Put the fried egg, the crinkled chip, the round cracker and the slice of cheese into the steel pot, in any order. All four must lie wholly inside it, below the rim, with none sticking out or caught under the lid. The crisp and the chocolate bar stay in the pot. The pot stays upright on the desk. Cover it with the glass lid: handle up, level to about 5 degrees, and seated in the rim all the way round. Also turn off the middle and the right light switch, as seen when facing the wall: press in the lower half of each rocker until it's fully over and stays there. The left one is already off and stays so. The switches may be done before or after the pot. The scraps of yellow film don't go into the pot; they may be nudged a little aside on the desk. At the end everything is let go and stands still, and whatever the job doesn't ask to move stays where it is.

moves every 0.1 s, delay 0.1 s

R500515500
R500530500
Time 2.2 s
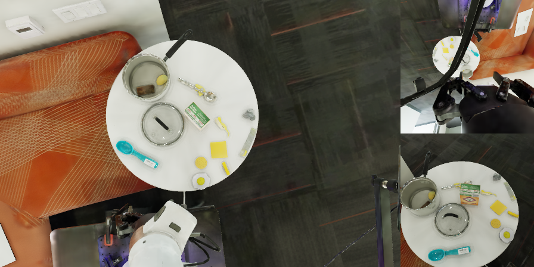C587 R468703219484596524402487486088e454659087

R500535500
R502544501
R504547501502501499500
R506551500502502499500
R506542499502502498500
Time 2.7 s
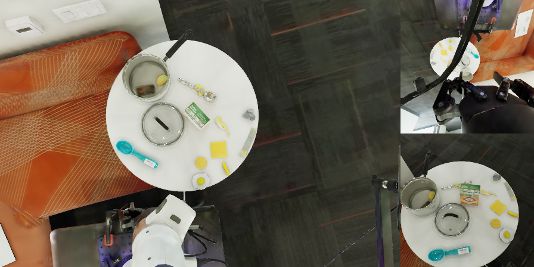C587 R467715219483596522402486487088e454659087

R509542499502506498500
R512543501502509498500
R514548502501513498500
R512538501501511498500
R514539502500516498495
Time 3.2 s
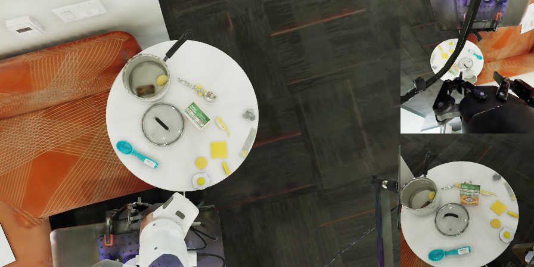C587 R469730220485596523401486494088e451659087

R518540504499522497495
R516531503500518497500
R518532503499520497500
R519531504498523497500
R522532504498527497495
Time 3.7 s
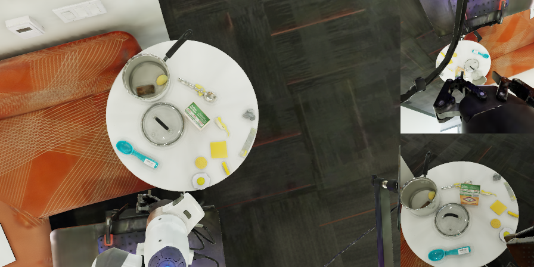C587 R473742221490596525402486516083e448656091

R523534504497529497495
R524534504496530497494
R524533504496530497500
R524533505496530497500
R524533505496530498500
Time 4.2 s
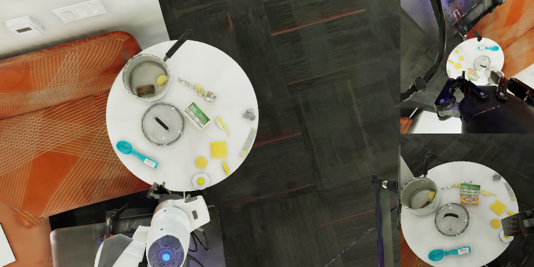C587 R480753222499597523414488549077e443649101

R524533505496530498494
R524533505497529498494
R524532505497529499493
R524531506497529499500
R525530506497530500500
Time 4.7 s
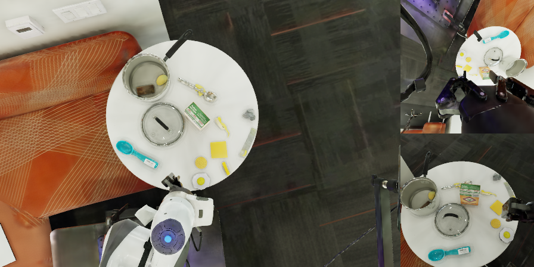C587 R486764223506598518437490577069e442643117

R525529508497530500500
R525529509497529500495
R525530510497529500495
R525531510497529500493
R525531510497529501500
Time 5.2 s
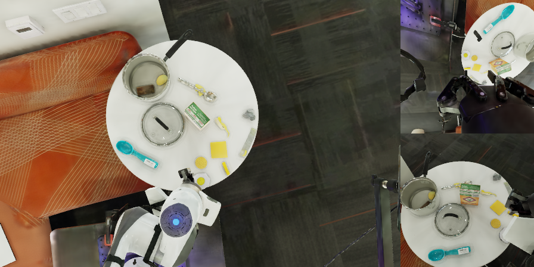C587 R493774224510599511469492595063e445640133

R524531510498529501495
R524531511498529501500
R523531511498529501500
R523531511499529502500
R523531511499529502495
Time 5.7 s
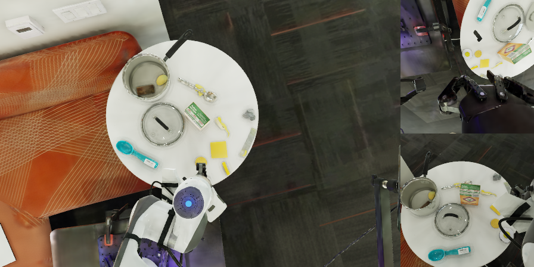C587 R500784226510599504505495600058e452641148

R523531511500529502495
R523532511500529502494
R523532510500529502500
R524532510500529502495
R525532509500529502500
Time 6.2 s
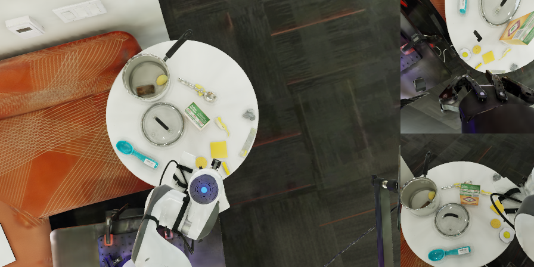C587 R507795228507600500540497591051e462645161

R525532509501530502494
R524532509501530502500
R523534510502530502500
R522535510502530502500
R522541510502530502495
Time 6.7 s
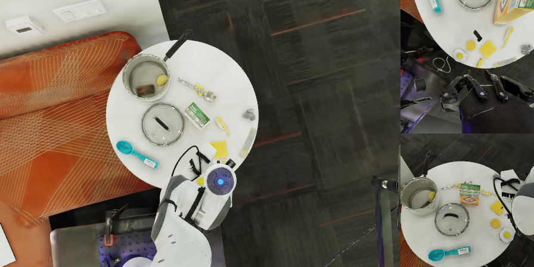C587 R514806229504600498570499571045e471651172

R521543510502529502495
R517535509502522501500
R513532508502516501500
R510528507502512500500
R509524505502510500500
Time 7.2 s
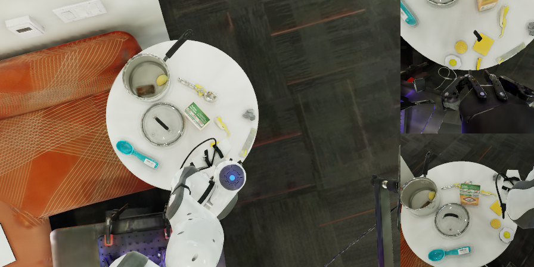C587 R519818231500600498587501550040e478660181

R508521504501508500500
R507518504501507500500
R507514504501506500500
R507512504502505500500
R506511503502505499500
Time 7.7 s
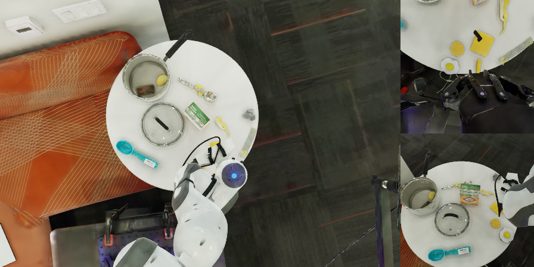C587 R520826232500600498590501543040e481665186

R506510503502505499500
R505511503502505500500
R504508503501504500500
R504505503501503500500
R504502504502503500500
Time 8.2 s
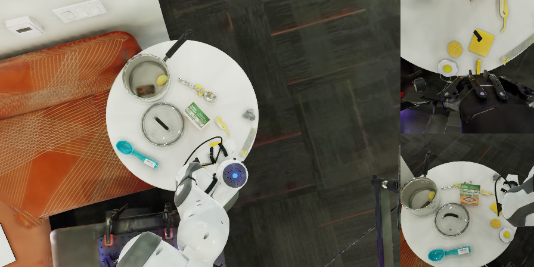C587 R521829232500600498591501541040e483668188

R503500503502503500500
R503499503
R502499503
R501500503
R500500502
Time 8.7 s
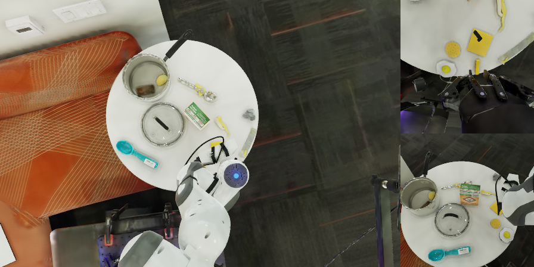C587 R522829232500600499592501539040e483668188

hold
hold
hold
hold
hold
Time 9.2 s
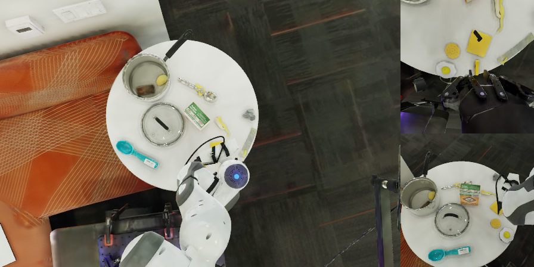C587 R522829232500600500592500538040e484668188

R500503500
R500506501500499499500
R500507501
R500509501
R501509502
R501508503
R501509503
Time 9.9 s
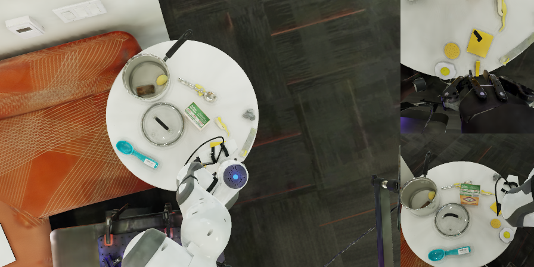C587 R522832232500600500592500538040e485670189

R501509503499498500500
R501508503
R501508503
R501508502
R501508501
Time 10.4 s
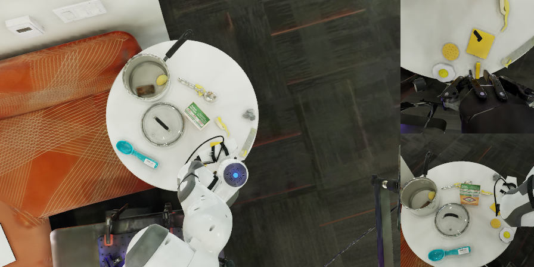C587 R522835233500600500592500539040e486672191

R501508501
R501507501
R501507501
R501506501
R501506501
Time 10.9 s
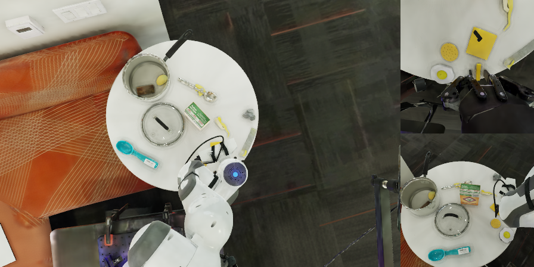C587 R522837233500600500592500539040e487674192

R501506501
R501506501
R501508501
R500500500500500500500
hold
hold
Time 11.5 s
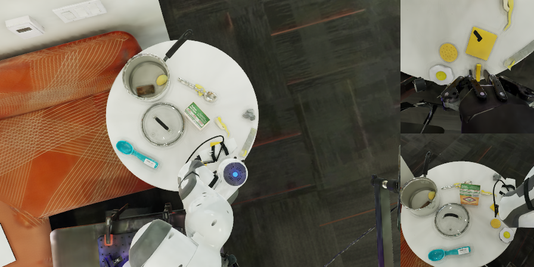C587 R522838233500600500592500538040e487675192

hold
hold
R500499500500498500485
R500497500499496500485
R500497499499496500472
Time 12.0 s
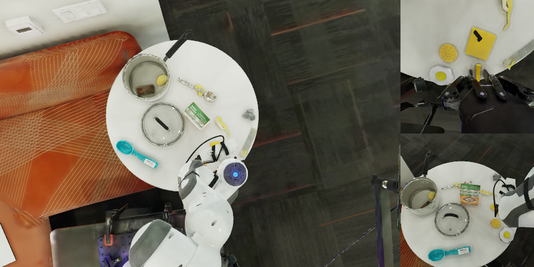C587 R523838234500600500593500538033e487675192

R498498498499497500481
R498498497499498500476
R498498497499498500482
R498499497499498500489
R498499497499499500489
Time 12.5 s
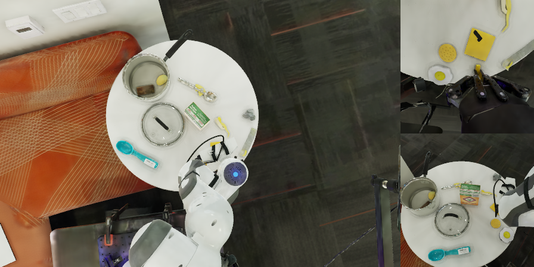C587 R523838234500600501592499540011e487675192

R498499497499499500489
R498499497
R498499497
R498499496
R498499496
R498499496
R499499496
R499498496
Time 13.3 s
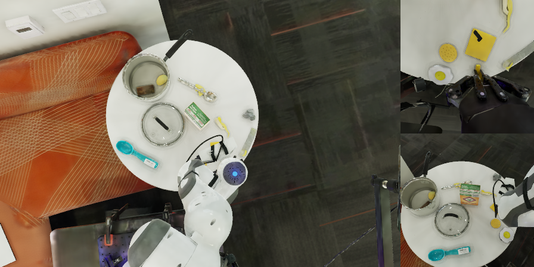C587 R523838234501600500591499541011e486675193

R499498496
R499499497
R500499498
hold
hold
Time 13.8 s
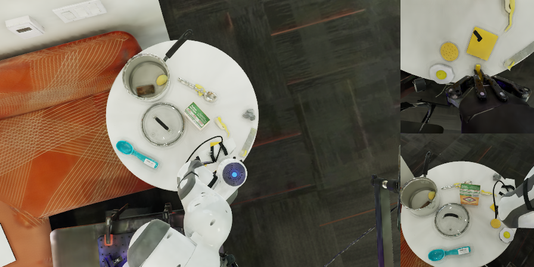C587 R522838233500600500591500541011e486675192

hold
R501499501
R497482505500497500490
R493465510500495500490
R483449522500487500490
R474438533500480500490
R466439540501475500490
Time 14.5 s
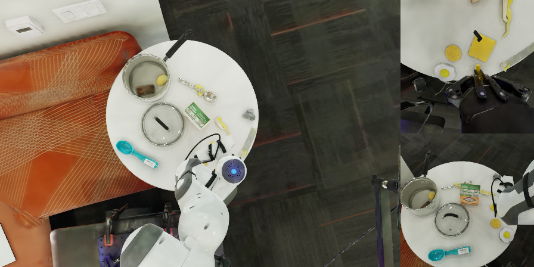C587 R520831236500600499588501547011e482670191

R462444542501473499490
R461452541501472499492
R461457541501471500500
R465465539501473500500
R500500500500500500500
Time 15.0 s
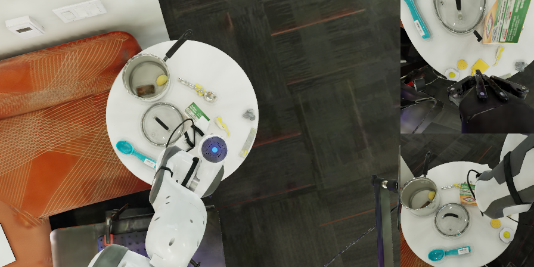C587 R505812251500600499568501573000e471660186

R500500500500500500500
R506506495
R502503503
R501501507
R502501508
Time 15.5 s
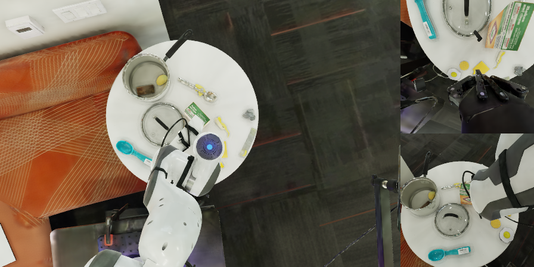C587 R503811251499600497566502575000e469658185

R502501508
R512508499502505500514
R522515491503511500511
R531523483503517499523
R535528479503519499515
R532529480503519499513
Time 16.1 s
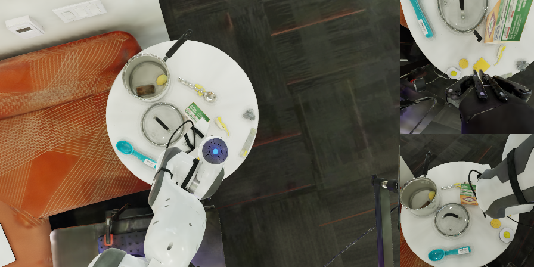C587 R507813247499600498572502570018e471659185

R521522489503514499500
R515522495503510499507
R510521500503508499507
R509521501503507499505
R509521502502507499500
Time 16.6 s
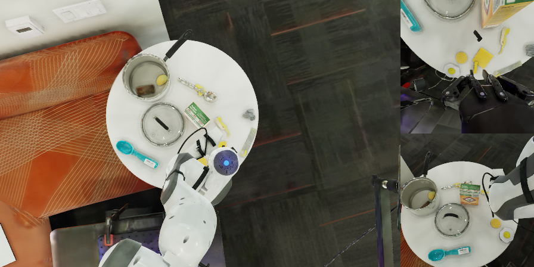C587 R514820241499600499580502560034e476663187

R510519502502507499500
R510517504502506499500
R511516505503506498500
R511515506503505498500
R511516506502505499500
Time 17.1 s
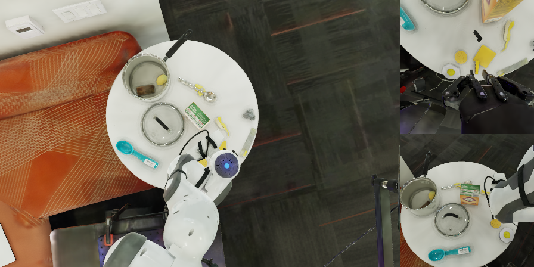C587 R515825239499600499582501558033e478665189

R511514506502505499500
R510511507502505499500
R509509507502504499500
R508507508502504499500
R508506508502503499500
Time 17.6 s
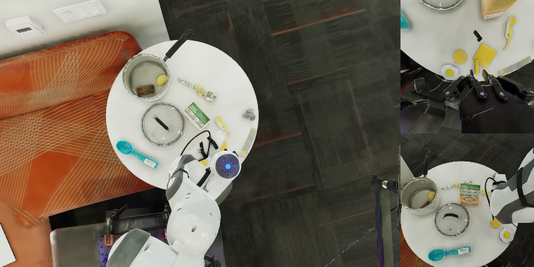C587 R515828239499600499583501556033e479667190

R508506507503503499500
R506506506502503499500
R504505504
R500503503
R499501503
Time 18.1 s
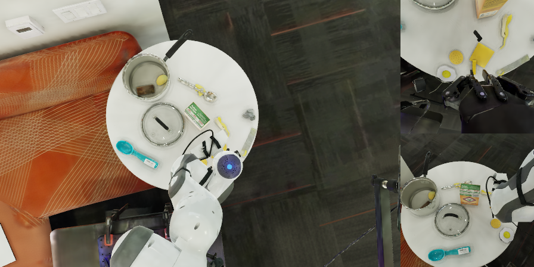C587 R518829240500600501584499554033e480669191

R498499502
R498498501
R499498500
R499498499
R500498499
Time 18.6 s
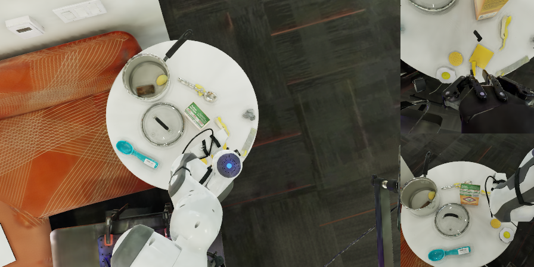C587 R518829241500600501584499553033e480669192

R499498499
R499498499
R499498499
R499498499
R499498499
R499498499
R499498499
R499498499
R499498499
R499498499
R499498498
R499499498
R499499498
R499500498
R499500498
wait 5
R500502497500498500500
R499504495
R499505494499497500500
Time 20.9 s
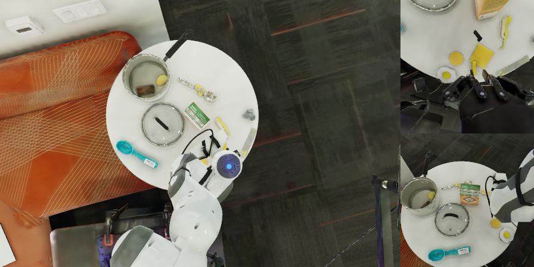C587 R517829240500600501584500554033e480669191

R500507494499497500500
R501509496499497499500
R502511496500497499500
R503512497500497499500
R503512498500497499500
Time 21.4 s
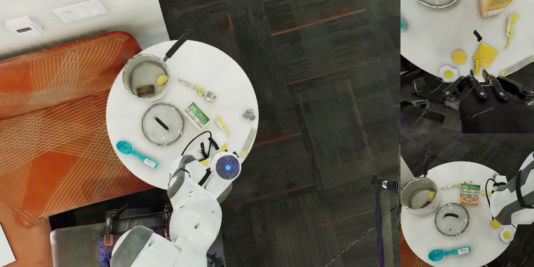C587 R516830238499600500584501555033e480669191

R504511500
R505511501
R505510501
R505510502
R506510502
R505509501
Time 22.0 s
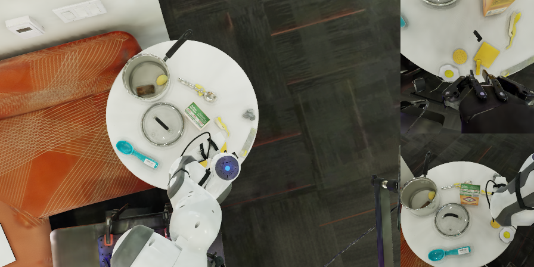C587 R515831238499600500583501556033e480669192

R505507502
R505504503
R504501503
R503499503
R501499501
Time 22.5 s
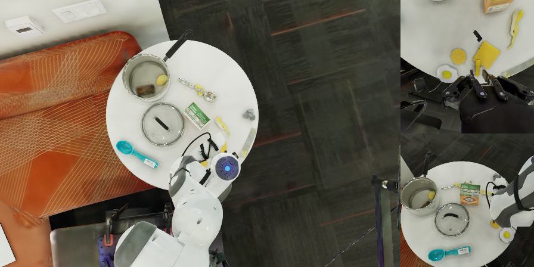C587 R516833238500600500582500557033e481671193

hold
R500499498
R499499498
R499499498
R499499498
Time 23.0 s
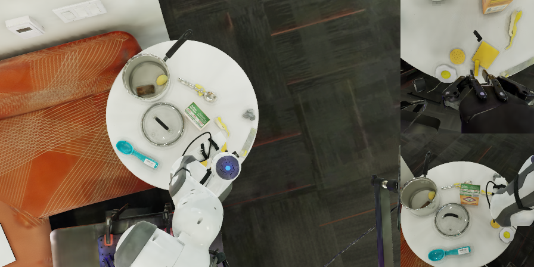C587 R517833238500600500582500557033e481672193

R499499498
R498499498
R498499499
R498499499
R498499499
R498499499
R498499499
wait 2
R498502499
R497505499
R497506499
R497509499
R498512500
R499511501
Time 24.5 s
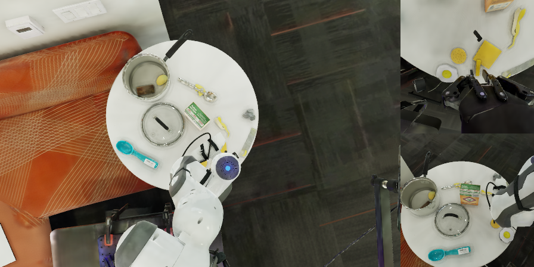C587 R516834237500600499582501557033e481672193

R500510503
R501509504
R502508506502501499495
R502508506502501499495
R503507507502501498486
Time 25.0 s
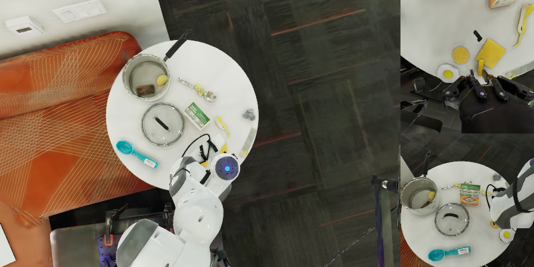C587 R515836236499600498582502557030e482673194

R503507507502501498489
R503506508502501498480
R503506508502501498489
R503505507502501499490
R502505505501501499495
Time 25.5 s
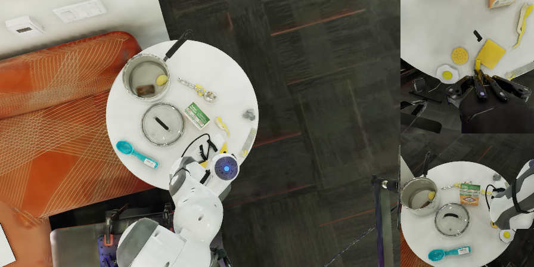C587 R516836237500600499582501557011e482673194

R501505503
R500505501
R500505500
R499505499
R499505499
R499505499
R499505499500500500490
R499505499
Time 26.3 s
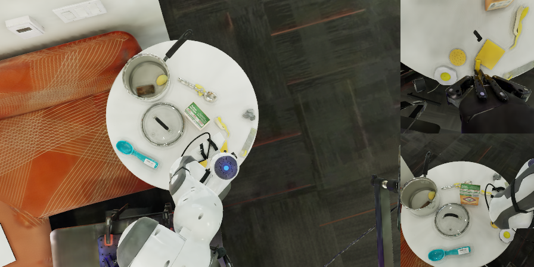C587 R516836238501600500583500556011e482674195

R499505499
R499505498
R499505498
R499505498
R499505498
R499505498
R499505498
R499505498
R499505498
R499505498
R499505498
R499505498
R499505498
R499505498
R499505498
R499505498499500501514
R499505498499500501511
R499505498499500501511
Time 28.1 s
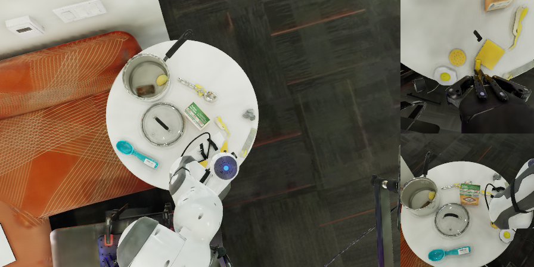C587 R516837238501600500583499556015e482674195

R499503498
hold
hold
R499498499
R499498499
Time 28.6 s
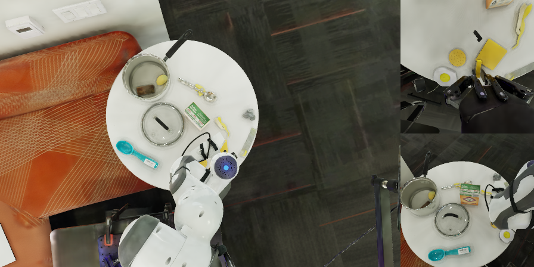C587 R516838238500600500583500556022e482675195

R499498499
R499498499
R499498499
hold
R499499499
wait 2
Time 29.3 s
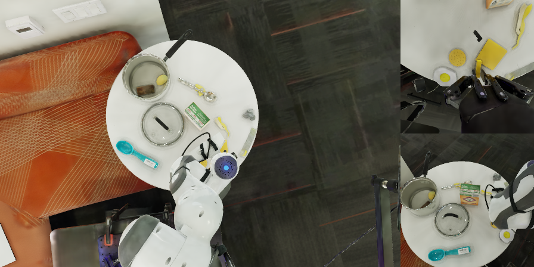C587 R516838238500600500583500556022e482675196

hold
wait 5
R499499499500500500488
R499499499500500500488
R499499499500500500481
R499499499500500500489
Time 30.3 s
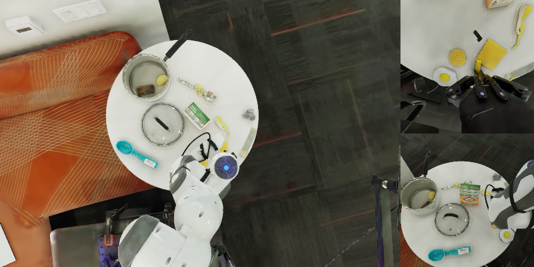C587 R516838238500600500583500556011e482675195

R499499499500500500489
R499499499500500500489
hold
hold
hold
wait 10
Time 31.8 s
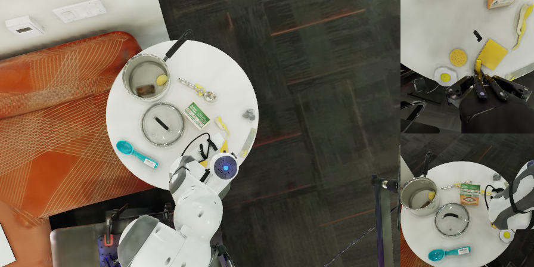C587 R516838238500600500582500557011e482674195

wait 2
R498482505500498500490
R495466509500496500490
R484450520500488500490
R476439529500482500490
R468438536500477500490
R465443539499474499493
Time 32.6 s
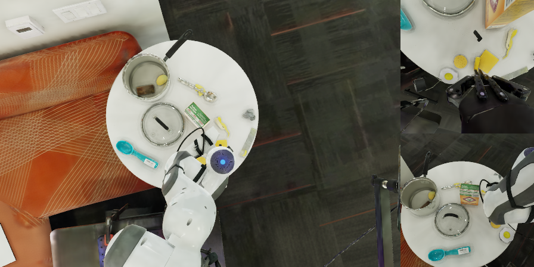C587 R511826245499600501576500565005e476667192

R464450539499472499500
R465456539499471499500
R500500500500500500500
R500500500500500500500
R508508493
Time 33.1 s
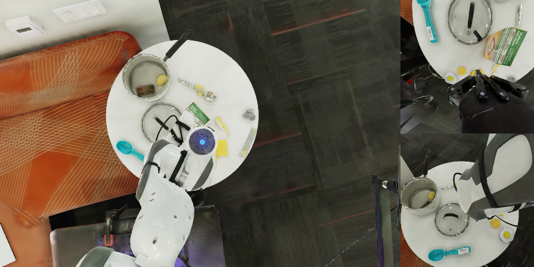C587 R498811256499600501557500582000e466658187

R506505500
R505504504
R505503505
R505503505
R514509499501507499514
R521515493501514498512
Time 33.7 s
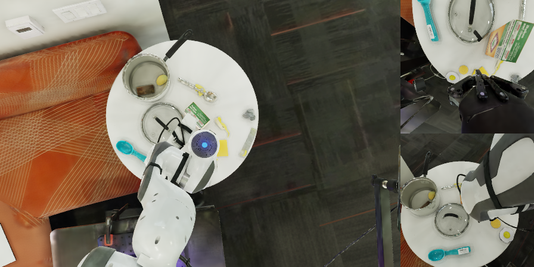C587 R499812254498600500559501581002e467659187

R528521487500521498522
R529525484500525498513
R520520488500520499512
R515521492500517499512
R512520495501514500508
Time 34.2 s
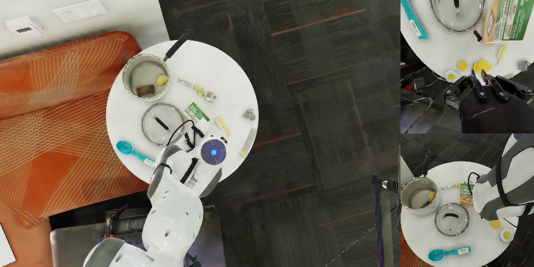C587 R507818249500600500574500568025e470662189

R511520497501513500508
R510517498501511500500
R508516500500509500500
R506515503500507500500
R505514504500506500500
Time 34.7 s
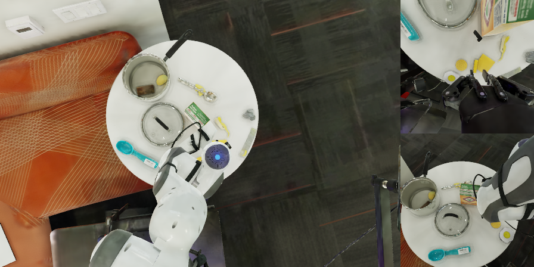C587 R509823246500600500580500560033e472665192

R505514504501505499500
R505514504501505499500
R505514504501505500500
R504511504500505500500
R504508505500504500500
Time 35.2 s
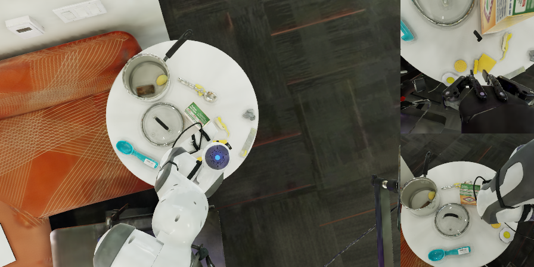C587 R510827246501600500581499558033e473668194

R503505505501504500500
R503504505501503500500
R503503504501503500500
R502503504500503500500
R502503503
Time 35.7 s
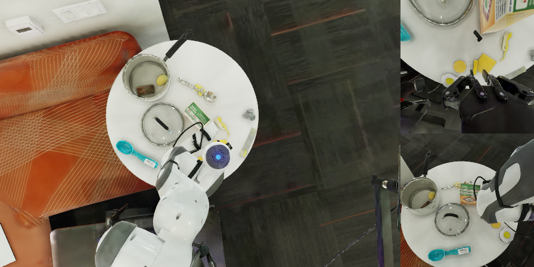C587 R511828246501600500582499557033e473669195

R501502503
R500502501
hold
hold
hold
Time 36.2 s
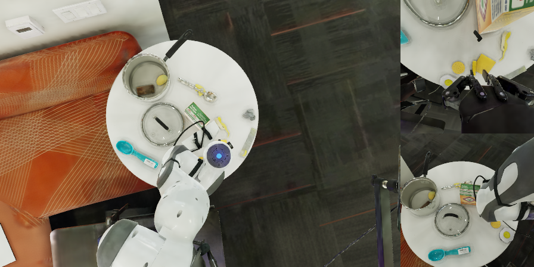C587 R511829247501600500583499555033e474670196

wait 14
R497504498500501501500
R494508498
R493508498
R493512498
R494515499
R496515500
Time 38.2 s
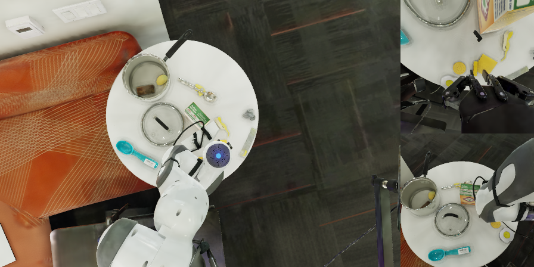C587 R510830247501600500584500555033e474670196

R497516501
R498516504
R499514506
R500514507
R501513508
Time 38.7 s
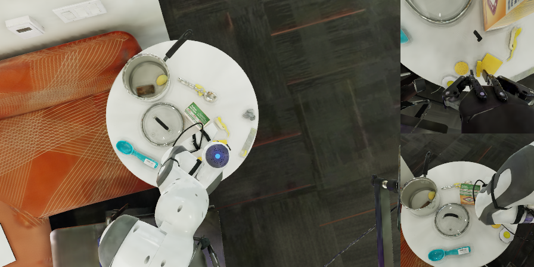C587 R509833245500600498584501554033e474672198

R501512508
R501510508
R501509508
R501508507
R501507507
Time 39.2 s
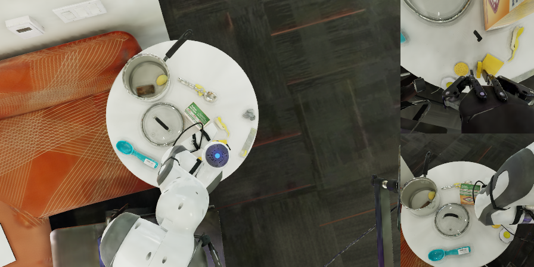C587 R509835245500600498584501554033e474673199

R500506505
R501505503
R502503501
R502500500
hold
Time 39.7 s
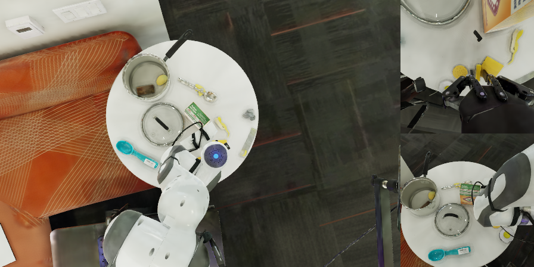C587 R509837247500600500584499554033e475675199

hold
R499498500
R499498500
R499498499
hold
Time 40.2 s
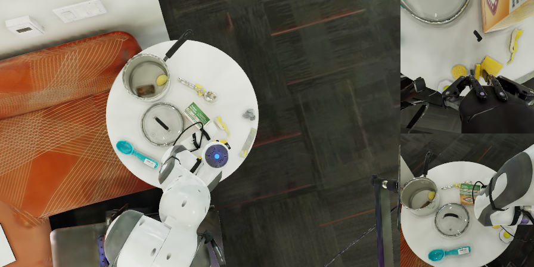C587 R510837247500600501584499555033e476675199

R499498499
hold
R499498499
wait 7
R499499498
R499500498
R499500498
R499501498499500501493
R499501498499500501493
R499501499499500501481
R500501500499500500486
R500500500499500500489
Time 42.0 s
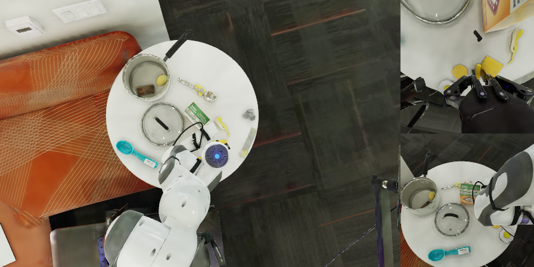C587 R509837247500600500584500555019e476675199

hold
hold
R502500501
R502500501
R502501501
R502501501
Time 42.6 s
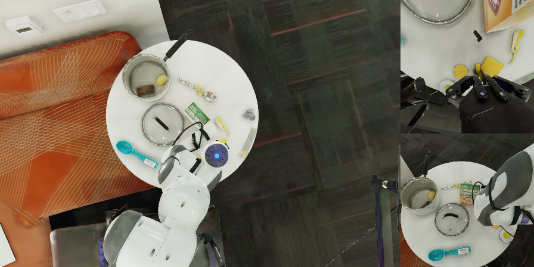C587 R509836246500600500584501555013e475675199

R502501501
R501501501
R501501501500501500488
R501501501500501500488
R500501501500500500490
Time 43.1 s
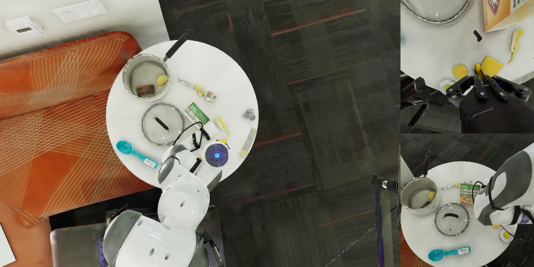C587 R509836247500600499584500555011e475675199

R500502501500500500490
R500502500500500500490
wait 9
R501498501
R501495501
R500492501
R500488501
R500489500
R500489499
R499489499
R499490498
R498490498
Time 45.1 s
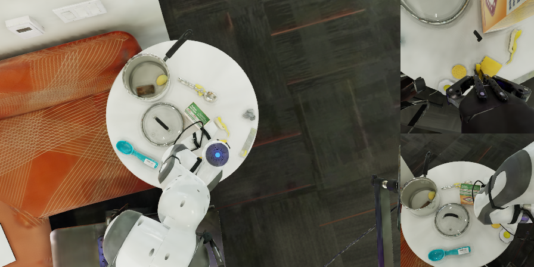C587 R510836247500600500584500555011e475675199

R498491498
R498493498
R498496496
R498498496
R498500496
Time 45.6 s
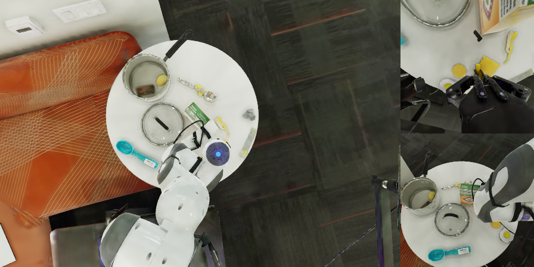C587 R510833248500600500584500555011e474673198

R499501498
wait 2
R501501502
R501501502
R501501502
R501501502
R501501502
R501501502
R501501502
R501501502
hold
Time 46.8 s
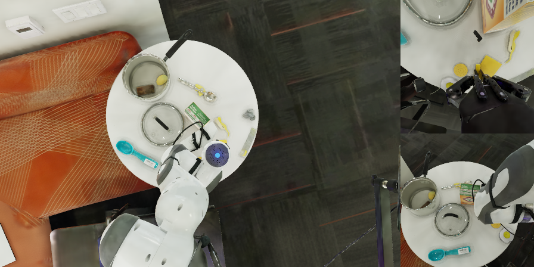C587 R509833246500600499584501555011e474672198

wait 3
R500492501
R500483501
R496470505500497500490
R492458507500494500490
R482447513499488501490
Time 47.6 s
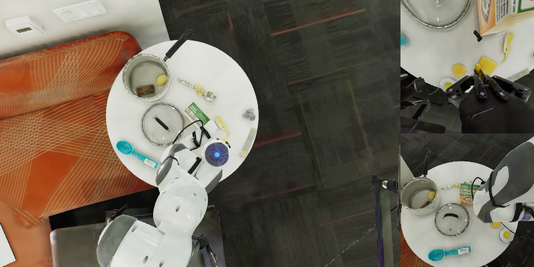C587 R510830249501600501583499555011e473671197

R475441516498482502490
R468442521498476502490
R466446524498472501490
R465454525497470501490
R465460528497469500490
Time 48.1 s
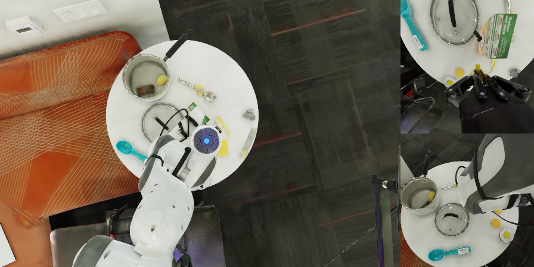C587 R500812260501600502570498572011e465661191

R468468530497470500490
R471474531497470500490
R480482523497476500490
R481487523497476500490
R480490526497475500490
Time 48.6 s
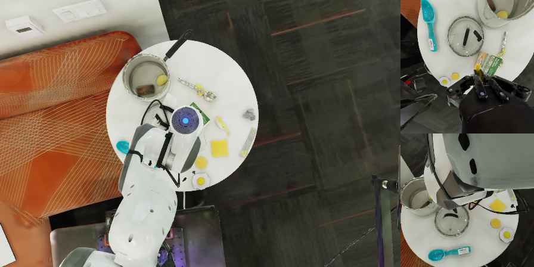C587 R488801272501600502543498590011e460658188

R484493521497479500490
R481497526497478500490
R479501529497475500490
R485504524497479500490
R483508528497478500490
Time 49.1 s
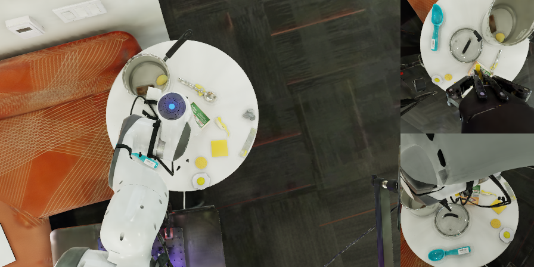C587 R479798281500600503520497598011e458659190

R481510531497476499490
R486509526497479499490
R482510529497478499490
R481510532497476499490
R486509527497479500490
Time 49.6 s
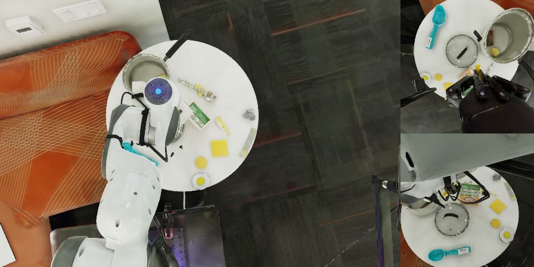C587 R470799291500600503496497600011e457663195

R483509530497478500490
R482510532497476499490
R487509527497479499490
R483510530497478499490
R481510533497476499490
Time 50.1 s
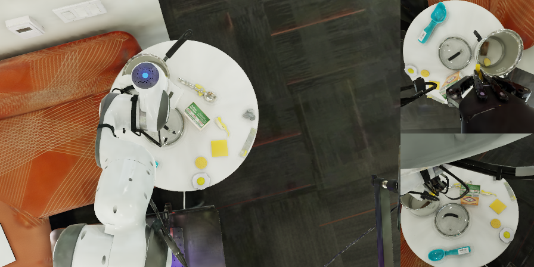C587 R462800300500600503472497596011e455669201

R486509528497480499490
R485509530497479499490
R487510528497480499490
R488509528498480499490
R493508521498485499490
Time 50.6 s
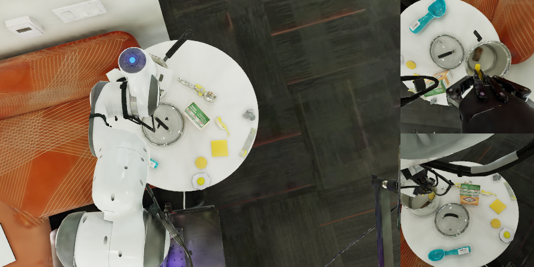C587 R453802310499600502450498587011e454675206

R496508518498486499490
R497507516497488499490
R498506515497488499490
R498506514498489499490
R499506512498490499490
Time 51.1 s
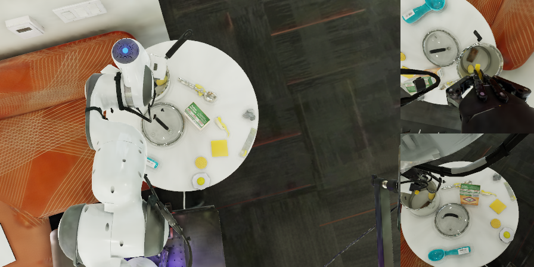C587 R449803316499600502439498579011e453681210

R500506510498491499490
R501505509497492499490
R501505509497492499490
R502504508498493499490
R504504506498494499490
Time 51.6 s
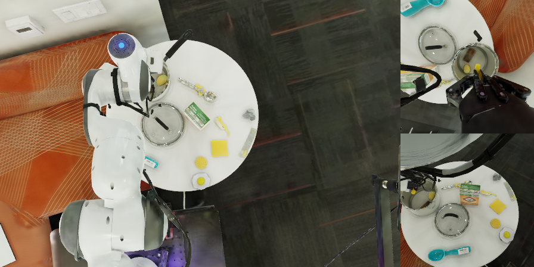C587 R446804319499600502433498575011e452684211

R506504503498495499490
R507504501497496499490
R507504500497497499490
R507504500498497499490
R506503501498498499490
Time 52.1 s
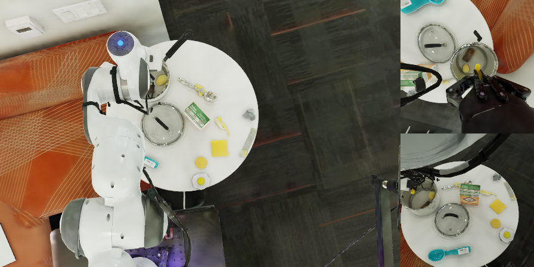C587 R446804320500600501431499573011e452685212

R505502501
R503501501
hold
hold
hold
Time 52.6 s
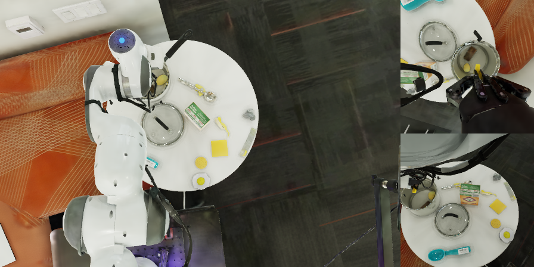C587 R447805321500600500430500572011e452687213

hold
hold
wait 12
R500510497
R499521496
R499531496
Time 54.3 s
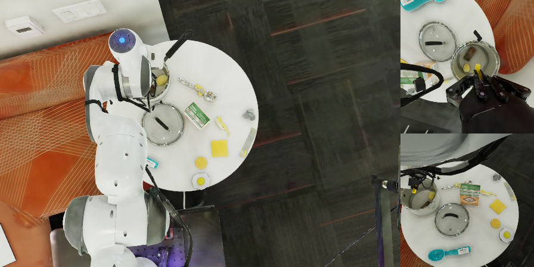C587 R447805320500600499430501571011e453688213

R500539498
R500543502
R501544505503500500490
R502543507503500500490
R502542510504500499490
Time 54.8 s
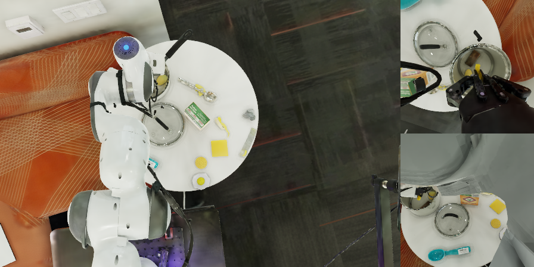C587 R446818317499600497430502571011e453693215

R502536512504500499490
R501531513504500499490
R501525513503499499490
R501520514503499499490
R501514514503499498490
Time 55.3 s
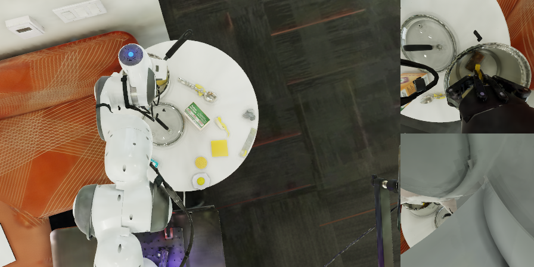C587 R446829316499600497430501572011e453700218

R502511513504499498490
R502508512504499498514
R502506511503499499513
R502505511503499499513
R502504511503500499505
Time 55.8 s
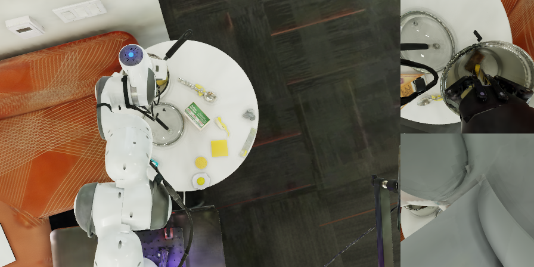C587 R446831317499600498430501572022e453702218

R502505510503499499500
R502505509503499499500
R501505508
R500504506
R500502504
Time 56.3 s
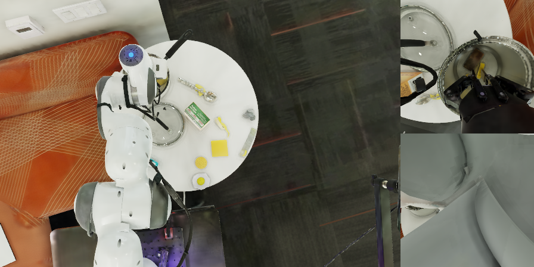C587 R447832319500600500430500571024e452703219

hold
hold
R500481499
R500464498
R502443494499502500500
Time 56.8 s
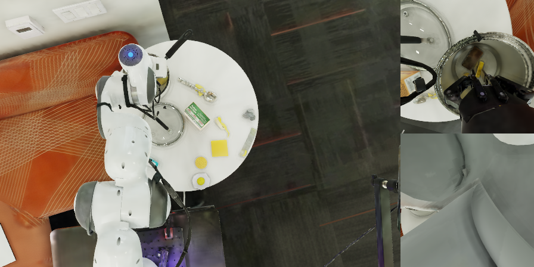C587 R447832321500600501429499571024e452703218

R504425488
R517424469497506501509
R529430451496510501509
R526452449495509501517
R528468443495510502509
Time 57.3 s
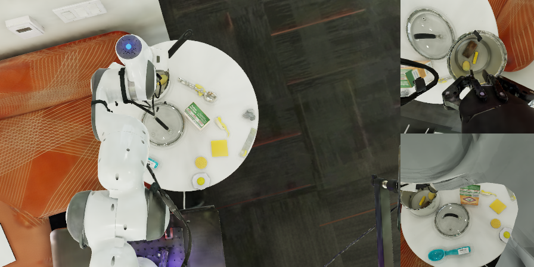C587 R452811323501600505432497573034e453690214

R525478442495511502508
R526481442496512502500
R519483452497510502500
R519481453498510502509
R520479453499511502509
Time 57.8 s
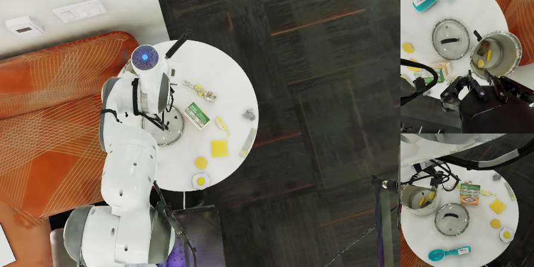C587 R464804310501600501439500579044e456678207

R524478451499512501507
R518481457500511501500
R519481456500511502509
R520481454500512502509
R524481451499513502508
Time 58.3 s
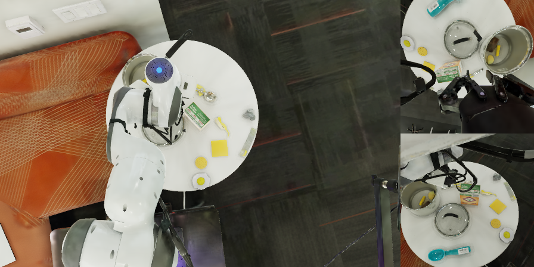C587 R474800300501600501447500585058e459670201

R518483457499510502500
R518484456500511502509
R519486455500511502509
R522487452500512501509
R517489458500510501500
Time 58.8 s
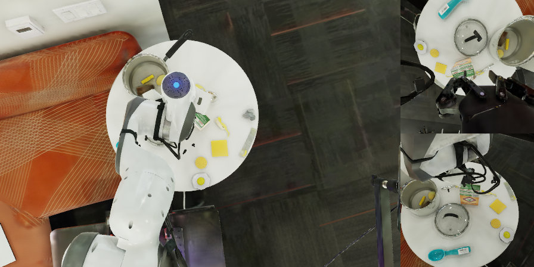C587 R484796289501600500457500590070e461663194

R517490458500511501509
R518493457500512502509
R522494454500513502507
R516495460500510502500
R516501460501510502505
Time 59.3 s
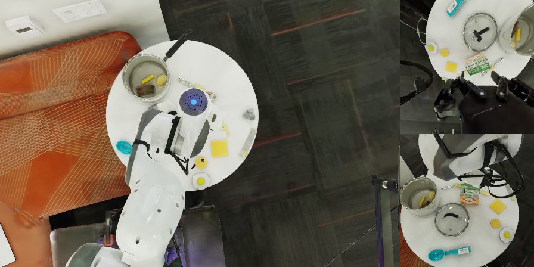C587 R495795278501600499467501595080e463659189

R515507461501510502505
R518513458501511502505
R513510464500509501500
R512515467500508501500
R510521470500508502500
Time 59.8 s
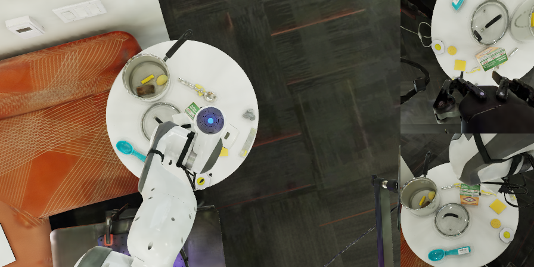C587 R505799268501600500477501597085e466659187

R511529470501508502500
R508526475501507502500
R509532476500506502500
R508535477500505502500
R509538478500505502500
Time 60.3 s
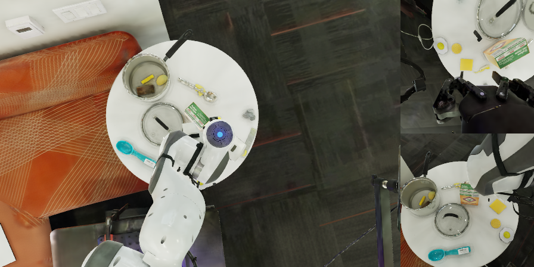C587 R511808260501600500485500599085e469661189

R506533481500504502500
R504531483500504501500
R502527487501503501500
R500524490501502502500
R499521491
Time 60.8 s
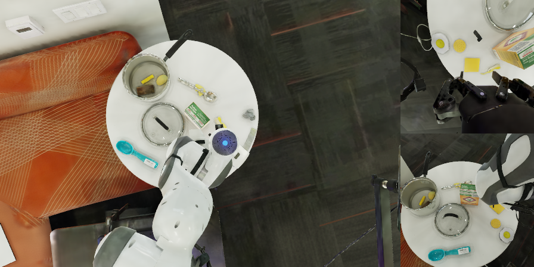C587 R515820255502600500490500599085e473667193

R498517493500502502500
R498514495
R497512497
R497511497
R498511497
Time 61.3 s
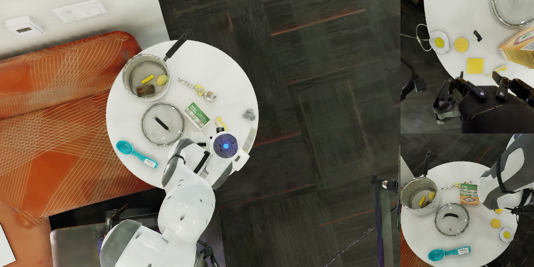C587 R516825253502600499491501600085e475670195

R498511497501502502500
R498509497501502502500
R496507498
R495504498
R495502499
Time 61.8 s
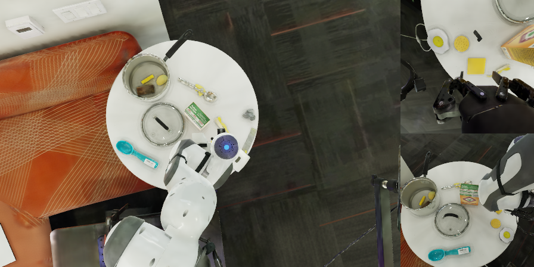C587 R517828253502600499492501600085e476672196

R495501499
R494501499
R494501499
R495501499
R496501498
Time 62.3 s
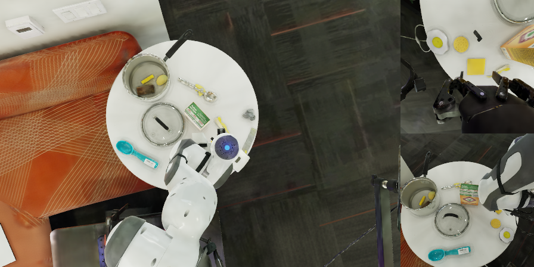C587 R517828253501600500493500600085e477672196

R497500498
R498500498
R498499498
R499499498
R499499498
R499499498
hold
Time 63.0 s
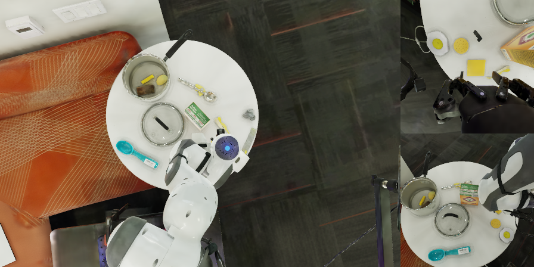C587 R516829253500600500493500600085e477672196

hold
hold
R500498500
R500498500
hold
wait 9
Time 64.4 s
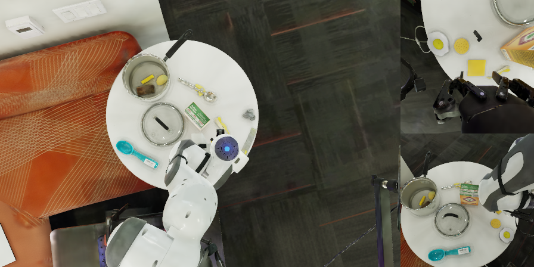C587 R516828252500600500493500600085e477672196

hold
R501510501
R502518502500499500500
R503521503
R503526503
R503527504
R504527506
R504522508
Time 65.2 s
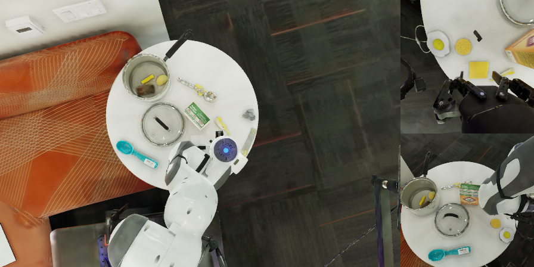C587 R515832251500600500492500600085e478674197

R505521509
R505520510
R504518510
R504518509
R504518509
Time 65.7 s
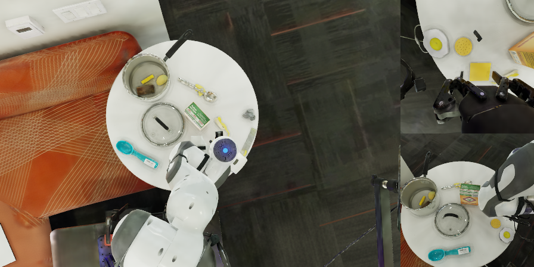C587 R515836251500600500492500600085e479677199

R504517509
R504515509
R504513508500500501493
R504512508500500501493
R504510508500500501489
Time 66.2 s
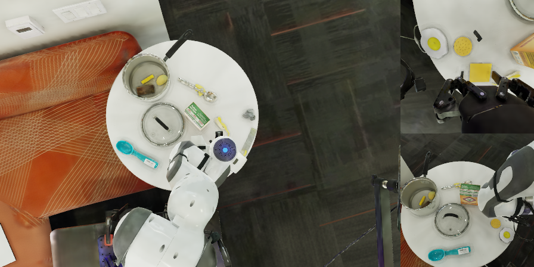C587 R516838251500600500492500600080e479678200

R503509506500500501495
R502507504500500501490
R501504501500500501495
R500501500500500500489
R499501497499500500493
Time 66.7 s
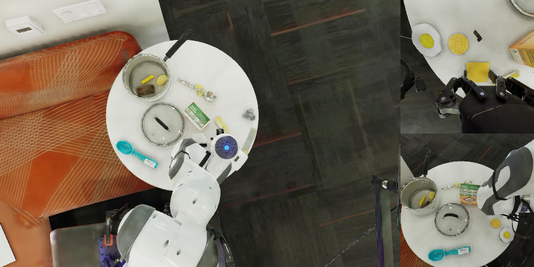C587 R517840254500600501491499600067e480681201

R499502495499500500494
R498500494
R498500495
R498500495
R498500495
R498500495
R498500495
R498500495
R498500495499500500460
R498500495499500500460
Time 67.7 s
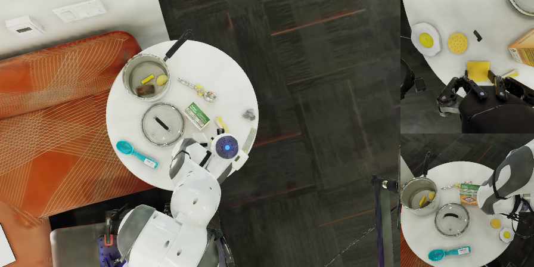C587 R517839254500600501492499600062e481680201

R498500495499500500460
R498500495
R498500495
R498500495
R498500495
R498500495
R498500495
R498500495
R498500495
R498500495
R498500495
R498500495
R498500495
R498500495
R498500495
R498491495
R498482495
R498468495
R498454494
R498435494
R496421491
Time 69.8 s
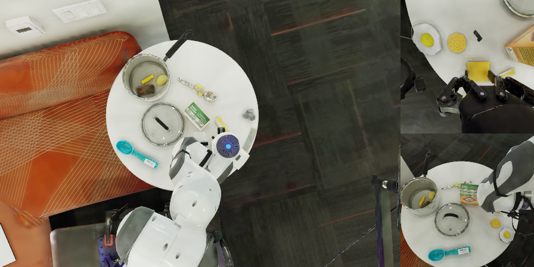C587 R518835255500600501492499600062e480678199

R493412489
R490430487
R487431487
R475441497498495499490
R465445508498492499490
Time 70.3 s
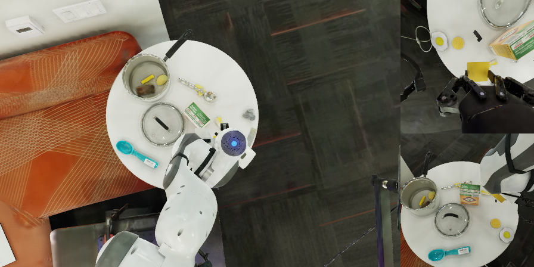C587 R518813257499600502491498600062e474664190

R458459517498490499490
R455472521498489498490
R459483521498490498490
R462490523498490498490
R464492525499491498490
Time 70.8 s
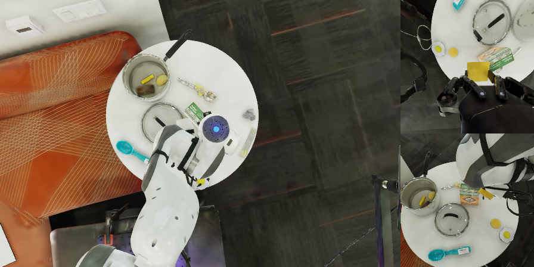C587 R504802266498600501478498598062e466659188

R467494527499491497490
R467497529498491497490
R467499531498491497490
R467499532498492497490
R467500533498492497490
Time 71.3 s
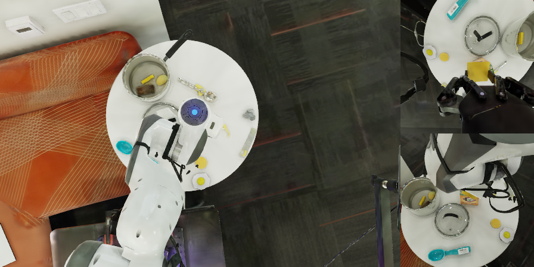C587 R490801277498600501465498594062e462661191

R467500533499492497490
R468500532499492497490
R468500532499492497490
R468500533498491497490
R469500533498491497490
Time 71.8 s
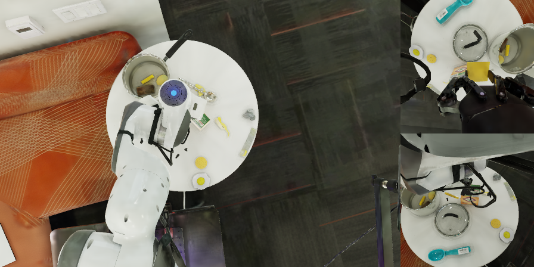C587 R477802289497600501454497589062e458665197

R468500534499491497490
R468501535499490497490
R469501534499490496490
R469501534499489496490
R469501535499489496490
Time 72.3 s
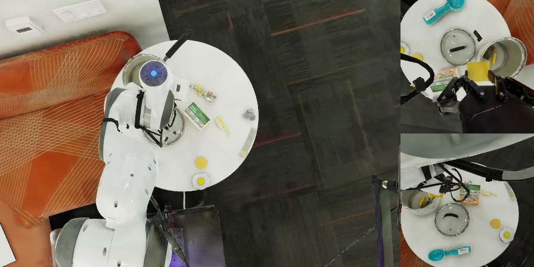C587 R463803301497600501444497583062e455671203

R470501533499490496490
R479500526499492496490
R483500522499493496490
R487499519499494496490
R488498517500494497490
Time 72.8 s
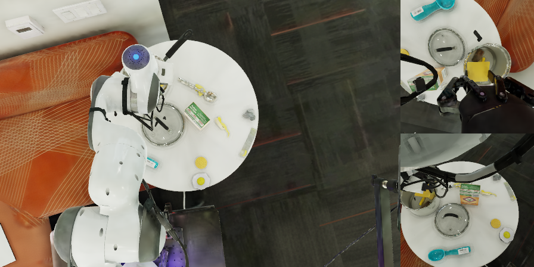C587 R453805311497600500436498577062e451678208

R489497515500494497490
R490497513500495496490
R492497510499496496490
R492497509499496496490
R493497508499496496490
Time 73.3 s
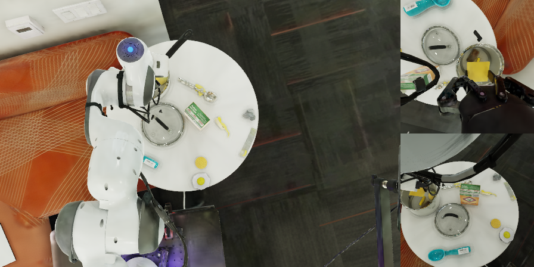C587 R449805316496600501432497574062e450682211

R493496508500497496490
R494496507500497496490
R496496505500497496490
R498496503499498496490
R500495501499498496490
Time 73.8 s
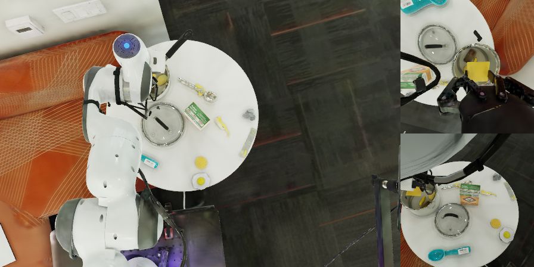C587 R446806318496600501431497572062e449684212

R500495500499499496490
R500495500499499496490
R500495499500499496490
R500496500500499496490
R500497499500500497490
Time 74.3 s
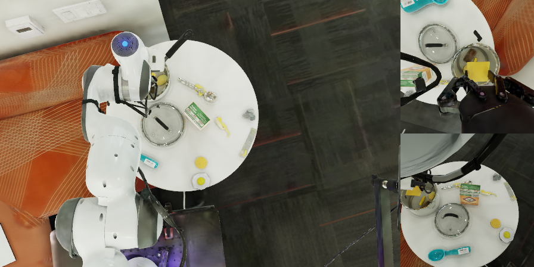C587 R446805319498600500429498571062e449685212

R501497498
R503497498
R503498498
R503498498
R501497498
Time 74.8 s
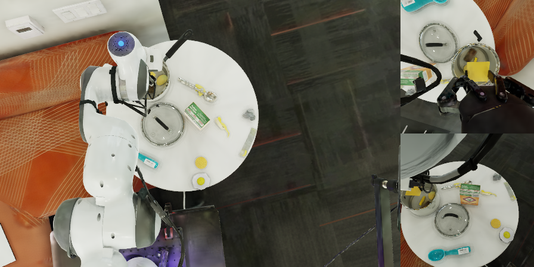C587 R446805319500600500429500571062e448685212

R500497498
R499498498
R499498498
R499499498
R500500498
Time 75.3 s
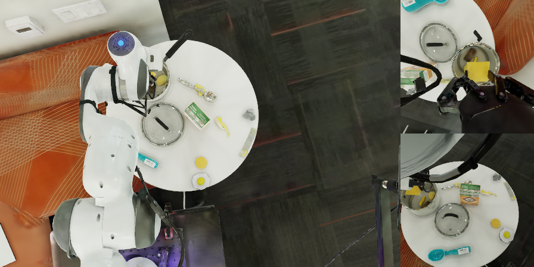C587 R446804319500600500429500571062e448685212

R500501498
R500501498
R500501498
hold
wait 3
R501513501
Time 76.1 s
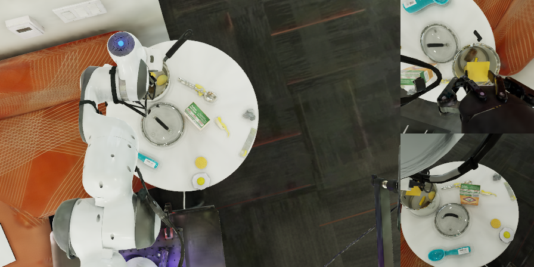C587 R446805319500600500429500571062e448685212

R502527503
R502542504
R501553507
R500560509
R499562512
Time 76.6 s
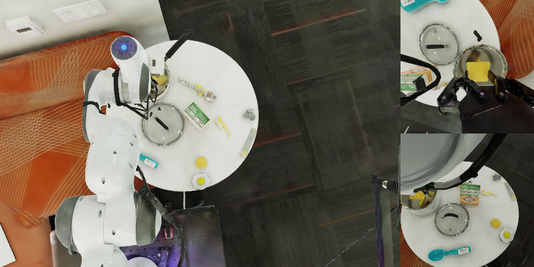C587 R447813316500600498430502571062e448688214

R498553514
R498543517
R498531518503500500490
R499524519503500500490
R499518518503500501490
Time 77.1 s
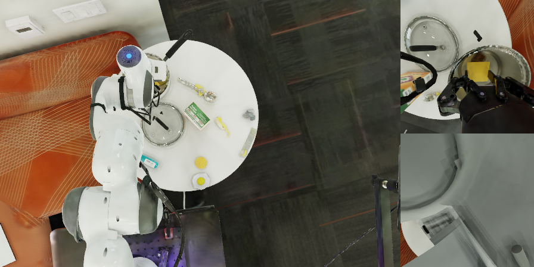C587 R447828315500600497430502571062e448696217

R499515517503500501490
R499513516503500501514
R499511515503500501509
R499510514503500501509
R499510513
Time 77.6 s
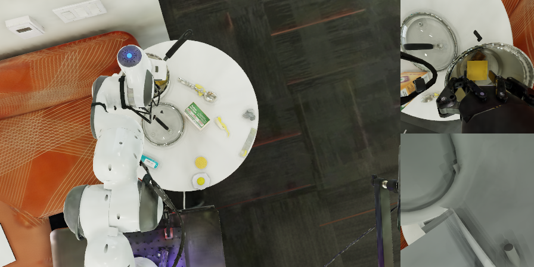C587 R447829316501600498430502571069e448699218

R499511513
R499510512
R499507510
R499503507
R499499504
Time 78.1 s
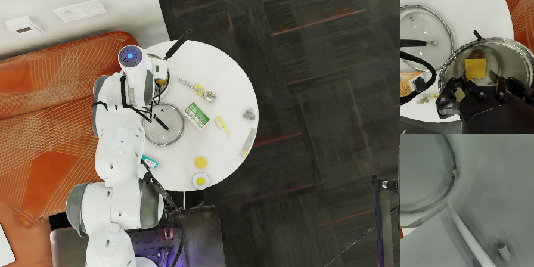C587 R447832318500600500430501571071e448702219

R499497502
R499496500
R499481498
R500466496
R502446492
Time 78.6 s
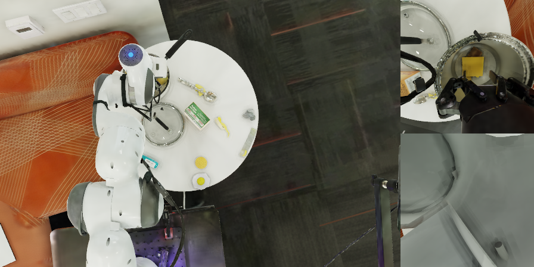C587 R447831321500600501430499571071e448702218

R504429485
R511434468496498500500
R517446453496498500500
R521461442495497500500
R525475435495497500500
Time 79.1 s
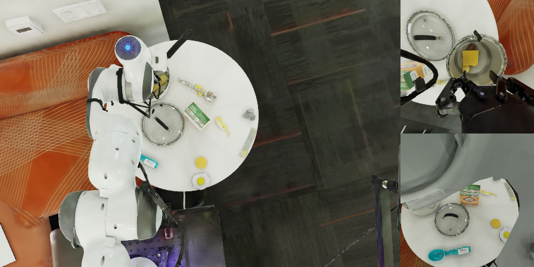C587 R450813321500600503429498571071e449690214

R526483434497497500500
R526487434498497500500
R525490434499496501500
R524491435499496501500
R524491436499496501500
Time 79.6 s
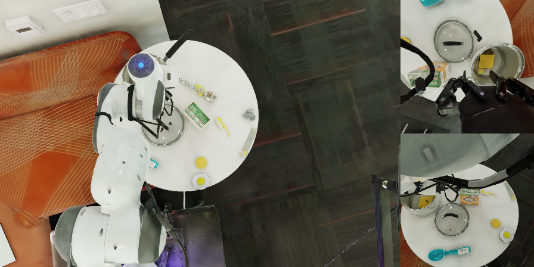C587 R460809305501600500427500568071e452677207

R523493437499496501500
R522495438500496501500
R521496439500496501500
R521499440500496501500
R521500440500496500500
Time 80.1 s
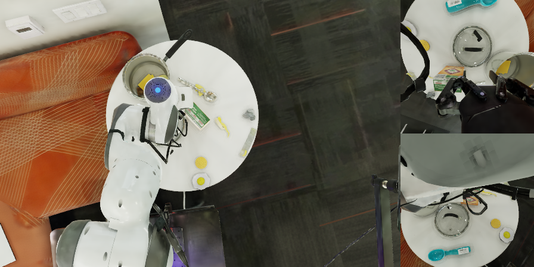C587 R471811288500600500425500566071e457669201

R520501442500496500500
R520502443500496500500
R519503444501496501500
R520503444501496501500
R520503444501496501500
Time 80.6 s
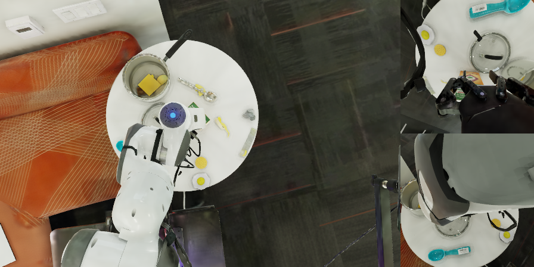C587 R480815272501600500423501563071e461665196

R519503445500496501500
R518502446500496501500
R518503448501496501500
R517504449501496500500
R516504452501496500500
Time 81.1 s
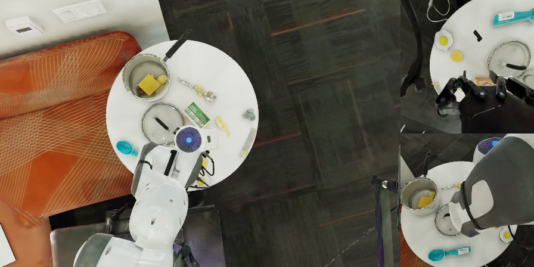C587 R490820256500600499421500561071e466663192

R509501461501496500500
R505502468501497501500
R502504474501497501500
R500505478500497501500
R499507481
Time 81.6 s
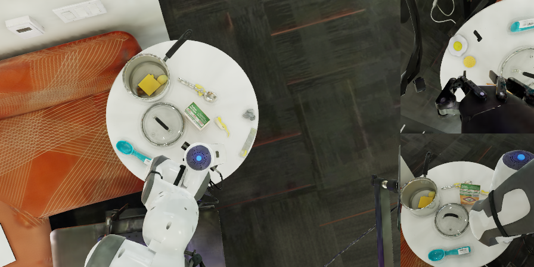C587 R497824245500600500420501559071e471663191

R498508484
R498508486
R498508487
R498507488
R498507488
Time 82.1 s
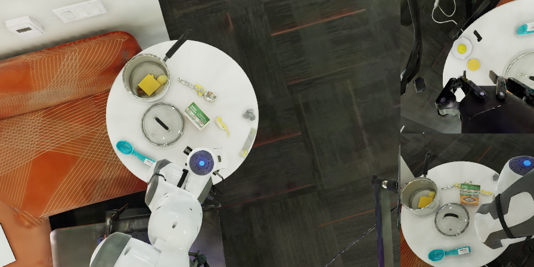C587 R498826241500600499419501559071e472664191

R497506488
R496504490
R495502491501497500500
R495500492501497500500
R495499493
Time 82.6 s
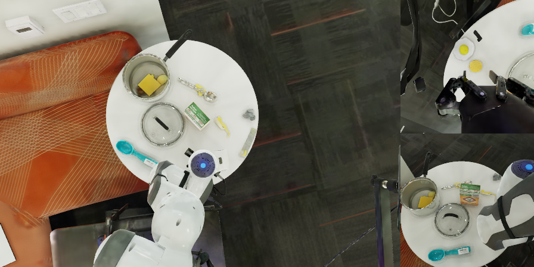C587 R499828240500600499419501559071e474666192

R495499493
R495499493
R495499493
R496498495
R497497497
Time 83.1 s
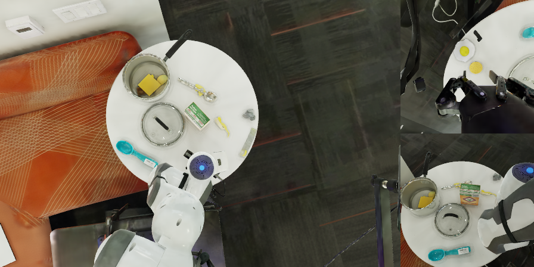C587 R498829238500600500418501557071e474666192

R498496500
R498496501
R498496502
R499497501
R499498500
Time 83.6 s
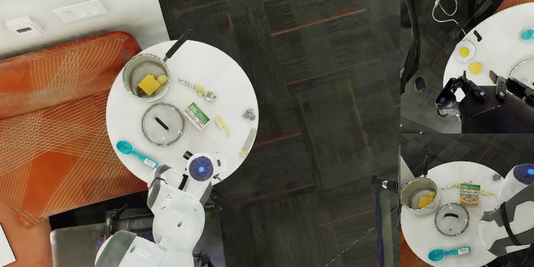C587 R498829238500600500418500557071e474665191

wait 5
R501509500
R502516501
R502517501
R502522502
R503524504
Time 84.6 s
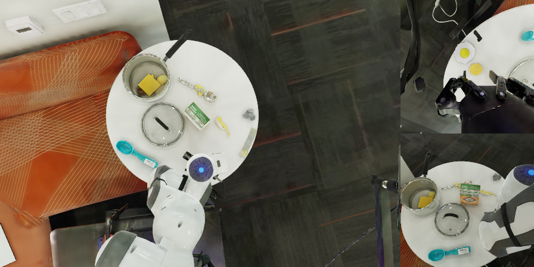C587 R497829237500600500418500557071e474666191

R504525506
R504523508
R505522508
R505521508
R505519508
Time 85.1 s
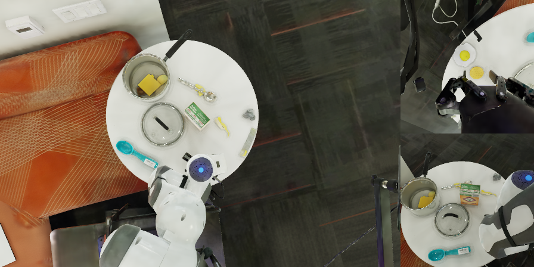C587 R497834236499600499418500557071e476669194

R505519508
R505518508
R505516508
R505515508
R505513508
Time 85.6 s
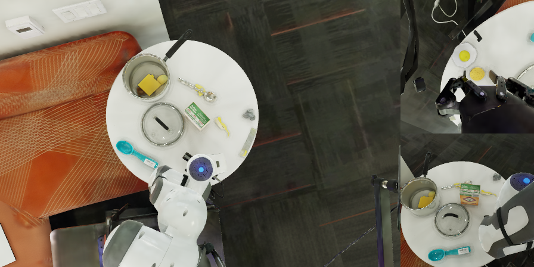C587 R497836236499600499418500557071e476671195

R505512508
R505511507
R505511507
R504511506
R503509504
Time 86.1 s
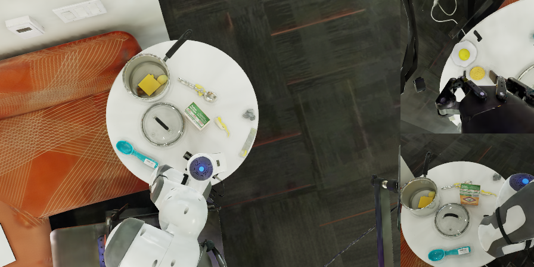C587 R498838238500600500418500557071e477672196

R502505502
R501501501
R501498500
R500500500
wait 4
R499499498500500500493
R499498498499500500493
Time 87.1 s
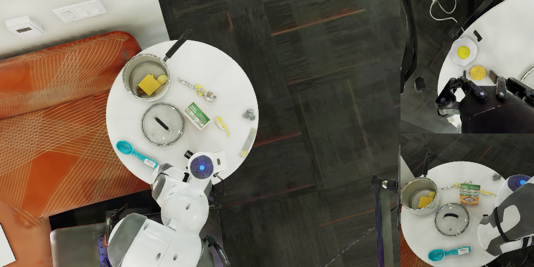C587 R498840239500600500418500557070e478674198

R499497497499500500487
R499499495499501500493
R499499495499501500488
R499500494498501500493
R499500494498501500487
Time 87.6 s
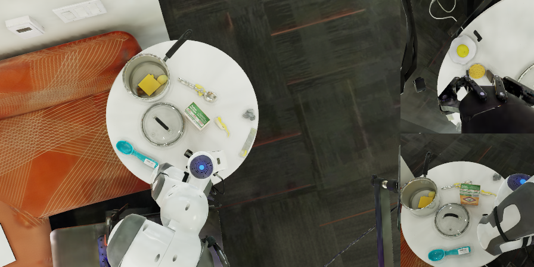C587 R498839240500600501417499556054e477674198

R499501493498501501491
R500501492498500501494
R500502491
R500502491
R500502491
R500502491
R500502491
R500502491
R500502491
R500502491498500501460
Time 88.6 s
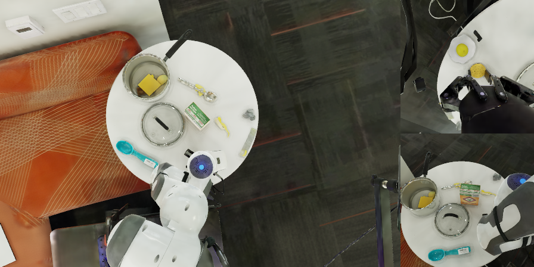C587 R498838241500600502418499557045e477674197

R500502491498500501460
R500502491498500501460
R500502491
R500502491
R500502491
R500502491
R500502491
R500502491
R500502491
R500502491
R500502491
R500502491
R500502491
R500502491
R500502491
R500502491
R499493492
R499485493
R495472498
R492460504
R483449519499498500490
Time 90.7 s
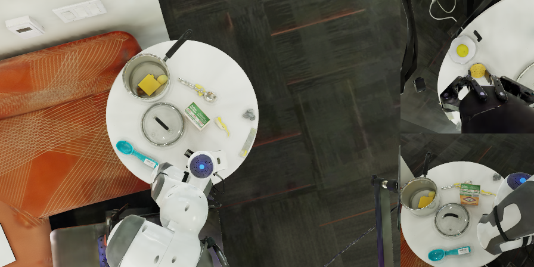C587 R498838240500600501418500557045e476673197

R473441531499496500490
R466446537499496500490
R464454540499496500490
R467463538499496501490
R471470538499497501490
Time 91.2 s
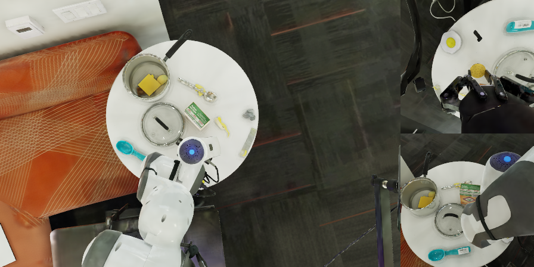C587 R490824252501600500415500553045e468665193

R473473538499497501490
R473474538500497501490
R472474540500497501490
R470474541500497501490
R471474540499497501490
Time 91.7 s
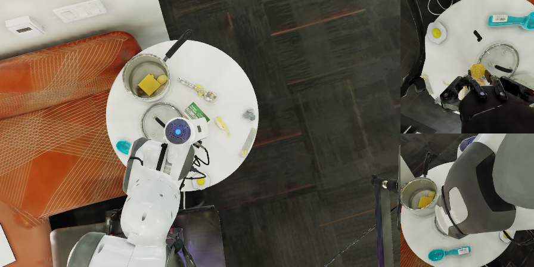C587 R482817265501600501413500549045e463664194

R470475541499497501490
R470477542499497501490
R471479542499497501490
R470482543499496501490
R470485544499496501490
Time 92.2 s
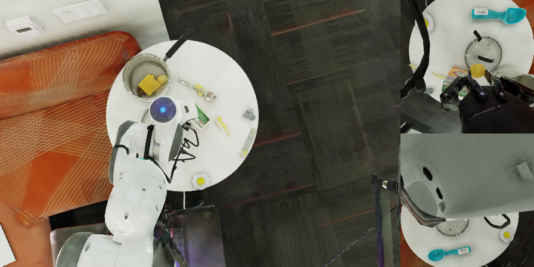C587 R472810279500600500411500545045e458664196

R470487544499496501490
R470489545499497501490
R470490546499497500490
R470491545499496500490
R470493546499496500490
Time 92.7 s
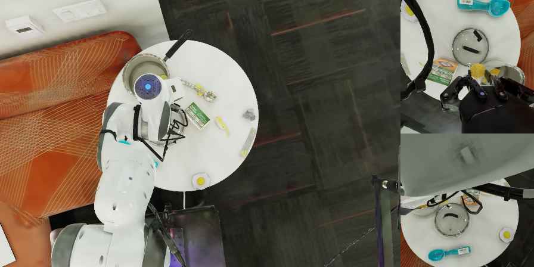C587 R462807293500600500409500541045e454669201

R470494546499496500490
R472495544499496500490
R479496535
R482496531
R485495527499498500490
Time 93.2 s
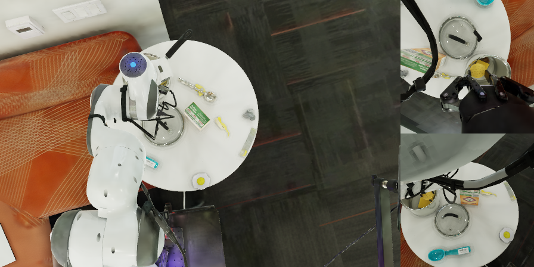C587 R453807307500600500407500537045e451676207

R485494525
R486493522
R487493519
R488493516500498500490
R489493514
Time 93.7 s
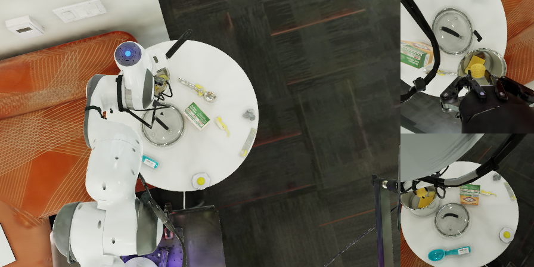C587 R450807314500600500406500535045e450682210

R489492513
R490492512
R490491511
R492492509
R493492507
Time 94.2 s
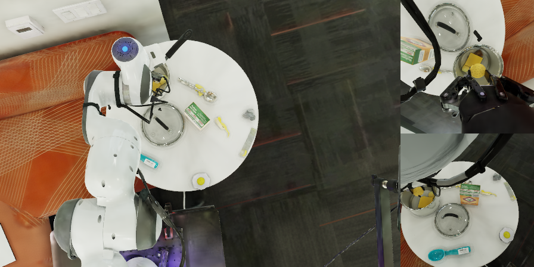C587 R448807317500600501406500534045e449684212

R494492505
R495491503
R495491502
R495491502
R495491502
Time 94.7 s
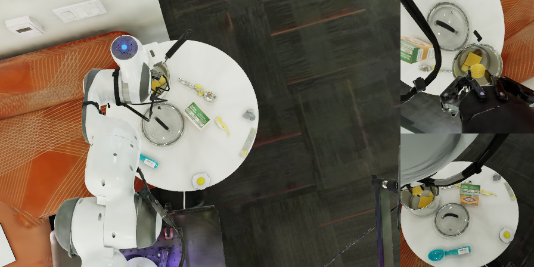C587 R447807318500600501406499534045e449685212

R497494501
R499496500
R501498499
R501499498
R501500498
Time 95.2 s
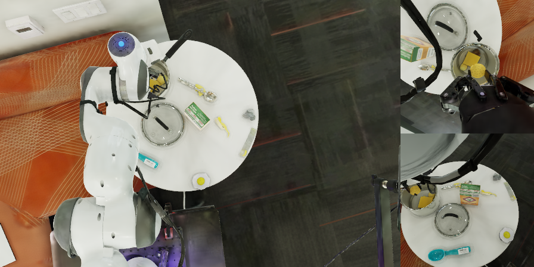C587 R446805319500600500406500534045e448685212

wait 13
R501498500
R502510502
R504522504
R504535504
R503546506
R502553508
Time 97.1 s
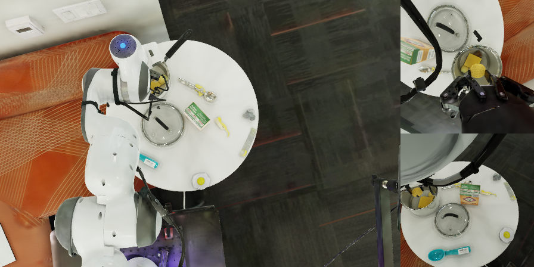C587 R447809317500600499406500534045e449687213

R501555511
R501548513
R501540516
R501530517
R501523517
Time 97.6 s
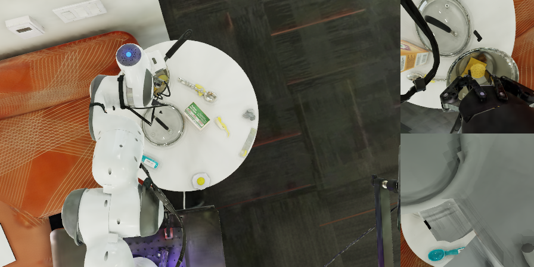C587 R447824315499600498406500535045e449694216

R501518516
R502514516
R502512515502499499514
R501511514502499499513
R501510513502499499513
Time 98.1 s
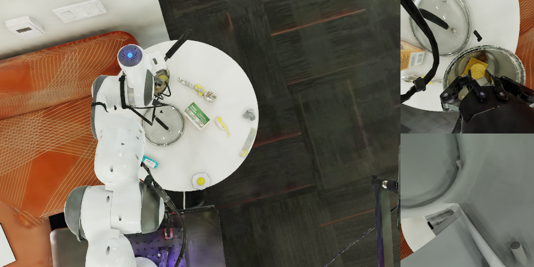C587 R447827316499600498406500535048e449698217

R501510512502499499508
R501510512
R501508512
R500505511
R500501509
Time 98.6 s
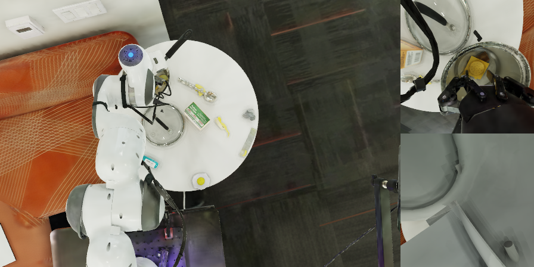C587 R447830318500600499406500535058e449700218

R499499506
R500497502
R501497500
R501482498
R501466497
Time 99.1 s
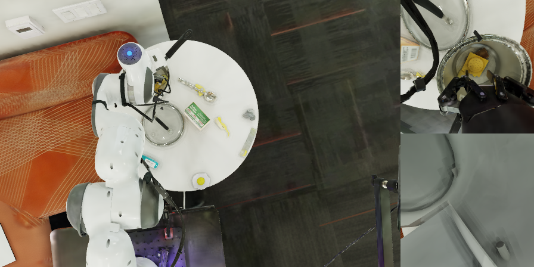C587 R447830320501600500406500534058e448701218

R503446490
R506430481499499501500
R512437462497498501505
R516451446495497501505
R519466434495497502500
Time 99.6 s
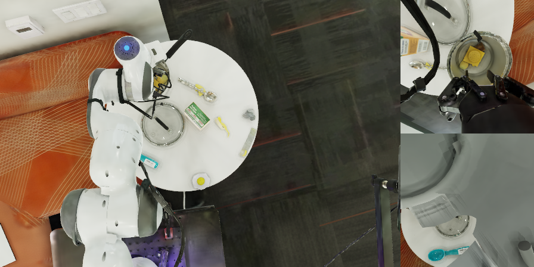C587 R449814322502600504405500533061e448692215

R521479429495497502500
R521485429497497502500
R520488430498497502500
R512489444499497502500
R511489445499497502507
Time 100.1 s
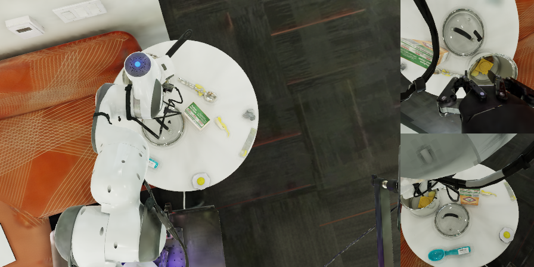C587 R458809306502600501404501529063e452677208

R512489445499497502507
R515490441499497502506
R512490450499498502500
R513491449500497502500
R513493448500497502500
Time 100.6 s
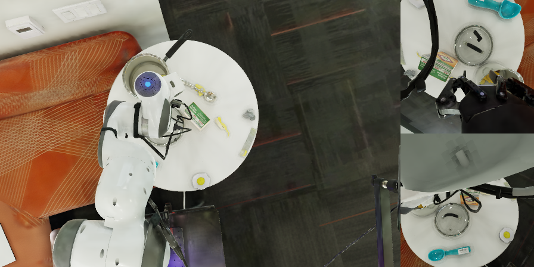C587 R465809292501600500403501526071e455669201

R515495443500497502500
R510494452
R511495451500497502506
R512496451501497501506
R515498446501497501500
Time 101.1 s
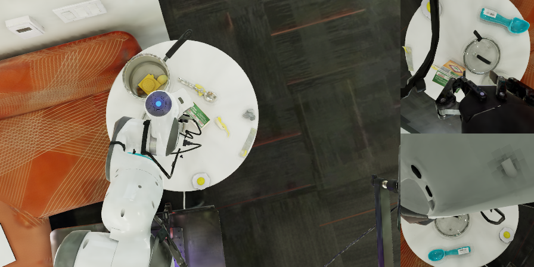C587 R471810279501600499403501522075e458664196

R510497455
R511498453500497501500
R512498452500497501500
R515500448500496501500
R511498456500497501500
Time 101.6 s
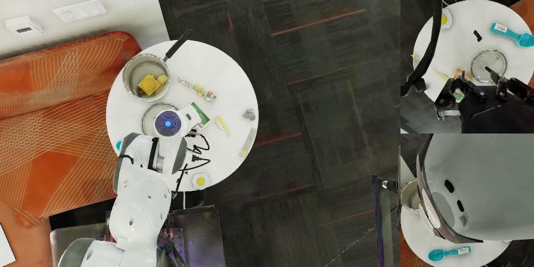C587 R477813266501600499402501519077e460661192

R512498455501497501505
R512498454501497501505
R514500449501497501500
R510498457
R511498456500497501500
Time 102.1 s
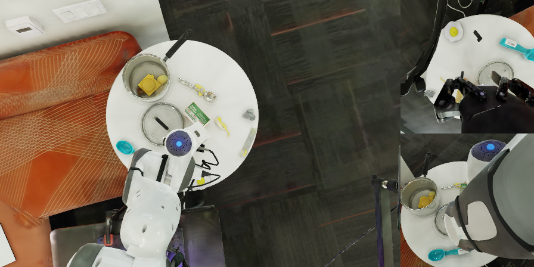C587 R484817253501600500401501516082e464660189

R512498455501497501500
R515499451501496501500
R511498459501497501500
R511499457500497501505
R511500457501497500505
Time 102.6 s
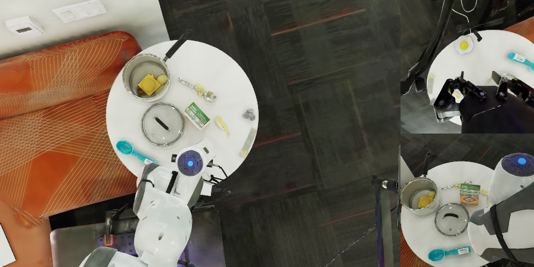C587 R491820241500600499401500513083e468659186

R511501456501496500500
R509500461501497500500
R506503466
R504505472501498501500
R502507476
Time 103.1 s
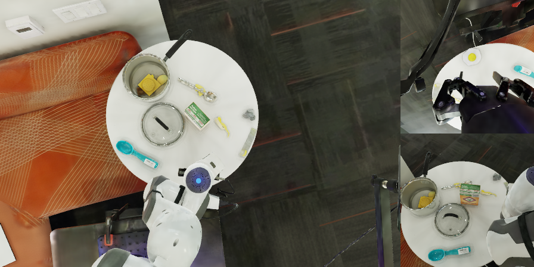C587 R496823229500600500401500510087e472659184

R501509479500498501500
R500509482
R499509485
R498508486
R499507486501498500500
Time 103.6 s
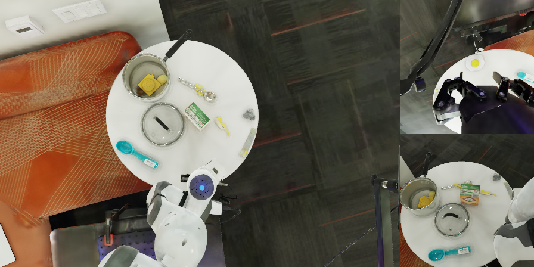C587 R498826225500600499400500509087e475660185

R499506486
R499506486
R498503488
R497501490
R496500492
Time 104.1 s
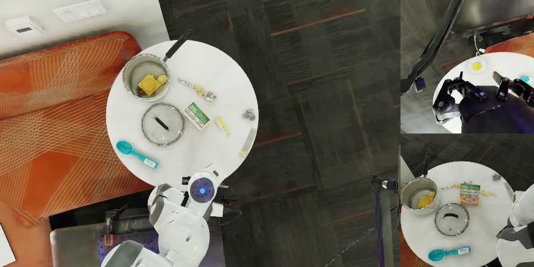C587 R499828223501600500400501508087e476662186

R496499492
R496499492
R496499493
R496498495
R497498498
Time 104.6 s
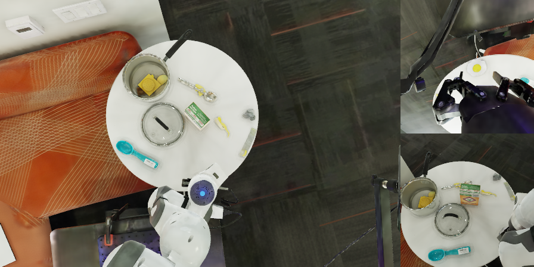C587 R499829221501600500400501508087e477662186

R497497501
R498497502
R499497502
R500497501
R500497501
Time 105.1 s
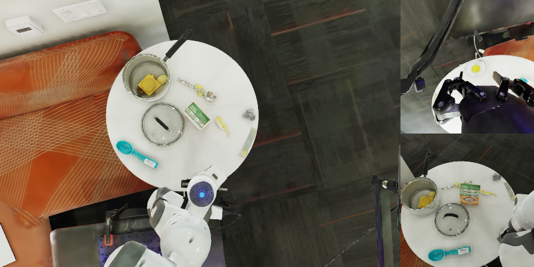C587 R498829221500600500400500507087e477662186

R500497500
hold
hold
hold
hold
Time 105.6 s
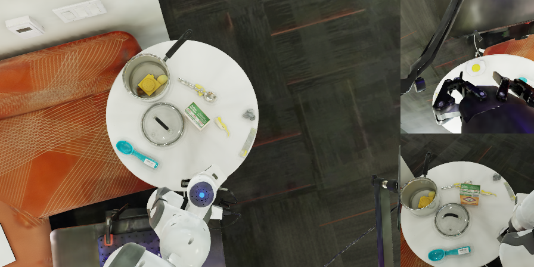C587 R498828221500600501400500507087e477662185

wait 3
R501511501
R502519502
R502523502
R503528503
R504530506
R505529507
R506525507
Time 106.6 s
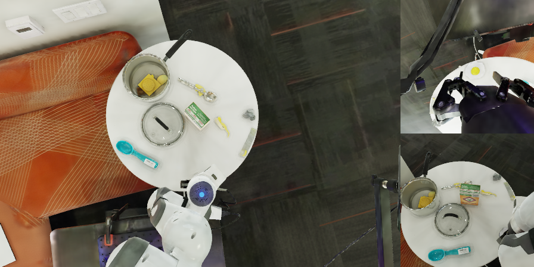C587 R497832219499600499400499507087e479664187

R506523507
R506522507
R506520507
R506519506
R506519506
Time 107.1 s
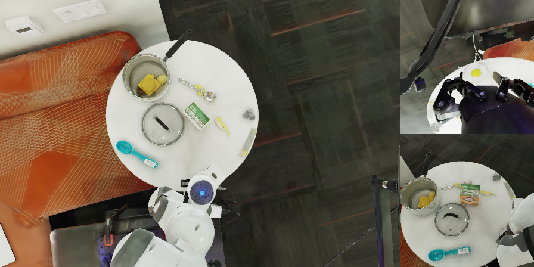C587 R497836220499600499400499507087e480668190

R506517506
R506516506
R506514505
R505513505
R505512505
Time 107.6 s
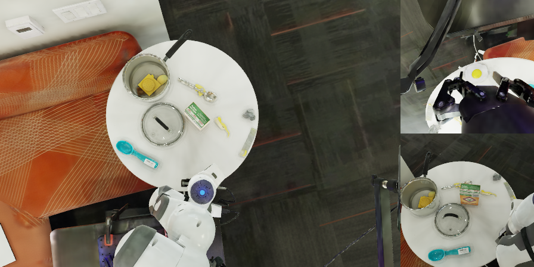C587 R497838220499600499400499507087e481670192

R505512505
R505511504
R504509502
R503505501
hold
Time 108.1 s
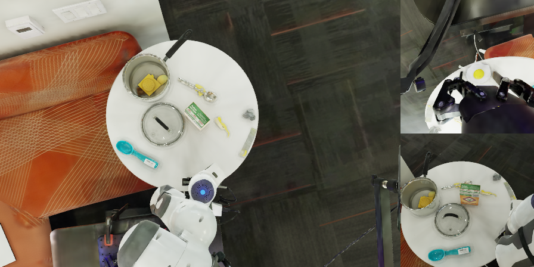C587 R498841221500600500400500507087e482673193

R500498501
R499497501
R499497500
R499497499
R499497499
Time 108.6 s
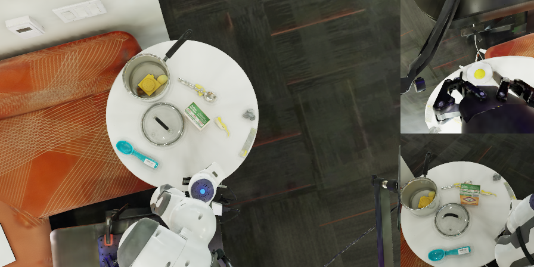C587 R499841222500600500400500507087e482673194

R500497498499501501493
R499497499499501501493
R499497498499501501489
R498496496499501501495
R497497495499500501491
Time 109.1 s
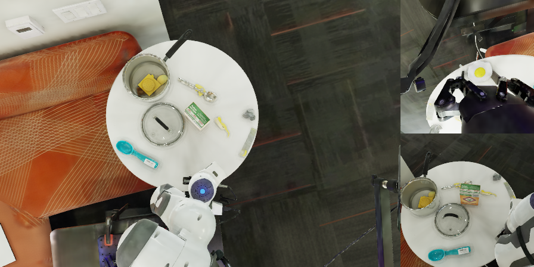C587 R499840222501600501400501507077e482673194

R497497495499500501495
R497497495499500501491
R497499495498500501494
R497499495
R497500495
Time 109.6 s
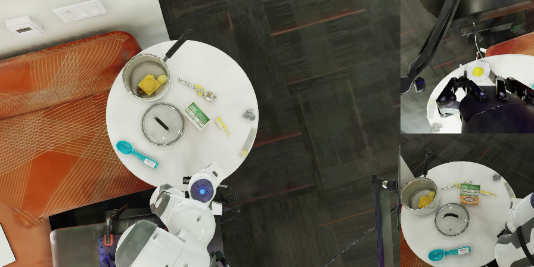C587 R499839222501600501400501507067e481672194

R497499495
R497499495
R498499495
R498499496
R498499496
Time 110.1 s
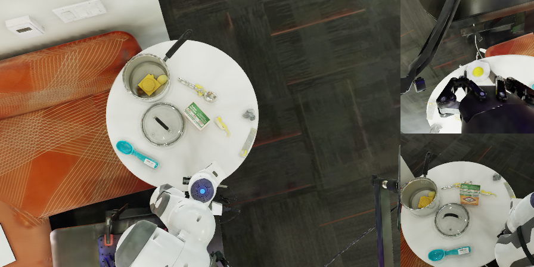C587 R499839222501600501400501507067e481672193

R498500497
R498499497500500501460
R499500498500500501460
R499500499500500501460
hold
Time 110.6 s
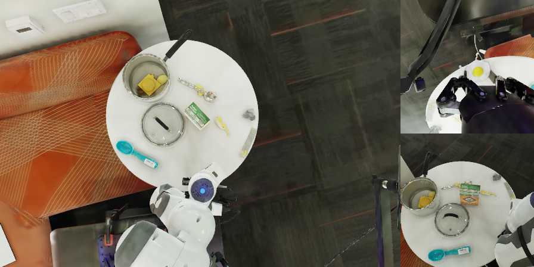C587 R498839221500600499400500508067e481672193

hold
hold
hold
hold
hold
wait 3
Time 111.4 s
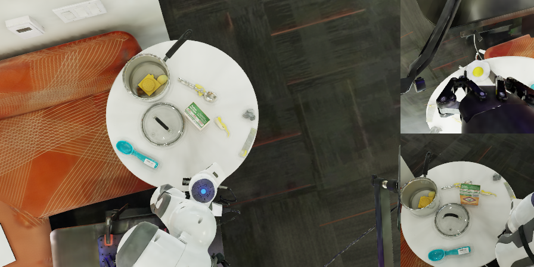C587 R498839221499600499400499508067e482671193

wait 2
R499491502
R499482503
R496469509
R494458515501498499490
R487452528501497499490
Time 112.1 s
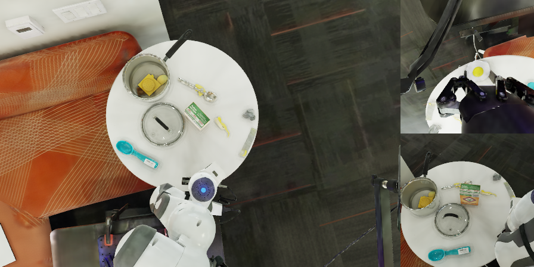C587 R498836222499600499400499507067e480669191

R479449539501495499490
R475457544501495499490
R473466546501496499490
R475475546501497499490
R477481547500497499490
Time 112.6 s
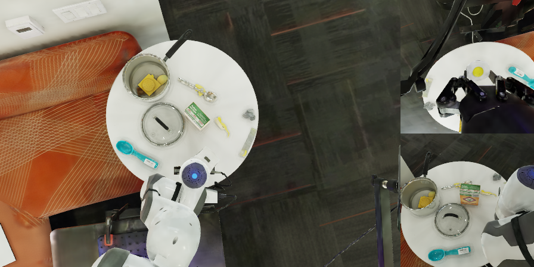C587 R491822235499600500400499499067e472659185

R478484548500498499490
R478485549500498499490
R477484550501498499490
R477484551501498499490
R477485550501498500490
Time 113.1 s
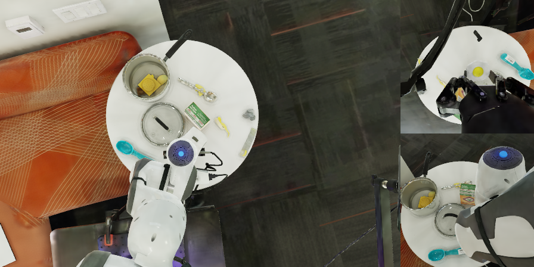C587 R482816249499600499400499492067e466658186

R476485551501498500490
R476486551501498500490
R475488551500498500490
R474490552500498500490
R473493553500498500490
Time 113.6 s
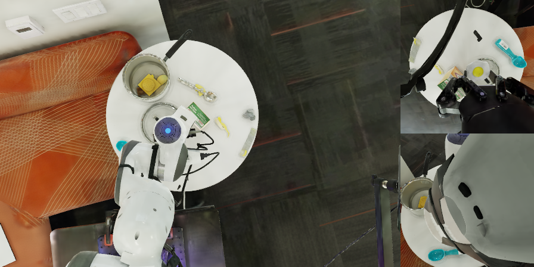C587 R475809264500600499401500485067e462658188

R473496554501498501490
R473499554501497501490
R473501555500497501490
R472502555500497501490
R471504556500497500490
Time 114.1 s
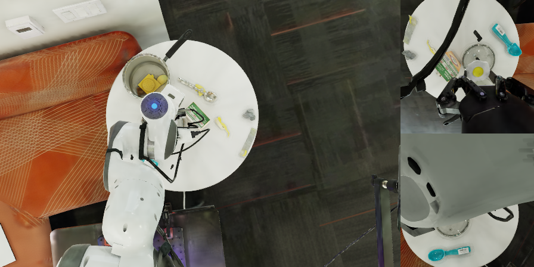C587 R467803280500600500402500479067e459661192

R471506557500497500490
R471508557500497500490
R471509557500497500490
R471511557501497500490
R472511555501497500490
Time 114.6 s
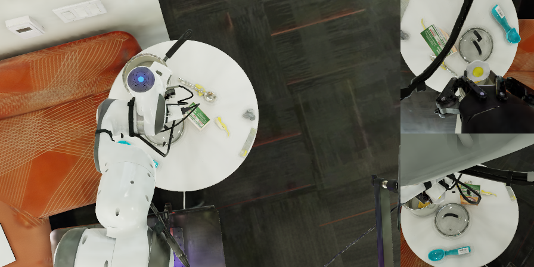C587 R458802296500600499404499473067e456668200

R478512544
R480512539500498500490
R483512535500498500490
R483511533
R484510530501497499490
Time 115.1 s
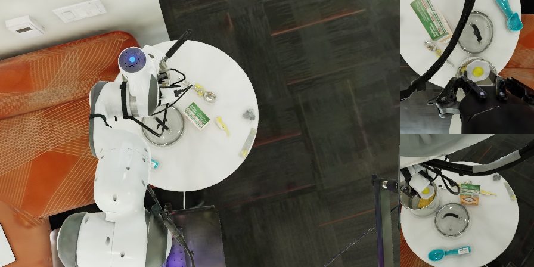C587 R453802308499600499405499470067e455675206

R484510526
R485510523
R486510520
R487510519500498499490
R487510519
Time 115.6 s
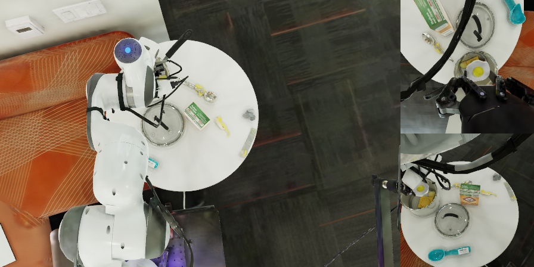C587 R450802313499600500405499468067e454680209

R487510518
R488510516
R490510513
R491509510
R491509509
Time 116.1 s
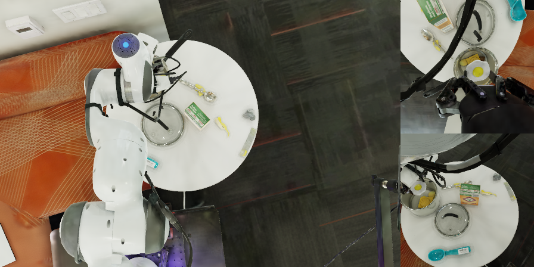C587 R449802316499600499405499467067e453682211

R491509508
R492508507
R495506505
R500503503
R503500502
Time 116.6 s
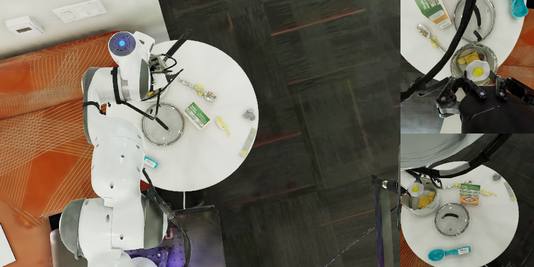C587 R446805318499600499406499466067e452685212

R504499500
R503498499
R501499498
R499499498
R498499498
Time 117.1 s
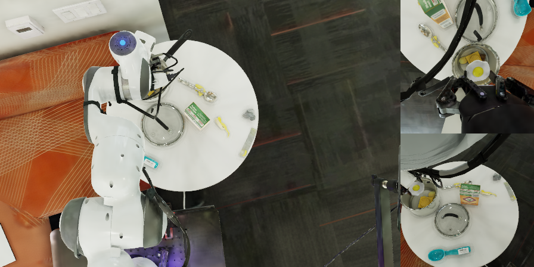C587 R447805319500600500406500466067e451686212

R499499498
R499499498
R499499498
R500499498
R500499498
R500499498
R500499498
R500499498
R500499498
R500499498
R500499498
R500511500
R501523502
R501536503
R501547505
R500553508
R500555512503499501490
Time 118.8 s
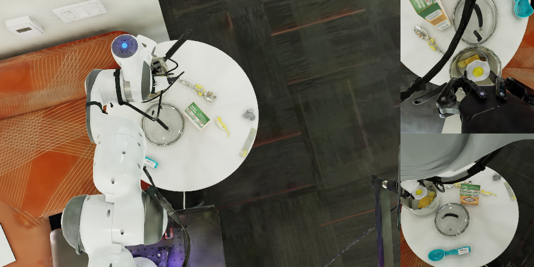C587 R447812316500600497406499467067e451688214

R499547515504499501490
R500539517504499500490
R500530518504499500490
R500523518504499500490
R500517517504499500490
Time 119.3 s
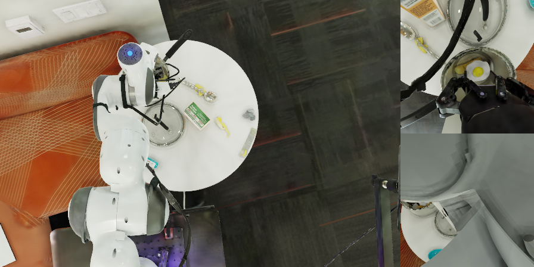C587 R447826315499600497406498467067e452696217

R501514516504499500490
R501511515503499500514
R501510515503499500509
R501509514503499500509
R500509513503498500500
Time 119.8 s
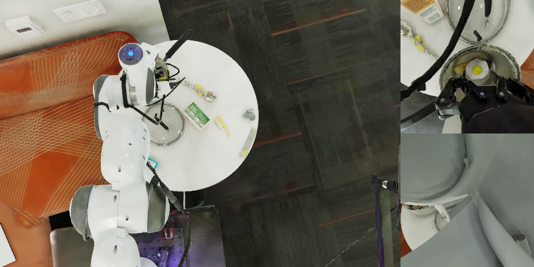C587 R447827316499600497405498467074e452698217

R500509512503498500500
R500509512503498500500
R501509511503498500500
R501507509
R501504506
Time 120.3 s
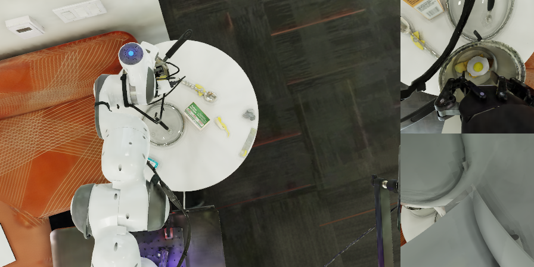C587 R447829318499600499406499467076e451700218

R501501503
R500498501
R500480499
R500463498
R502444490499498500500
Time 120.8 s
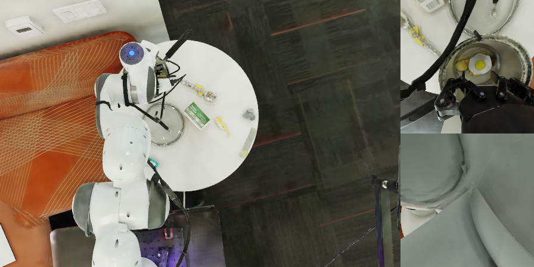C587 R447829321499600501406499466076e451701218

R504428479498496500500
R508436459497493500488
R511449443496490500488
R514464430495488500490
R511478438495491501500
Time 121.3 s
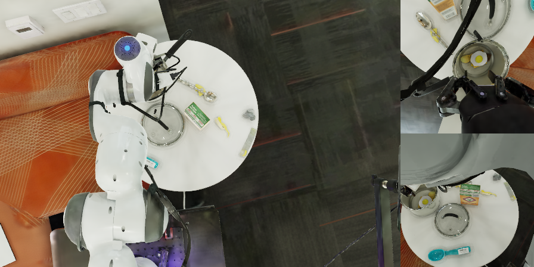C587 R449811319501600503409502459064e452688213

R510486438497490501491
R508489438498488501491
R509491434499486502494
R506490444499489502500
R507491443499489502495
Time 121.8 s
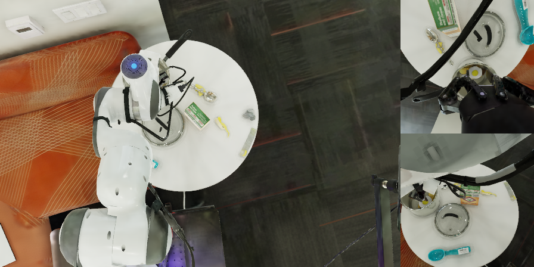C587 R455809304501600500416501446055e455676206

R507492442499488501494
R507494440499487501495
R505494447500489501500
R503498453500491501500
R502501460500493501500
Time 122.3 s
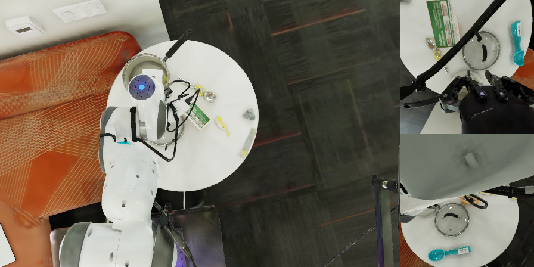C587 R459810290500600500424500435049e458669201

R500504465500494501500
R499504469500495501500
R499502473500496501500
R499500476500496501500
R499499479500497501500
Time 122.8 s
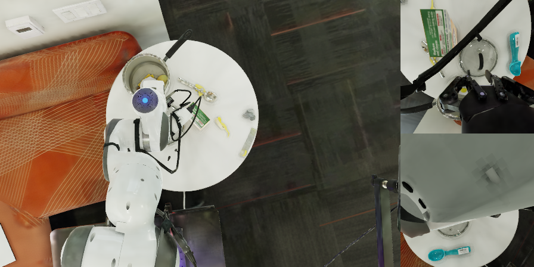C587 R461814283500600500428500430049e459668199

R499498480500497501500
R499499480
R499499481500497501500
R499497482
R499496485
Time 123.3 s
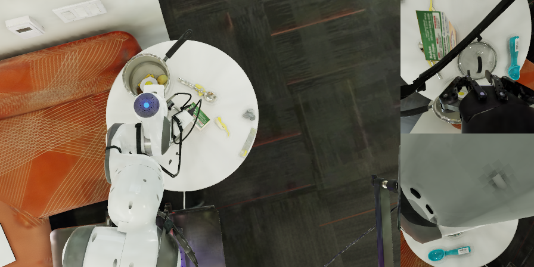C587 R461816280500600500431500428049e460668199

R498494487
R498494487
R497494488
R497494488
R498493488
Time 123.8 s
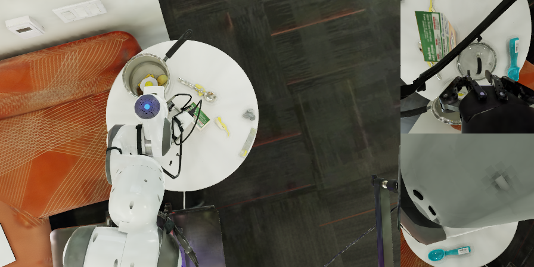C587 R461817279500600500431500427049e460668199

R498493491
R499494494
R499496498
hold
R500502501
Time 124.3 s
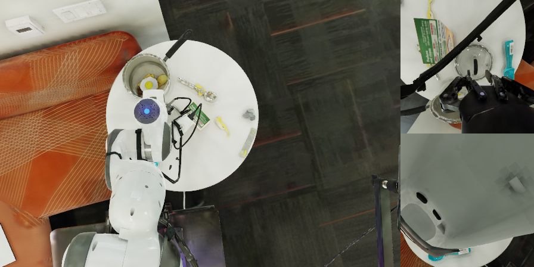C587 R461814276500600500431500427049e461665196

R500503502
R500503502
R500503502
R500503502
R500503502
R500503502
R500503502
R500503502
R500503502
R501502503
R501501503
R501500503
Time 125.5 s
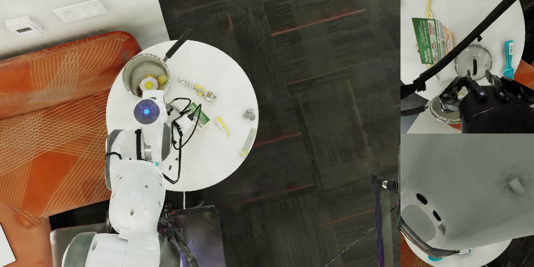C587 R461815276499600499432499427049e461665196

R501500503
hold
hold
hold
hold
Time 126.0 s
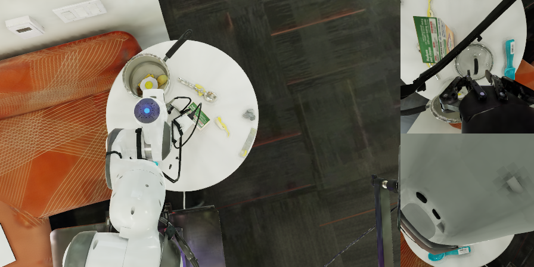C587 R461815277499600500431499427049e461666197

hold
R501508498500499500500
R501515498500498500500
R501519498500497500500
R500520499500497500500
R500518501
R500515502
R500511503
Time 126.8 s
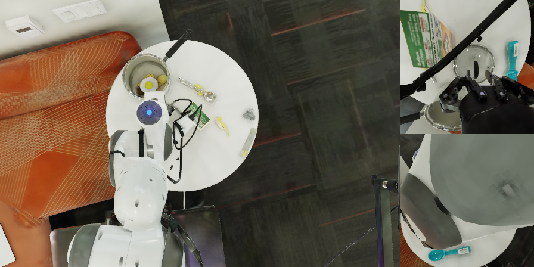C587 R461821275499600499432498426049e462669200

R500509503
R500509502
R500507502
R500506502
R500505502
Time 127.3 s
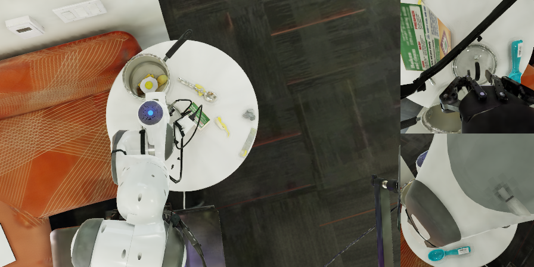C587 R461824276498600499432498426049e463671201

R500503502501498499489
R500502502501498499489
R500501501501499499477
R500501501500499499486
R500501501500499499471
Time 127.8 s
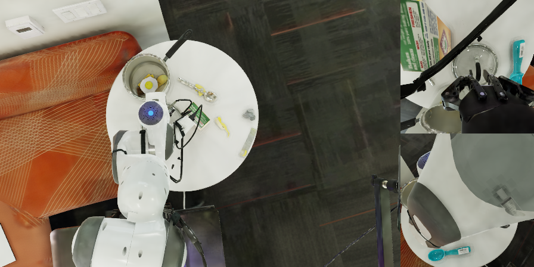C587 R461826276499600499433499426033e463672202

R499501501500499499480
R499501500500499499476
R500501500500500500482
R500500500500500500486
R500500500500500500486
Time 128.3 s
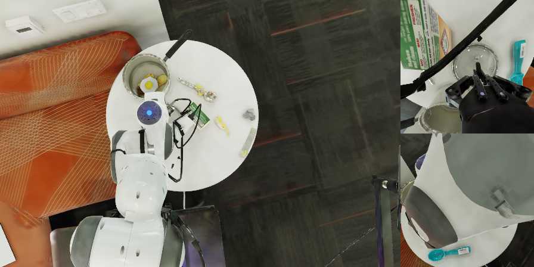C587 R461826276500600500434499425015e462672202

R500500500500500500486
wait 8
R501494497
R502487494
R503477492
R503466490
R503449490
R502434488
R500422487
R498415485
R495416491498504502490
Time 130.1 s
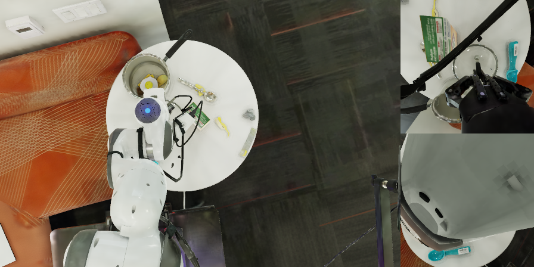C587 R463813278501600501434501425015e461665196

R492420498498507502490
R487440511499512502490
R484457523499517502490
R483474526498518502490
R481485532498519502490
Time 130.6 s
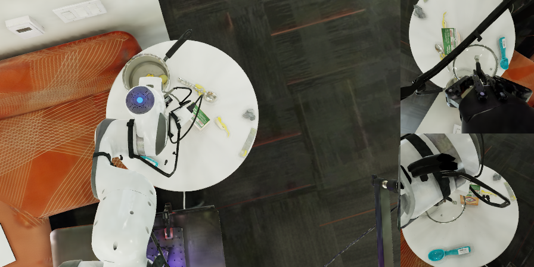C587 R461791283501600502426502433015e458657187

R481492539498521502490
R484496538498519502490
R484497542497520502490
R485497541497520503490
R485495540498520503490
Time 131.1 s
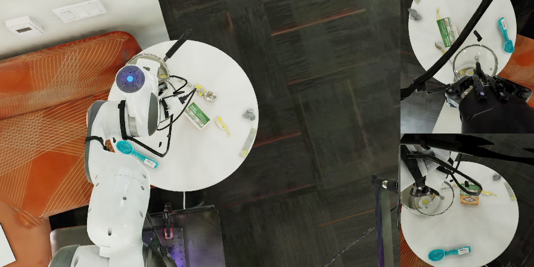C587 R456790296502600502413502450015e456661194

R488494530498515502490
R489494525498513502490
R490493520498511502490
R491492519498511502490
R491492516498510502490
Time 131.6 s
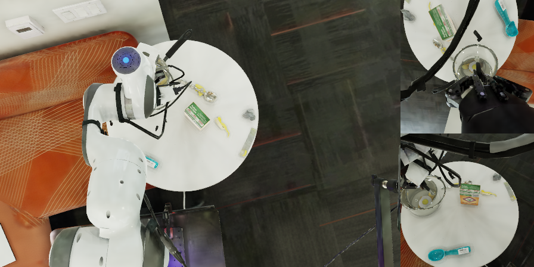C587 R453791306501600502407502464015e454668200

R491492514498509502490
R491492512497508502490
R492491510497508502490
R492491510498507502490
R492491509498507503490
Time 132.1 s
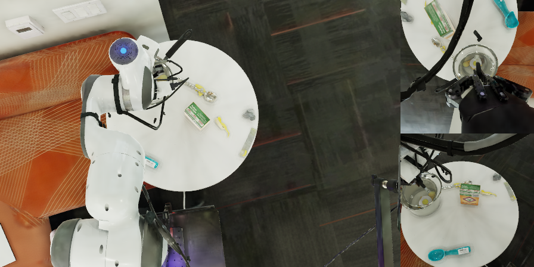C587 R452791312502600502404502471015e453672204

R492491506498506503490
R493492503498505503490
R494491501498504502490
R494491499497503502490
R494491498497503502490
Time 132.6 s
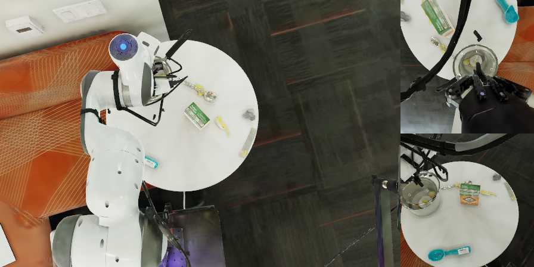C587 R452791314501600502403502474015e453674205

R494491498498503502490
R495491499499502502490
R497494498
R499496497
R501497497
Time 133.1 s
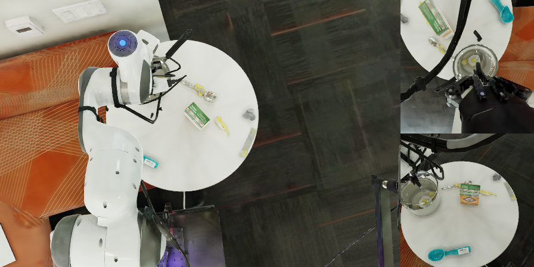C587 R450789314499600500403500476015e452674205

R501498497
R501498497
R500498498
R500498498
R500498497
R500499497
R500500497
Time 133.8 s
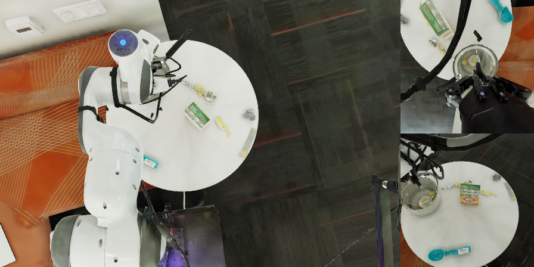C587 R450789314499600500403499477015e452673205

R500501497
R500501497
R500501498
hold
hold
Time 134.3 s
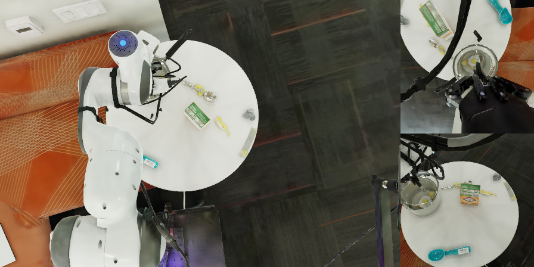C587 R450789313499600500403499477015e452673205

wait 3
R493508505496500500490
R486515508492500500490
R486522513489500500490
R488527522488500500490
R494530525491501500490
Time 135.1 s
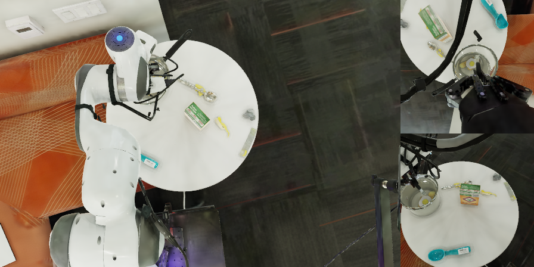C587 R448790312500600493403498476015e451676207

R499530525494502500490
R501528521497502500490
R502523517
R501518513
R500514511
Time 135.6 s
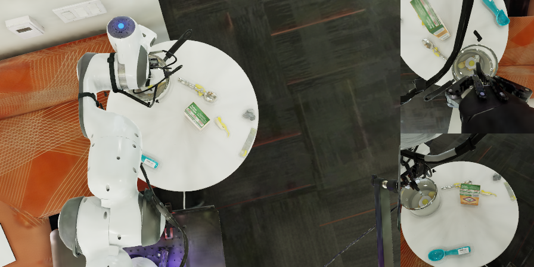C587 R447798316499599487403496476015e450687213

R500512511
R500511511
R500510511
R500510510
R501510509500502499490
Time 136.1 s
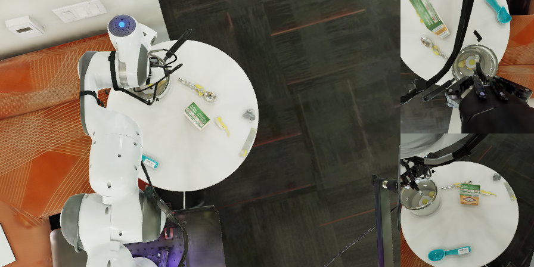C587 R446799318499599487403496476015e450689214

R501510509501502499490
R501510508503503499490
R501511508504503499490
R500512506506504499490
R500513502506504499490
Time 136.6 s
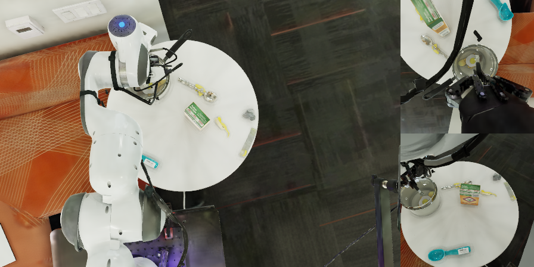C587 R447800319499599490403497476015e450689214

R500512498506505499490
R501508495506505499490
R501506494505505499490
R501506494505504499490
R501506494504504499490
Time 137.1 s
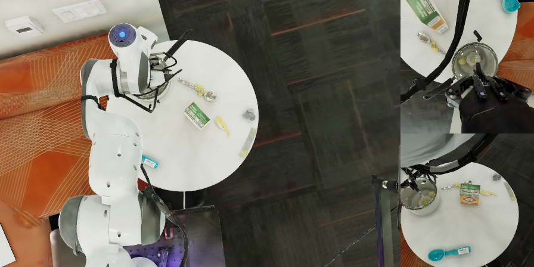C587 R446803320499600497402498478015e450687213

R501506493503503499490
R501506493502503499490
R501506494501503499490
R500505496
R500504497
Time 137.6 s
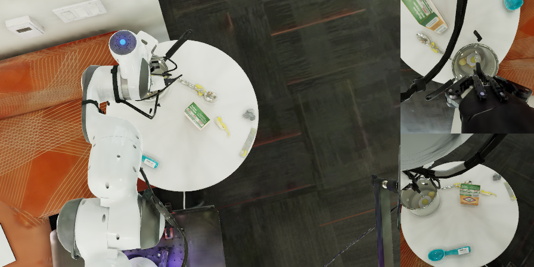C587 R447804319499600499402499480015e450685212

R500504497
R500504497
R500504497
R499504497
R500504497
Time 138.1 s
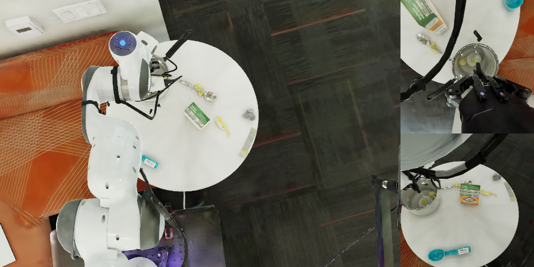C587 R447804319499600500402499481015e450684212

R500504497
R500503498
R500503499
R500503499
R500503499
R500503499
R500503499
R500503499
R500503499
R500501499
R500499499
R500499499500499500528
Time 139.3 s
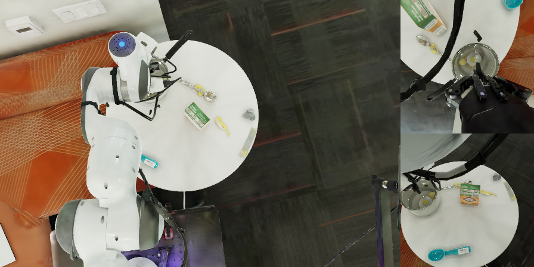C587 R447804318500600500402500482015e450684212

R500499499500499500528
R500499499500499500528
R501497503501500500519
R502493506501500500510
R502493507
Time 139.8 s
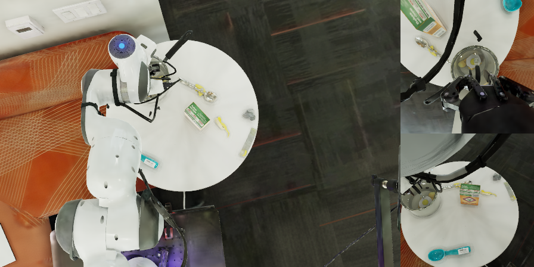C587 R446806316500600499402500482042e450684212

R502494506
R502496505
R501499504
R501500503
R501502502
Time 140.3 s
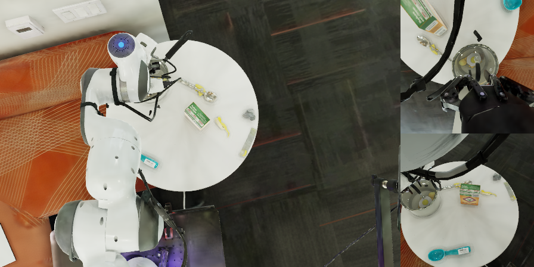C587 R447803317500600500402500482043e450683211

R500502501
R500503500
R499487501500500501500
R497471503501500501500
R486469512508500502492
R474472519514499503492
R472481516514499504495
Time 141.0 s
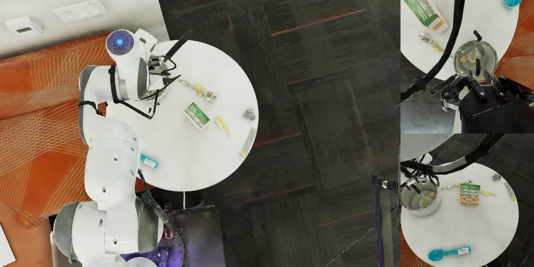C587 R446798321500600504402501482038e450682211

R466494516516500504494
R463502517518500505494
R468503512516501505494
R466505514517501505494
R465505519519501505494
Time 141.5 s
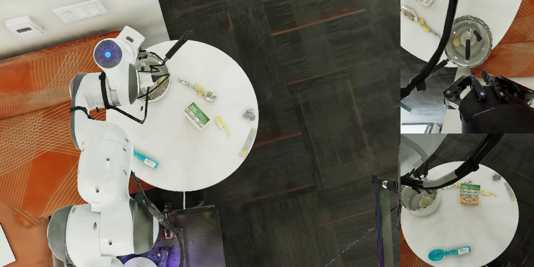C587 R436795331496597525402501480028e447681210

R470505517516501505495
R467507519517501505493
R466508523518501505493
R470507521517501504493
R468509523517500504494
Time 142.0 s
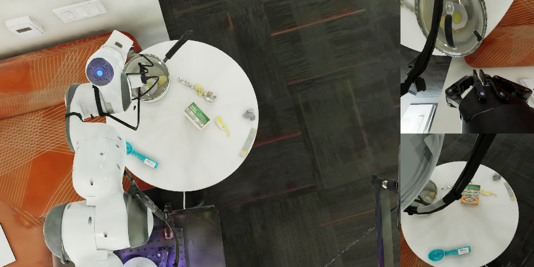C587 R424796339491589545402500480015e444684212

R468508527518501504494
R469507530517501504500
R467507534518501504496
R465507537518501504500
R466507538518501503500
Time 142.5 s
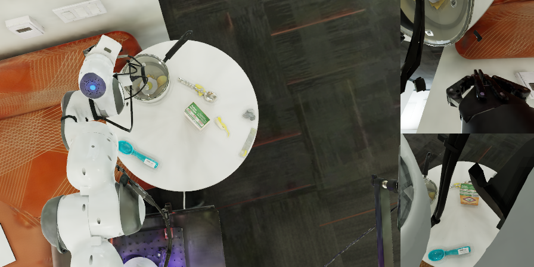C587 R412799347487578561402500479007e438693215

R474507531514501503500
R477506528512502503496
R482504526511502503500
R485501524510502503500
R486501521509502502500
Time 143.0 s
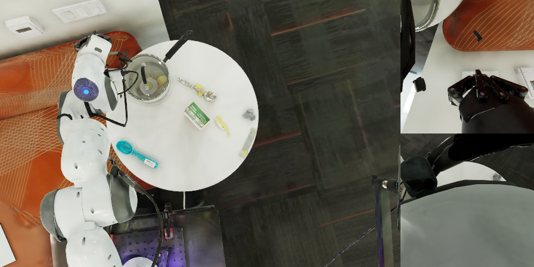C587 R402801356485568571402500479000e432705218

R488501518508502502500
R489501516507502502500
R490501514507502502500
R492501513507502502500
R493501512506501502500
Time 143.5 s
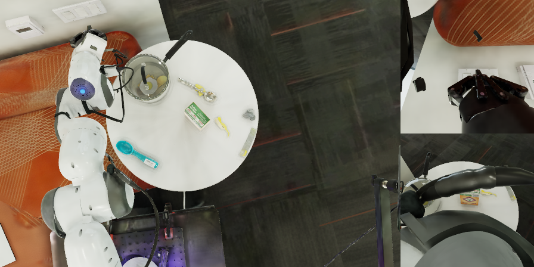C587 R398801361484564575402501479000e429713219

R493502511506501502500
R495501508505502502500
R497500506504502502500
R498500504503502502500
R499499503503501502500
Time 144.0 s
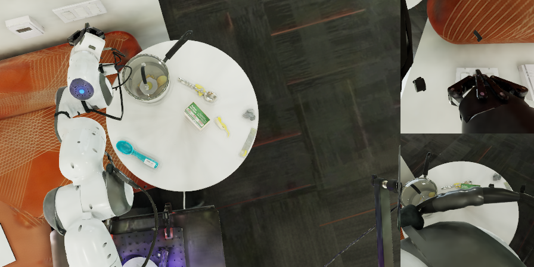C587 R396802363484561577402501479000e427718219

R500499503503502501500
R501500502503502501500
hold
hold
hold
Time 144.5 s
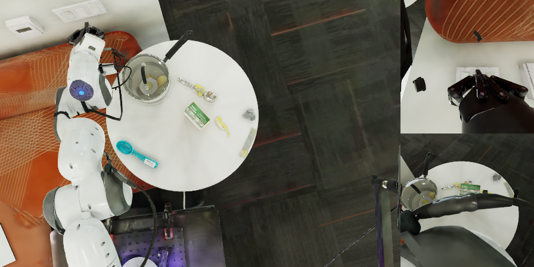C587 R396802364484559579402500480000e426719219

hold
hold
hold
hold
hold
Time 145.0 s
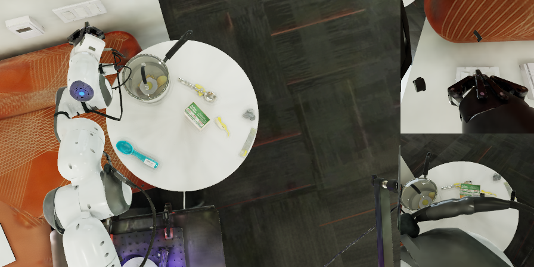C587 R396802364484558580402500480000e426720219

hold
R498501502
R497501504
R496501506
R496502508
R496504509
R497504509
R496504510
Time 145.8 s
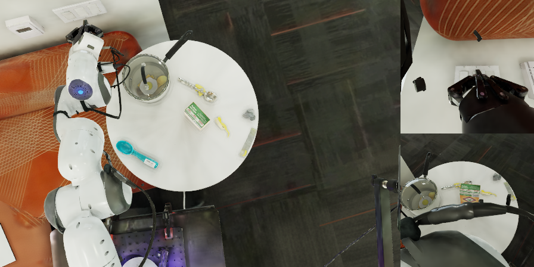C587 R394801366484558580402500480000e426723218

R496504510498500500500
R496504510
R498504509
R499503508
R500503506
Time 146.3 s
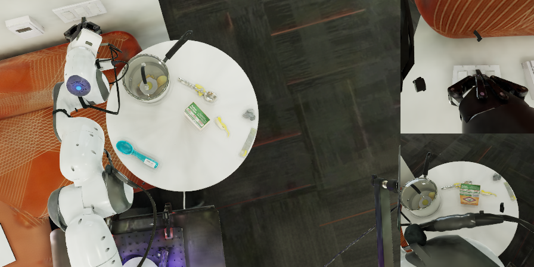C587 R393801368484558580402500480000e426727218

R501503506
R502503505
R503503505
R503502504
R504502504
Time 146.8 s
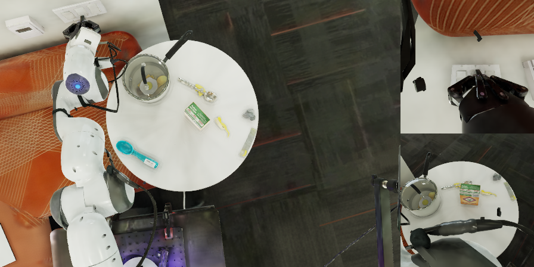C587 R392801370483558580402500480000e426731218

R504501504
R504501504
R504501504
R504500504
R505499504
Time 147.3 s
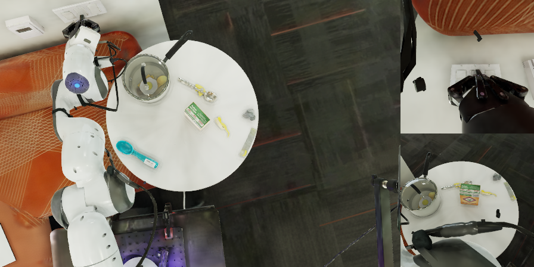C587 R391801370483558580402500480000e426732218

R505499504
R505500503
R505501503
R505501503
R505501503
R500500500500500500500
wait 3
R502500497
R504500494
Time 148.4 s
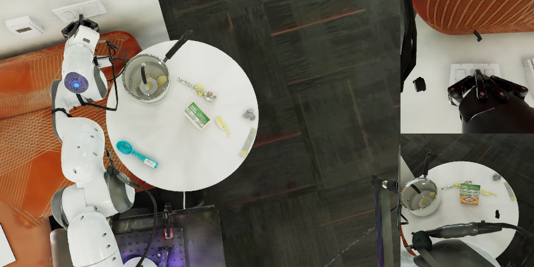C587 R391801370483558580402500480000e426732218

R508500493
R511501492
R514502493
R516500495
R517499497497500499500
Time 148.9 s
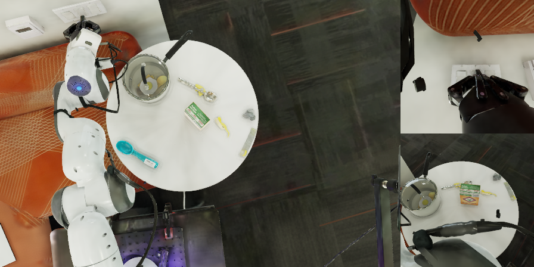C587 R392802370483556581402500480000e426732218

R516498498497500499500
R514499498497499499500
R513499497497498499500
R512500497497498499500
R513500497497498498500
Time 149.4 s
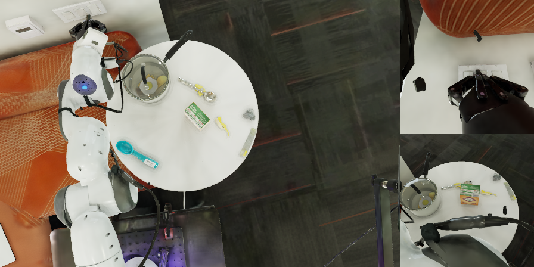C587 R398802371485556581402499482000e428732218

R512500498497498498500
R511500498497497498500
R511501498497497498500
R512501499496497498500
R511501501496497498500
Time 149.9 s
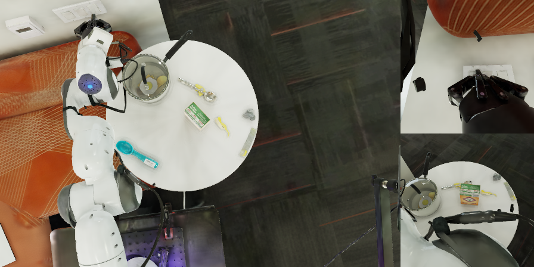C587 R402802371485556581402498483000e431732219

R509501503496497497500
R505500503497497497500
R502499504498497498500
R500499504498497498500
R501501504498497498500
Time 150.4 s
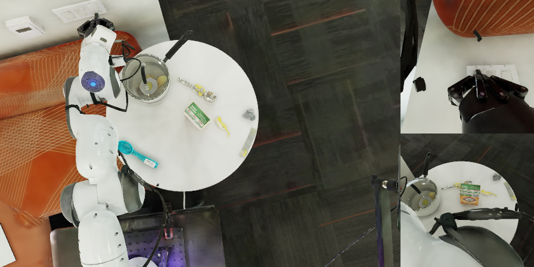C587 R404802372485557581402499482000e432732219

R502502504498498498500
R503502504499498498500
R503502504499498498500
R503502503499498498500
R503501503498498498500
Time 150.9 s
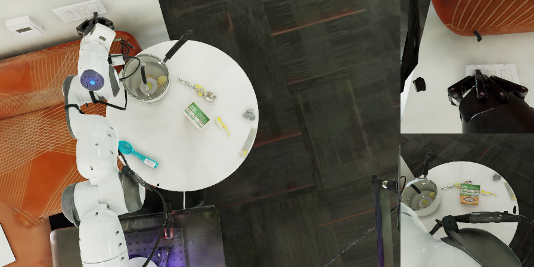C587 R403802373485558580402499482000e432734219

R503500503498498498500
R502499504498498498500
R502498504499498498500
R502497504499498498500
R502498503499498498500
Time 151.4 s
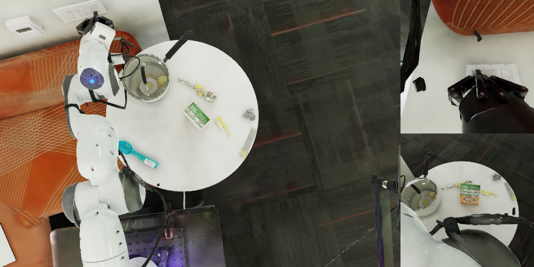C587 R403802374485558580402499482000e432735219

R502500502499498498500
R502500502499498498500
R502499502499498498500
R502499502499498498500
R502499502499498498500
R502499502499498498500
R502499502
R502499502
R502499502
R503499498
R504499495
R507495484499498499540
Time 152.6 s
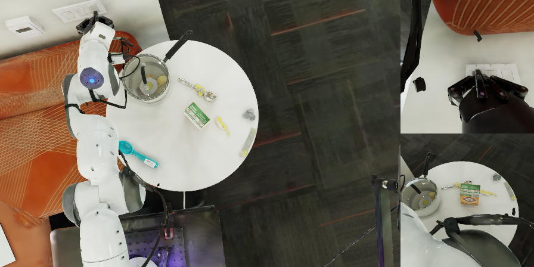C587 R403802374485558580402499482000e432734219

R509492475499498499540
R510491472498498499537
R509488469497498498540
R506487469496498498540
R505487469496498498540
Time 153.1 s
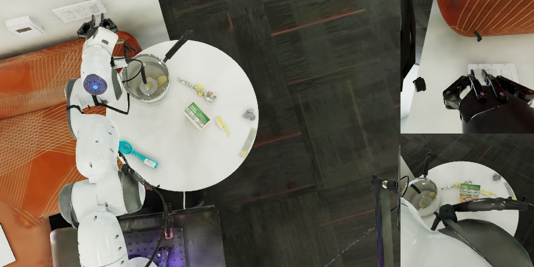C587 R406800370485556582402499482033e433726220

R505489471496498498540
R506491472496498498540
R507493474497498498534
R507493475497498498525
R507493476497498498516
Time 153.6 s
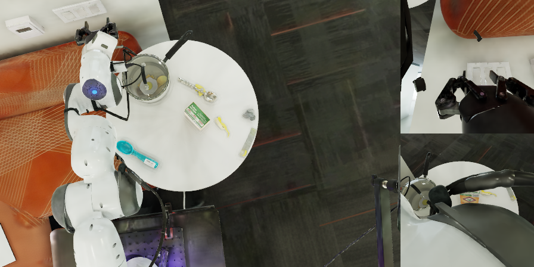C587 R406797365485557581402499482076e433716220

R506493478497498498508
R505493481498498498500
R504494484498498499500
R503495486498498499500
R503495487
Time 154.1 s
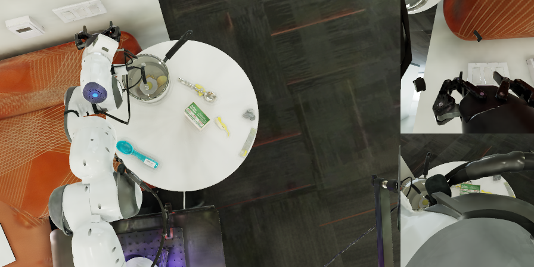C587 R407797363485558580402499482089e434711219

R502495488
R502498488
R501503487497499499500
R500510488497499499500
R499513489
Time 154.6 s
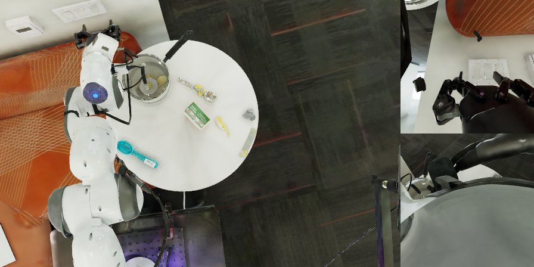C587 R408792362484557580402500481089e435707219

R499512493
R500507498
R501502502
R501499504
R501498504
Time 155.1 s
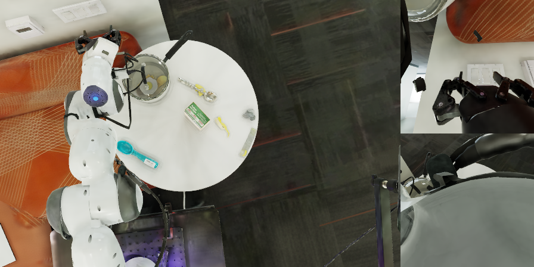C587 R408796358484559579402500480089e435706219

R501498504
R501499504
R500499504
R500499504
R500500503
R500501502
R500503502
R500503501
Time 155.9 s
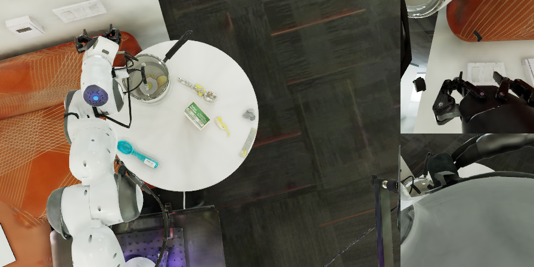C587 R408795359484559579402500480089e435706219

R500503501
R500503501
R500503501
R500502501
hold
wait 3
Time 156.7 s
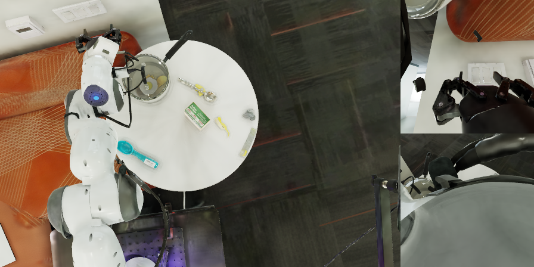C587 R408795359484559579402500480089e435707219

hold
hold
hold
hold
hold
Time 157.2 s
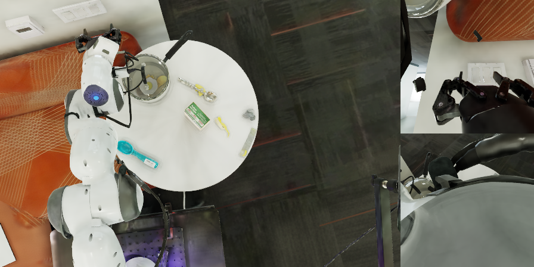C587 R408795359484559579402500480089e435707219

hold
hold
hold
hold
hold
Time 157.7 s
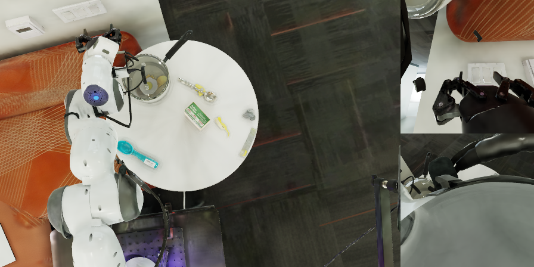C587 R408795359484559579402500480089e435707219

hold
hold
hold
hold
hold
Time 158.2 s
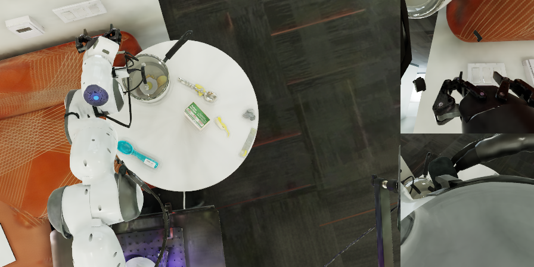C587 R408795359484559579402500480089e435707219

done
